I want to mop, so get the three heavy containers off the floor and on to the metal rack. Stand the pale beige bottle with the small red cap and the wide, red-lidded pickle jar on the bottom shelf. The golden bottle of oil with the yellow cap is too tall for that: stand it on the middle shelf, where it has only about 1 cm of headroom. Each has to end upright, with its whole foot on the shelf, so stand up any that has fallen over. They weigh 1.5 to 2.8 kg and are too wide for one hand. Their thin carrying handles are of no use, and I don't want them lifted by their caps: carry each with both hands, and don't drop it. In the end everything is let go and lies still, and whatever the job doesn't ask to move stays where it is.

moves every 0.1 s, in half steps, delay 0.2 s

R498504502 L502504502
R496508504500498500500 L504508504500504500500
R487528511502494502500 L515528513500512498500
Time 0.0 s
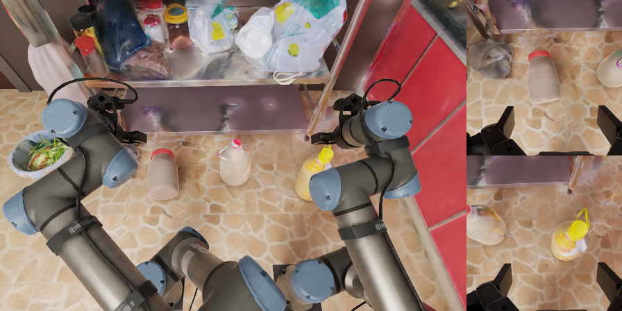C555 R579657376501588548600498502087 L419657373499588548600500503087

R478544518504490504500 L522546522500520496500
R465578529507482509500 L541580536501530494500
R454596536509478509500 L550598545501538492500
R448618541511472511500 L563620552503546490500
R444622543513472511500 L565624555505548490500
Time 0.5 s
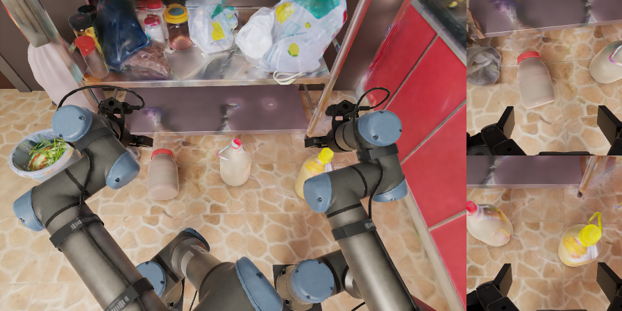C555 R574667380494586550600501509087 L424667378508588548599497490087

R444624541513472511500 L569626553507548489500
R444622539513472509500 L569624551507548489500
R446618537513474507500 L566618547507544487500
R451616533513474507500 L564614546509542489500
R451608529511476507500 L560608544511538487500
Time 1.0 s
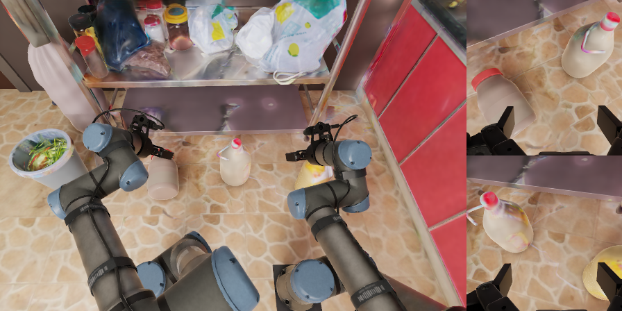C555 R561694389476580555595507531087 L439694389532584544588490454087

R453604528511476507500 L560606542511538487500
R455600528511478507500 L557600538511536487500
R457598526513478507500 L557596538511534487500
R457596526514478505500 L555594537513532485500
R455598524514478505500 L555596537513530485500
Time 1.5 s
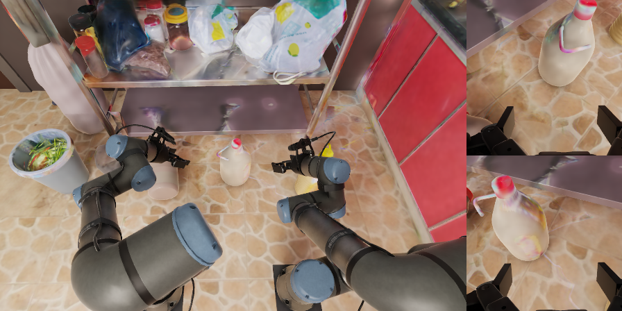C555 R550718396461572557587508549087 L452718399552576538570488429087

R455600528514478505500 L554598539515530485500
R453602528513478507500 L554600539516530483500
R451604533515476510500 L556602544518530482500
R447608533517476512500 L558606546520528482500
R449610533519476512500 L558608546520526482500
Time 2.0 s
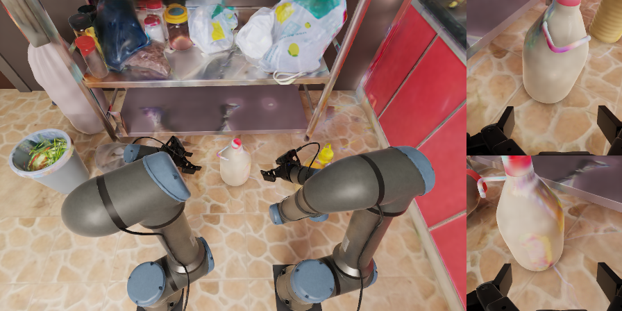C555 R540740402447563557576506564087 L464740408569565532549489414087

R451608527521476510500 L556606542520524482500
R462590520519480510500 L547586535518520484500
R469574513515484508500 L538570526515516487500
R483544506508492505500 L523542516509508493500
R489526505506496503500 L513526509504504496500
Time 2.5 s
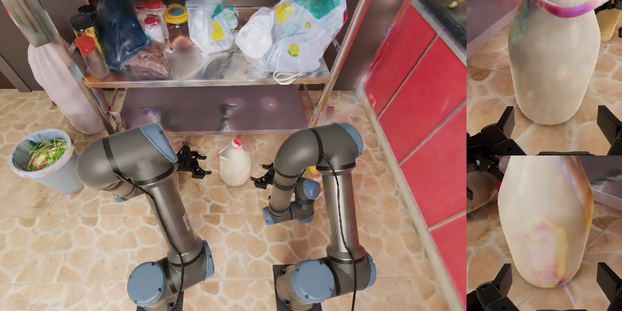C555 R529762409432550554563502577087 L476763417583550526531497405087

R496506502 L506508503
hold
hold
hold
R494502503 L508502503
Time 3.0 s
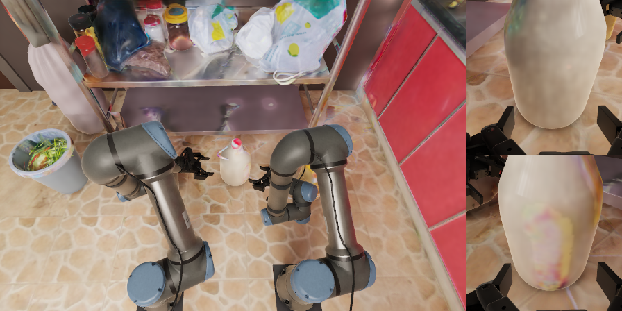C555 R527767409430547554561500579087 L479767418585547525529499404087

R489506507 L514504503
R472514519 L533514507
R461522528498498500500 L549520513
R455526534 L559524516
R459524532 L555522515
R474518524 L535516513
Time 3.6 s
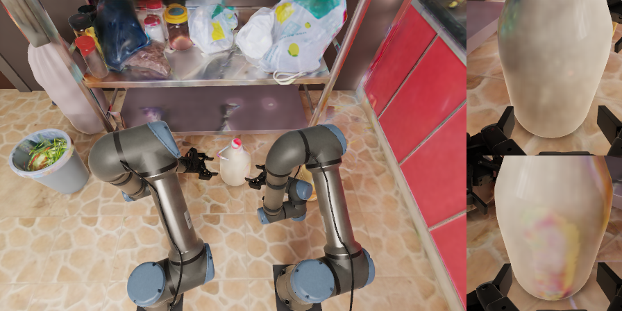C555 R522769413430547553561500580087 L485770420585547525529500404087

R486512517 L521510512
R497506508 L507504509
R497504506 L508502503
R496502502 L504500498500502498500
R494500499 L506500497
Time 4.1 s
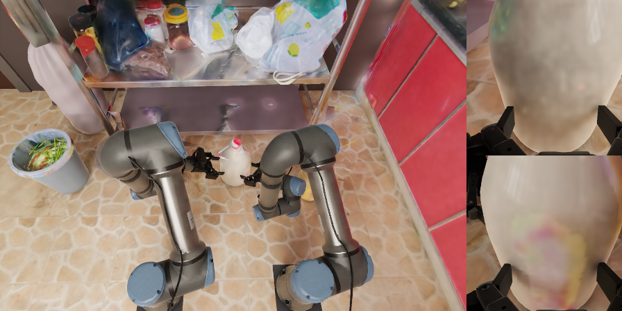C555 R517772417429547553560501580087 L491772422585547525529500404087

R492500497 L506500497
R494500497
R494498499
R496498498
R496500498
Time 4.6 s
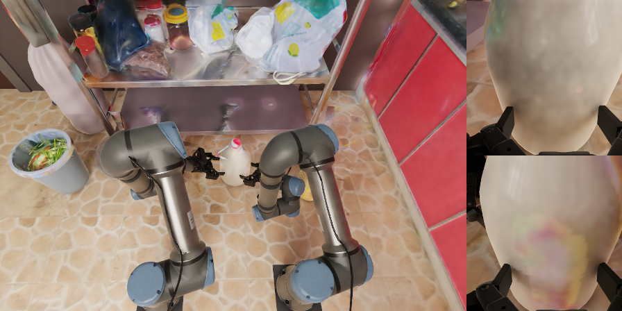C555 R517772417430547553561500579088 L492772422585546524528500404088

R496500498
R496498498
R496498498
R496498498
R496498500
R496498500
R494498499
R494498499 L504500498
R494498499502496500500 L504500496
R494496499 L506500497
R494496497 L506500499
R494494497 L504498498
R494492499 L504496498
R494490499 L504494498
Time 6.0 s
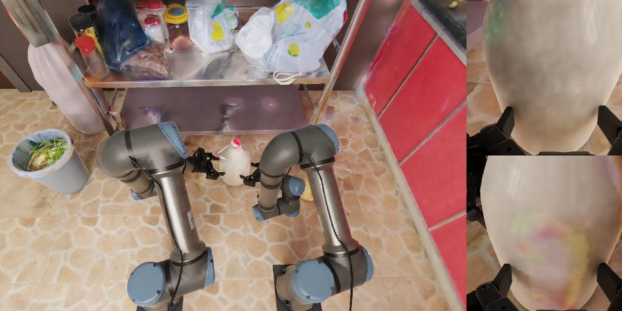C555 R517772417430547553560500580088 L492772422585547525528500404088

R494488499 L504492498
R494486499 L504488498
R494484499 L504488498
R494484501 L504488500
R494484499 L504488500
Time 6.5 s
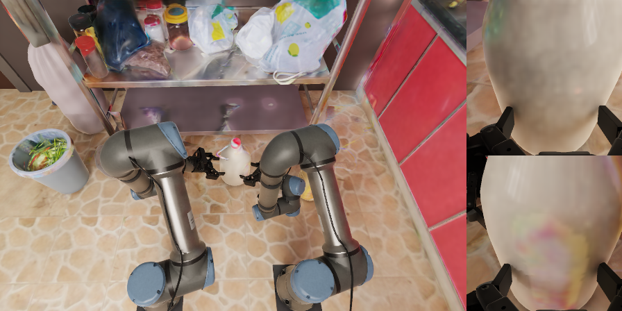C555 R517772417430548553560500580088 L492772421585547524528499404088

R494488499 L504490500
R494490499 L504492498
R494492499 L504494498
R494492499 L506494499
R494492499 L504496500
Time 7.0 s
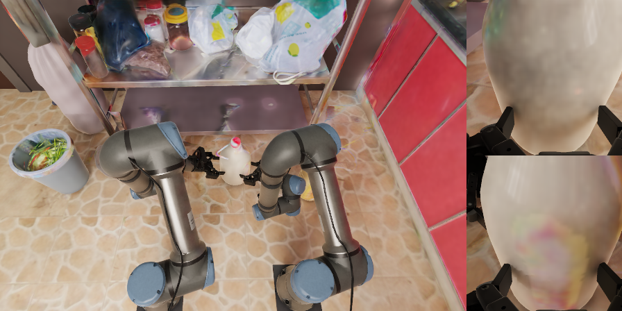C555 R517770417430548553560500580088 L492770421585547524528499404088

R494494501 L504496500
R494494501 L504496500
R494494499 L504496500
R494494499 L504496500
R494494499 L504496500
R494494499 L504496500
R494494499 L504496500
R494494499 L504496500
R494494499 L504496500
R494492499 L506496499
R494492499 L506496499
R494490499 L506492499
R494488499 L506490499
R492482501 L504484498
R492480501 L504482500
R491476505 L504478504
R491474507 L503478506
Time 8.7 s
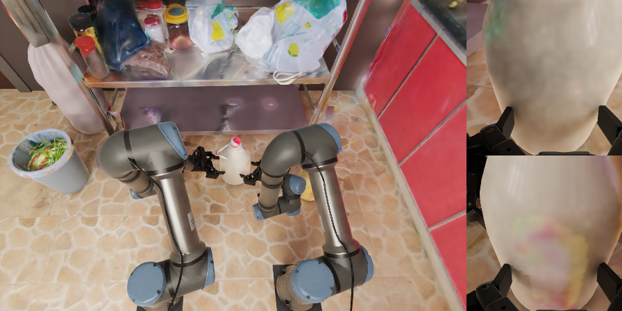C555 R517769417430548553560500580088 L492769421585547524528499404088

R489474515 L500476516
R488476521 L498478522
R485482529502500502500 L497484530
R485486531 L497490530
R488490523 L500494522
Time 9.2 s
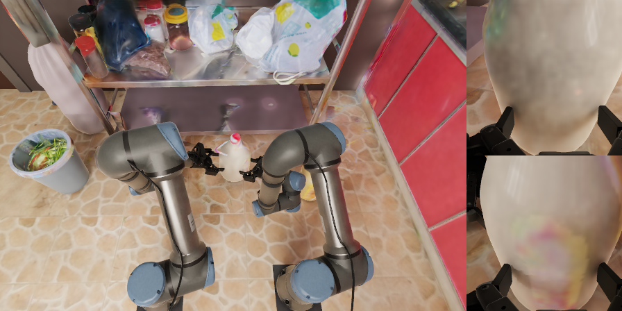C555 R516765420430548553560500580088 L491765424585547524528499404088

R488492521 L498498522
R486494523 L498498524
R486492521 L498498522
R486494521502500500500 L498498520500504498500
R486496521 L498498522
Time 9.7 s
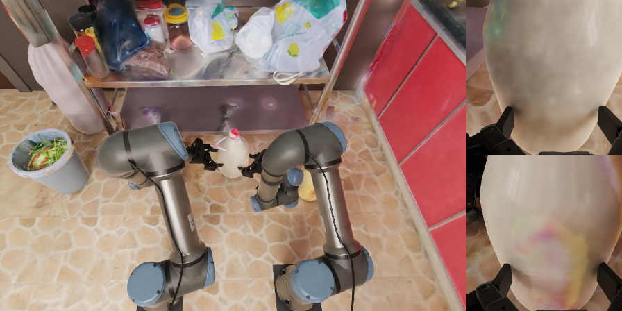C555 R514764426430547553561501579088 L490765430585547525528499404088

R486494521 L498496522
R486494519 L498498520
R486494523502500502500 L498498522
R483494529 L497498530
R483496529 L497498530500502500500
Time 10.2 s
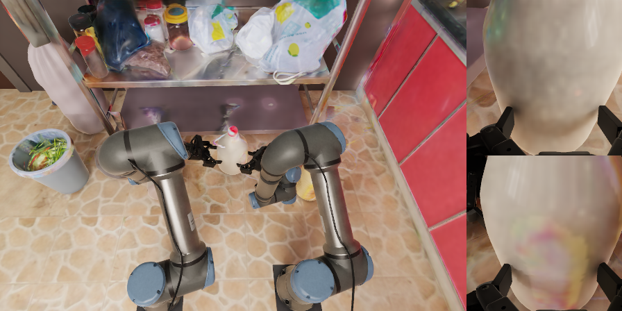C555 R513764430430547554561500579088 L488765435585546523527499404088

R485498527 L497498530
R485496529500500500500 L497496530
R487498527 L501498526
R489500527 L503500526
R492502525502496500500 L506506523502498498500
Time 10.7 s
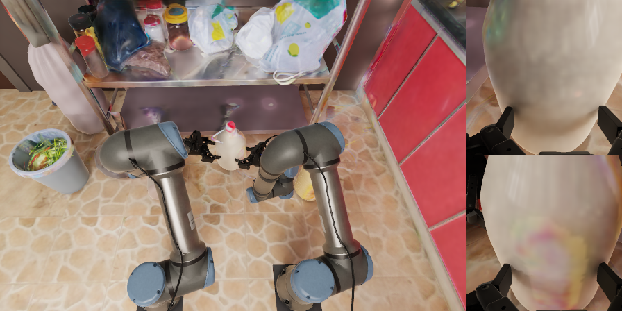C555 R510764437431547555562500578088 L486764442585547523526499403088

R496508524502494500500 L508508521
R498504522502492500500 L510506517500496498500
R498498520500494502500 L512498517
R496482516 L511484513
R495470514 L511472513
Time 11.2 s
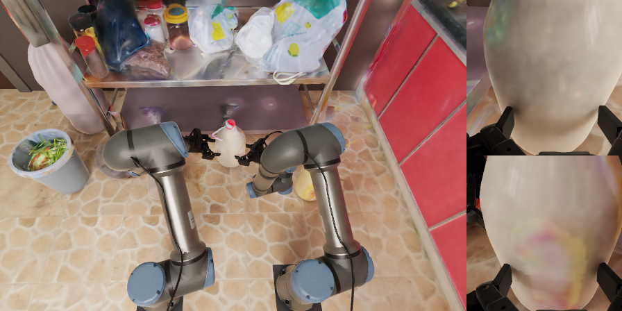C555 R510766443430547554561500579088 L486766447585546525528499404088

R493456513 L509458513
R492448515 L508450517
R492444515 L507446515
R492444515 L507446515
R492444515 L507446515
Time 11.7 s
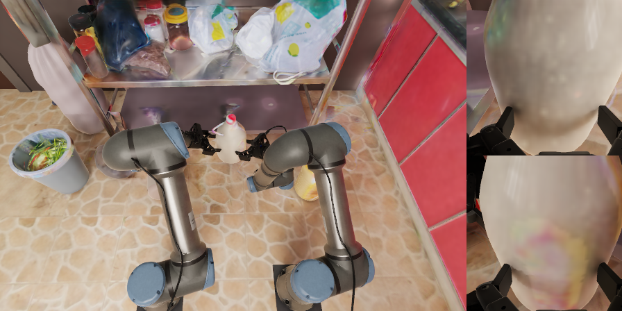C555 R511760446430547553560501580088 L487760450585546525529499404088

R492444515 L509448515
R493446513 L509450515
R493446513 L507450513
R491454511 L507456511
R491458509 L507462509
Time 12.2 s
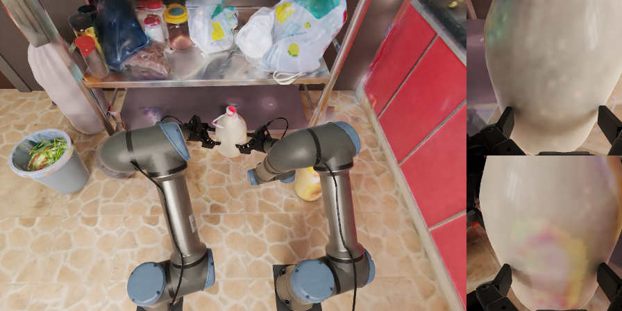C555 R511750449430547553560501580088 L487750453585546525529499404088

R493472505 L507476507
R494478503 L510482503
R494486501 L508488501
R492488501 L508490501
R492490499 L508492501
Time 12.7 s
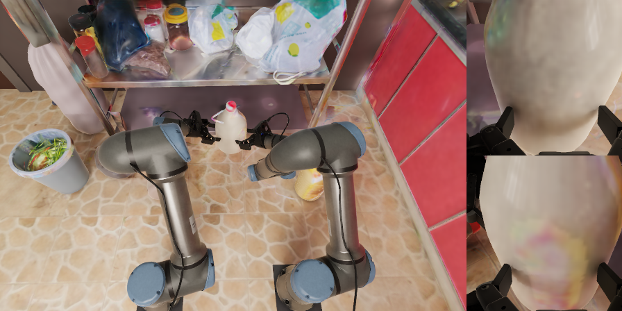C555 R511744451429547553560501580088 L487745455585546525529499404088

R492490499 L508492501
R492490499 L508494499
R492490499 L508494499
R492490499 L508494499
R492490499 L508494499
R492490499 L508494499
R492490499 L508494499
R492490499 L508494499
R492490499 L508494499
R492490499 L508494499
R492490499 L508494499
R492490503 L508494503
R491490505 L508492505
R492490517 L508492517
R494492525 L510494525500500500500
R493492527 L509494527
R494494525 L509496527
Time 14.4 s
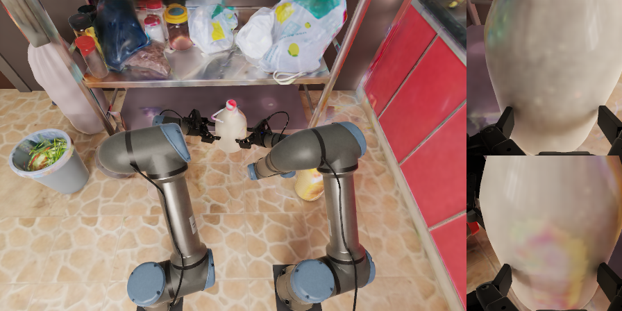C555 R510744453429547553560501580088 L486743457585546525529499404088

R493494527500498502500 L509496527500500500500
R494494525 L509496527
R492494525 L508494525498502500500
R491494527 L509496527
R492496525500498502500 L510496525
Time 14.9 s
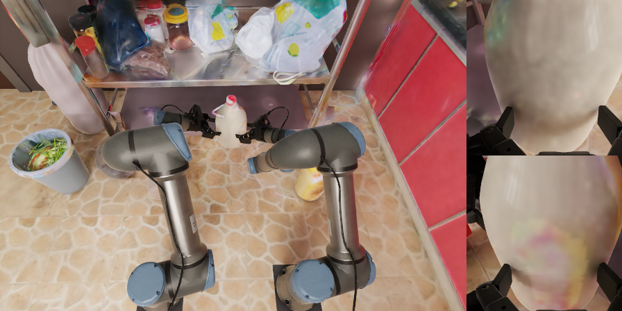C555 R511743459429547553560501580088 L487743463584547526530499405088

R492496523 L510498525
R492496525 L510496525
R492496523 L510496525500500500500
R492496523 L510498525
R492496525 L510498525
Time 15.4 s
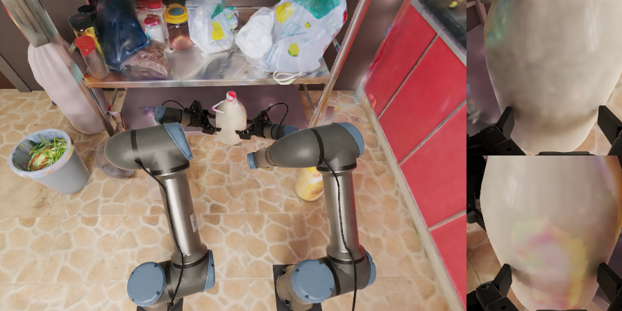C555 R510743465429547553561502580088 L486743469585547525529498404088

R490496523 L510496523
R492498523 L510498523
R492498525 L512498525
R492498521 L510498523
R490498521 L510498521
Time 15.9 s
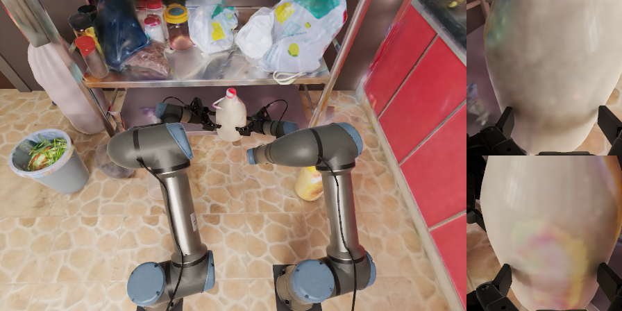C555 R510743471429547553561502580088 L486743475584548525530498405088

R492498523500496502500 L510498523
R490496521 L510496521
R492496519 L512498521
R490498521 L510500523500502500500
R490498519 L510498521
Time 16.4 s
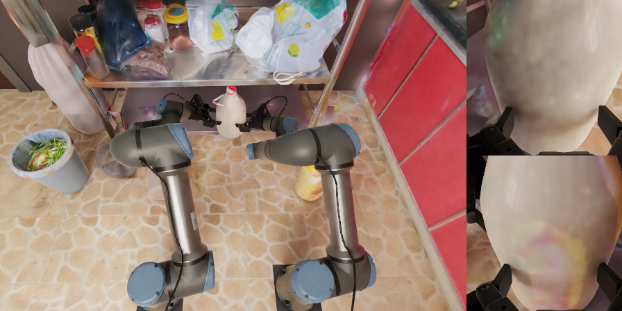C555 R510743476429547552560503580088 L486743480584548525530498405088

R490498519 L510498519
R492496521 L512498523
R491496531 L511498531
R489498529 L511498531
R489498529 L511498529
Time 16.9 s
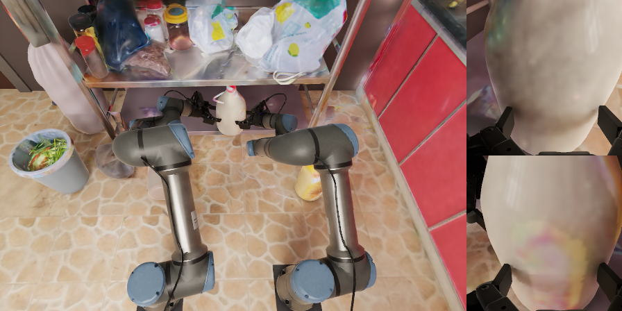C555 R510744482429547552560503580088 L486743486584548525529498404088

R489498527 L511498527
R489496527 L511498527
R490496525 L511498527
R492498525 L513498527
R490498525 L512498525
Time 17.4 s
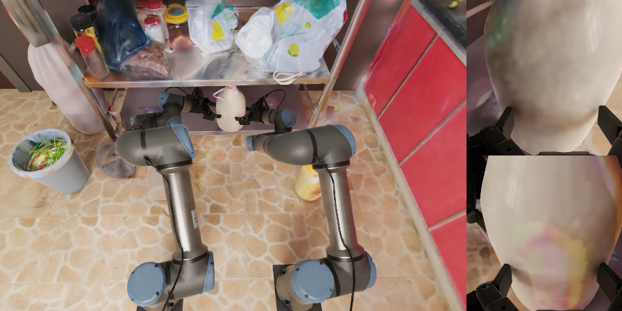C555 R510744489429547552560503580088 L486744493584548525530498404088

R490498525 L512498525
R490496523 L512498523
R490496523 L512498523
R488496521 L512498523
R490498521 L512498523
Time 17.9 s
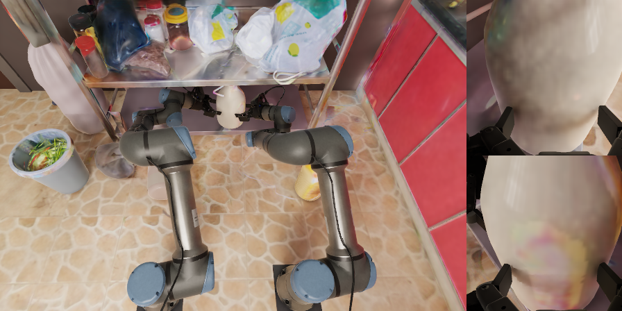C555 R510744495429547552560503580088 L486744499584548525530498404088

R490498521 L514498521
R488498521 L512498521
R488496521 L512496521
R490496519 L514498519
R490496517 L514498519
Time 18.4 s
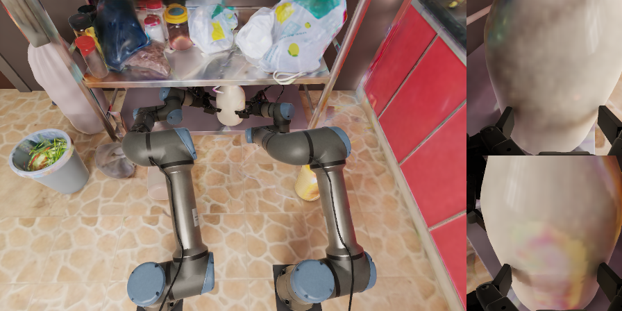C555 R509745500429547552560503580088 L486744504584548525530498404088

R490498517 L514498517
R488496517 L512498517
R488498517 L512496517
R489496515 L514498517
R489498515 L515498515
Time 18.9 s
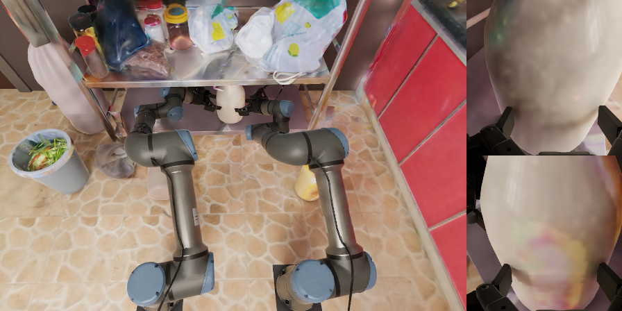C555 R509745505429547552560503580088 L485745509584548525530498405088

R489498515 L515498515
R489498513 L513498515
R489498513 L515498513
R489500511 L515500513
R489500511 L513500513
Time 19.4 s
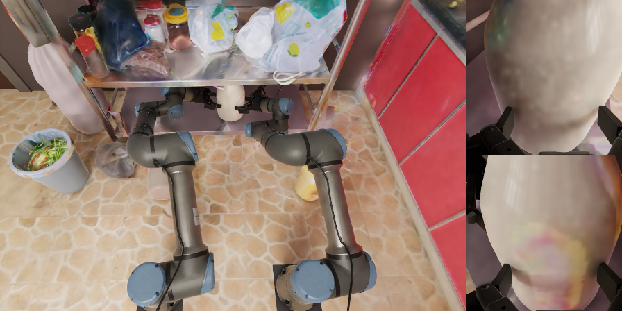C555 R509745509429547552560503580088 L485745513584548525530498404088

R489502509 L515502511
R487502509 L513502509
R487500505 L514500505
R487500505 L514500505
R490500503 L516500504
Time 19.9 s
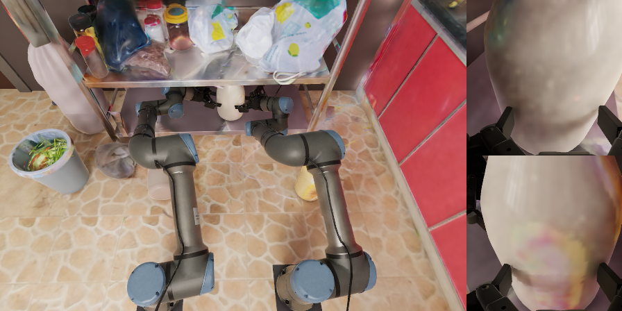C555 R509746512429547552560503580088 L485746515584548525530498405088

R490500503 L516500504
R490500501 L516500504
R488500503 L514500503
R488500501 L514500503
R488502501 L514500501
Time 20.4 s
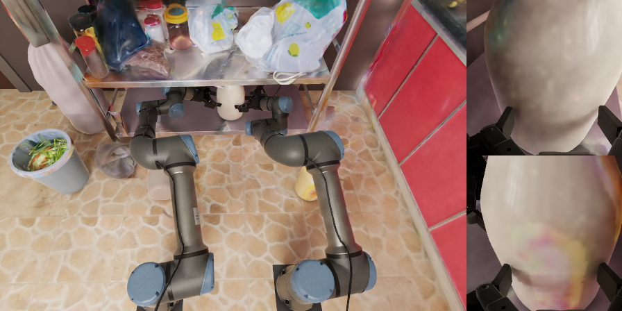C555 R509747513429547552560503580088 L485747517584548525530498405088

R488500501 L514500501
R488502501 L514500501
R488500499 L514500501
R490500499 L516502500
R490500499 L516500500
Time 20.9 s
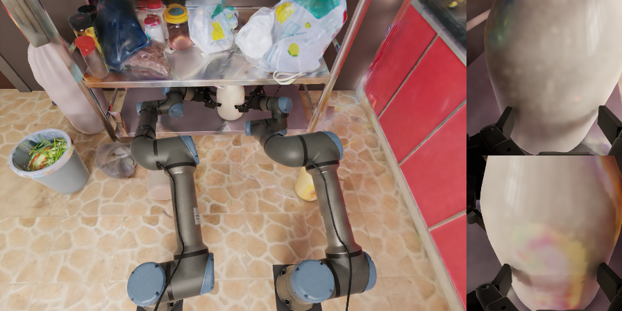C555 R509748514429547552560503580088 L485748518584548525530498405088

R488502499 L514500499
R488502497 L514502499
R488502497 L514502497
R488502497 L514502497
R488504497 L514504497
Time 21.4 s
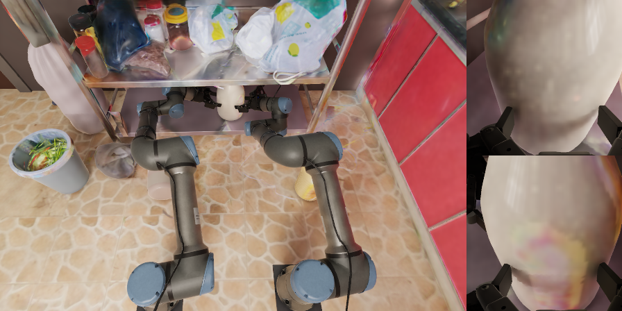C555 R509749514429547552560503580088 L485749518584548525530498405088

R488504495 L514504497
R488504495 L514504497
R488502495 L514502497
R488502497 L514502497
R488502497 L514502497
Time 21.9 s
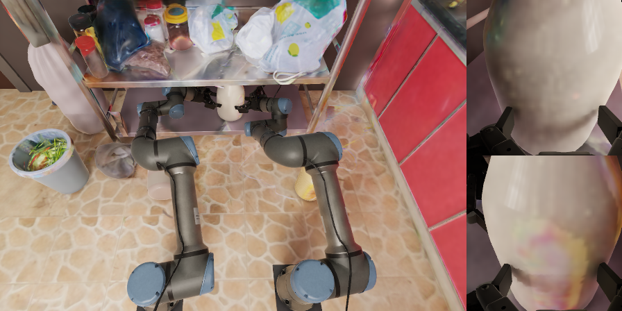C555 R509750514428546552560503580088 L485750518584548525530498404088

R488502497 L514502497
R488502495 L515502495
R488502495 L515502495
R488502495 L515502495
R488502495 L513502495
R488502495 L513502495
R488502495 L515502495
R488502495 L512502497
R488502495 L512502497
R488502495 L512502497
R488502495 L515502495
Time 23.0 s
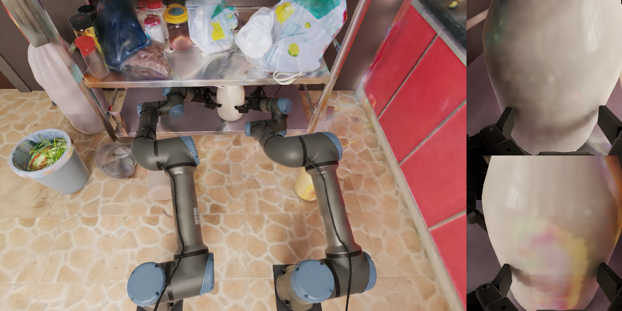C555 R509750514428546552560502580088 L485750518584548525530499404088

R488502497 L515502495
R488502497 L513502495
R488502495 L513502495
R488502495 L512502497
R488502495 L514502497
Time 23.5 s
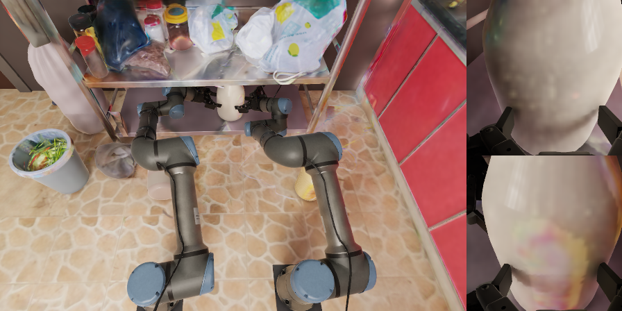C555 R509750514428546552560502580088 L485750518584548525530499404088

R488502495 L512502497
R488502495 L513502495
R488502495 L513502495
R496502498498500500500 L504498498
R506500501 L496492502500500502500
R513502495 L488492501
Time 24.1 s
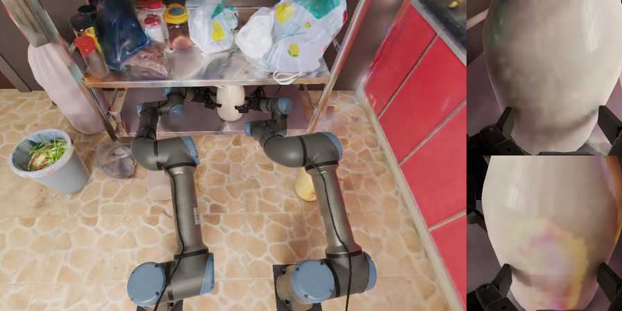C555 R509750514428546552560502580088 L485750518584548525529499404088

R517500492498502500500 L480496500
R522502482492506501500 L465496491498498500500
R523500474488508503500 L453496483494496499500
R514506457475512508500 L439498466486492499500
R505512444467514511500 L428500455480490500500
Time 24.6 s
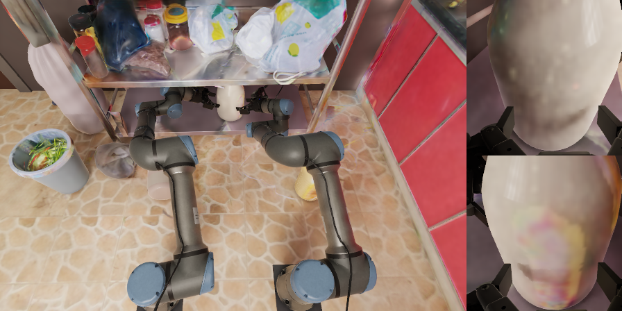C555 R512751512429548552561506579088 L482750517584549525530498405087

R483516428454516516500 L410504433472486499500
R464520416450514517500 L399502424468484499500
R439520404448508519500 L386504407464480499500
R423520400450502519500 L381504402462478500500
R408520397452494519500 L376508393460476502500
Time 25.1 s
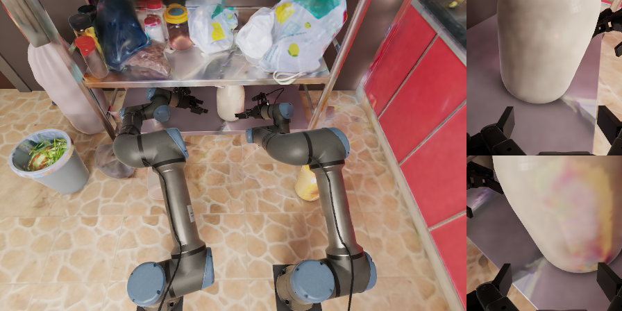C555 R509756497429556543567535565088 L464751504582552523538479410087

R402518396454490520500 L374508393460476502500
R395518397458486518500 L374508389459478504500
R393518397458486516500 L374508389459478506500
R391520401460484514500 L376506390459478510500
R393526399460482514500 L376508388459478510500
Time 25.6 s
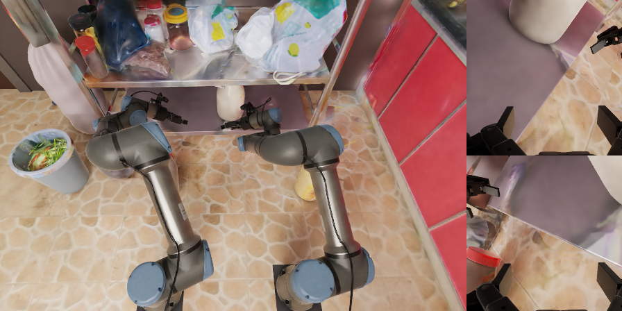C555 R488761473419556517556566550088 L436754479577560519553454429087

R393530401461480512500 L379510384457480510500
R393530401461480512500 L381510382457480510500
R391528401461478510500 L391514377453478508500
R391528401461478510500 L400514374451478505500
R395526401463478510500 L422520372450478497500
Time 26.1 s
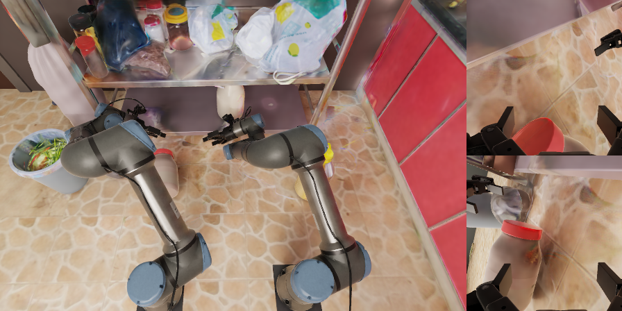C555 R463766451413548489542584534088 L409757453570571509567439458087

R399526404463480510500 L438522373449478491500
R410522413465480509500 L463524382451480485500
R417520422467480507500 L477522389453482483500
R438514440475484506500 L494522413464488482500
R450512453482488504500 L499516432469490485500
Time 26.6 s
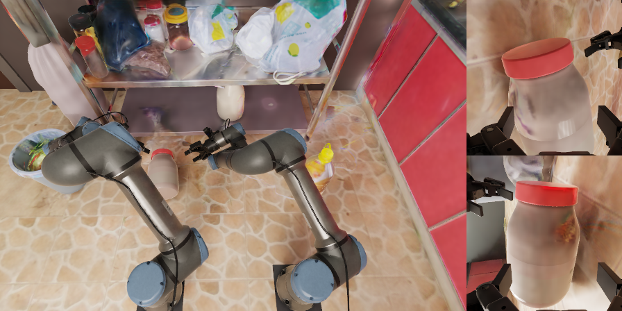C555 R441771430414534462531594514088 L395761425573567493567426495087

R474506473490494503500 L501510464483496490500
R485506485494496501500 L500504480490496495500
R496504496 L501504494
R498504498 L498502496
hold
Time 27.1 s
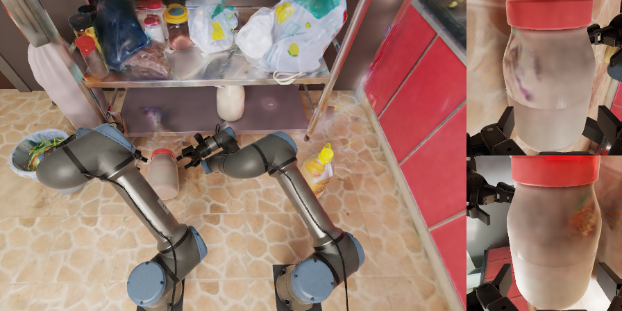C555 R433772422416527452528596506088 L395764414580559486560421512087

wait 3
R494504497 L504504498
R488504495 L510508499
R471510485500502502500 L524522498
R460514480 L538534498500502500500
R460516480 L539536496
R469512485500502500500 L532528497
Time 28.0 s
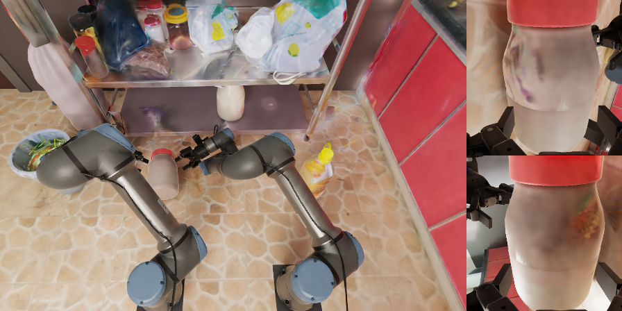C555 R429774420416526453527596505088 L397767413580559486560421513087

R483508490 L518516500
R487506493 L512510499
R494502497 L506504501
R494500499 L506502501
R496498500 L508500503
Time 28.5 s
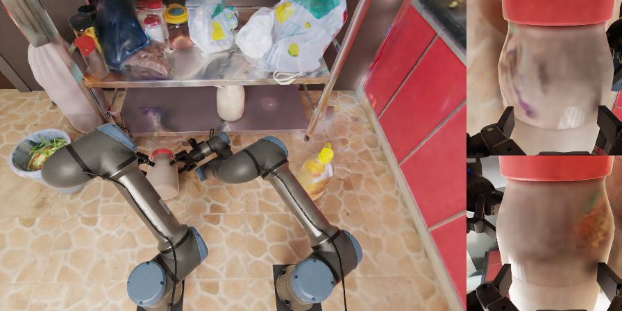C555 R424776417415526453527596505088 L402771413580559486560421512087

R494498499 L508500501500500498500
R496498498 L508500501
R496498498 L506498501
R496498498 L506500501
R496496498 L506500501
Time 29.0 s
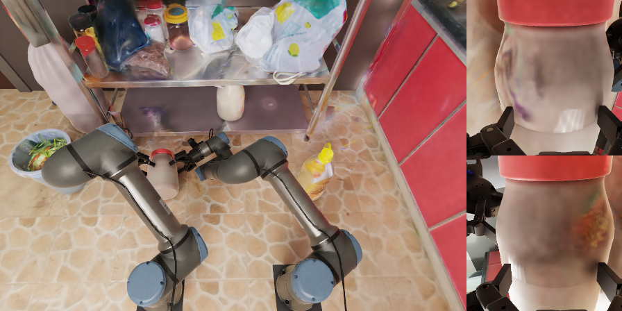C555 R423776417415526454527596504088 L403772413580558486560421512088

R496496498 L506500501
R496496498 L506500501
R496496500 L506500501
R496496500 L506500501
R496496500 L506500501
R496496498 L506500501
R496496498 L506500501
R494494497 L506500501
R494494497 L508498501
R494494497 L508498501
R492492495502498502500 L508498501
R492490495 L510498501
R492488495 L508496501
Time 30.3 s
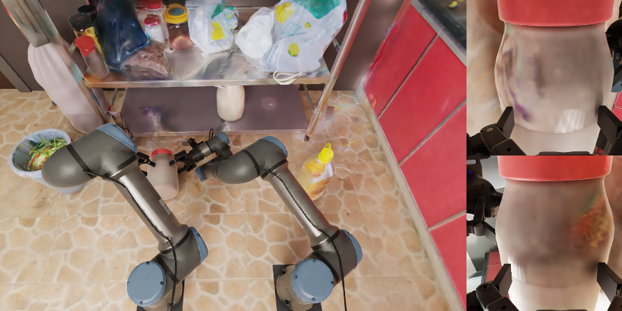C555 R423776417415526454527596504088 L403772413580558486560421512088

R492486497 L508496503
R492484497 L508492503
R492480497 L508490503
R492478497 L508488503
R492476497 L508488503
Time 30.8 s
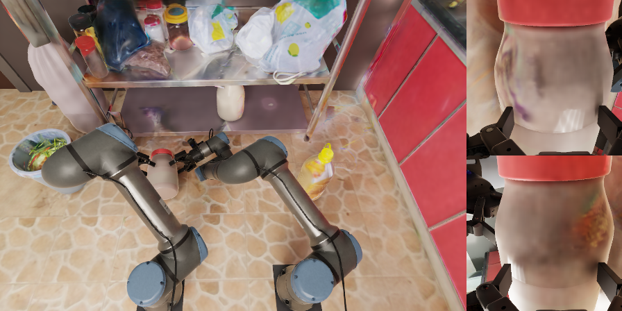C555 R423776417415526454527596504088 L403771413580558486560421512088

R492476497 L508486503
R492476497 L508488503
R492478497 L510488503
R492480497 L510492503
R492482497 L510492503
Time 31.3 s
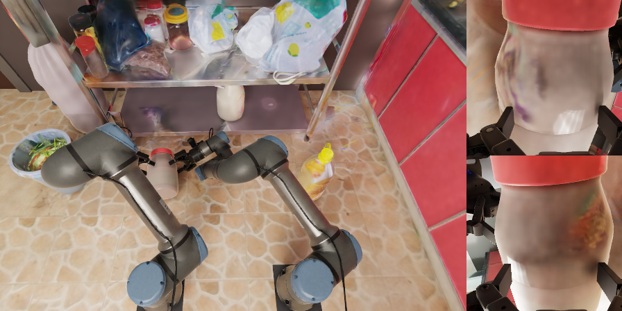C555 R423774417415526454527596504088 L403770413580558486560421512088

R492484497 L510494503
R492484497 L510496503
R492484497 L510496503
R492484497 L510496503
R492486497 L510496503
R492484497 L510496503
R492484497 L510496503
R492484497 L510496503
R492486499 L510496503
R492486499 L510496503
R492486499 L510496503
R492486497 L510496503
R492486497 L510496503
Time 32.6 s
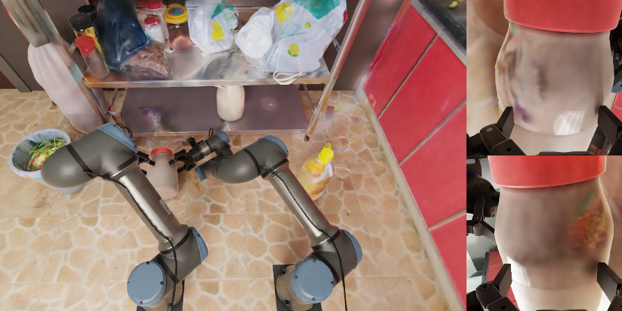C555 R423774417415526454528596504088 L403770413580559486560421512088

R492486497 L510496503
R492484497 L508496503
R492484497 L508494503
R492484497 L508494503
R492482497 L508492503
R492480497 L508490503
R492476497 L508488505
R492476497 L508486505
R492476497 L508486505
R492476499 L510486503
R492478499 L510490503
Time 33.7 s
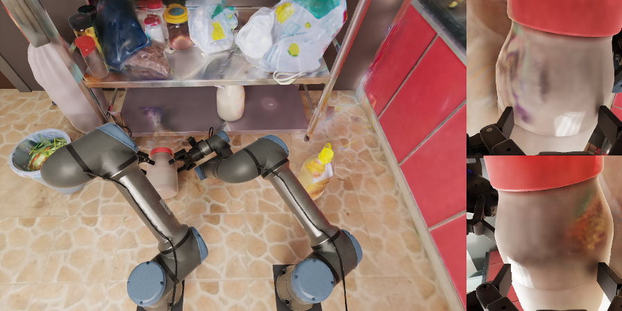C555 R424772417415526454527596504088 L403768413580558486560421512088

R492480497 L510490503
R494484497 L510494503
R494484497 L510494503
R492484499 L510496503
R492484499 L510496503
R492484499 L510496503
R492484497 L510496503
R492484497 L510496503
R492484497 L510496503
R492484499 L510496503
R492484499 L510496503
R492484499 L510496503
R494484497 L510496503
R494484497504498504500 L510494503
R494482497504498504500 L510494503502500498500
R494478499510498505500 L510490501508500499500
R494476499514498505500 L512486501514500501500
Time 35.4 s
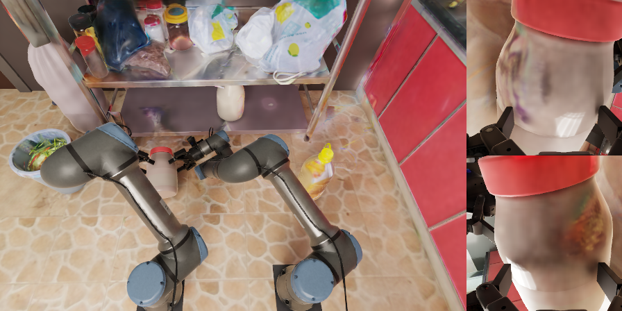C555 R424771416415526453527596505088 L403767413580559486560421512088

R496470500524500506500 L512482501522500502500
R496466500529500507500 L512480503528500503500
R496464502535500507500 L512478503532502501500
R496464504537498508500 L514478503534502503500
R498468504538500506500 L516480506536502503500
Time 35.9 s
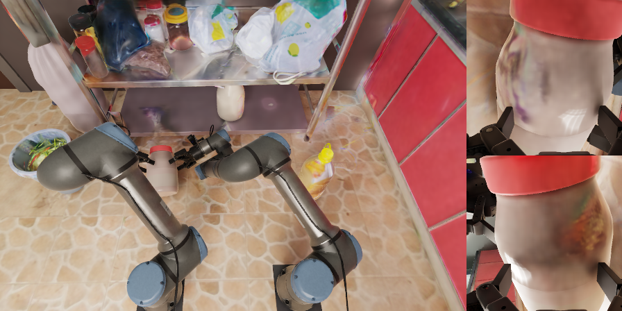C555 R424769417415530458525595518088 L404765413579562494562421501088

R500468504538500506500 L516482506536500501500
R499468506538502506500 L515484510536502499500
R499468508538500506500 L513486509536502499500
R499470508538502504500 L515488511536504501500
R499470508540502504500 L515488511536504501500
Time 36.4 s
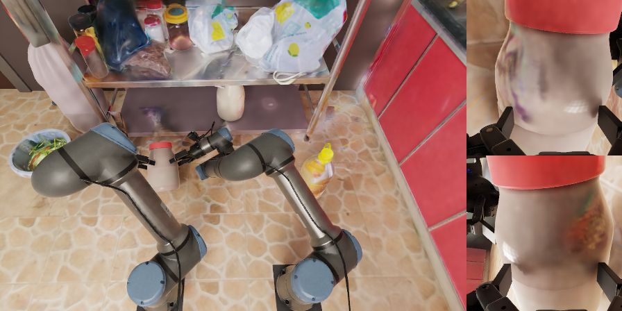C555 R426765419413538468523588543088 L405761414577563511563426479088

R501472510540504504500 L517488516536506501500
R503474510538502504500 L516488518536506499500
R503476512536502503500 L516490520534506499500
R503476512536504503500 L516492520534504499500
R503478514534504503500 L516494520532504501500
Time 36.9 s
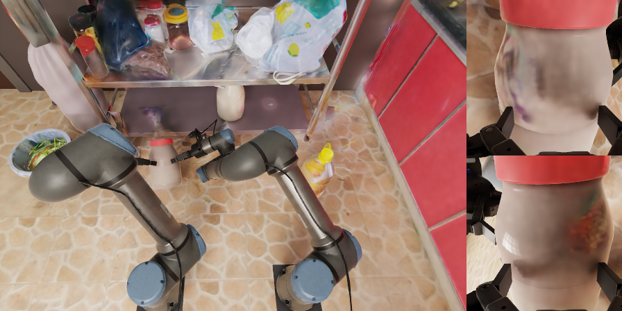C555 R428762422412544483523572565088 L407760417577559525563436457088

R505478515532504503500 L518494522530506501500
R504480517528502505500 L518494522526506501500
R504482517526504505500 L518498524526506501500
R504486517526504505500 L518500522524504500500
R504486518530504505500 L518502522522506500500
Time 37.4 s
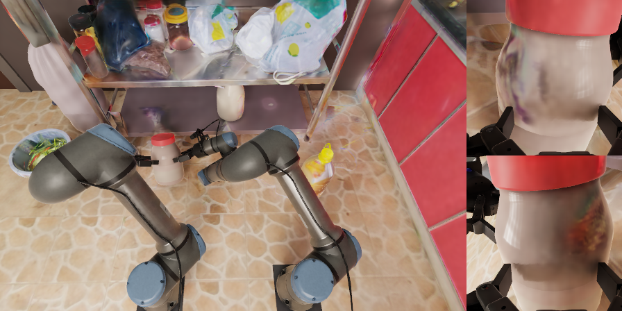C555 R430760425411546495525557578088 L409759421577553535562447442088

R502480524542506506500 L518504522522506502500
R505486529542508504500 L525504537534508503500
R503496514520502502500 L520502522520504502500
R505490527534506503500 L529502537532506503500
R500500500500500500500 L500500500500500500500
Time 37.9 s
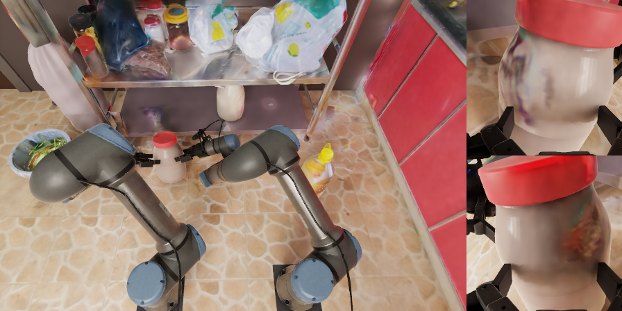C555 R433760429411544505527544586088 L412759425578548540560458432088

R500500500500500500500 L500500500500500500500
R501504486484496498500 L490498481486498497500
R504498496494498499500 L494496495494500499500
R506494505 L496496502
R500494502
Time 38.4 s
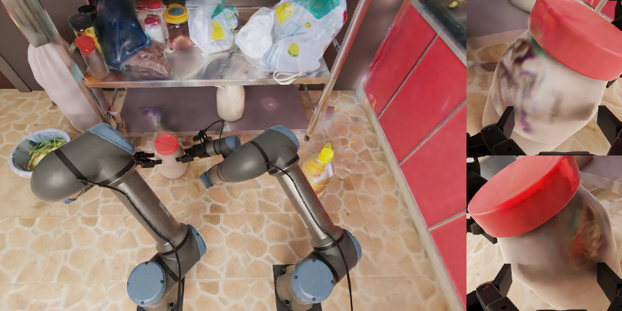C555 R434761429411545506527543586088 L412759425579546541560459431087

R500494502
R500494502
R504494502 L496498502
R506494503 L492500499
R518498504504502500500 L482500498504500502500
R526500505506502501500 L472504495506500505500
R524506502520502498500 L472510495517502508500
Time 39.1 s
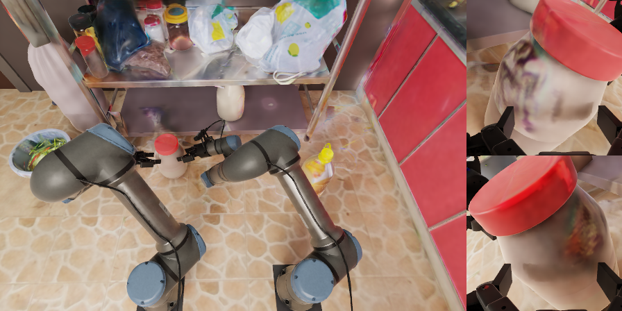C555 R435761429411545506527543586088 L411759425579546541560459431087

R512508499530502497500 L478516496525504512500
R503512494541502494500 L488522495535506515500
R499514494543504494500 L492524495536508518500
R499518492543504494500 L495524493538508518500
R497518492541504494500 L494522495536508518500
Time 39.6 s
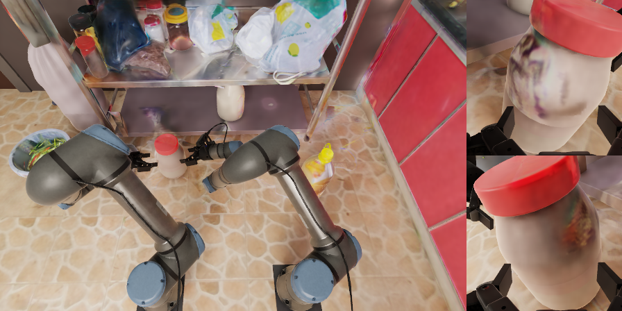C555 R438763429412545516529524592088 L406762424576545546560477424087

R499516494529502495500 L496516496525504512500
R498512496518502496500 L496510498515502508500
R500508498506500499500 L500504498
R500508496
R500506498
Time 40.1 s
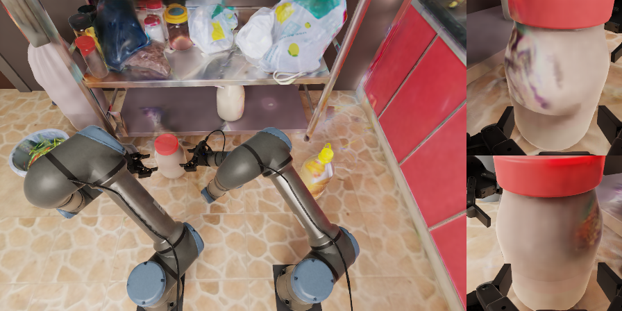C555 R438765428414542529532500595088 L405765423573543553558500419087

R502504500
hold
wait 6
R496504502 L506502505
R490506503 L511506507
R482512502 L523510510498500498500
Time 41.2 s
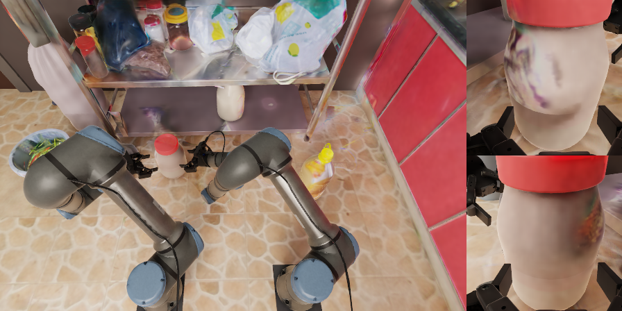C555 R438766428414542529532500595088 L406766423573543553558501419087

R476514502 L531512509
R480512496 L528510505
R488506495 L518506498
R495502493 L506504497
R496500496 L504502498
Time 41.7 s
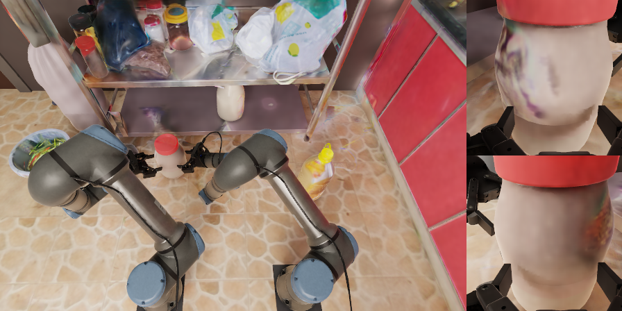C555 R434768428414542529531500595088 L410768425574542553558499419087

R494500497 L504500502
R494500497 L506500503
R494498499 L506500501
R496498498
hold
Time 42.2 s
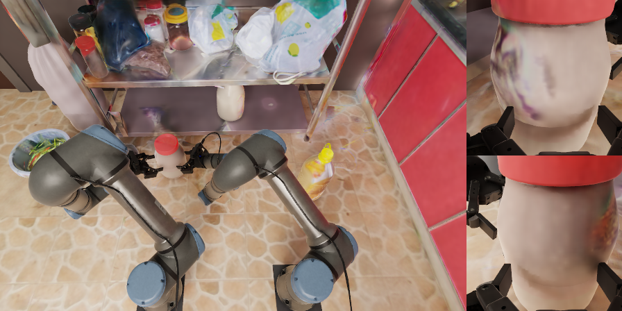C555 R433768428414542529532500595088 L411768425574542553558499419087

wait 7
R496498498 L502500500500502498500
R496498498
R494496495 L504500500
R492496495500498502500 L504500498
R493496493 L506500499
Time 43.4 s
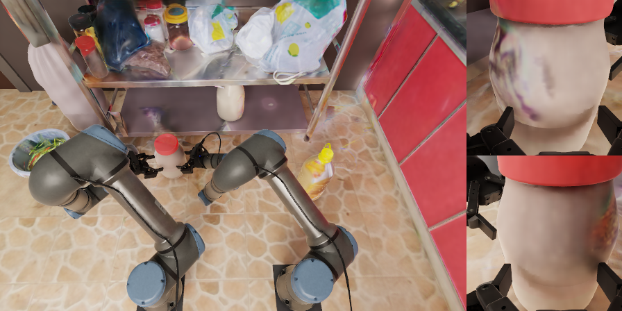C555 R433768428414542529532500595088 L412768425574542552558499418087

R493494493 L506500499
R493492493 L506500501
R492490495 L504498500
R490490495 L504498500
R490486495 L506496501
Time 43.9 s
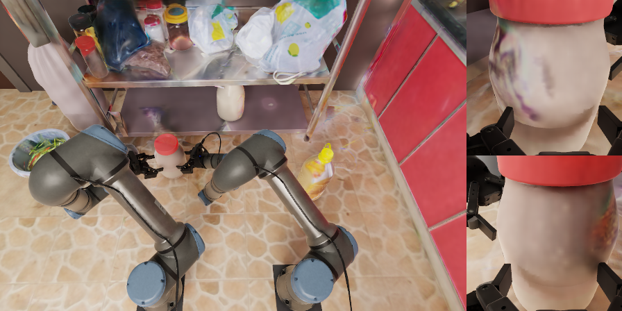C555 R433768428414542529532500595088 L412768425574542553558499419088

R490484495502496502500 L506492503
R490480495 L506490503
R490478495 L506488503
R490478495 L506488501
R490478495 L506488501
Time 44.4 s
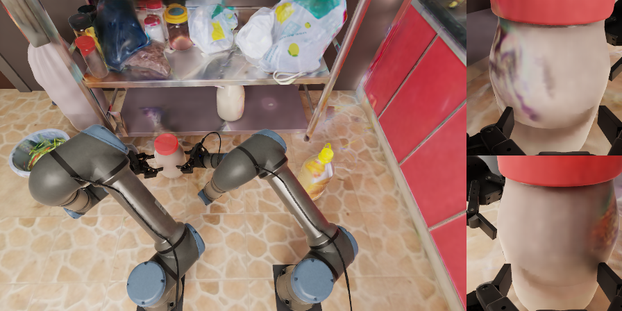C555 R433768428414542528531500595088 L412767425574542553558499419088

R491480493 L506490501
R493482493 L506494501
R493484493 L506496501
R490484495 L506496501
R490486497 L506496501
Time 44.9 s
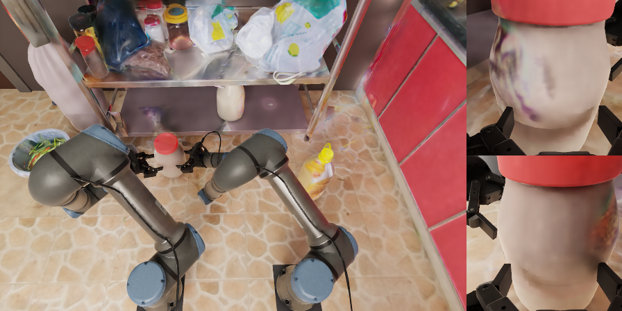C555 R433766428414542528531500595088 L412766425574542553558499419088

R490486497 L506496501
R490486497 L506496501
R490486495 L506496501
R490486495 L506496501
R490486495 L506496501
R490486495 L506498501
R490486495 L506498501
R490486495 L506498501
R490486495 L506498501
R490486495 L506498501
R490486497 L508498501
R490486499 L508496505
R492486501 L507496507
R493486505 L509496511
R493486507 L511496513
R495486512 L510496519
R495486514 L512496519
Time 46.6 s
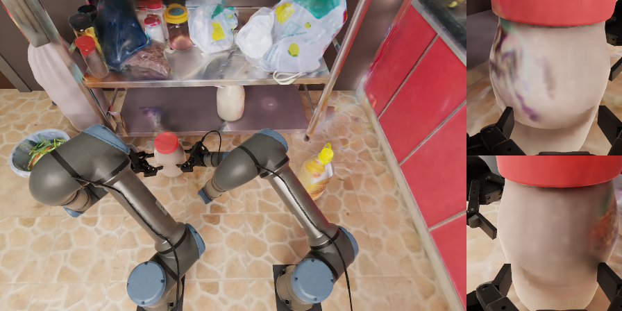C555 R433766429414542528531500595088 L412765426574542553558499419088

R495486514 L512496521
R495488514 L512494521
R497490512 L512494521
R497490512 L512494521
R495490512 L512496519
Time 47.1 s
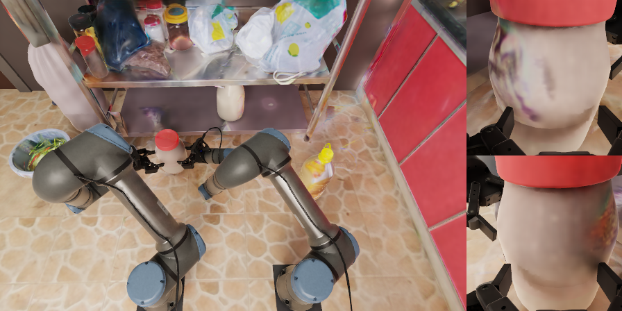C555 R434765433414542528531500595088 L413765430574542553558499419088

R495490512 L510496519
R495490512 L510496519
R495490512 L510496519
R495490510 L510494519
R495490510 L510494517
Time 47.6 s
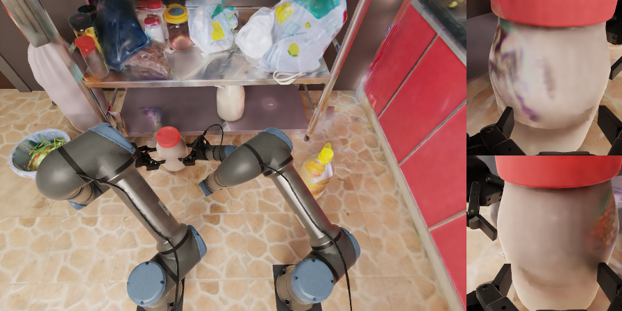C555 R435764437414542528531500595088 L414764434574542552558499419088

R495490508 L510494517
R493490509 L511496515
R493490507 L511496515
R493490507 L511496515
R494492501 L509496511
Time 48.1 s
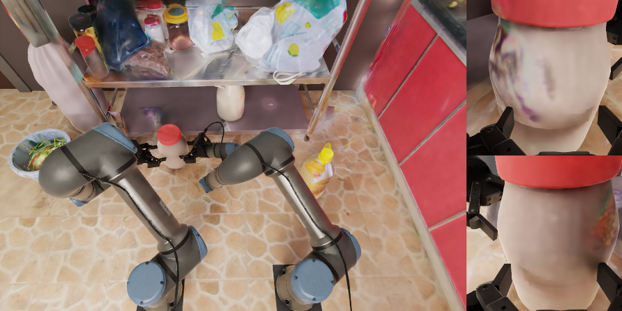C555 R436763440414542528531500595088 L414764437574542553558499419088

R494492501 L509496509
R494492501 L509496509
R492490501 L509496509
R492492501 L509496509
R492492501 L509496509
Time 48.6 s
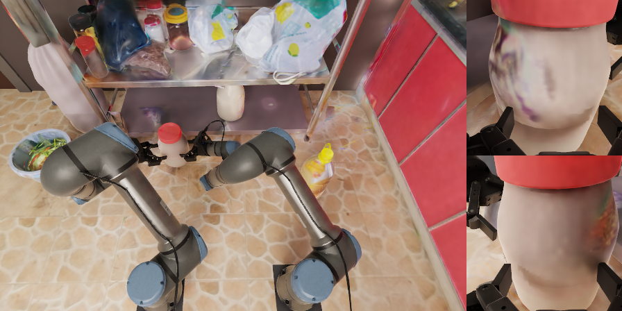C555 R436763442414542528531500595088 L415763439574542552558499419088

R492490501 L509496511
R492492499 L509498509
R492490499 L509496509
R492490499 L509496507
R492490499 L509496507
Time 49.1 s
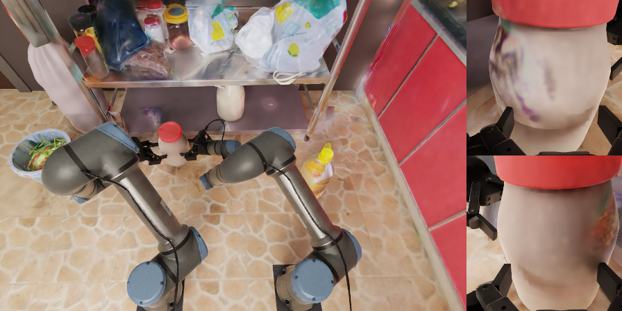C555 R436763444414542528531500595088 L415763441574542553558499419088

R492490499 L509496507
R492490499 L509496509
R492492499 L509498507
R492492499 L507498507
R492492499 L507498507
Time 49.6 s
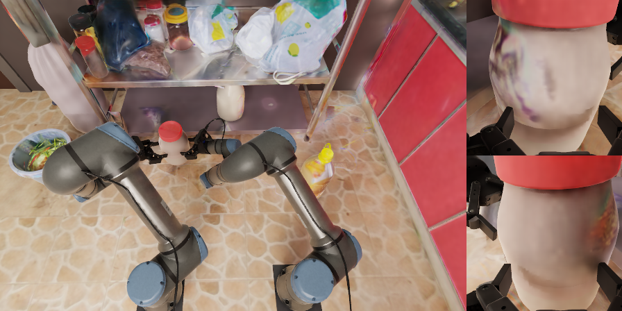C555 R437763445414542528531500595088 L415763442574542553558499419088

R492492499 L507496507
R492492499 L509496507
R492492497 L509496507
R492492497 L509496507
R492492495 L508496505
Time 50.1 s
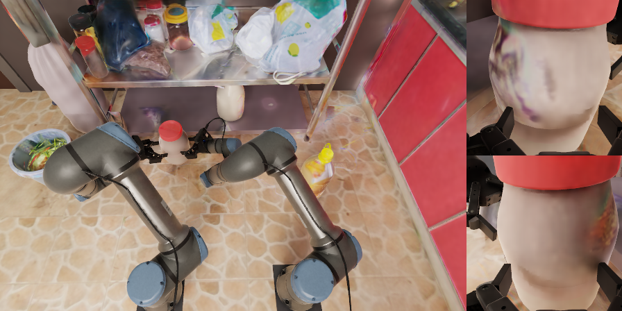C555 R437762446414542528531500595088 L416763443574542552558499419088

R490492497 L508496505
R490492495 L508496503
R490492495 L508496503
R493492493 L508498503
R493492493 L508498503
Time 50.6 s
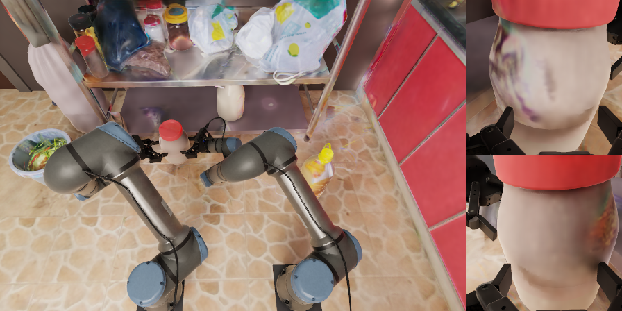C555 R437762446414542528531500595088 L416762443574542553558499419088

R493492493 L508498503
R490492495 L508496503
R490492495 L508496503
R490492495 L508496503
R491492493 L508496503
R491492493 L508496503
R491492493 L508496503
R491492493 L508496503
R491492493 L508496503
R491492493 L508496503
R491492493 L508496503
R491490493 L508494503
R490486495 L508490505
R490480497 L508484505
R490468499 L507474507
R490458501 L507466509
R492448503 L509458511
R492444503 L509452513
R492440503 L507448515
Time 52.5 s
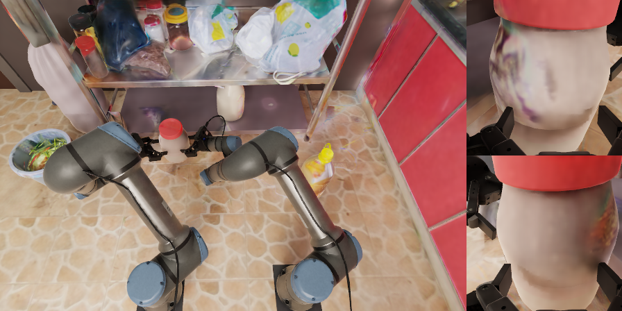C555 R437760447414542528531500595088 L416759444574542552558499419088

R490440503 L507446515
R489440505 L507446513
R489438505 L507446513
R489440505 L507448513
R490440503 L507450515
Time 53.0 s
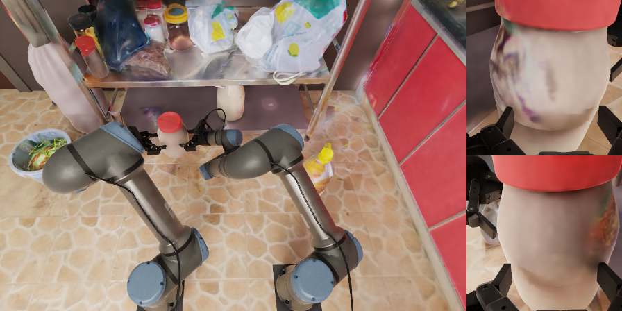C555 R437750449414542528531501595088 L416749446574542552558498419088

R492446503 L509454513
R492450501 L509458511
R490458501 L507468509
R490464499 L507474507
R490474497 L508482505
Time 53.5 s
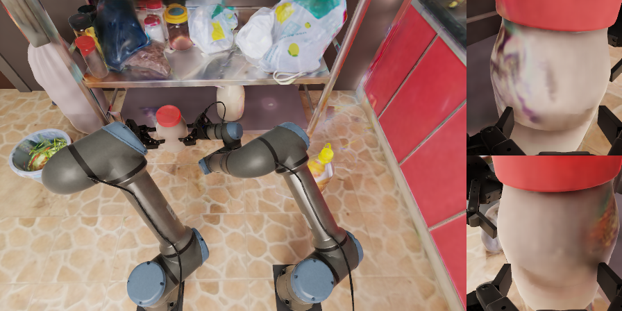C555 R437741451414542528531501595088 L416741448574542552558498419088

R490478495 L508486503
R490482495 L508490503
R490482495 L508492505
R490482495 L508492505
R490484495 L508492503
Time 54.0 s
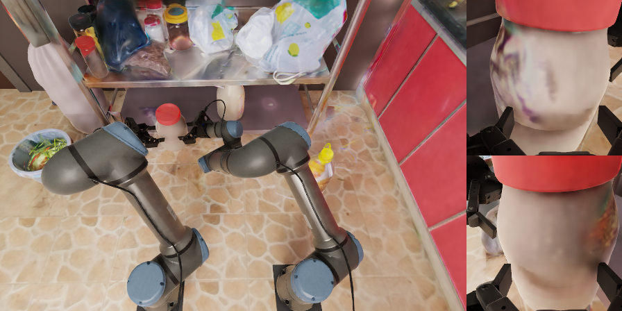C555 R437739451414542528531501595088 L416739448574542552558498419088

R490484495 L508494503
R490484495 L508494503
R491484493 L508494503
R491484493 L508494503
R491484493 L508494503
R491484493 L508494503
R491484493 L508494503
R491484493 L508494503
R490484495 L508494505
R490484497 L508494505
R489482507500498500500 L507492515
R489482515 L508490523498502498500
R490480523 L509488531
R490480523500498502500 L509488533
R490486515 L511492527
R496492522496500500500 L514482544498502500500
R497492528 L501494526
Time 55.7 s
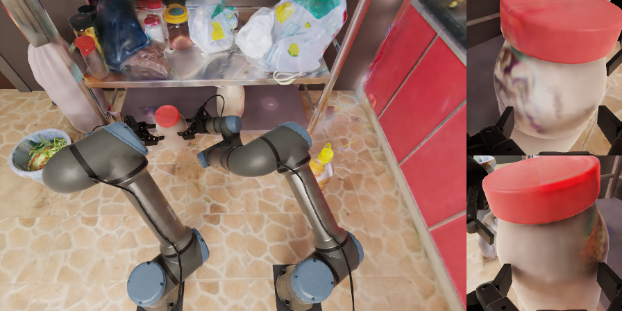C555 R436736456414543527531501595088 L416737453575542552558497418087

R498494524 L503490526
R494486540 L504496524
R498500524 L503496526498500500500
R496500524 L502496524
R496502522 L504498524
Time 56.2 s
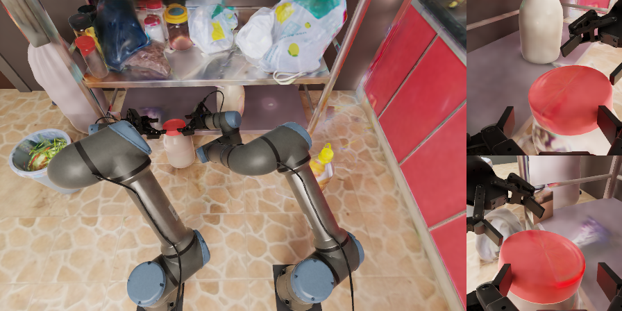C555 R435735461414543527531502595088 L417736459575542551558496418087

R496502524498500500500 L503500526
R496502522 L504500524
R496502520 L504500522
R496502522 L504500524
R495502530 L503500532
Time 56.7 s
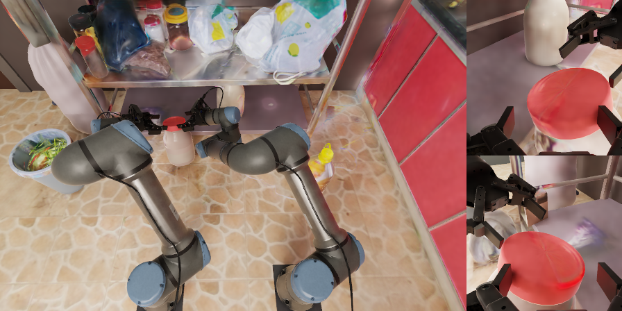C555 R434735466414543526531503595088 L418736464575543551558495418087

R495502532 L503502532
R495502530 L503502532
R495502530 L505502531
R495502528 L503500530
R495502528 L505502529
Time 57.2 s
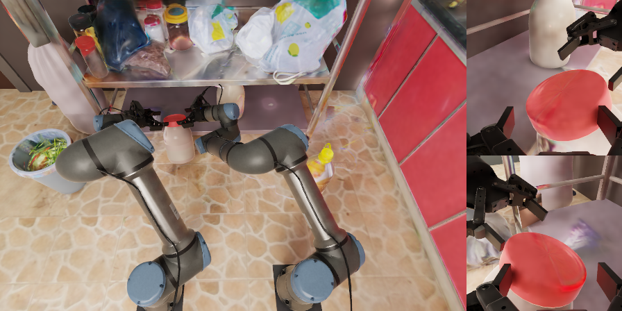C555 R433735472414543526531503595088 L418736470575543551558495418087

R495502528 L503502530
R495502528 L503502528
R495502526 L503500528
R495502526 L503500526
R496502524 L503500526
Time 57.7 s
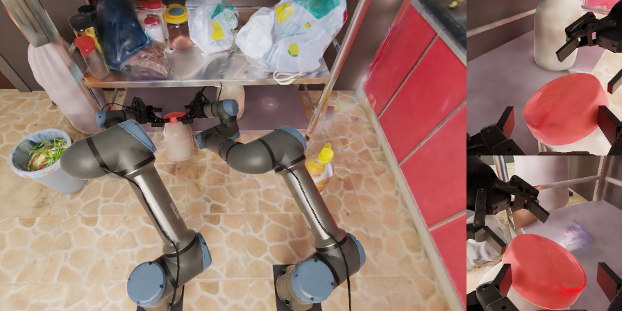C555 R432736479414543526531503595088 L419736477575543551558495418087

R496502524 L503500526
R496502522 L503500526
R496502524 L504500524
R496502524 L504500524
R496502522 L504502522
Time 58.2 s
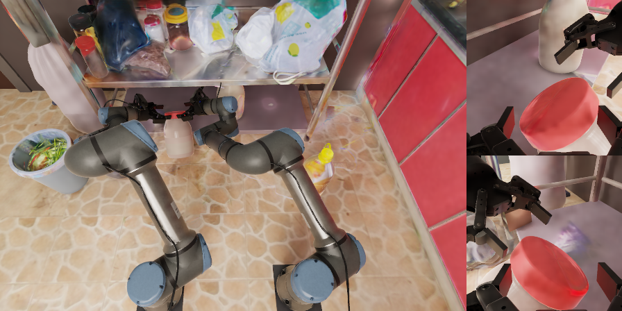C555 R431736484414543526531503595088 L419737483575543551558495418087

R496502520 L504502522
R496502520 L504502522
R496502520 L504500522
R494502520 L504500520
R494502518 L502502520
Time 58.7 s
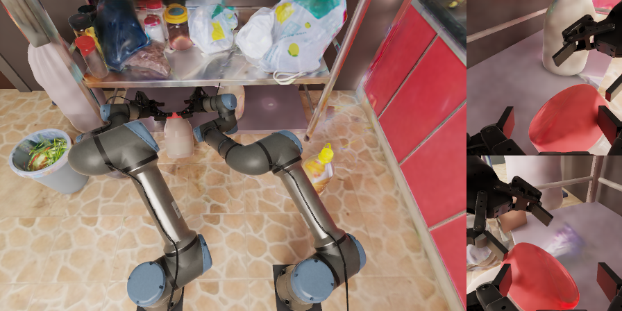C555 R430737489414543526531503595088 L420737488575543551558495418087

R494502518 L504502518
R496502516 L502502518
R496502516 L504502517
R496504516 L502504518
R496506516 L504506517
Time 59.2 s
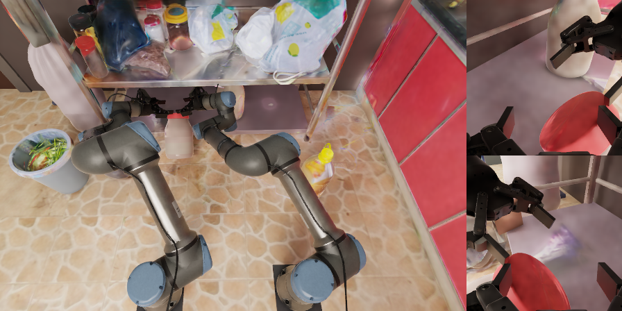C555 R429737493414543526531503595088 L421737492575543551558495418087

R497506514 L504506517
R497506512 L505506515
R495506512 L503506514
R495506512 L503506512
R495506508 L503504508
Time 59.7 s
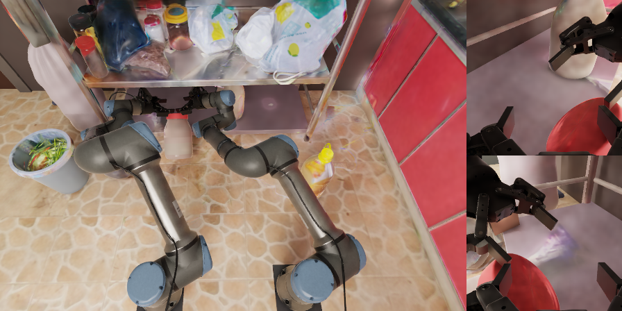C555 R428738496414543526531503595088 L421738495575543551558495418087

R497506506 L505504507
R496506504 L505504507
R496504504 L505504507
R494504503 L505504507
R494506503 L508506505
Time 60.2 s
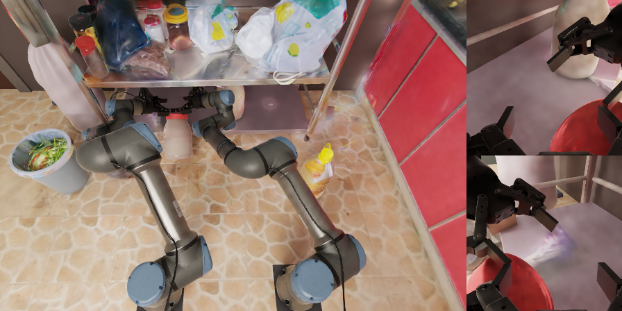C555 R427739498414543526531503595088 L422739497575543551558496419087

R494506501 L508506505
R496504502 L510504503
R494504499 L510504503
R494504499 L510506503
R494506499 L512506503
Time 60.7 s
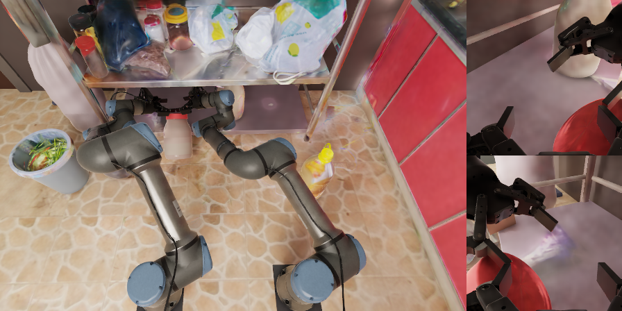C555 R427741499414543526531503595088 L421740498575543551558496419087

R494504499 L512504503
R492504499 L512504503
R494506497 L512504501
R494506497 L512506501
R494506495 L512506501
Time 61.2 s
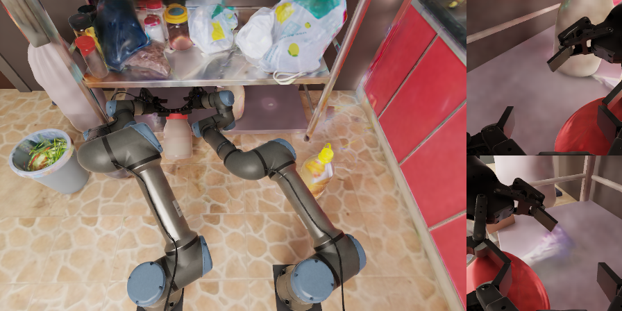C555 R427742499414543526531503595088 L421742498574543551558496419087

R492504497 L512504501
R492504497 L512504501
R492506495 L512504499
R492506495 L512506499
R492506495 L512504499
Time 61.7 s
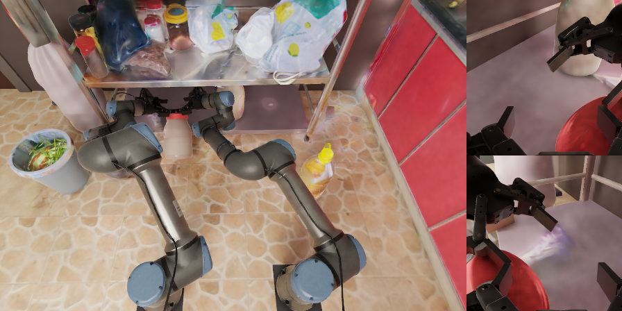C555 R427743499414543527531503595088 L421742499574543551558496419087

R492502495 L512504499
R490494497 L512504499
R492496497 L500502504
R486488499 L498500504
R482486496 L495498506
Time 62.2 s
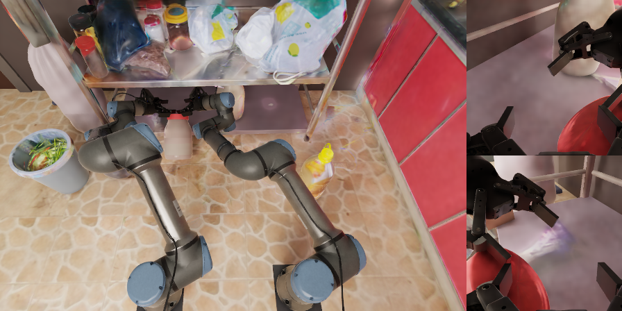C555 R428745499414544526531504595087 L422743499575543551558495418087

R492496497 L504502500
R492496497 L504502500
R492496495 L504502500
R494496495 L504502500
R492496495 L504502500
R494492497 L504500500
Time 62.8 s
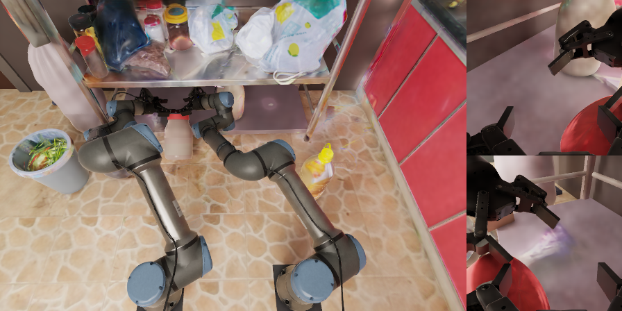C555 R427744499414544526531503595088 L421743499575543551558496419087

R494492497 L504500500
R494492497 L504500500
R498492500 L500500500
R502494502 L496500502
R516492506 L482498504
R527492507 L469496507
R544490506498500502500 L457492508498498498500
R548478507 L455492508494494495500
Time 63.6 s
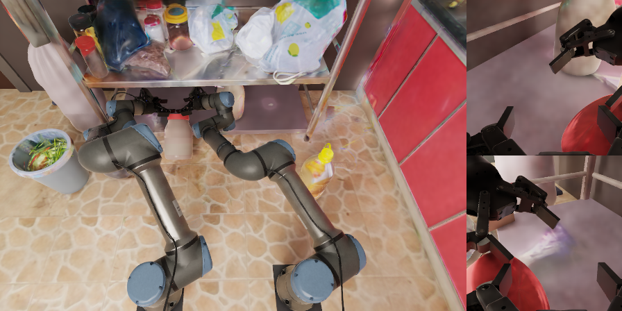C555 R428744499414544526531503595088 L420743499575543550558495418087

R548472499497500508500 L461488506487486487500
R543470490495500512500 L471486505480480480500
R536468477492500515500 L488484501473474471500
R533468471492500517500 L496486496467472467500
R530472463492498517500 L501486488464470460500
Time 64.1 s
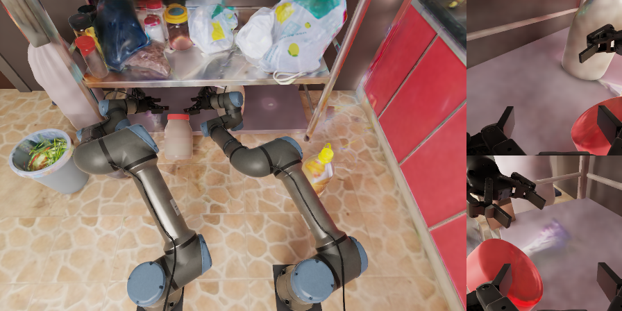C555 R438742499412540525530508595088 L412740501574541553564483425087

R530474459492496517500 L500480484464472458500
R531486451485492511500 L497484468464476460500
R531494445479492508500 L494488455463482464500
R530510439466492501500 L488498435462490476500
R526522434456492498500 L485506422463498484500
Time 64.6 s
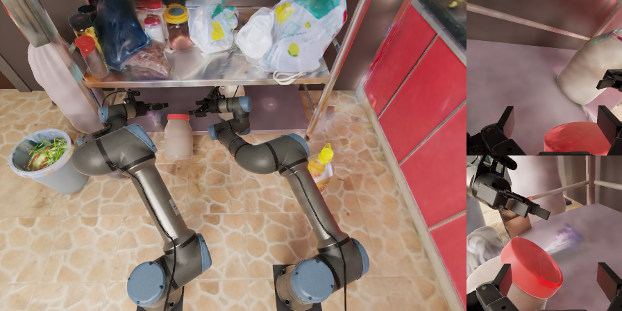C555 R445739489407532519526520595088 L412739497574534558566444449087

R521532434447492489500 L485518408470508501500
R518536437445494487500 L485526404473516511500
R512538441443498482500 L489534403476528522500
R506540442443498482500 L491538403476534524500
R495538447449498483500 L501542412478542522500
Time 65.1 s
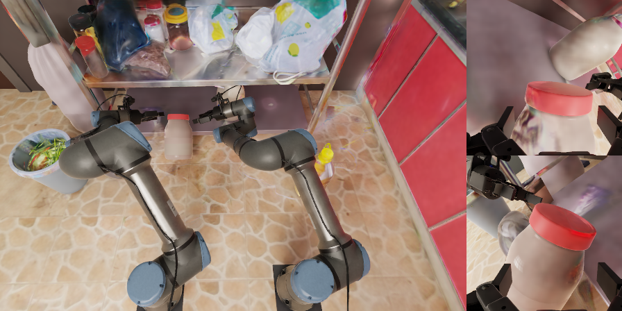C555 R451746475409541500523552582088 L410743478577545545562430464087

R485538450453498483500 L506544418476544520500
R478530462467498487500 L514540443479542514500
R475524469475498490500 L516538457481534508500
R481508486488498495500 L512522481490520503500
R489508491492500497500 L507512489494512501500
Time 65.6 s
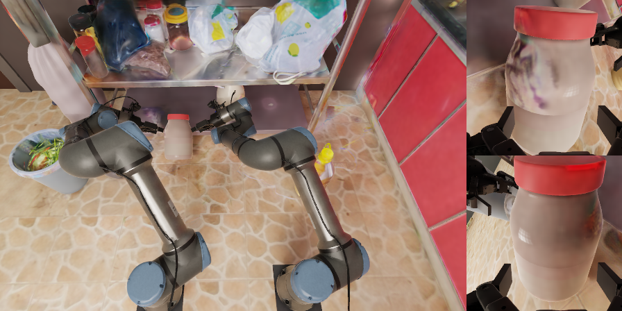C555 R449756464415549482531575559088 L411753460578562511560432458087

R494502497 L504504498
R496502498
hold
hold
hold
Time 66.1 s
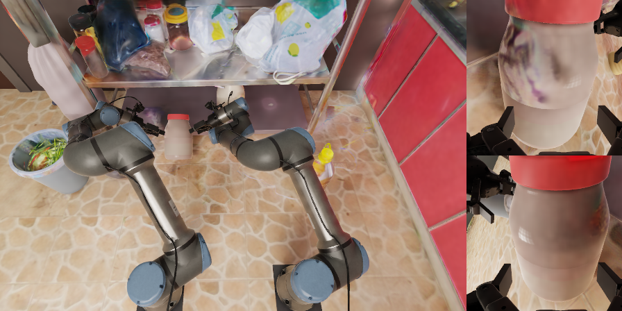C555 R447757463416550480532577556088 L412755458578563503557431456087

R494504497 L502504500
R490510497502502500500 L504508500502502502500
R477524492506506503500 L514522501504506504500
R467536489508510505500 L522532502508510505500
R465538487508510505500 L524534502508508505500
R473532489504508502500 L520528502506506503500
R482518494 L514518499
R488512497 L508510501
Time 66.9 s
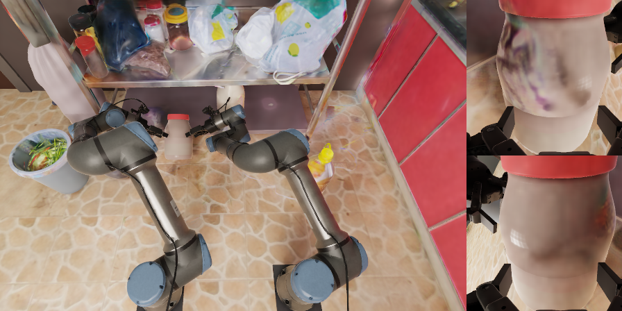C555 R441763461413548486533575557088 L415760458576565502557434451087

R494502499 L504504500
R496500500 L504504498
R494498499 L506502499
R492496497 L508500499
R492496497502498500500 L506498501
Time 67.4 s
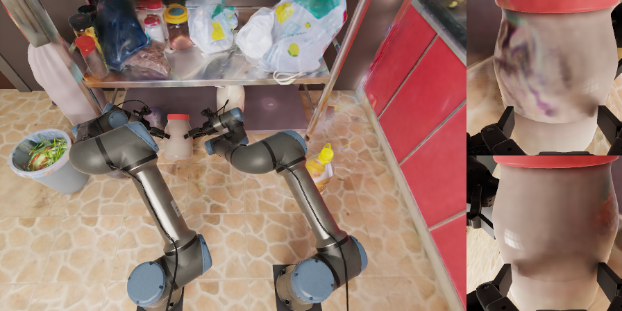C555 R439765460413548487533575557088 L417762458576565501557435450087

R494496497 L506498501
R494496497 L506496501
R494496497 L506496501
R494496497 L506496501
R494496497 L506496501
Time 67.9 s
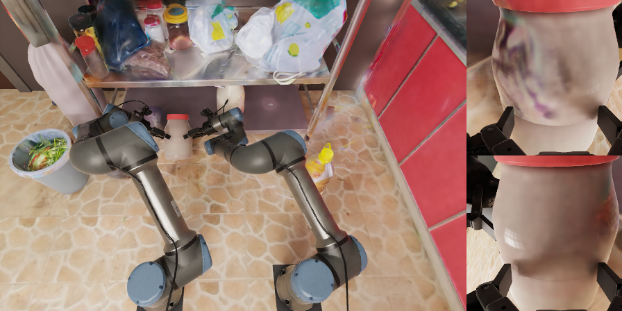C555 R439765460413549487533575558088 L418763458576565501557435450087

R494496497 L506496501
R494496497 L506496501
R494496497 L506496501
R494496497 L506496501
R494494497 L506496501
R494494497 L506496499
R492492497 L508496499
R490492495 L508496499
R490492495 L508496501
R490490495502498502500 L510496501
R491488493504498502500 L510494499502502498500
R491486491508498503500 L511492495504502496500
R489484485514498501500 L509490491512502497500
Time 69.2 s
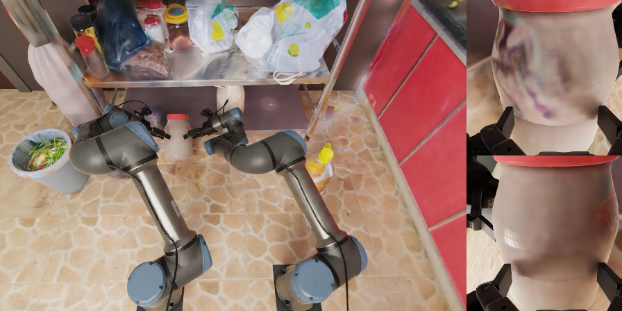C555 R439765460414549487534575557088 L418763458576565501557435450088

R488478483518498500500 L509490487517500496500
R488476479524498498500 L508490485522500496500
R490474481526500499500 L510488485523500494500
R490474479528500499500 L508490485524500496500
R490474481526500501500 L508490485524500496500
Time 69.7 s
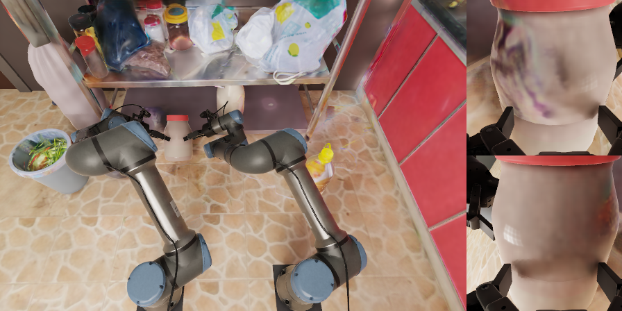C555 R439764457414551493535567565088 L418762456577563508555440443088

R490478479526498501500 L508494485526502497500
R490482481526498501500 L508496485526502497500
R490484481528498501500 L507498487526502497500
R490486481528498501500 L507498487524500498500
R490486481528500501500 L507498487524502498500
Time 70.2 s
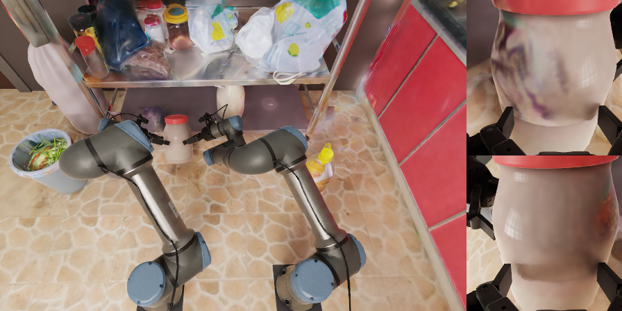C555 R440763454415552503536555576088 L418762452578559518554450432088

R490486483526500501500 L507500487524502498500
R490488483526500503500 L507500489524502498500
R491488485526498503500 L507502489524500498500
R491490485526498503500 L507502491524500498500
R495496487522498500500 L512504483534500499500
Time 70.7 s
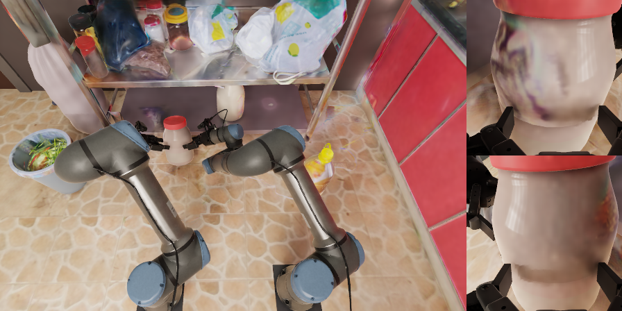C555 R440764450415551515537537585088 L418763449579555528553462424088

R493494491514498501500 L511502485528500501500
R495498493514498501500 L518506482534500499500
R493496491516498504500 L508500499514500499500
R489494493516498502500 L515502493520500500500
R489498489512498501500 L506498499512500501500
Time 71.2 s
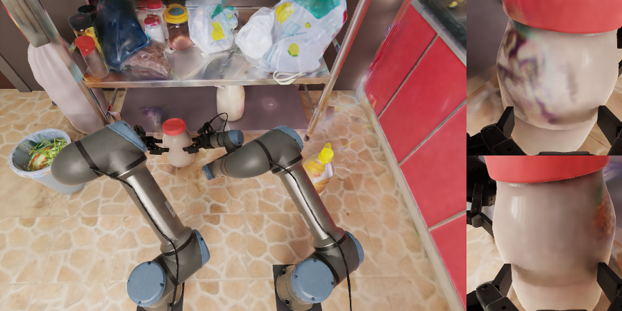C555 R440764449415548521537525590088 L418764447579550536553474420088

R489498489512498501500 L506500497512500499500
R491496491514498503500 L506502497512500499500
R491498491512498503500 L506502499510500499500
R491498491510496501500 L506502499510500501500
R491498491512496501500 L506502497510500501500
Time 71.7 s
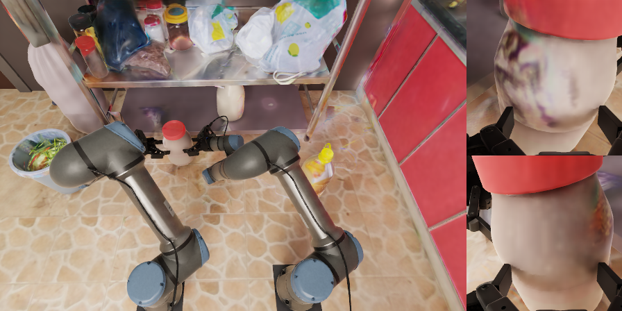C555 R440765448415546526537517591088 L419765446578546541554483417088

R491498491512496501500 L504502496510500499500
R491496491512498503500 L506502497510500499500
R491498493510498503500 L506502499510500499500
R491496493506498503500 L506500499508500501500
R491496493508496501500 L504502500506500499500
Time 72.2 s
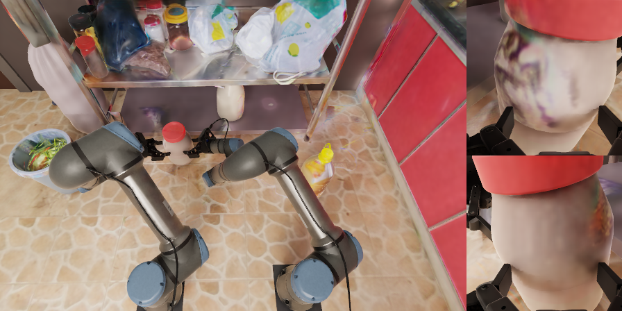C555 R440766448414543529536509593088 L419766445578543545554490416088

R491496493510496501500 L504502498508500501500
R491498493512496501500 L506504499510498499500
R491500493510498503500 L506504497510498501500
R491500493510498503500 L506506497510500499500
R491498493508498503500 L506504497
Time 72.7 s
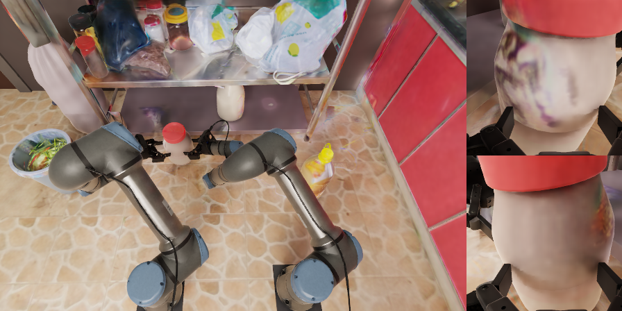C555 R441767447414541531535504594088 L419766445577541549555496416088

R490498495 L506504499
R490496495 L506502499
R490496495 L506502499
R491494493 L506502497
R491494493 L506502497
R491494493 L506502497
R490494495 L506502499
R490494495 L506502499
R490494495 L506502499
R490494495 L506502499
R490494495 L506502499
R490494495 L506502499
R490494495 L506502499
R490494495 L506502499
R490494495 L506502499
R491494493 L506502499
R490494495 L506502499
R490494495 L506502499
R490494495 L506502499
R498500498 L500500498500498500500
R506506501500500498500 L492498499
R512506501 L486500499
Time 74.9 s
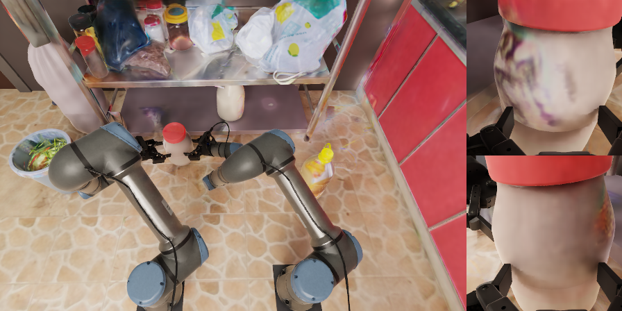C555 R441767447414539532535501594088 L419767445577539550555500416088

R518504504 L480502498
R516506504 L480512496500500502500
R510514501500500498500 L486522495500500504500
R504526498501500494500 L492530495497498506500
R500532498499500494500 L494532495
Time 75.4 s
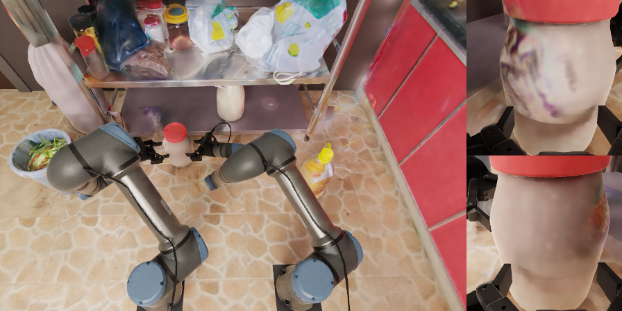C555 R443770447414540532535501594088 L416768445577539551555500417087

R498524498 L499524494
R498516498 L498516496
R500504500 L498506498
L498504500
hold
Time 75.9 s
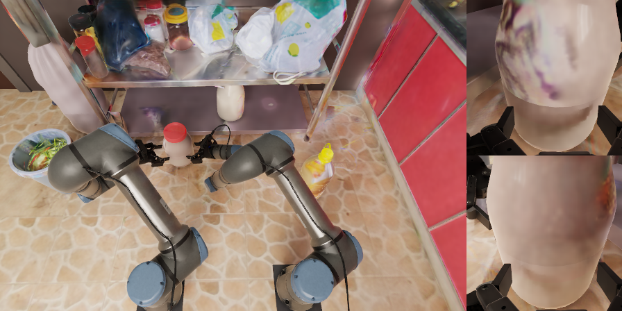C555 R443775447415542532535500594088 L416773444575542551556500417087

hold
R496498502 L502502500500500502500
R494498501 L504504502
R488500503 L510506505498502502500
R487504505500500498500 L514508505
R489504507 L509504507
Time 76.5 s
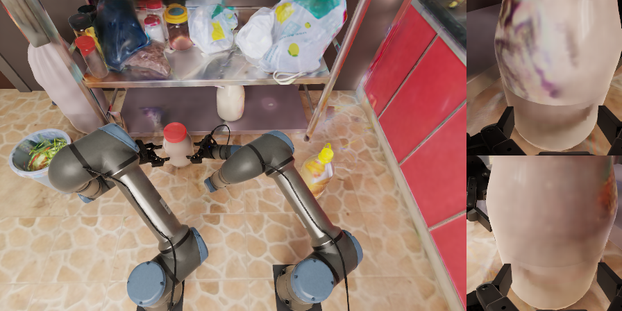C555 R443774447415542532535500594088 L416774444575542551556501417087

R493504505 L506504505
R496502502 L504500502
R496502500 L506500501
R496500498 L506500501
R494500495 L506500501
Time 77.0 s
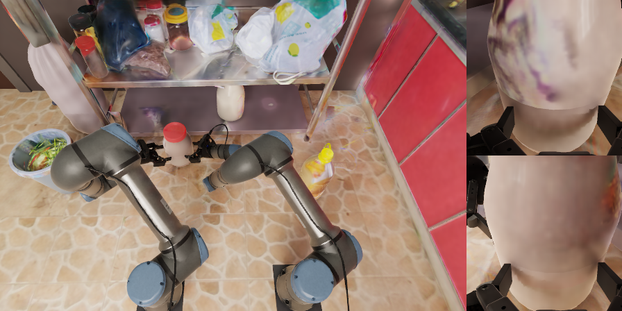C555 R441775448415543532535500594088 L418775445575543550555500417087

R494500495 L506500501
R494498495 L506500499
R496498498 L506500499
R496498498 L506500499
R496498498 L506500499
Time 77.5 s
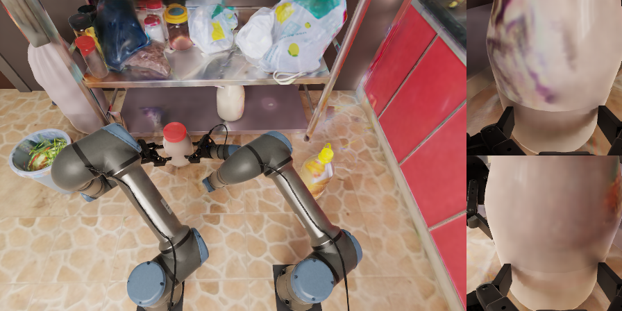C555 R440775448416543532536500593088 L418775445575543550555500417087

R496498498 L506500499
R496498498 L506500499
R496498498 L506500499
R496498498 L506500499
R496498498 L506500499
R494498495500498500500 L506500499
R494496495 L506500499
R494496495 L508500499
R492496495 L508500499
R492494495500496502500 L508500499
R490490495 L508498501
R490488495 L508498501
R490486495 L508496501
R490484495 L508494501
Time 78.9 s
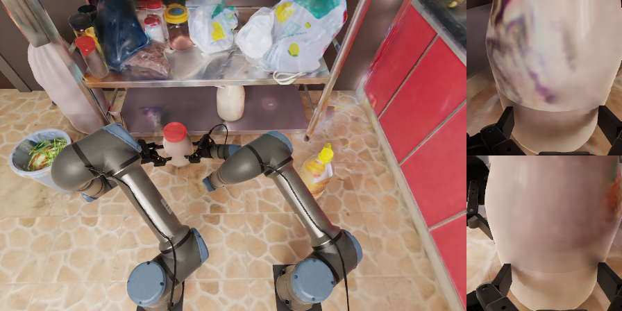C555 R440775448415543532535500594088 L418775445575543550556500417088

R490480495 L508490501
R488478495 L508488501
R488478495 L508486501
R488480495 L510488501
R488480495 L510488501
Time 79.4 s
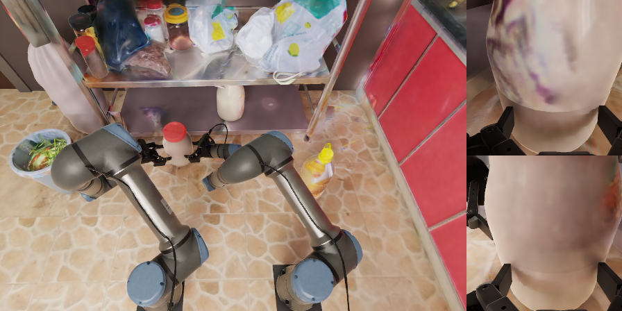C555 R440774448415543531535500594088 L418774445575543550556500417088

R488482495 L510490501
R488484495 L508492501
R489486493 L508494501
R489486493 L508494501
R488486495 L508494501
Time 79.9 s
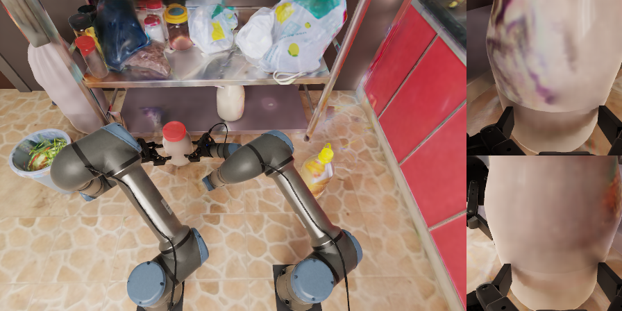C555 R440773448415543531535500594088 L418773445575543550556500417088

R488486495 L508494503
R488486495 L508494501
R488486495 L508494501
R488486495 L508494501
R488486495 L508496501
R488486495 L508496501
R488486495 L508496501
R488486495 L508496501
R488486495 L508496501
R488482495 L508492503
R488480497 L508488503
R488464499 L507474507
R490454501 L509460509
R489438505 L509446513
R489434507 L509440513
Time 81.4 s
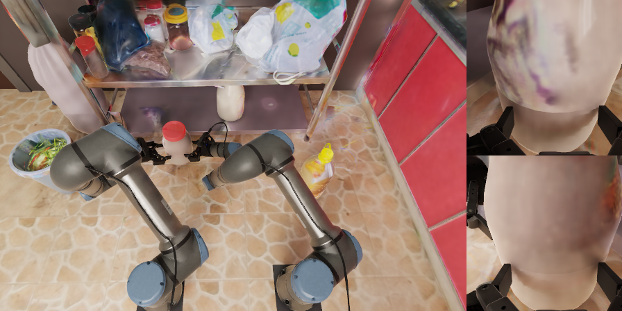C555 R440771448415543531535500594088 L418771445575543550556500417088

R489428507 L509436515
R491428507 L511434515
R491428507 L511434515
R489430507 L509436515
R491440509 L508446519
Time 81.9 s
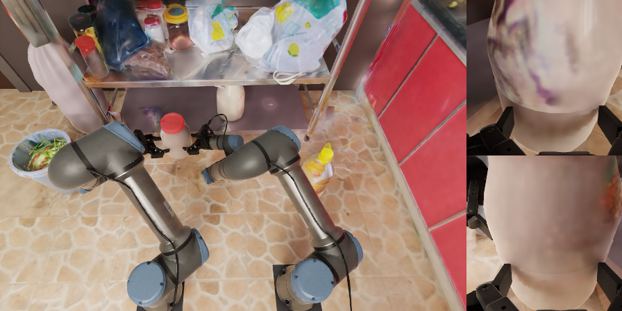C555 R440760450415543531535500594088 L418760448575543550556500417088

R491448513 L510454523
R490464521 L509470529
R490474525 L509482533
R490484519 L509492527
R490494517 L510498525
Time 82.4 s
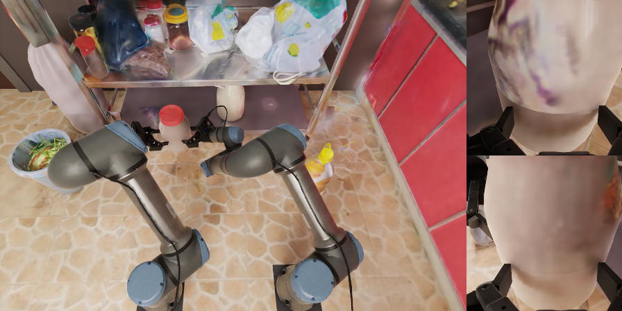C555 R440749455415543532535500594088 L418750453575543550556500417088

R488496521 L509496527
R490496517 L510496525
R490496517 L510498525
R490498519 L511498527
R490496517 L510498525
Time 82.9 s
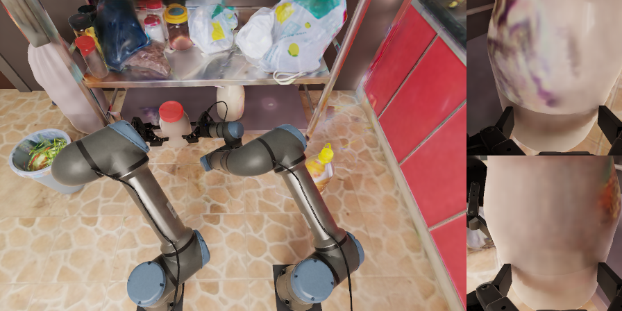C555 R440749461415543532535500594088 L417750458575543550556500417088

R490496517 L512498525
R490496517 L511500527
R490496515 L510498525
R491496513 L512498523
R490496517 L512496525
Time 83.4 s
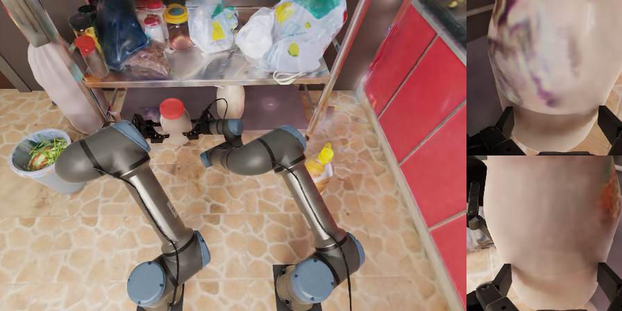C555 R439749466415543532535500594088 L417750464575543550556500417088

R490498525 L511498533
R488498525 L511498533
R488496523 L511498533
R490494523 L511496533
R490494521 L513496531
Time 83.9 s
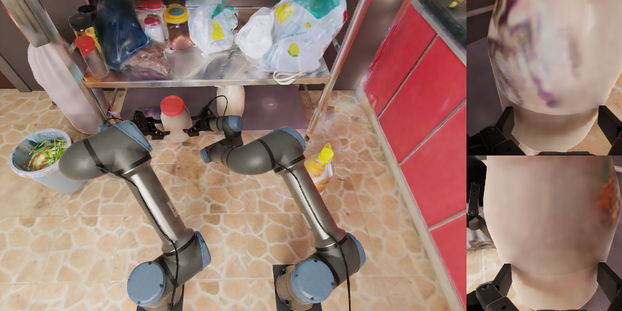C555 R439750472415543532535500594088 L417751470575543550556500417088

R488494521 L511494531
R488494521 L511494529
R488494521 L511494529
R490496519 L513494529
R490494519 L513494529
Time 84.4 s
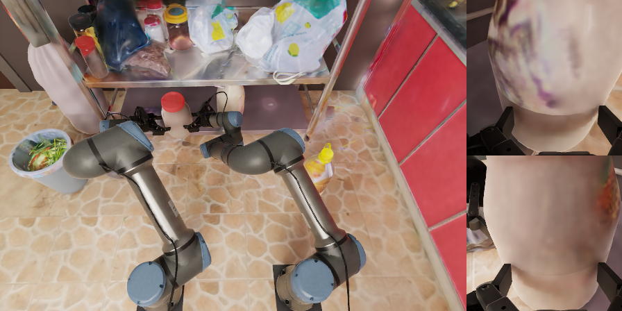C555 R439750479415543532535500594088 L417751476575543550556500417088

R490494517 L513496527
R488494517 L511496527
R488494517 L512496525
R486494517 L512494525
R487494515 L512494525
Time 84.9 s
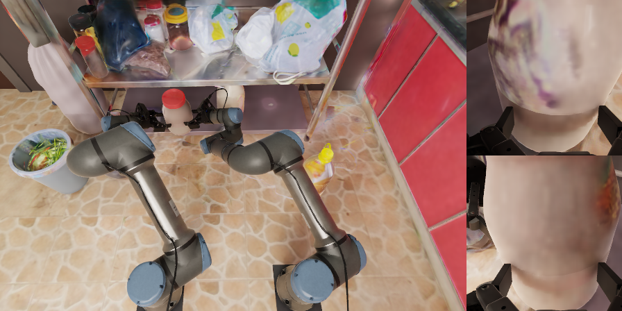C555 R439750484415543532535500594088 L417751482575543550556500417088

R489494515 L514494525
R489494513 L514496523
R489494513 L514494521
R489494513 L514496521
R489494513 L514494521
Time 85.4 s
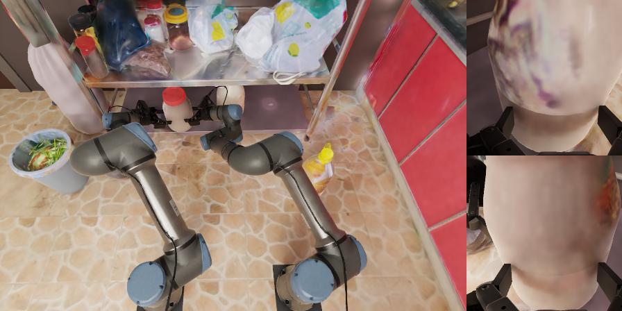C555 R439750489415543532535500594088 L417751487575543550556500417088

R489496511 L514496521
R487494511 L514496521
R489494511 L514496519
R487494509 L514494519
R487494509 L514494517
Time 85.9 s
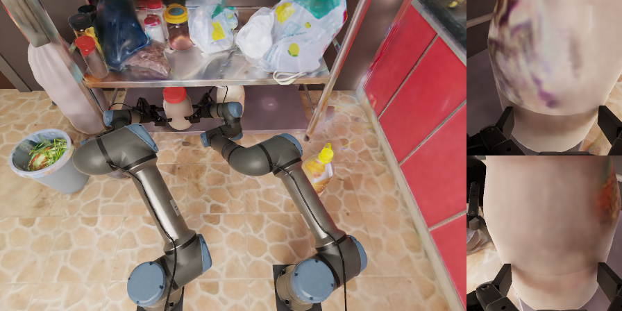C555 R439750494415543532535500594088 L417751491575543550556500417088

R487494509 L514496517
R487494507 L514496517502504498500
R489496507 L516496518
R489494507 L515496515
R487494505 L515494515
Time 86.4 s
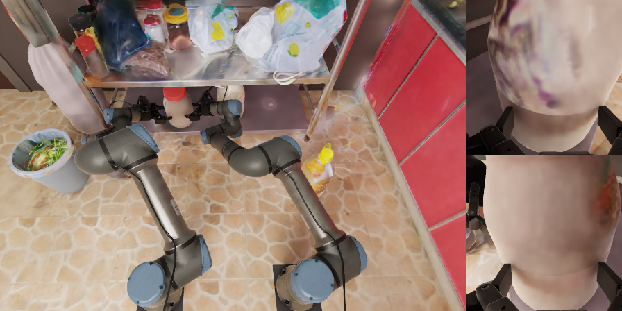C555 R438750497415543532535500594088 L416751495575543550556500417088

R488496499 L515496511
R488496499 L515496511
R488498499 L515496510
R488496499 L515494510
R488498499 L515496508
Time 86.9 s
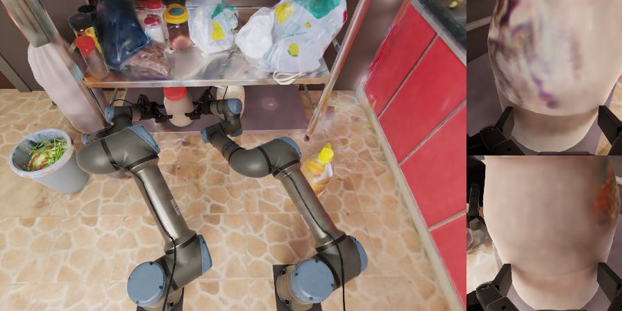C555 R438750500415543532535500594088 L416751497575543550555500417088

R486496499 L513498509
R486498497 L513498507
R488498497 L515498508
R488498495 L516498506
R488498497 L515498508
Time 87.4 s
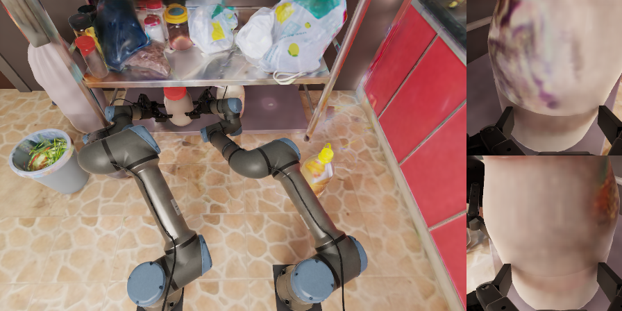C555 R438751501415543532535500594088 L416752499575543550555500417088

R486498495 L516498506
R486500495 L516498506
R489500493 L516500504
R489500493 L516500504
R489500491 L516500504
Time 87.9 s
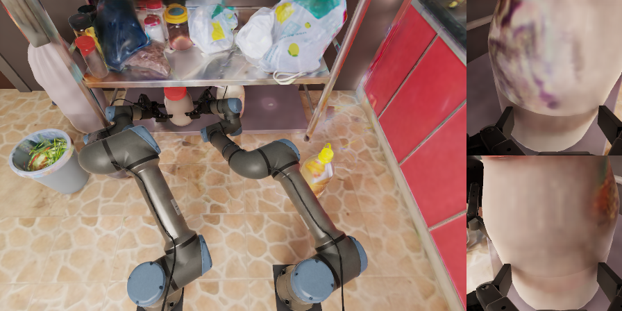C555 R438752502415543532535500594088 L416752499575543550555500417088

R487502491 L516502502
R487502491 L514502501
R487502491 L514504499
R487502491 L514504499
R487504491 L514506499
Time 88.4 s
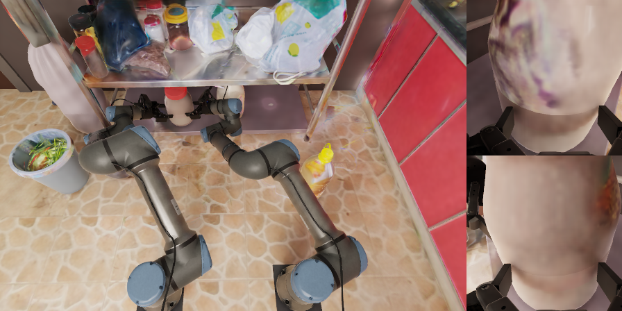C555 R438752502415542532535500594088 L416753500575543550555501417088

R487502491 L514506499
R489502491 L514504499
R487498491 L514502499
R487498491 L514502499
R487498491 L514502499
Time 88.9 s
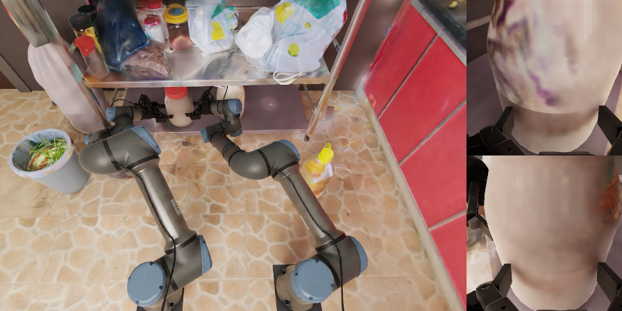C555 R438753502415542532535500594088 L416753500575543550555501417088

R487498491 L514502499
R487498491 L514502499
R487498491 L514500499
R487498491 L514500499
R487496491 L514500499
R487496491 L514500499
R487496491 L514500501
R487496491 L514500501
R487496491 L514500499
R495502493 L506500499498500500500
R502508498498500498500 L500500498
R510506497 L492498495
R517504496 L487498493
R530494485 L479498484494496499500
R541494476502498498500 L476500476490492501500
R557498453500498496500 L484504458478484500500
R564498436501496492500 L491506449472480501500
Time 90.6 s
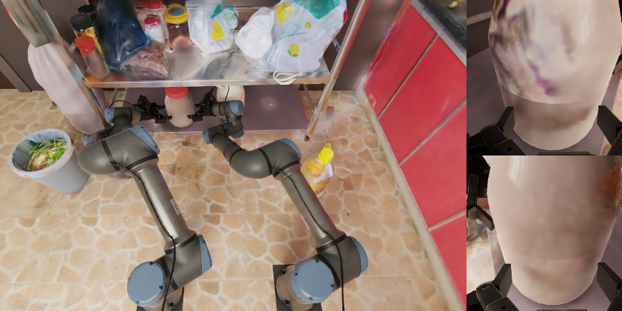C555 R442756500416544531535501594088 L414755498575544550556498417087

R577500409499498490500 L508510436464474499500
R584498398501496488500 L517510433464474501500
R594502384499498488500 L537510429466474499500
R598502383501498486500 L549508432472478499500
R600504377501498486500 L565506434478484500500
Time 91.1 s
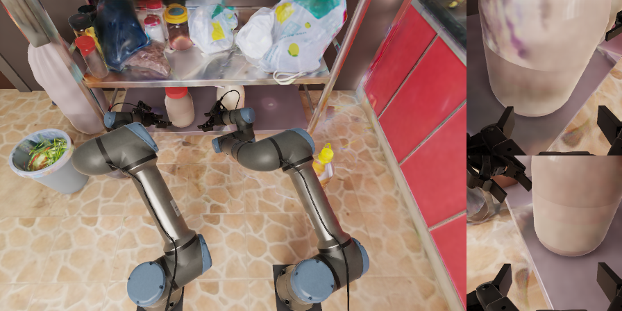C555 R458757482418550529533499594088 L415758485566556550569479431087

R600504377501498486500 L572504437484490500500
R600504377501498486500 L584502440488496501500
R602504377502498484500 L588502442492498499500
R602504379502498484500 L594502443
R604506379499498486500 L598500443498502502500
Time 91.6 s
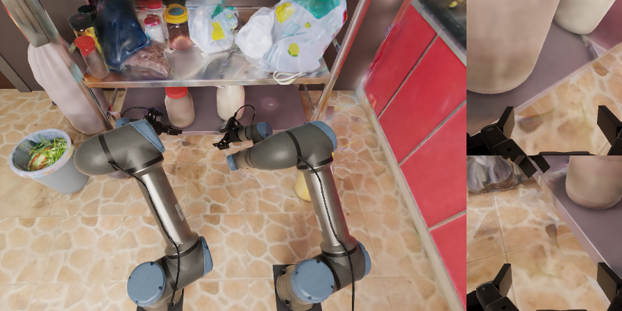C555 R481760454424559527531495595088 L431760470562563547575469442087

R602506381499500486500 L604500446498506502500
R604506379499500486500 L606498448500508502500
R604504381501500486500 L608500448502510500500
R606506382499500486500 L610498446504510502500
R608506384499500486500 L612498447504512502500
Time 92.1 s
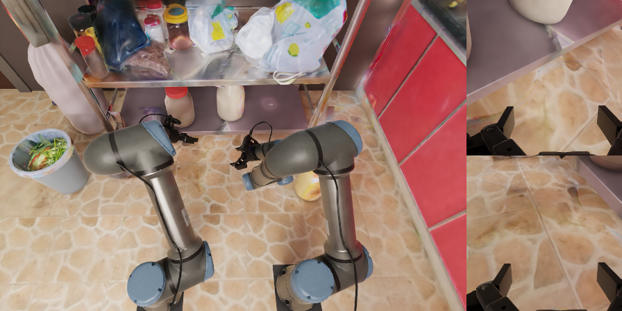C555 R504762426431568526529493595088 L453761458563564543574468440087

R608508384497500486500 L614498447504512502500
R612508386497500488500 L616498447506514501500
R612508386495500489500 L618498445506516501500
R615508391492504495500 L620498445508516501500
R617510391490504499500 L622498444508516503500
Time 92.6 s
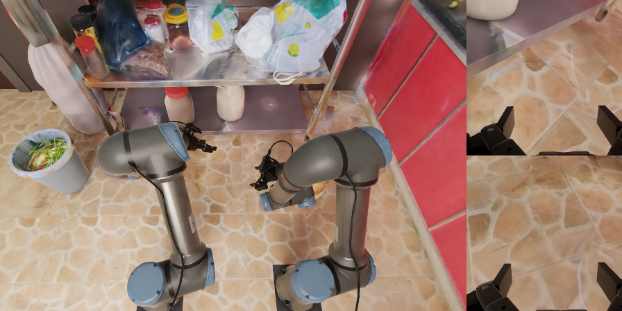C555 R528764399439575525528492596088 L479761446566564539568471432087

R622510399490508503500 L626498442510518503500
R626508404487510505500 L631500438510520501500
R631506418487518511500 L637498437512520501500
R634504429487524513500 L639502435510520501500
R637502451490532515500 L641502433512520501500
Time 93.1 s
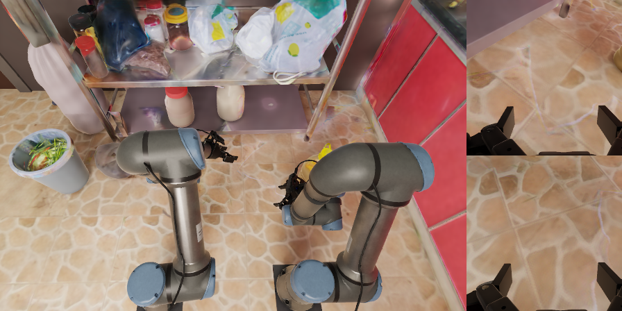C555 R556767376440577521534500594088 L507761433571562534558478421087

R642498466493536513500 L641502431512522499500
R643494494496538516500 L645500430514522499500
R644492510496536516500 L645500432514522499500
R641486542504530517500 L645498434516522500500
R637484556511524515500 L641500431514522497500
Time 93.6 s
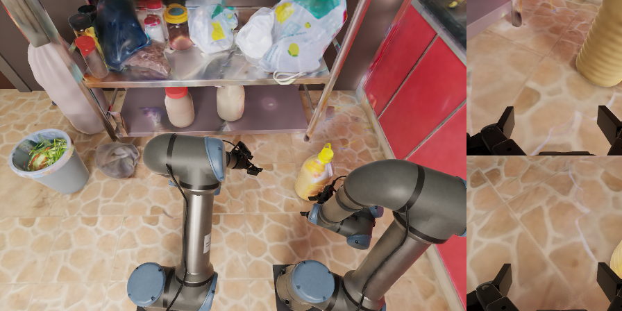C555 R587767368438572532556512582088 L539761418576559528544486411087

R623480574523512512500 L635498435514520497500
R611480581529504511500 L629498438514518497500
R583482574529498507500 L601498452512514497500
R564486561524498504500 L578500459508510497500
R535490534514498501500 L545500476504506498500
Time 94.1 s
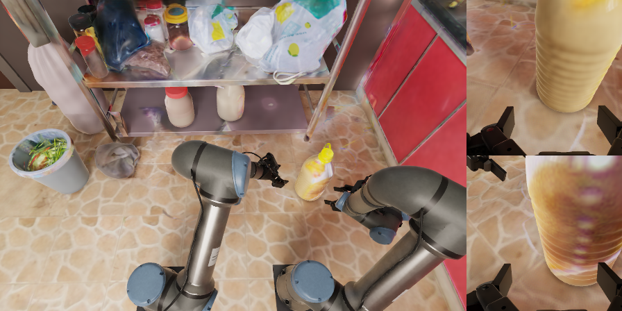C555 R616763382436559549565507576088 L570761403580555522529496404087

R520494520510498501500 L527498487
R504498504 L508498497
hold
hold
hold
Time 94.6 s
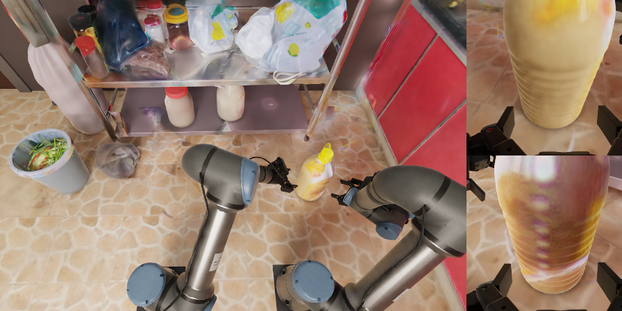C555 R622761389434553554564501577088 L578761399582554521525499403087

R496502504 L506502501
R493506507 L514506501
R480514518 L536516505
R471522525 L551524509502500498500
R465524533 L561530512
R467524531 L557528512
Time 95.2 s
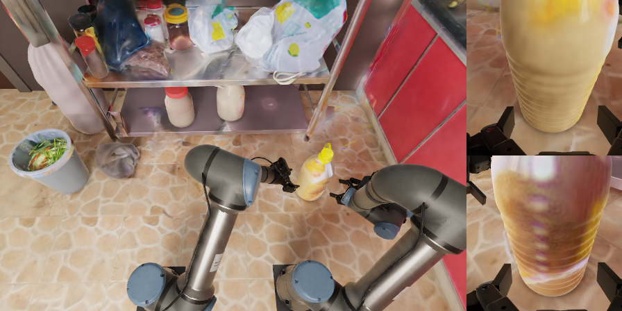C555 R621763391434553554564500577088 L582762400582554521525499403087

R477516528 L541520512
R488512523 L525514512
R497506514 L509508509
R497504508 L505506507
L502502500
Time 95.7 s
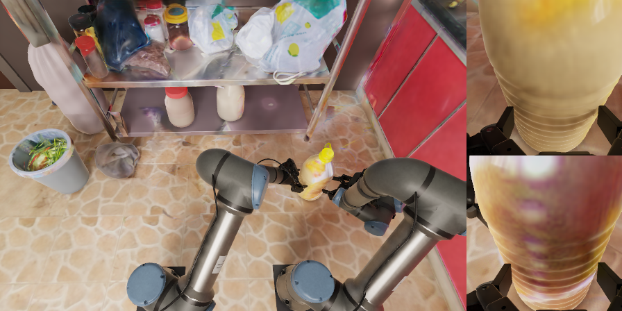C555 R615767397434553554564501577088 L592767402582553521525500403087

R496500500 L504502498
hold
L502500496500502500500
hold
hold
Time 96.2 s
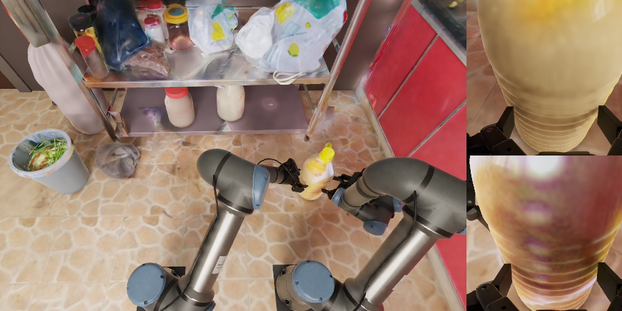C555 R615767397434553554564500577088 L592767402582553521525500403087

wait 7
R496500500 L502500498
R494500501 L504498496
R494500501 L507498495
R494500501 L507498495
R494500499 L507498493
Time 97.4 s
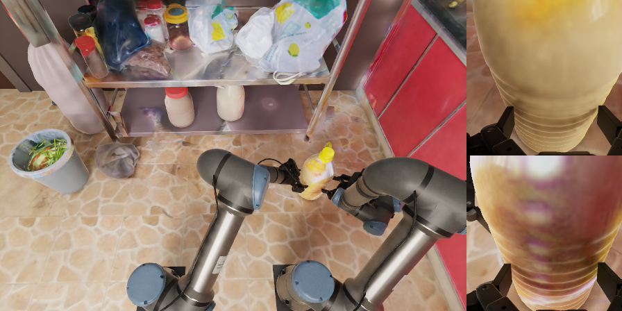C555 R615767397435553554564500577088 L593767402582553521525500403087

R494500501 L507498493
R494498501 L507498493
R494498501 L507494493500502498500
R494496501 L509492493
R494492503502498500500 L511488493502502496500
R494490503 L511484493
R494488503 L511482493
R494486503 L511482493
R494486503 L511480493
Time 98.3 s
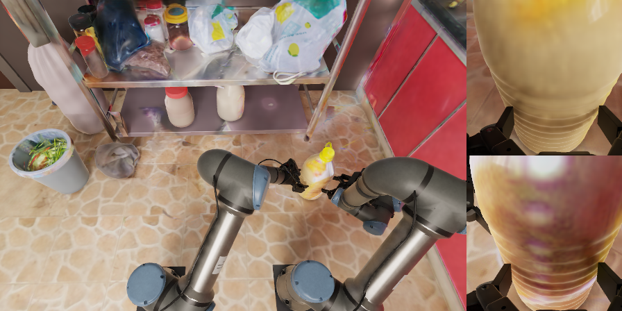C555 R615767398435553554564500577088 L593767402582552522525500403088

R494484503 L509480493
R492486503 L509480493
R492486503 L509480493
R492488503 L509482493
R494488503 L509484493
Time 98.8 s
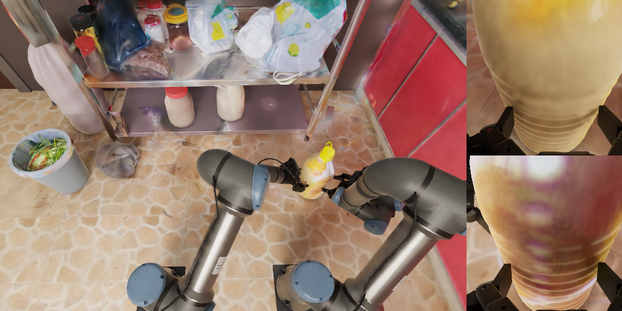C555 R615765398435553554564500577088 L593765402582552522525500403088

R494492503 L509486493
R494492501 L509488493
R494494503 L509486493
R494494501 L509486493
R494494503 L509488493
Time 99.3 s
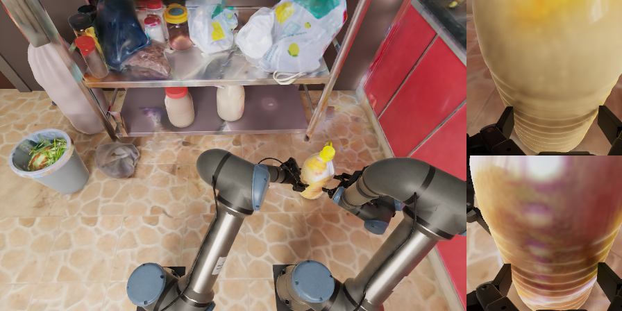C555 R615765398435553554564500577088 L593765402582552522525500403088

R494494503 L509488493
R494494503 L509488493
R494494503 L509488493
R494494503 L509488493
R494494503 L509488493
R494494503 L509488493
R494494503 L509488493
R494494503 L507488493
R492492503 L507488493
R487492505 L503486494
R483490504 L500484496
R475488508 L490480497
R469486507 L484480498
R465486511 L478480500
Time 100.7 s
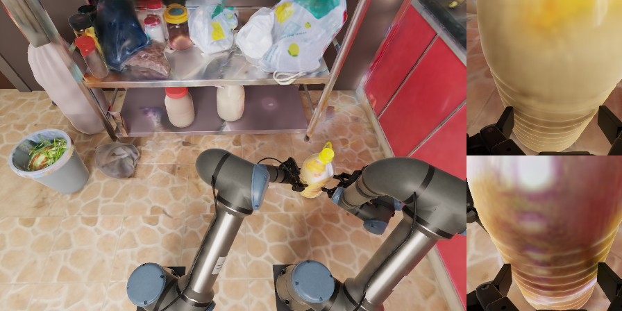C555 R614764398435553554564500577088 L592765402582553522526500403088

R465486511 L478482500
R465486511 L478482500502500498500
R463488508 L478484500
R463488508504496502500 L476484500
R461488510 L474486501
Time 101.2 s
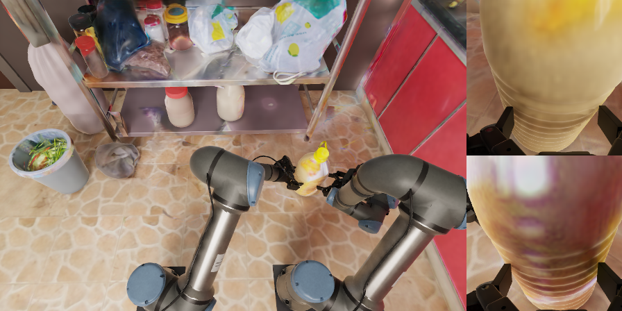C555 R607763399435553554564500577088 L585763403582553522526500403088

R467490509 L482486500
R467492509 L482488500
R467494507 L482488498500500498500
R461496508 L476488500
R467496507 L482488498
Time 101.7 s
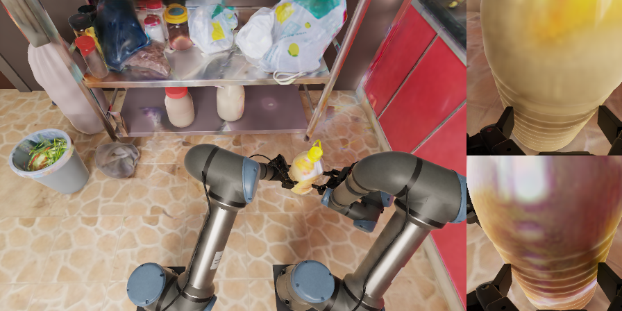C555 R601762401434552554563500578088 L579762405582553523527500404088

R465496509500496500500 L482488500
R465496507 L480488500
R461494508 L476490502
R467492507 L482488500
R467494509 L480490500502500498500
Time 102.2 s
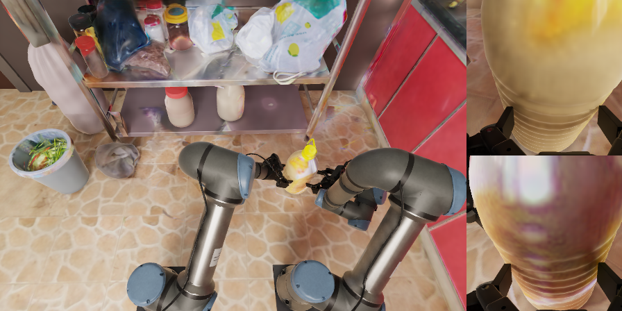C555 R595762402434553553562500578088 L573762406582553523528499404088

R465496509 L480488500
R459496508502496502500 L474490499
R467496507 L482490498
R465496507 L482490498
R465494507 L480490500
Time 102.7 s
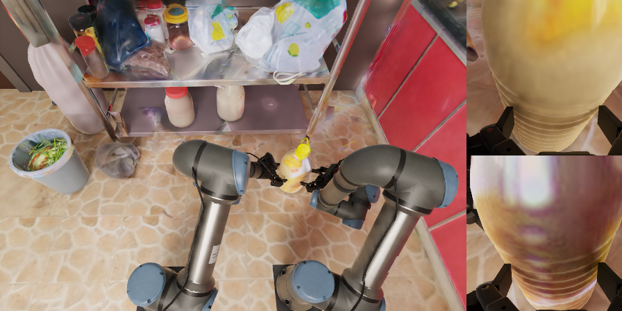C555 R588762404433553553562500579088 L566762407581553524529500404088

R459494508 L476490500502500498500
R467494507502496500500 L482490500
R467494507 L482490500
R465494507 L480490500
R459494508 L474490501
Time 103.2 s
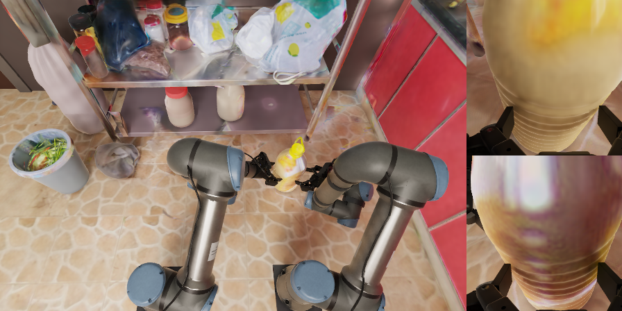C555 R582762405433553552561500579088 L560762409581553525530500405088

R467496507 L482490500
R467496507500496500500 L482490500
R465496507 L480490500500500498500
R459494508 L474490501
R467492507 L482490500
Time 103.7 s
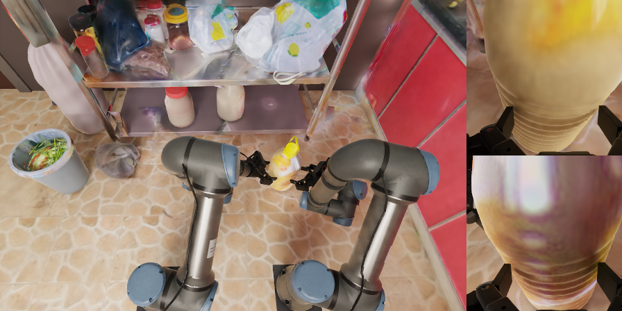C555 R576762407433553551561500580088 L554762410581553525530500405088

R467494505 L482490500
R465496505502496502500 L482490500
R459494508 L476492502
R467496507 L484490500
R467494507 L482490500502500496500
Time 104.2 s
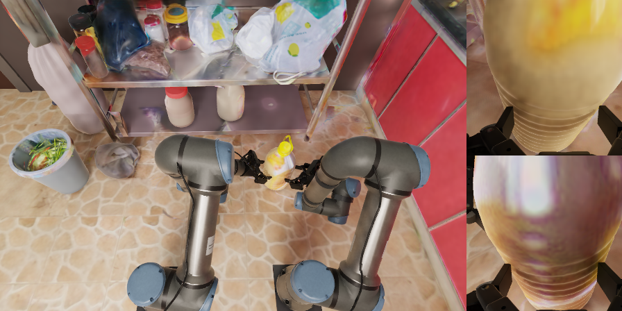C555 R570762408432553551560500580088 L548762411581553526531500405088

R467496505 L482490498
R459494506 L476492502
R469496505502496500500 L484494498
R467494505 L484492500
R467496505 L482490500
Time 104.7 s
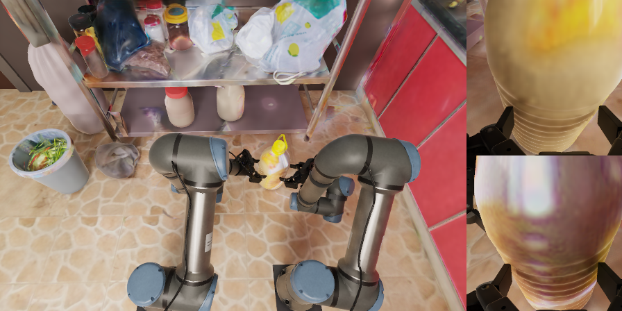C555 R563762409432553551560500580088 L541762412581552527532500405088

R459496506 L476492502502500498500
R469496505 L484490498
R469496505500496502500 L484492500
R467496505 L482492500
R459496508 L476492502
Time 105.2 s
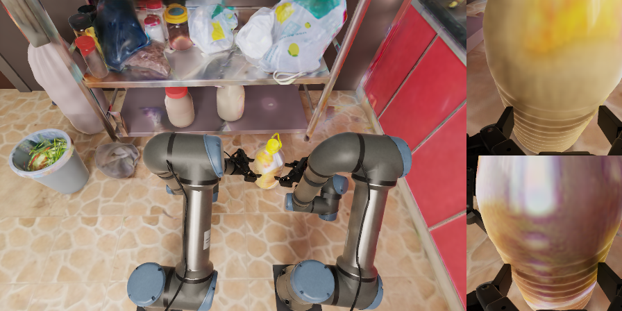C555 R558761411432553550559499581088 L536762413581552528533500405088

R469496505 L486492499
R469496505 L486492501
R469494505502496500500 L484492500500500498500
R459494506 L476492502
R471494505 L486490499
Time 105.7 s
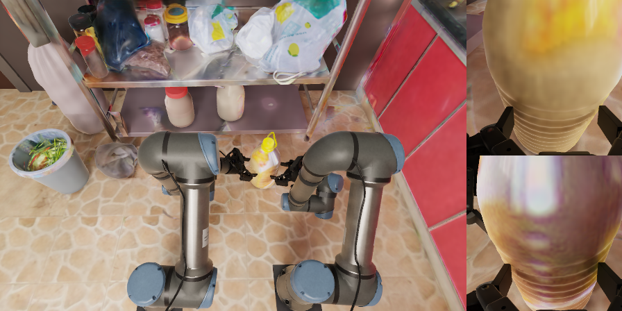C555 R552762412431553549558500581088 L530762415581552528533500406088

R469494505 L486490501
R469494505 L484490500
R459494508502496502500 L476492504
R461494508 L476492504502500498500
R459494508 L476492504
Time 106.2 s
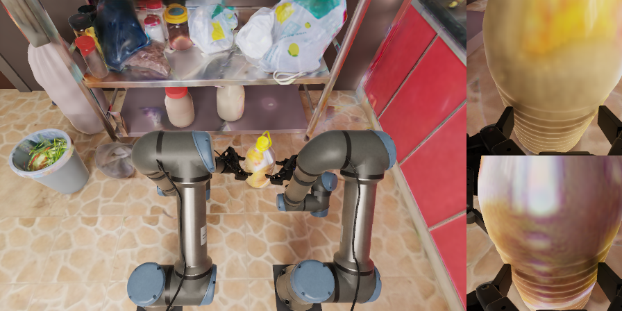C555 R547762413431553549558500582088 L525762416580552528534500406088

R461494506 L478492502
R461496506502496500500 L478492502
R461494506 L478492502
R461494506 L478492502500500498500
R461494506 L478492502
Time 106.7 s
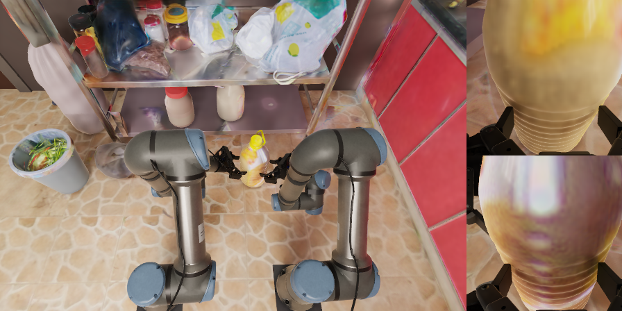C555 R539762415430553548557500582088 L517762417580552529534500406088

R461494506502496502500 L478492502
R461494506 L478492504
R461494506 L478492504
R461494506 L478494504502500498500
R463494506502496500500 L480494502
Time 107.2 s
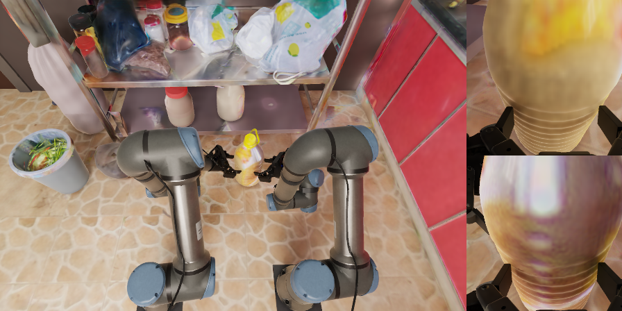C555 R533761416430553548556500583088 L511762419580552530535499406088

R463494506 L480494502
R461494506 L478494502
R463494504 L480494502
R463494504502496502500 L480494502500500498500
R461494506 L480494502
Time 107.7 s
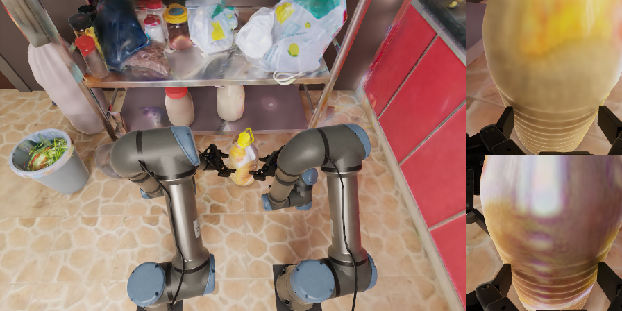C555 R527762418430553547556500583088 L505762420580552530536500407088

R463494506 L480494502
R463494504 L482494502502500498500
R463494504502496500500 L482494502
R465492505 L482494502
R465494505 L482494502
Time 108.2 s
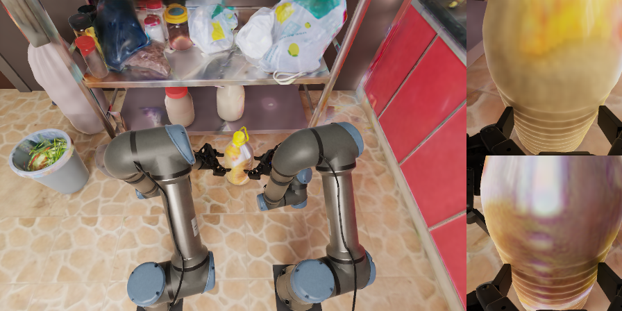C555 R520762419429553547555500584088 L498762421579552531537500407088

R463494506 L480494504500500498500
R465492505502496502500 L482494504
R465492505 L482494502
R465494505 L482494502502500500500
R465494505 L484494502
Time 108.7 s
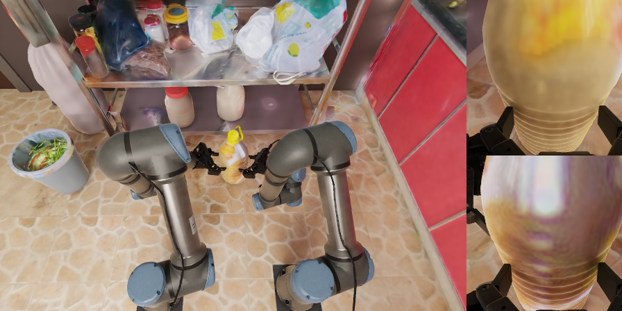C555 R514761420429553546554499584088 L492762422579552532537499407088

R467494505 L483496504
R463492504502496502500 L482496502
R467492505 L484496502
R467494505 L484494502500500498500
R465494505 L483494504
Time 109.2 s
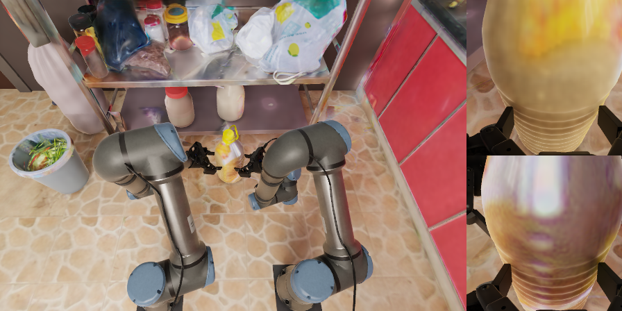C555 R508761422428553546553500585088 L487762423579552533538500408088

R467494505 L484496502
R467494505500496500500 L486496503
R465494505 L484496502500498498500
R457494506 L475496506
R441490512 L471498505
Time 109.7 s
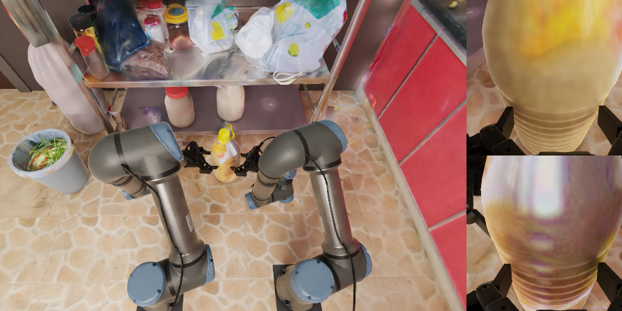C555 R504761423428553545553500585088 L482761424579552533538500408088

R441490510 L480498504
R455492506502496502500 L488498501
R422490513502494502500 L478498504
R453494504502494502500 L480498504
R435492508502494502500 L471498505
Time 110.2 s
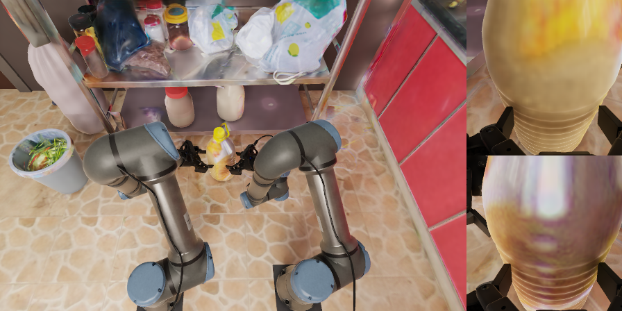C555 R499761424428553545553500585088 L477761426578552534540500408088

R445496503 L480498502500500500500
R421492508502494502500 L461498508
R440494502 L480496504
R411490507500492502500 L475496506
R500500500500500500500 L500500500500500500500
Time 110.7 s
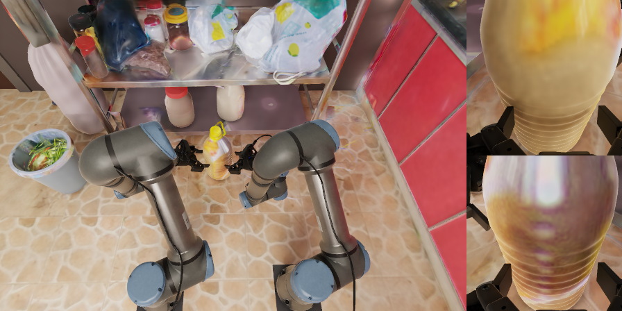C555 R494761426428553545552499585088 L470762427578552534540500408088

R500500500
R522496496 L500502498
R518496496 L504500498
R508498501 L504500498
L504502498
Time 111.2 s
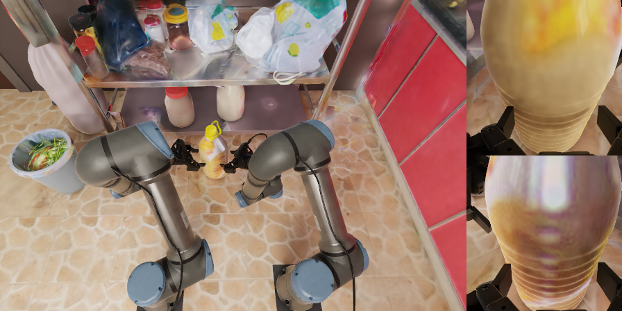C555 R492761427428552545552499585088 L467762428577553535541500409087

hold
hold
hold
hold
R502504502500498500500 L502508500
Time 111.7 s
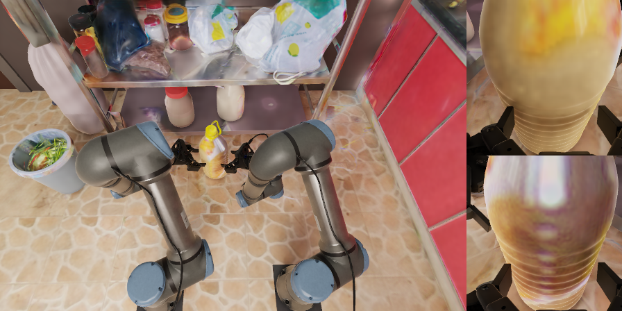C555 R492761427428552545552499585088 L467762428577553535541500409087

R502512502500496500500 L502512500
R503526508498492500500 L503526506498496500500
R503540512496490500500 L507532511
R502534516496492500500 L507528515
R500500500500500500500 L500500500
R500500500500500500500 L500500500
L495488491
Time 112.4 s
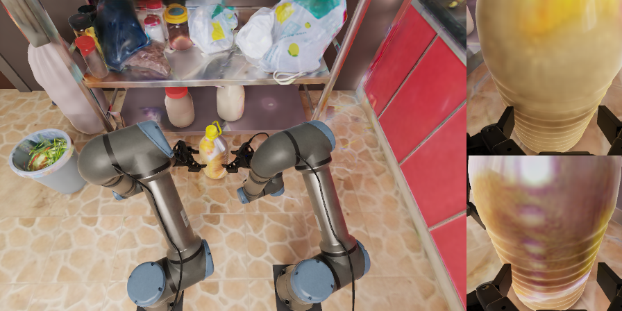C555 R493766429425553540547500588088 L468766429577553536542499409087

R499510506 L498496500
R500504498
R500504498
R500506496 L496500504
R499510494 L495504506
R496510498 L495508510
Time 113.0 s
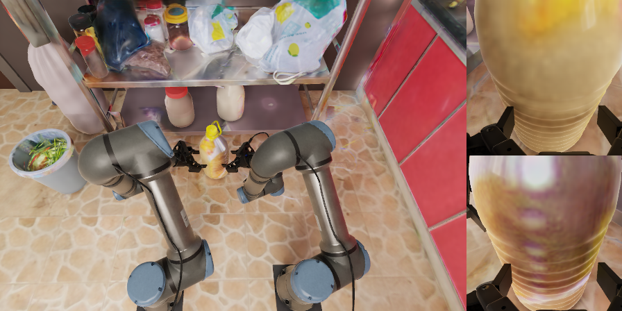C555 R493766429425553540547500588088 L468765428577553535542499409087

R496512502 L499510514500498500500
R495508508 L501508514
R497504508 L503506512
R497500506 L503504506
R498500502 L504502502
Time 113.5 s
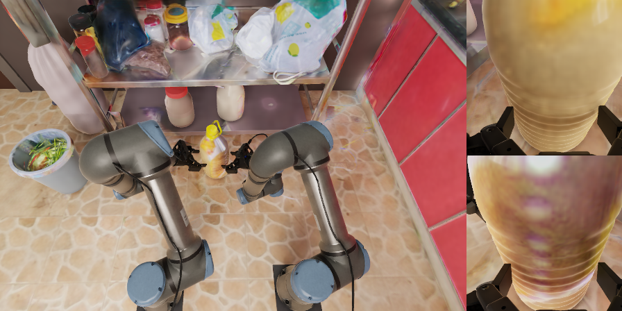C555 R492768429425553540547500588088 L467767430577553536543500410088

R496500500 L504502498
R496500498 L504502498
R496498498 L504502498
L504502498
L504502498
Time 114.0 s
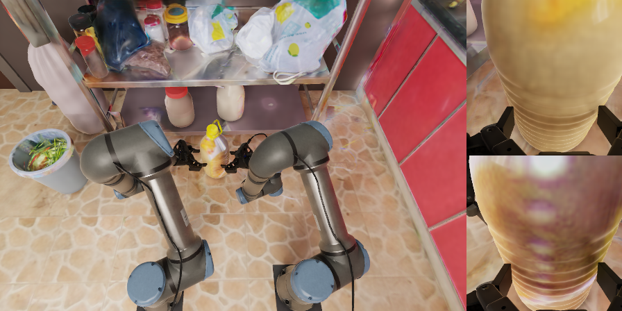C555 R491768429425553540547500588088 L467767431576553537543500410087

L504502498
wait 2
R498496500
R496496500 L504502498
R494496499 L506502497500500498500
R492496497 L506502497
R490496497 L506502497
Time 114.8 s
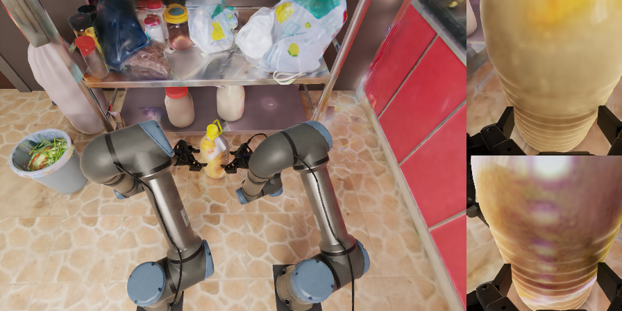C555 R491768429425553540548500588088 L468767431577553537543500410087

R490496497500496502500 L506502499
R490496497 L506502499
R490496495 L506502499
R492496495 L506500499
R490494495 L508500499
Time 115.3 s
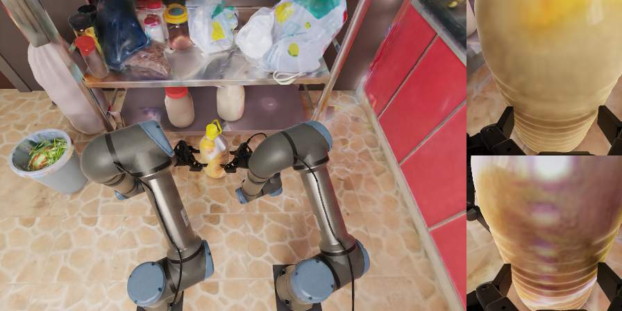C555 R491767430425553540547500588088 L468767430577552537544500410088

R490490497 L508498499
R488488497502498502500 L508496501
R488484497 L508492501
R488484497 L508490501
R488484497 L508488501
R488484497 L508486501
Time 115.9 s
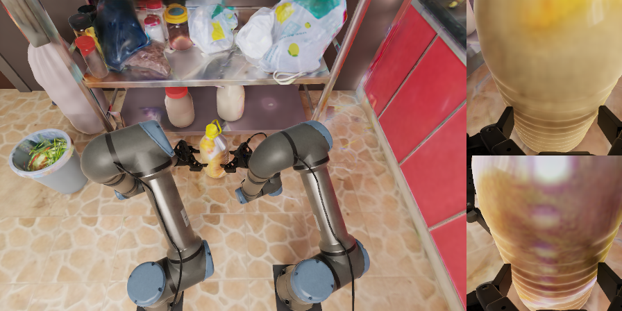C555 R490767430425553540548501588088 L468767430576553537544499410088

R488484497 L508486501
R490484497 L510486501
R490488497 L510488501
R490488495 L510490501
R490490495 L510492499
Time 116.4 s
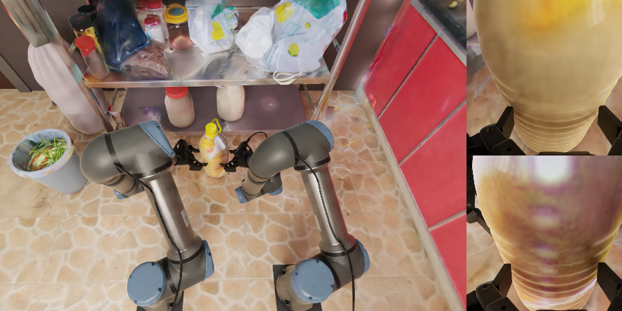C555 R490765430425553540548500588088 L468765430576553537544499410088

R490490495 L508494499
R488492497 L508494501
R488492497 L508494501
R488492497 L508494501
R488492497 L508494501
R488492497 L508494501
R488492497 L508494501
R488492497 L508494501
R488492497 L508494501
R488492497 L508494501
R488492497 L508494501
R488492497 L508494501
R488492497 L506494501
R484490498 L504494502
R482490500 L500492502
R476488502 L493490505
R472486503 L489488507
R465484505 L485490509
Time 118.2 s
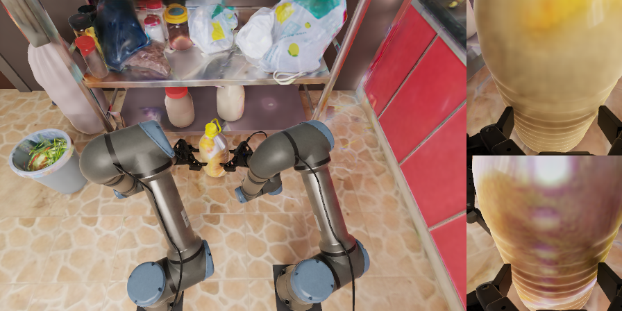C555 R490765430425553540548501588088 L468765430576553537544499410088

R465484505 L483488508
R463486504 L481490508502500498500
R465486505 L481490508
R465488505 L483492510
R465490505 L483492510
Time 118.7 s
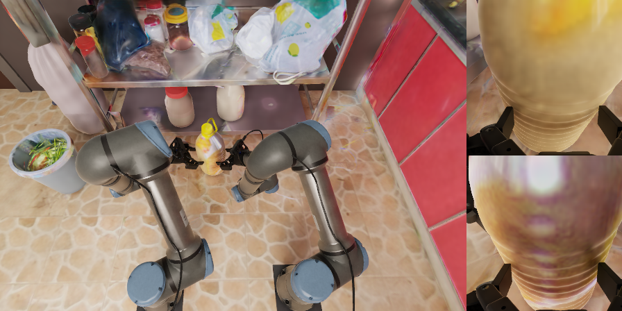C555 R485763431425553540548501588088 L463764432576553537544499410088

R465490505 L483492510
R465492505 L483494508
R468494503 L485494507
R470496503 L485494507
R470496503 L487494507
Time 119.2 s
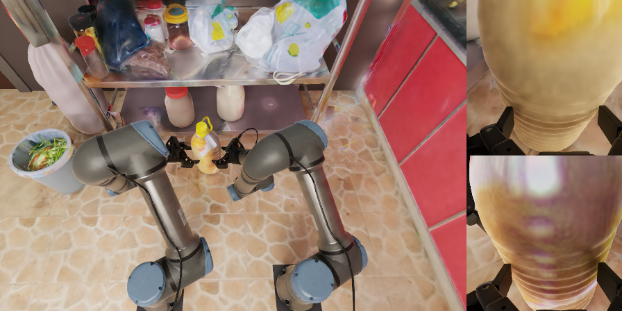C555 R480762433425553540548500588088 L458763433577553537544499410088

R472496503 L487494509
R472496503 L487496507502498498500
R472496501 L487496507
R472496501 L487496507
R472496501 L489498507
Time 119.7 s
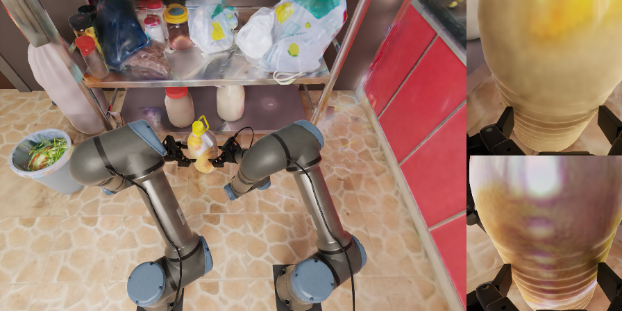C555 R475762434425552540548500588088 L453763435576552538545499410088

R472498501 L491498505
R474498501502496502500 L491498505
R474496499 L491498505
R476496500 L491498505
R474494499 L491498505
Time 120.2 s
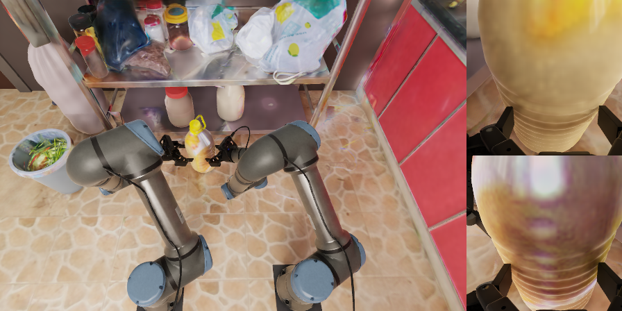C555 R472763435425552540547500588088 L450763436576552538545500411088

R476496500 L493498505
R476496500 L493498505
R478496500 L495498506
R480496498 L498498504
R482496498 L500498504
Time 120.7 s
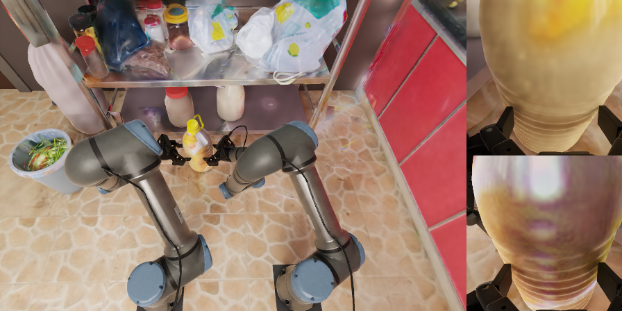C555 R469762436425552540547500588088 L447763437576552538545500411088

R482498498 L498500502
R482496498
R482496496 L500500502
R484496498 L500498504
R482496498
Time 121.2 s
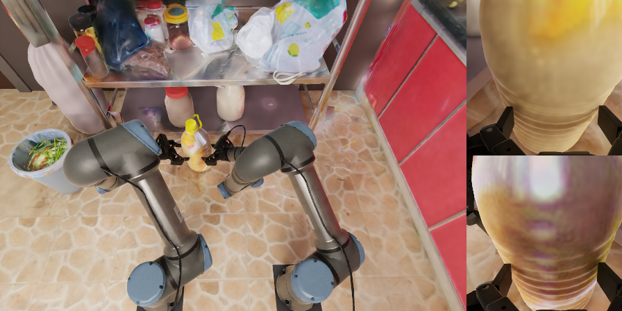C555 R467762437425552540547500588088 L445763437576552538545500411088

R482496498 L500498504
R484496496 L502500502
R484496496 L500500502
R486496497
R484496496 L502498502
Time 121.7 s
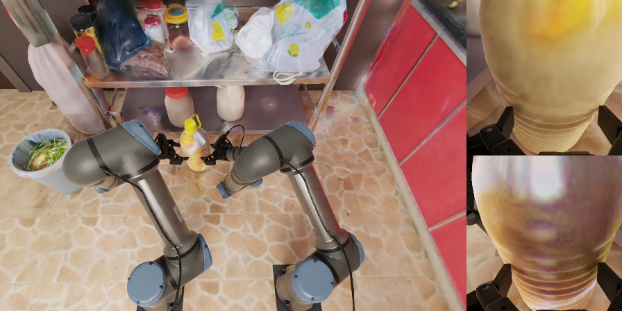C555 R466762437425552540547500588088 L444763437576552538545500411088

R484496498 L502498502
R484496498 L502498502
R486496497
R486496497 L504498502
R484496496 L502498502
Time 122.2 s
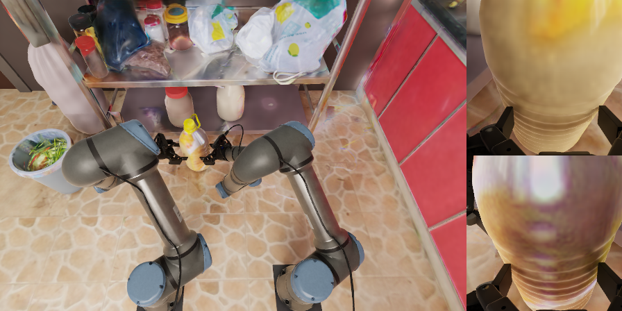C555 R465762437425552540547500588088 L443763438576552538545500411088

R484496498 L500500502
R484496496 L502500502
R486496499 L502500502
R486494497 L504498502
R488494497 L504498502
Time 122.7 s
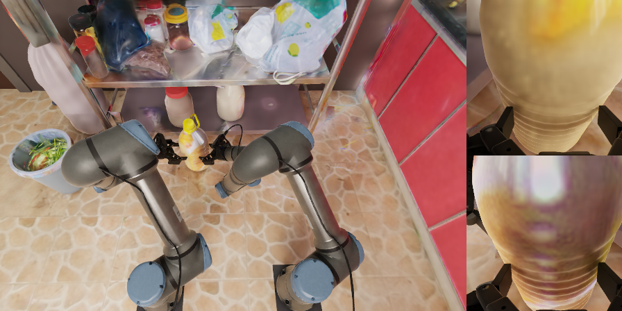C555 R464763438425552540547500588088 L442763438576552538545500411088

R488496497 L506498501
R488494497 L506498501
R488494497 L506498501
R490494495 L506498501
R490494495 L506498501
R490494497 L506498501
R488494497 L506498501
R490494497 L506498501
R490494497 L506498501
R490494497 L506498501
R490494497 L506498501
R490494497 L506498501
R490494497 L506498501
R490494497 L506498501
R488492497 L506498501
R488492497 L508496501
R488484497 L508490501
R488478497 L508484503
R488466497 L508470503
R488458497504496502500 L508462503
R488448497 L508452503502500500500
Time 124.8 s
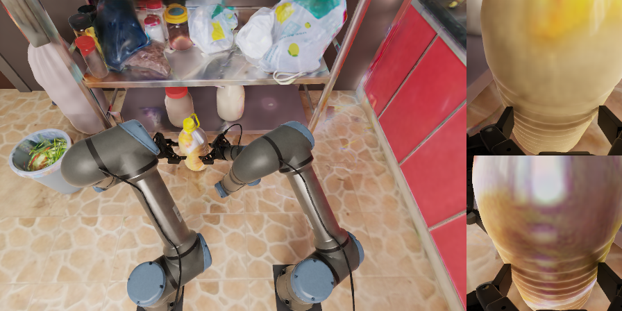C555 R463762438425552540547500588088 L442762438576552538545499411088

R488446495 L508450503504500498500
R490442495504496500500 L508448501
R490442495 L508446503
R488440497 L508446503504500500500
R488442497504498502500 L508446503
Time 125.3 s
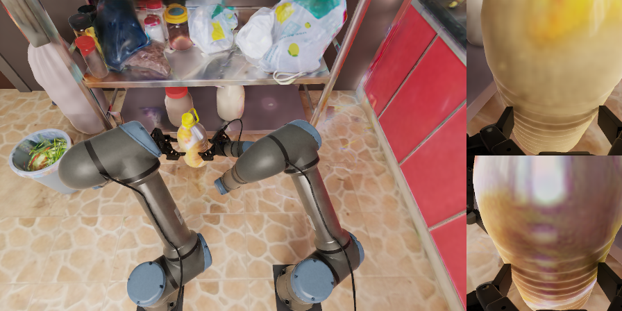C555 R463752438425552540547499588088 L442752438576552539546500411088

R488442497 L508446503
R488442495 L508446503504502498500
R488440495504498502500 L508444503
R488440495506498503500 L508444503
R488440497506496503500 L506446503504500498500
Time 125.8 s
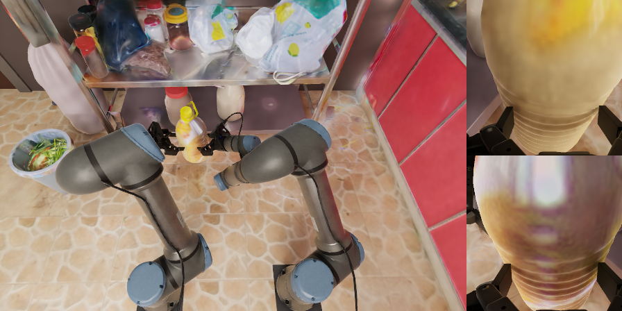C555 R463743438425552541547498588088 L442743438576552540546502411088

R488442497 L506446505
R488442497 L506444503
R488440495504498502500 L506444503
R488440495 L506444503504500498500
R490440497 L508444505
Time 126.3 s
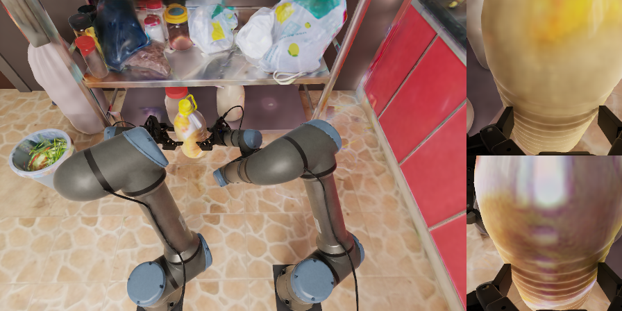C555 R463731438425550542547496588088 L441731438576550541546503411088

R490442497504496500500 L506444505506500499500
R488440497506496501500 L506444505
R488440497506496501500 L506444503
R488440497 L506442503504502500500
R488442497 L506442505
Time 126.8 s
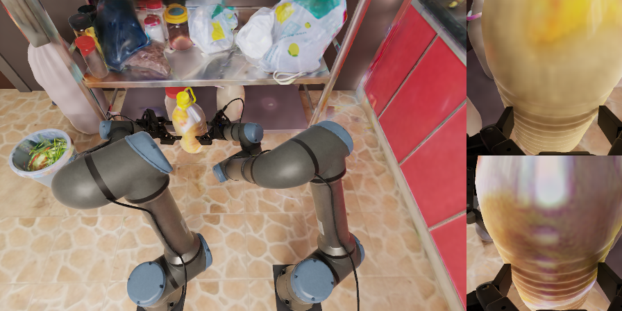C555 R463720438425550543547494588088 L442720439576549542546505411088

R488440495504498502500 L508444505506502501500
R488440497506498503500 L508444505
R488440495506498503500 L508442503
R488440495 L508442503504500498500
R488442495 L508444503
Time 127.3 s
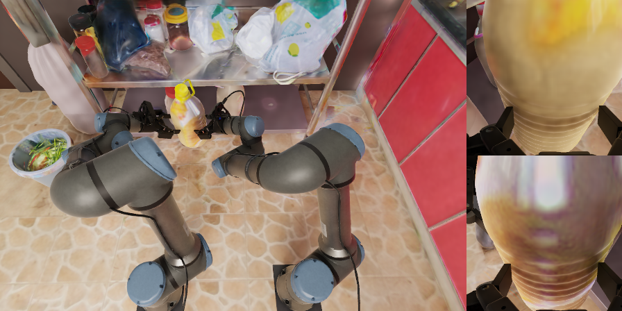C555 R463709439425549544547492588088 L441709439576549543546507411088

R488440497 L506444503
R488440497504496502500 L506442503504502498500
R490440495506496503500 L506442503
R490440495506496503500 L506444503506502501500
R490440495 L506444503
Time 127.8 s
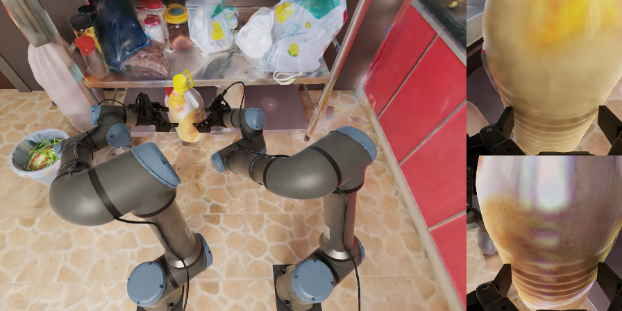C555 R463698439425549545547491588088 L441698439576548544546508411088

R490440497504498500500 L508442503506500501500
R490440497 L508442503
R490440497 L508442503
R488440495504498502500 L506442503504502498500
R490440495506496503500 L506442503
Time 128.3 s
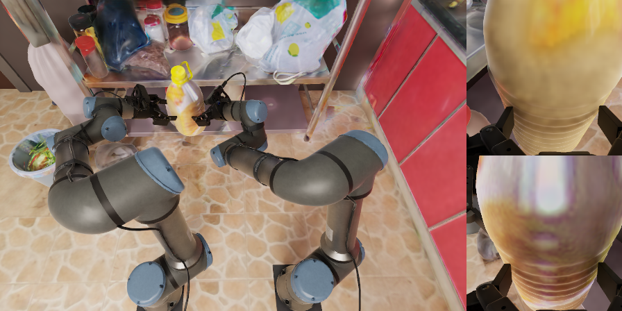C555 R463688439425548546547490588088 L441687439576547545546510412088

R490440495506496503500 L506442503
R490440495506496503500 L506442503504500500500
R490440495 L508442503506500499500
R490440495 L508442503506500499500
R488440495 L508442503
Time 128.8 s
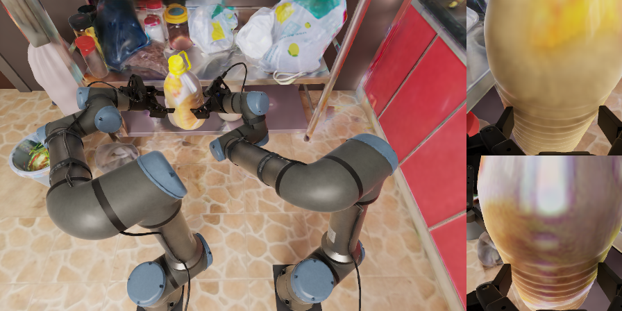C555 R463677439425546547547488588088 L441676440576547545546511412088

R490440495504498500500 L506442501
R490440495 L506442501504500500500
R490440495506498501500 L506442501
R490442495 L508442503506500501500
R490440495506496503500 L508440503
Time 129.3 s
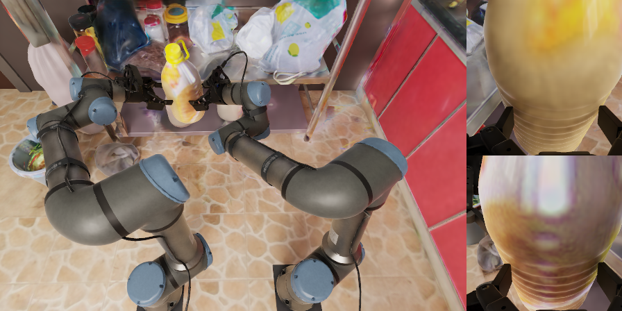C555 R463666440425546547547486587088 L441666440576546546546513412088

R490442495 L508440503506502499500
R490440495 L508440501
R490444495504498502500 L508442501
R490442495 L508442501504500500500
R490446495 L508446501
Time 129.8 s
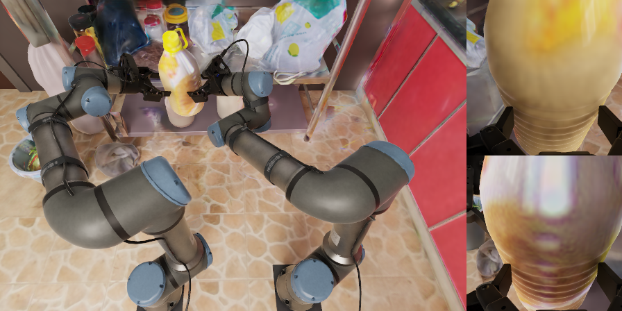C555 R463655440425545548547485587088 L441655440576544547546515412088

R490448495 L508448501506500501500
R491456493504496500500 L508456501
R491460493 L508460499
R493468493 L508468499
R491474493 L508474501
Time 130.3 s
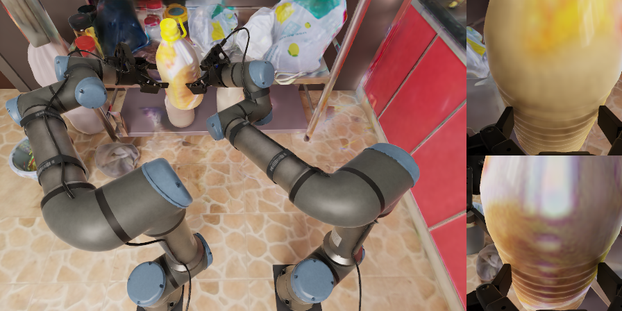C555 R463646440425544549547484587088 L441645440576544548546516413088

R491482493 L508482501
R491486493 L508486501
R491488493 L508488499
R491488493 L508488499
R491490493 L508490501
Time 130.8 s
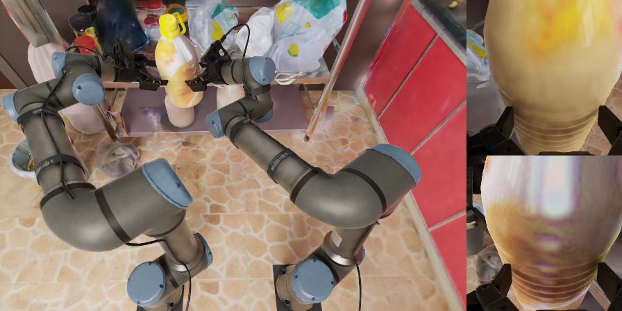C555 R463643440425544549546483587088 L441643440576544548546517413088

R493490493 L508490501
R493490493 L508490501
R491490493 L508490501
R491490493 L508490501
R493490493 L508490501
R493490493 L508490501
R493490493 L508490501
R491490493 L508490501
R491490493 L508490501
R492490497 L508490503
R490490499 L507490507
R491490511504498500500 L508490519504502498500
R490494521 L509494529
R489496529 L511492535504502498500
R489498527 L511492533504502498500
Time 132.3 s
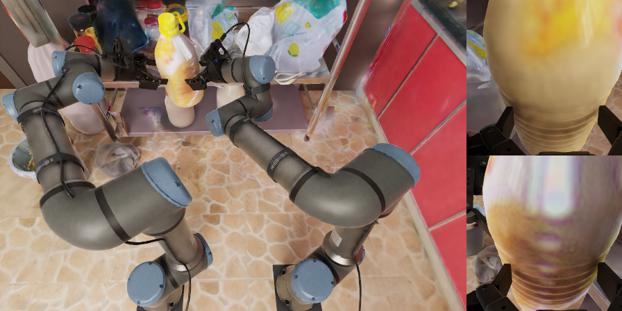C555 R463642442425544549547482587088 L441643442576544549546517413088

R489498527 L511492531
R490498525504498500500 L511492531
R490498525 L511492531504502498500
R492498525 L511492531
R490496525 L511492531
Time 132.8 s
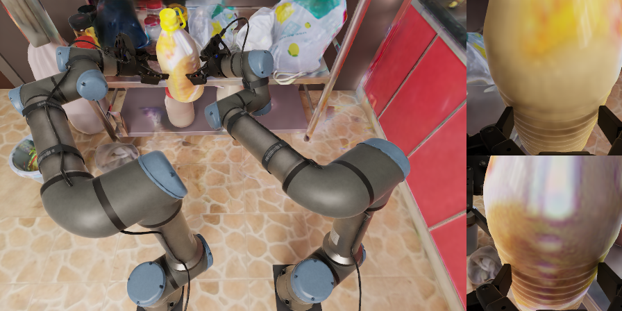C555 R462643448425544550547482586088 L441643448576542549546518413088

R490496525 L511492529504502498500
R490496523502496500500 L511492529
R490496521 L511492527
R490496521504496500500 L511492527
R488496521 L511492527504502498500
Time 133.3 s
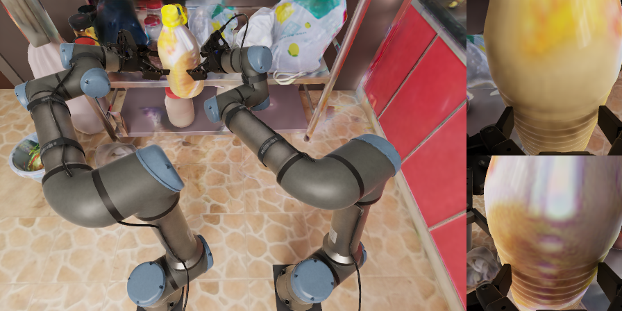C555 R462643455425543551547480586088 L441643455577541550546519413088

R488496521 L511492527
R488496519 L512492525
R490496517504498500500 L512492523
R490496517 L514492523504502500500
R490496517 L514492523
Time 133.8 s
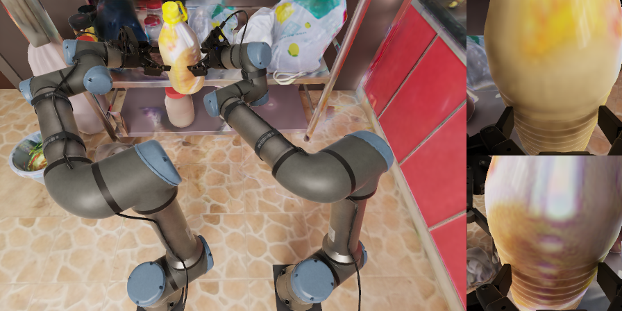C555 R462643461425543551546479586088 L440643461577540550546520413088

R488498517 L512492523
R489498515 L512494521
R489498515 L512494521
R489500515 L512496521504502498500
R489502515 L514496521
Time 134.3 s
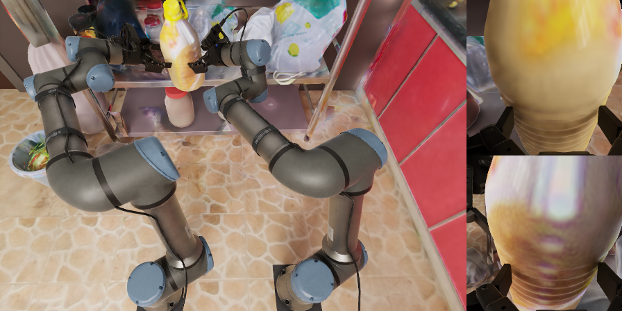C555 R462643466426543552547478585088 L441643466577540550546521414088

R489504513 L514498519
R489504511 L514498517
R487506507 L513500513500502500500
R487506507 L513502513
R489506505496496502500 L513502511496502500500
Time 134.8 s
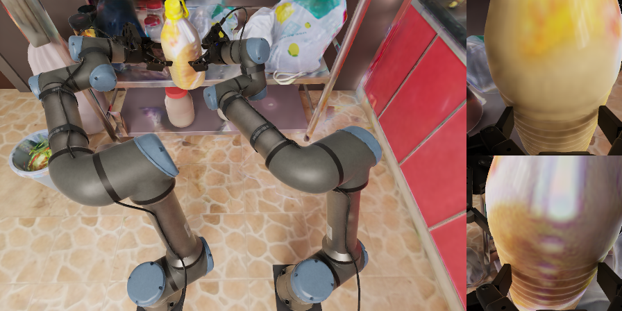C555 R462645470426543552547478585088 L440645470577539551546521414088

R489506507494496501500 L513500513494502499500
R489506507490496501500 L513498513492502499500
R489508507490498499500 L513500513490502499500
R489508507488498499500 L513500513490502499500
R489510507488498499500 L513500513490502499500
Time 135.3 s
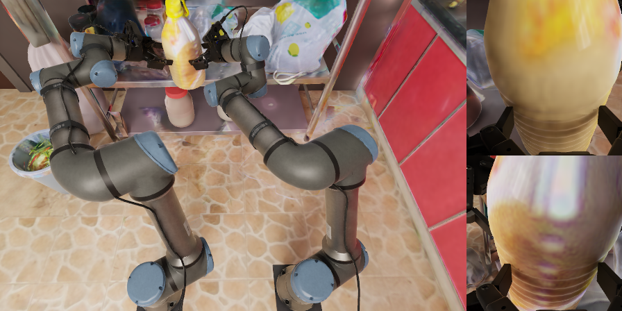C555 R462646472425544550547480586088 L440646473577542549546518413088

R487510505490496501500 L513498509
R488510503492496501500 L513500509494502499500
R488510503492498501500 L513500507
R488512503492498499500 L513500507494502499500
R488512501492498499500 L513500507494502499500
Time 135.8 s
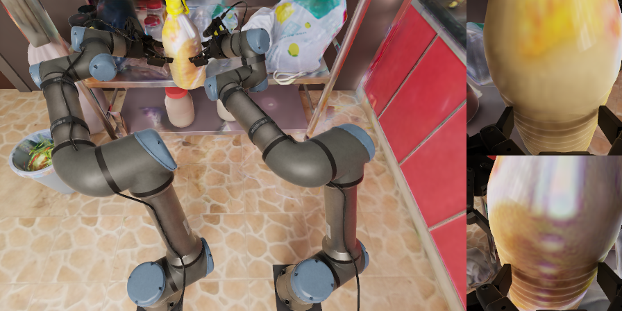C555 R462645475425547547547486587088 L440646475577545546546512412088

R490512501492496499500 L513500507494502499500
R490512501492496499500 L513500507494502499500
R488512501492496499500 L514500505
R488514501494498499500 L511502507496502500500
R488514501494498499500 L511502507496502500500
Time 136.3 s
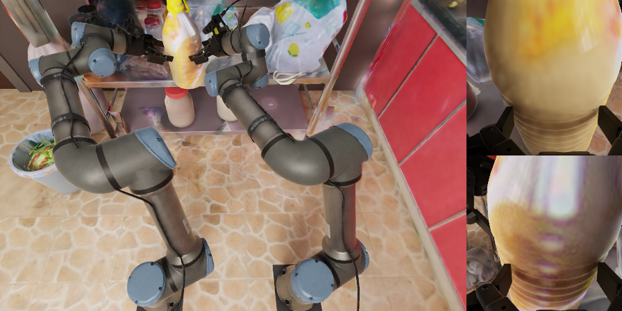C555 R462645476425549545546490588088 L440646477577547544546508412088

R488514499 L514500505
R488512499494498499500 L514502503496502500500
R488512499494498501500 L514500505
R488514501492498501500 L514500505494502499500
R488514501492496499500 L513502507
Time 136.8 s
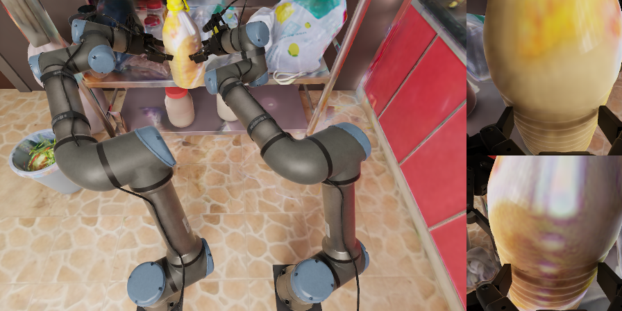C555 R462645477426550544547492588088 L440646477577548543546506411088

R488516501492496499500 L513502507494502499500
R488516501494496499500 L513504507
R488516499 L514502505
R488516499494498499500 L512504503496502498500
R490514501494498499500 L517502508
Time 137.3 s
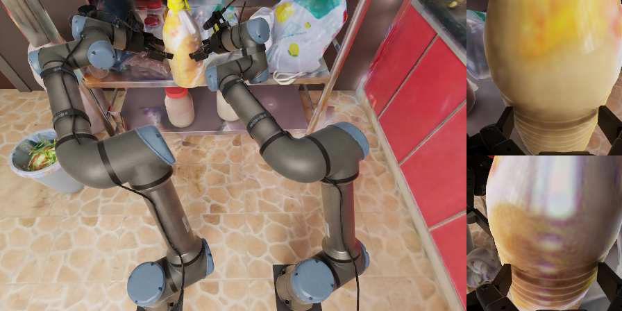C555 R462645478425551542547495588088 L440646479577549541546503411088

R490512501494498499500 L519502508
R488512499 L518502504
R488512497 L516502502
R488512497 L514502501
R488514495 L514502501
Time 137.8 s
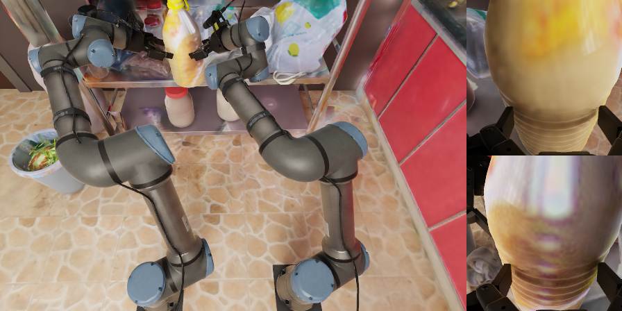C555 R461645479425552541547497588088 L440646479577550540546502411088

R488514495 L514502501
R488512495 L514502501
R488512495 L514502501
R488512495 L514502501
R488512495 L514502501
R488512495 L514502501
R488512495 L514502501
R488512495 L514502501
R488512495 L514502501
R488510495 L514502501
R488510495 L514500501498500500500
R486502495 L514496499
R487496493500498500500 L514490499500500500500
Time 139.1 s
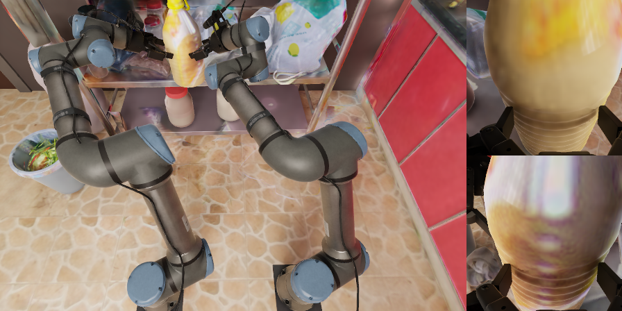C555 R461645479425552541547497588088 L440646479577550540546502411088

R485490492 L514486499
R485484492504498502500 L516482502
R484482500 L515480508
R485482507 L515482515
R485486513 L516488522
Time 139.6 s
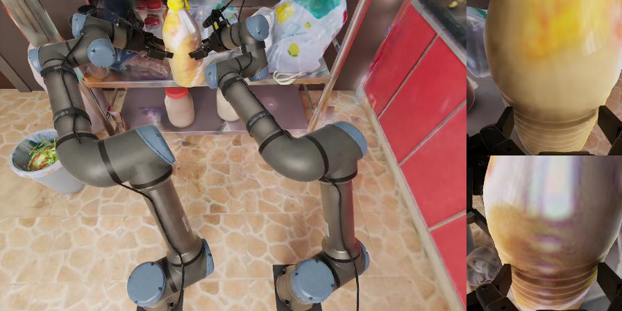C555 R462645479426553541547497588088 L440645479576550541547501412088

R487492513 L516492522
R485494513 L516492522
R485494513 L516492520
R485496513 L516492520
R485496511 L514492519
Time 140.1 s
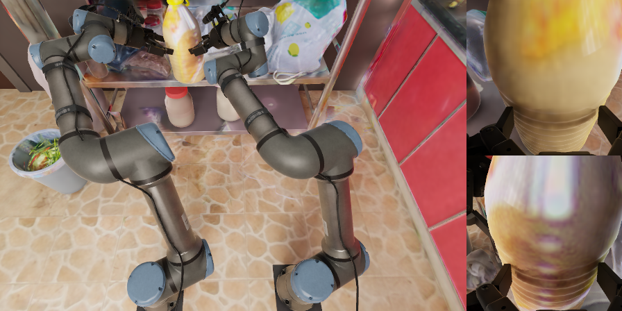C555 R461643484426552542547496588088 L440644484576550541547501412088

R487496511 L516492520
R487496509 L516492518
R485498509 L516492518
R485496507 L517492516
R485496507 L517492516
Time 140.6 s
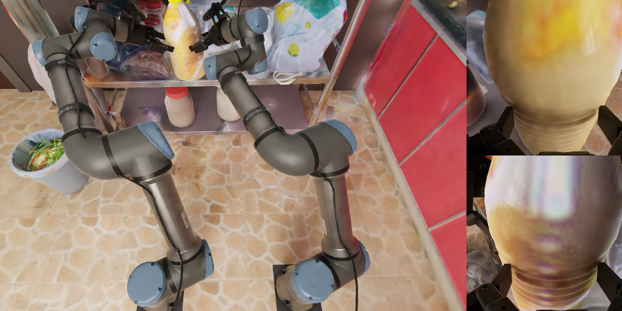C555 R461643488426552542547496588088 L440644488576550541547501412088

R485496507 L517492516
R485496507 L517490516
R485496507 L517490514
R484496500 L515492508
R484498500 L517492508
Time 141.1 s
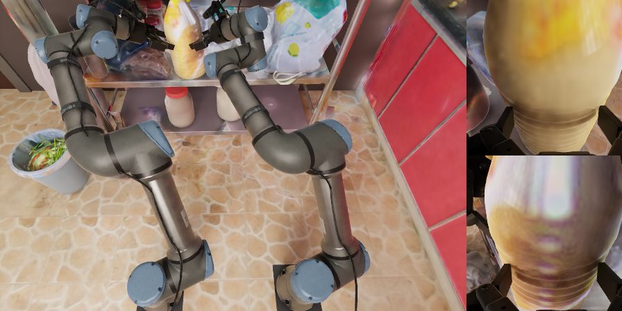C555 R461643491426552542547496588088 L440644491576550541547501412088

R486498501 L517492510
R486496499 L517492510
R486498499 L517492508
R484498498 L515492508
R484496498 L515492508
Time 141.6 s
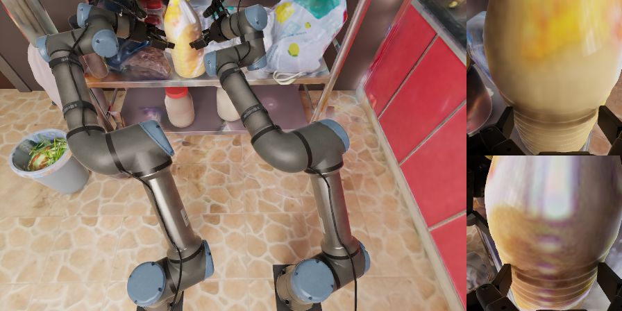C555 R461643493426552542547496588088 L440644493576550541547501412088

R486498497 L518492506
R486498497 L518492506
R486498499 L518492506
R484498496 L516492506
R484500494 L516494504
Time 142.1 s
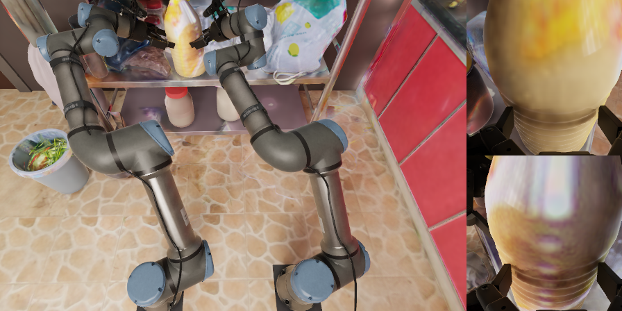C555 R461643494426552542547496588088 L440644494576550541547501412088

R486502495 L518494504
R486502495 L518494504
R486502495 L518494504
R484502494 L516496502
R485504492 L516496502
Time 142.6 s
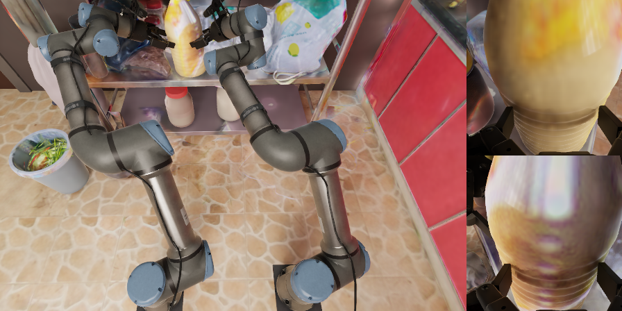C555 R461644495426552542547496588088 L440645495576550541547501412088

R485504492 L516498500
R485502492 L516494500
R487502491 L514496499
R487502491 L514496499
R487504491498496500500 L514496499
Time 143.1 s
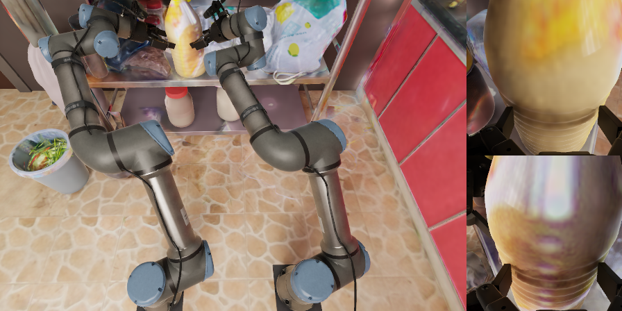C555 R461645495426552542547496588088 L440646495576550541547501412088

R487502493 L514496499
R485502492 L514496499
R485502492 L514496499
R485502492 L514496499
R485502492 L514496499
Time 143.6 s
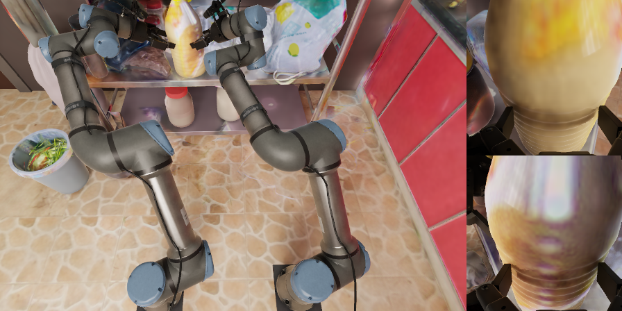C555 R461645495426553542547497588088 L440646495576550541547501411088

R487502493 L514496499
R487502493 L514496499
R485502492 L514496499
R485502492 L514496499
R487502493 L514496499
R487502493 L514496499
R485502492 L514496499
R485502492 L514496499
R485502492 L514496499
R494506497500498500500 L506500499
R504508502498500500500 L500502500500500500500
R512508499 L492502495
R517508494 L484502494
R528506481503504494500 L471500483496498502500
R533498469505504490500 L462498476494496501500
R540496440508508483500 L456496452490494501500
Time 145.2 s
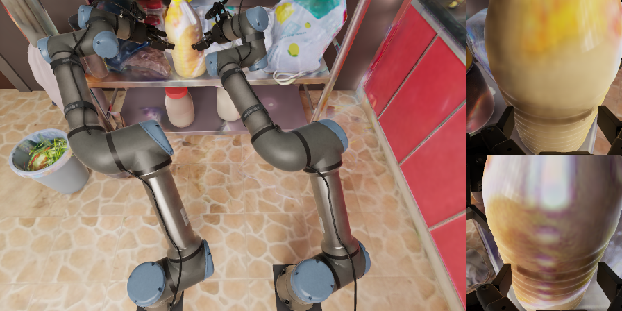C555 R463647495426553541547497588088 L438646495576550541546501411087

R542496418508508481500 L456494433488494499500
R541492385506508482500 L461488402488494499500
R540486373503506490500 L469484384490496501500
R531480362496500502500 L481478362496502502500
R526474360493496509500 L486472352502506502500
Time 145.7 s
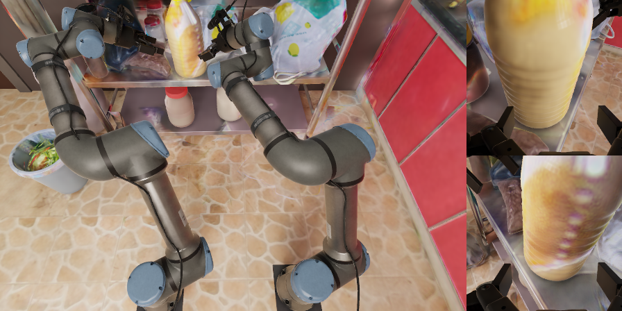C555 R472646478436560548551487585088 L430645481575553540550494414087

R517468365490492517500 L494470353508508503500
R512468373492490519500 L498470359510508503500
R510474400492492517500 L501478390508506503500
R508478420493494513500 L501482412506506503500
R506488456495496508500 L501490450
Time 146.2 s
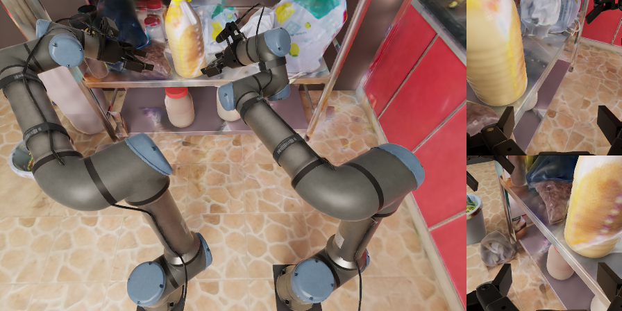C555 R477640448429556542549496587088 L428639449576553538546497411087

R503492474 L499494470
R501498492 L499500490
L498500496
hold
hold
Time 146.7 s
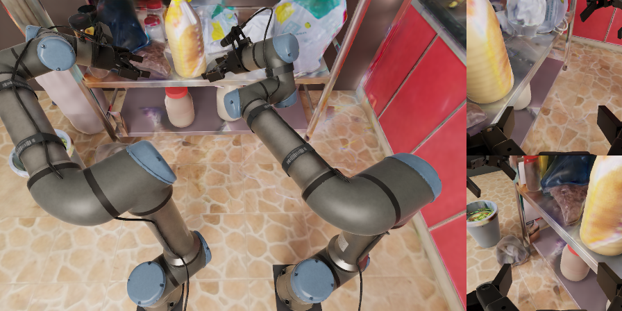C555 R477638439425553539546501589088 L428637439576553537544499410087

hold
hold
hold
hold
hold
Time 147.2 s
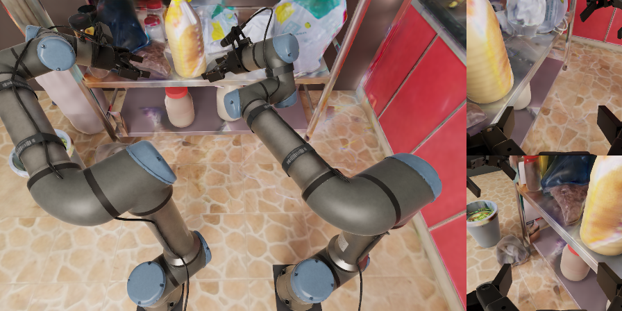C555 R477638439425553539546501589088 L428637439576553537544499410087

hold
hold
hold
hold
hold
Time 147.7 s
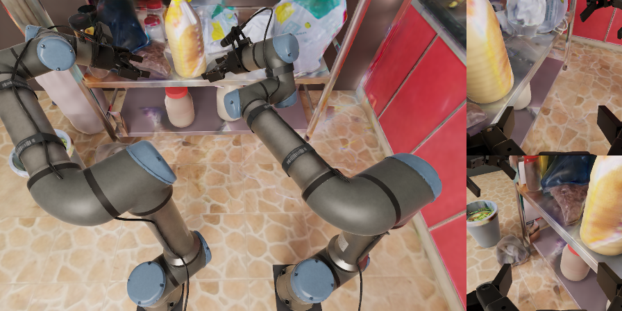C555 R477638439425553539546501589088 L428637439576553537544499410087

hold
hold
hold
hold
hold
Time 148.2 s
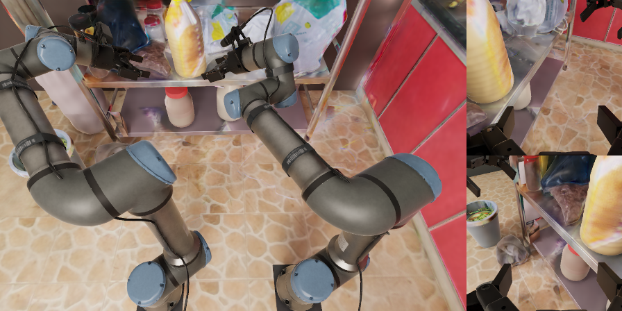C555 R477638439425553539546501589088 L428637439576553537544499410087

done
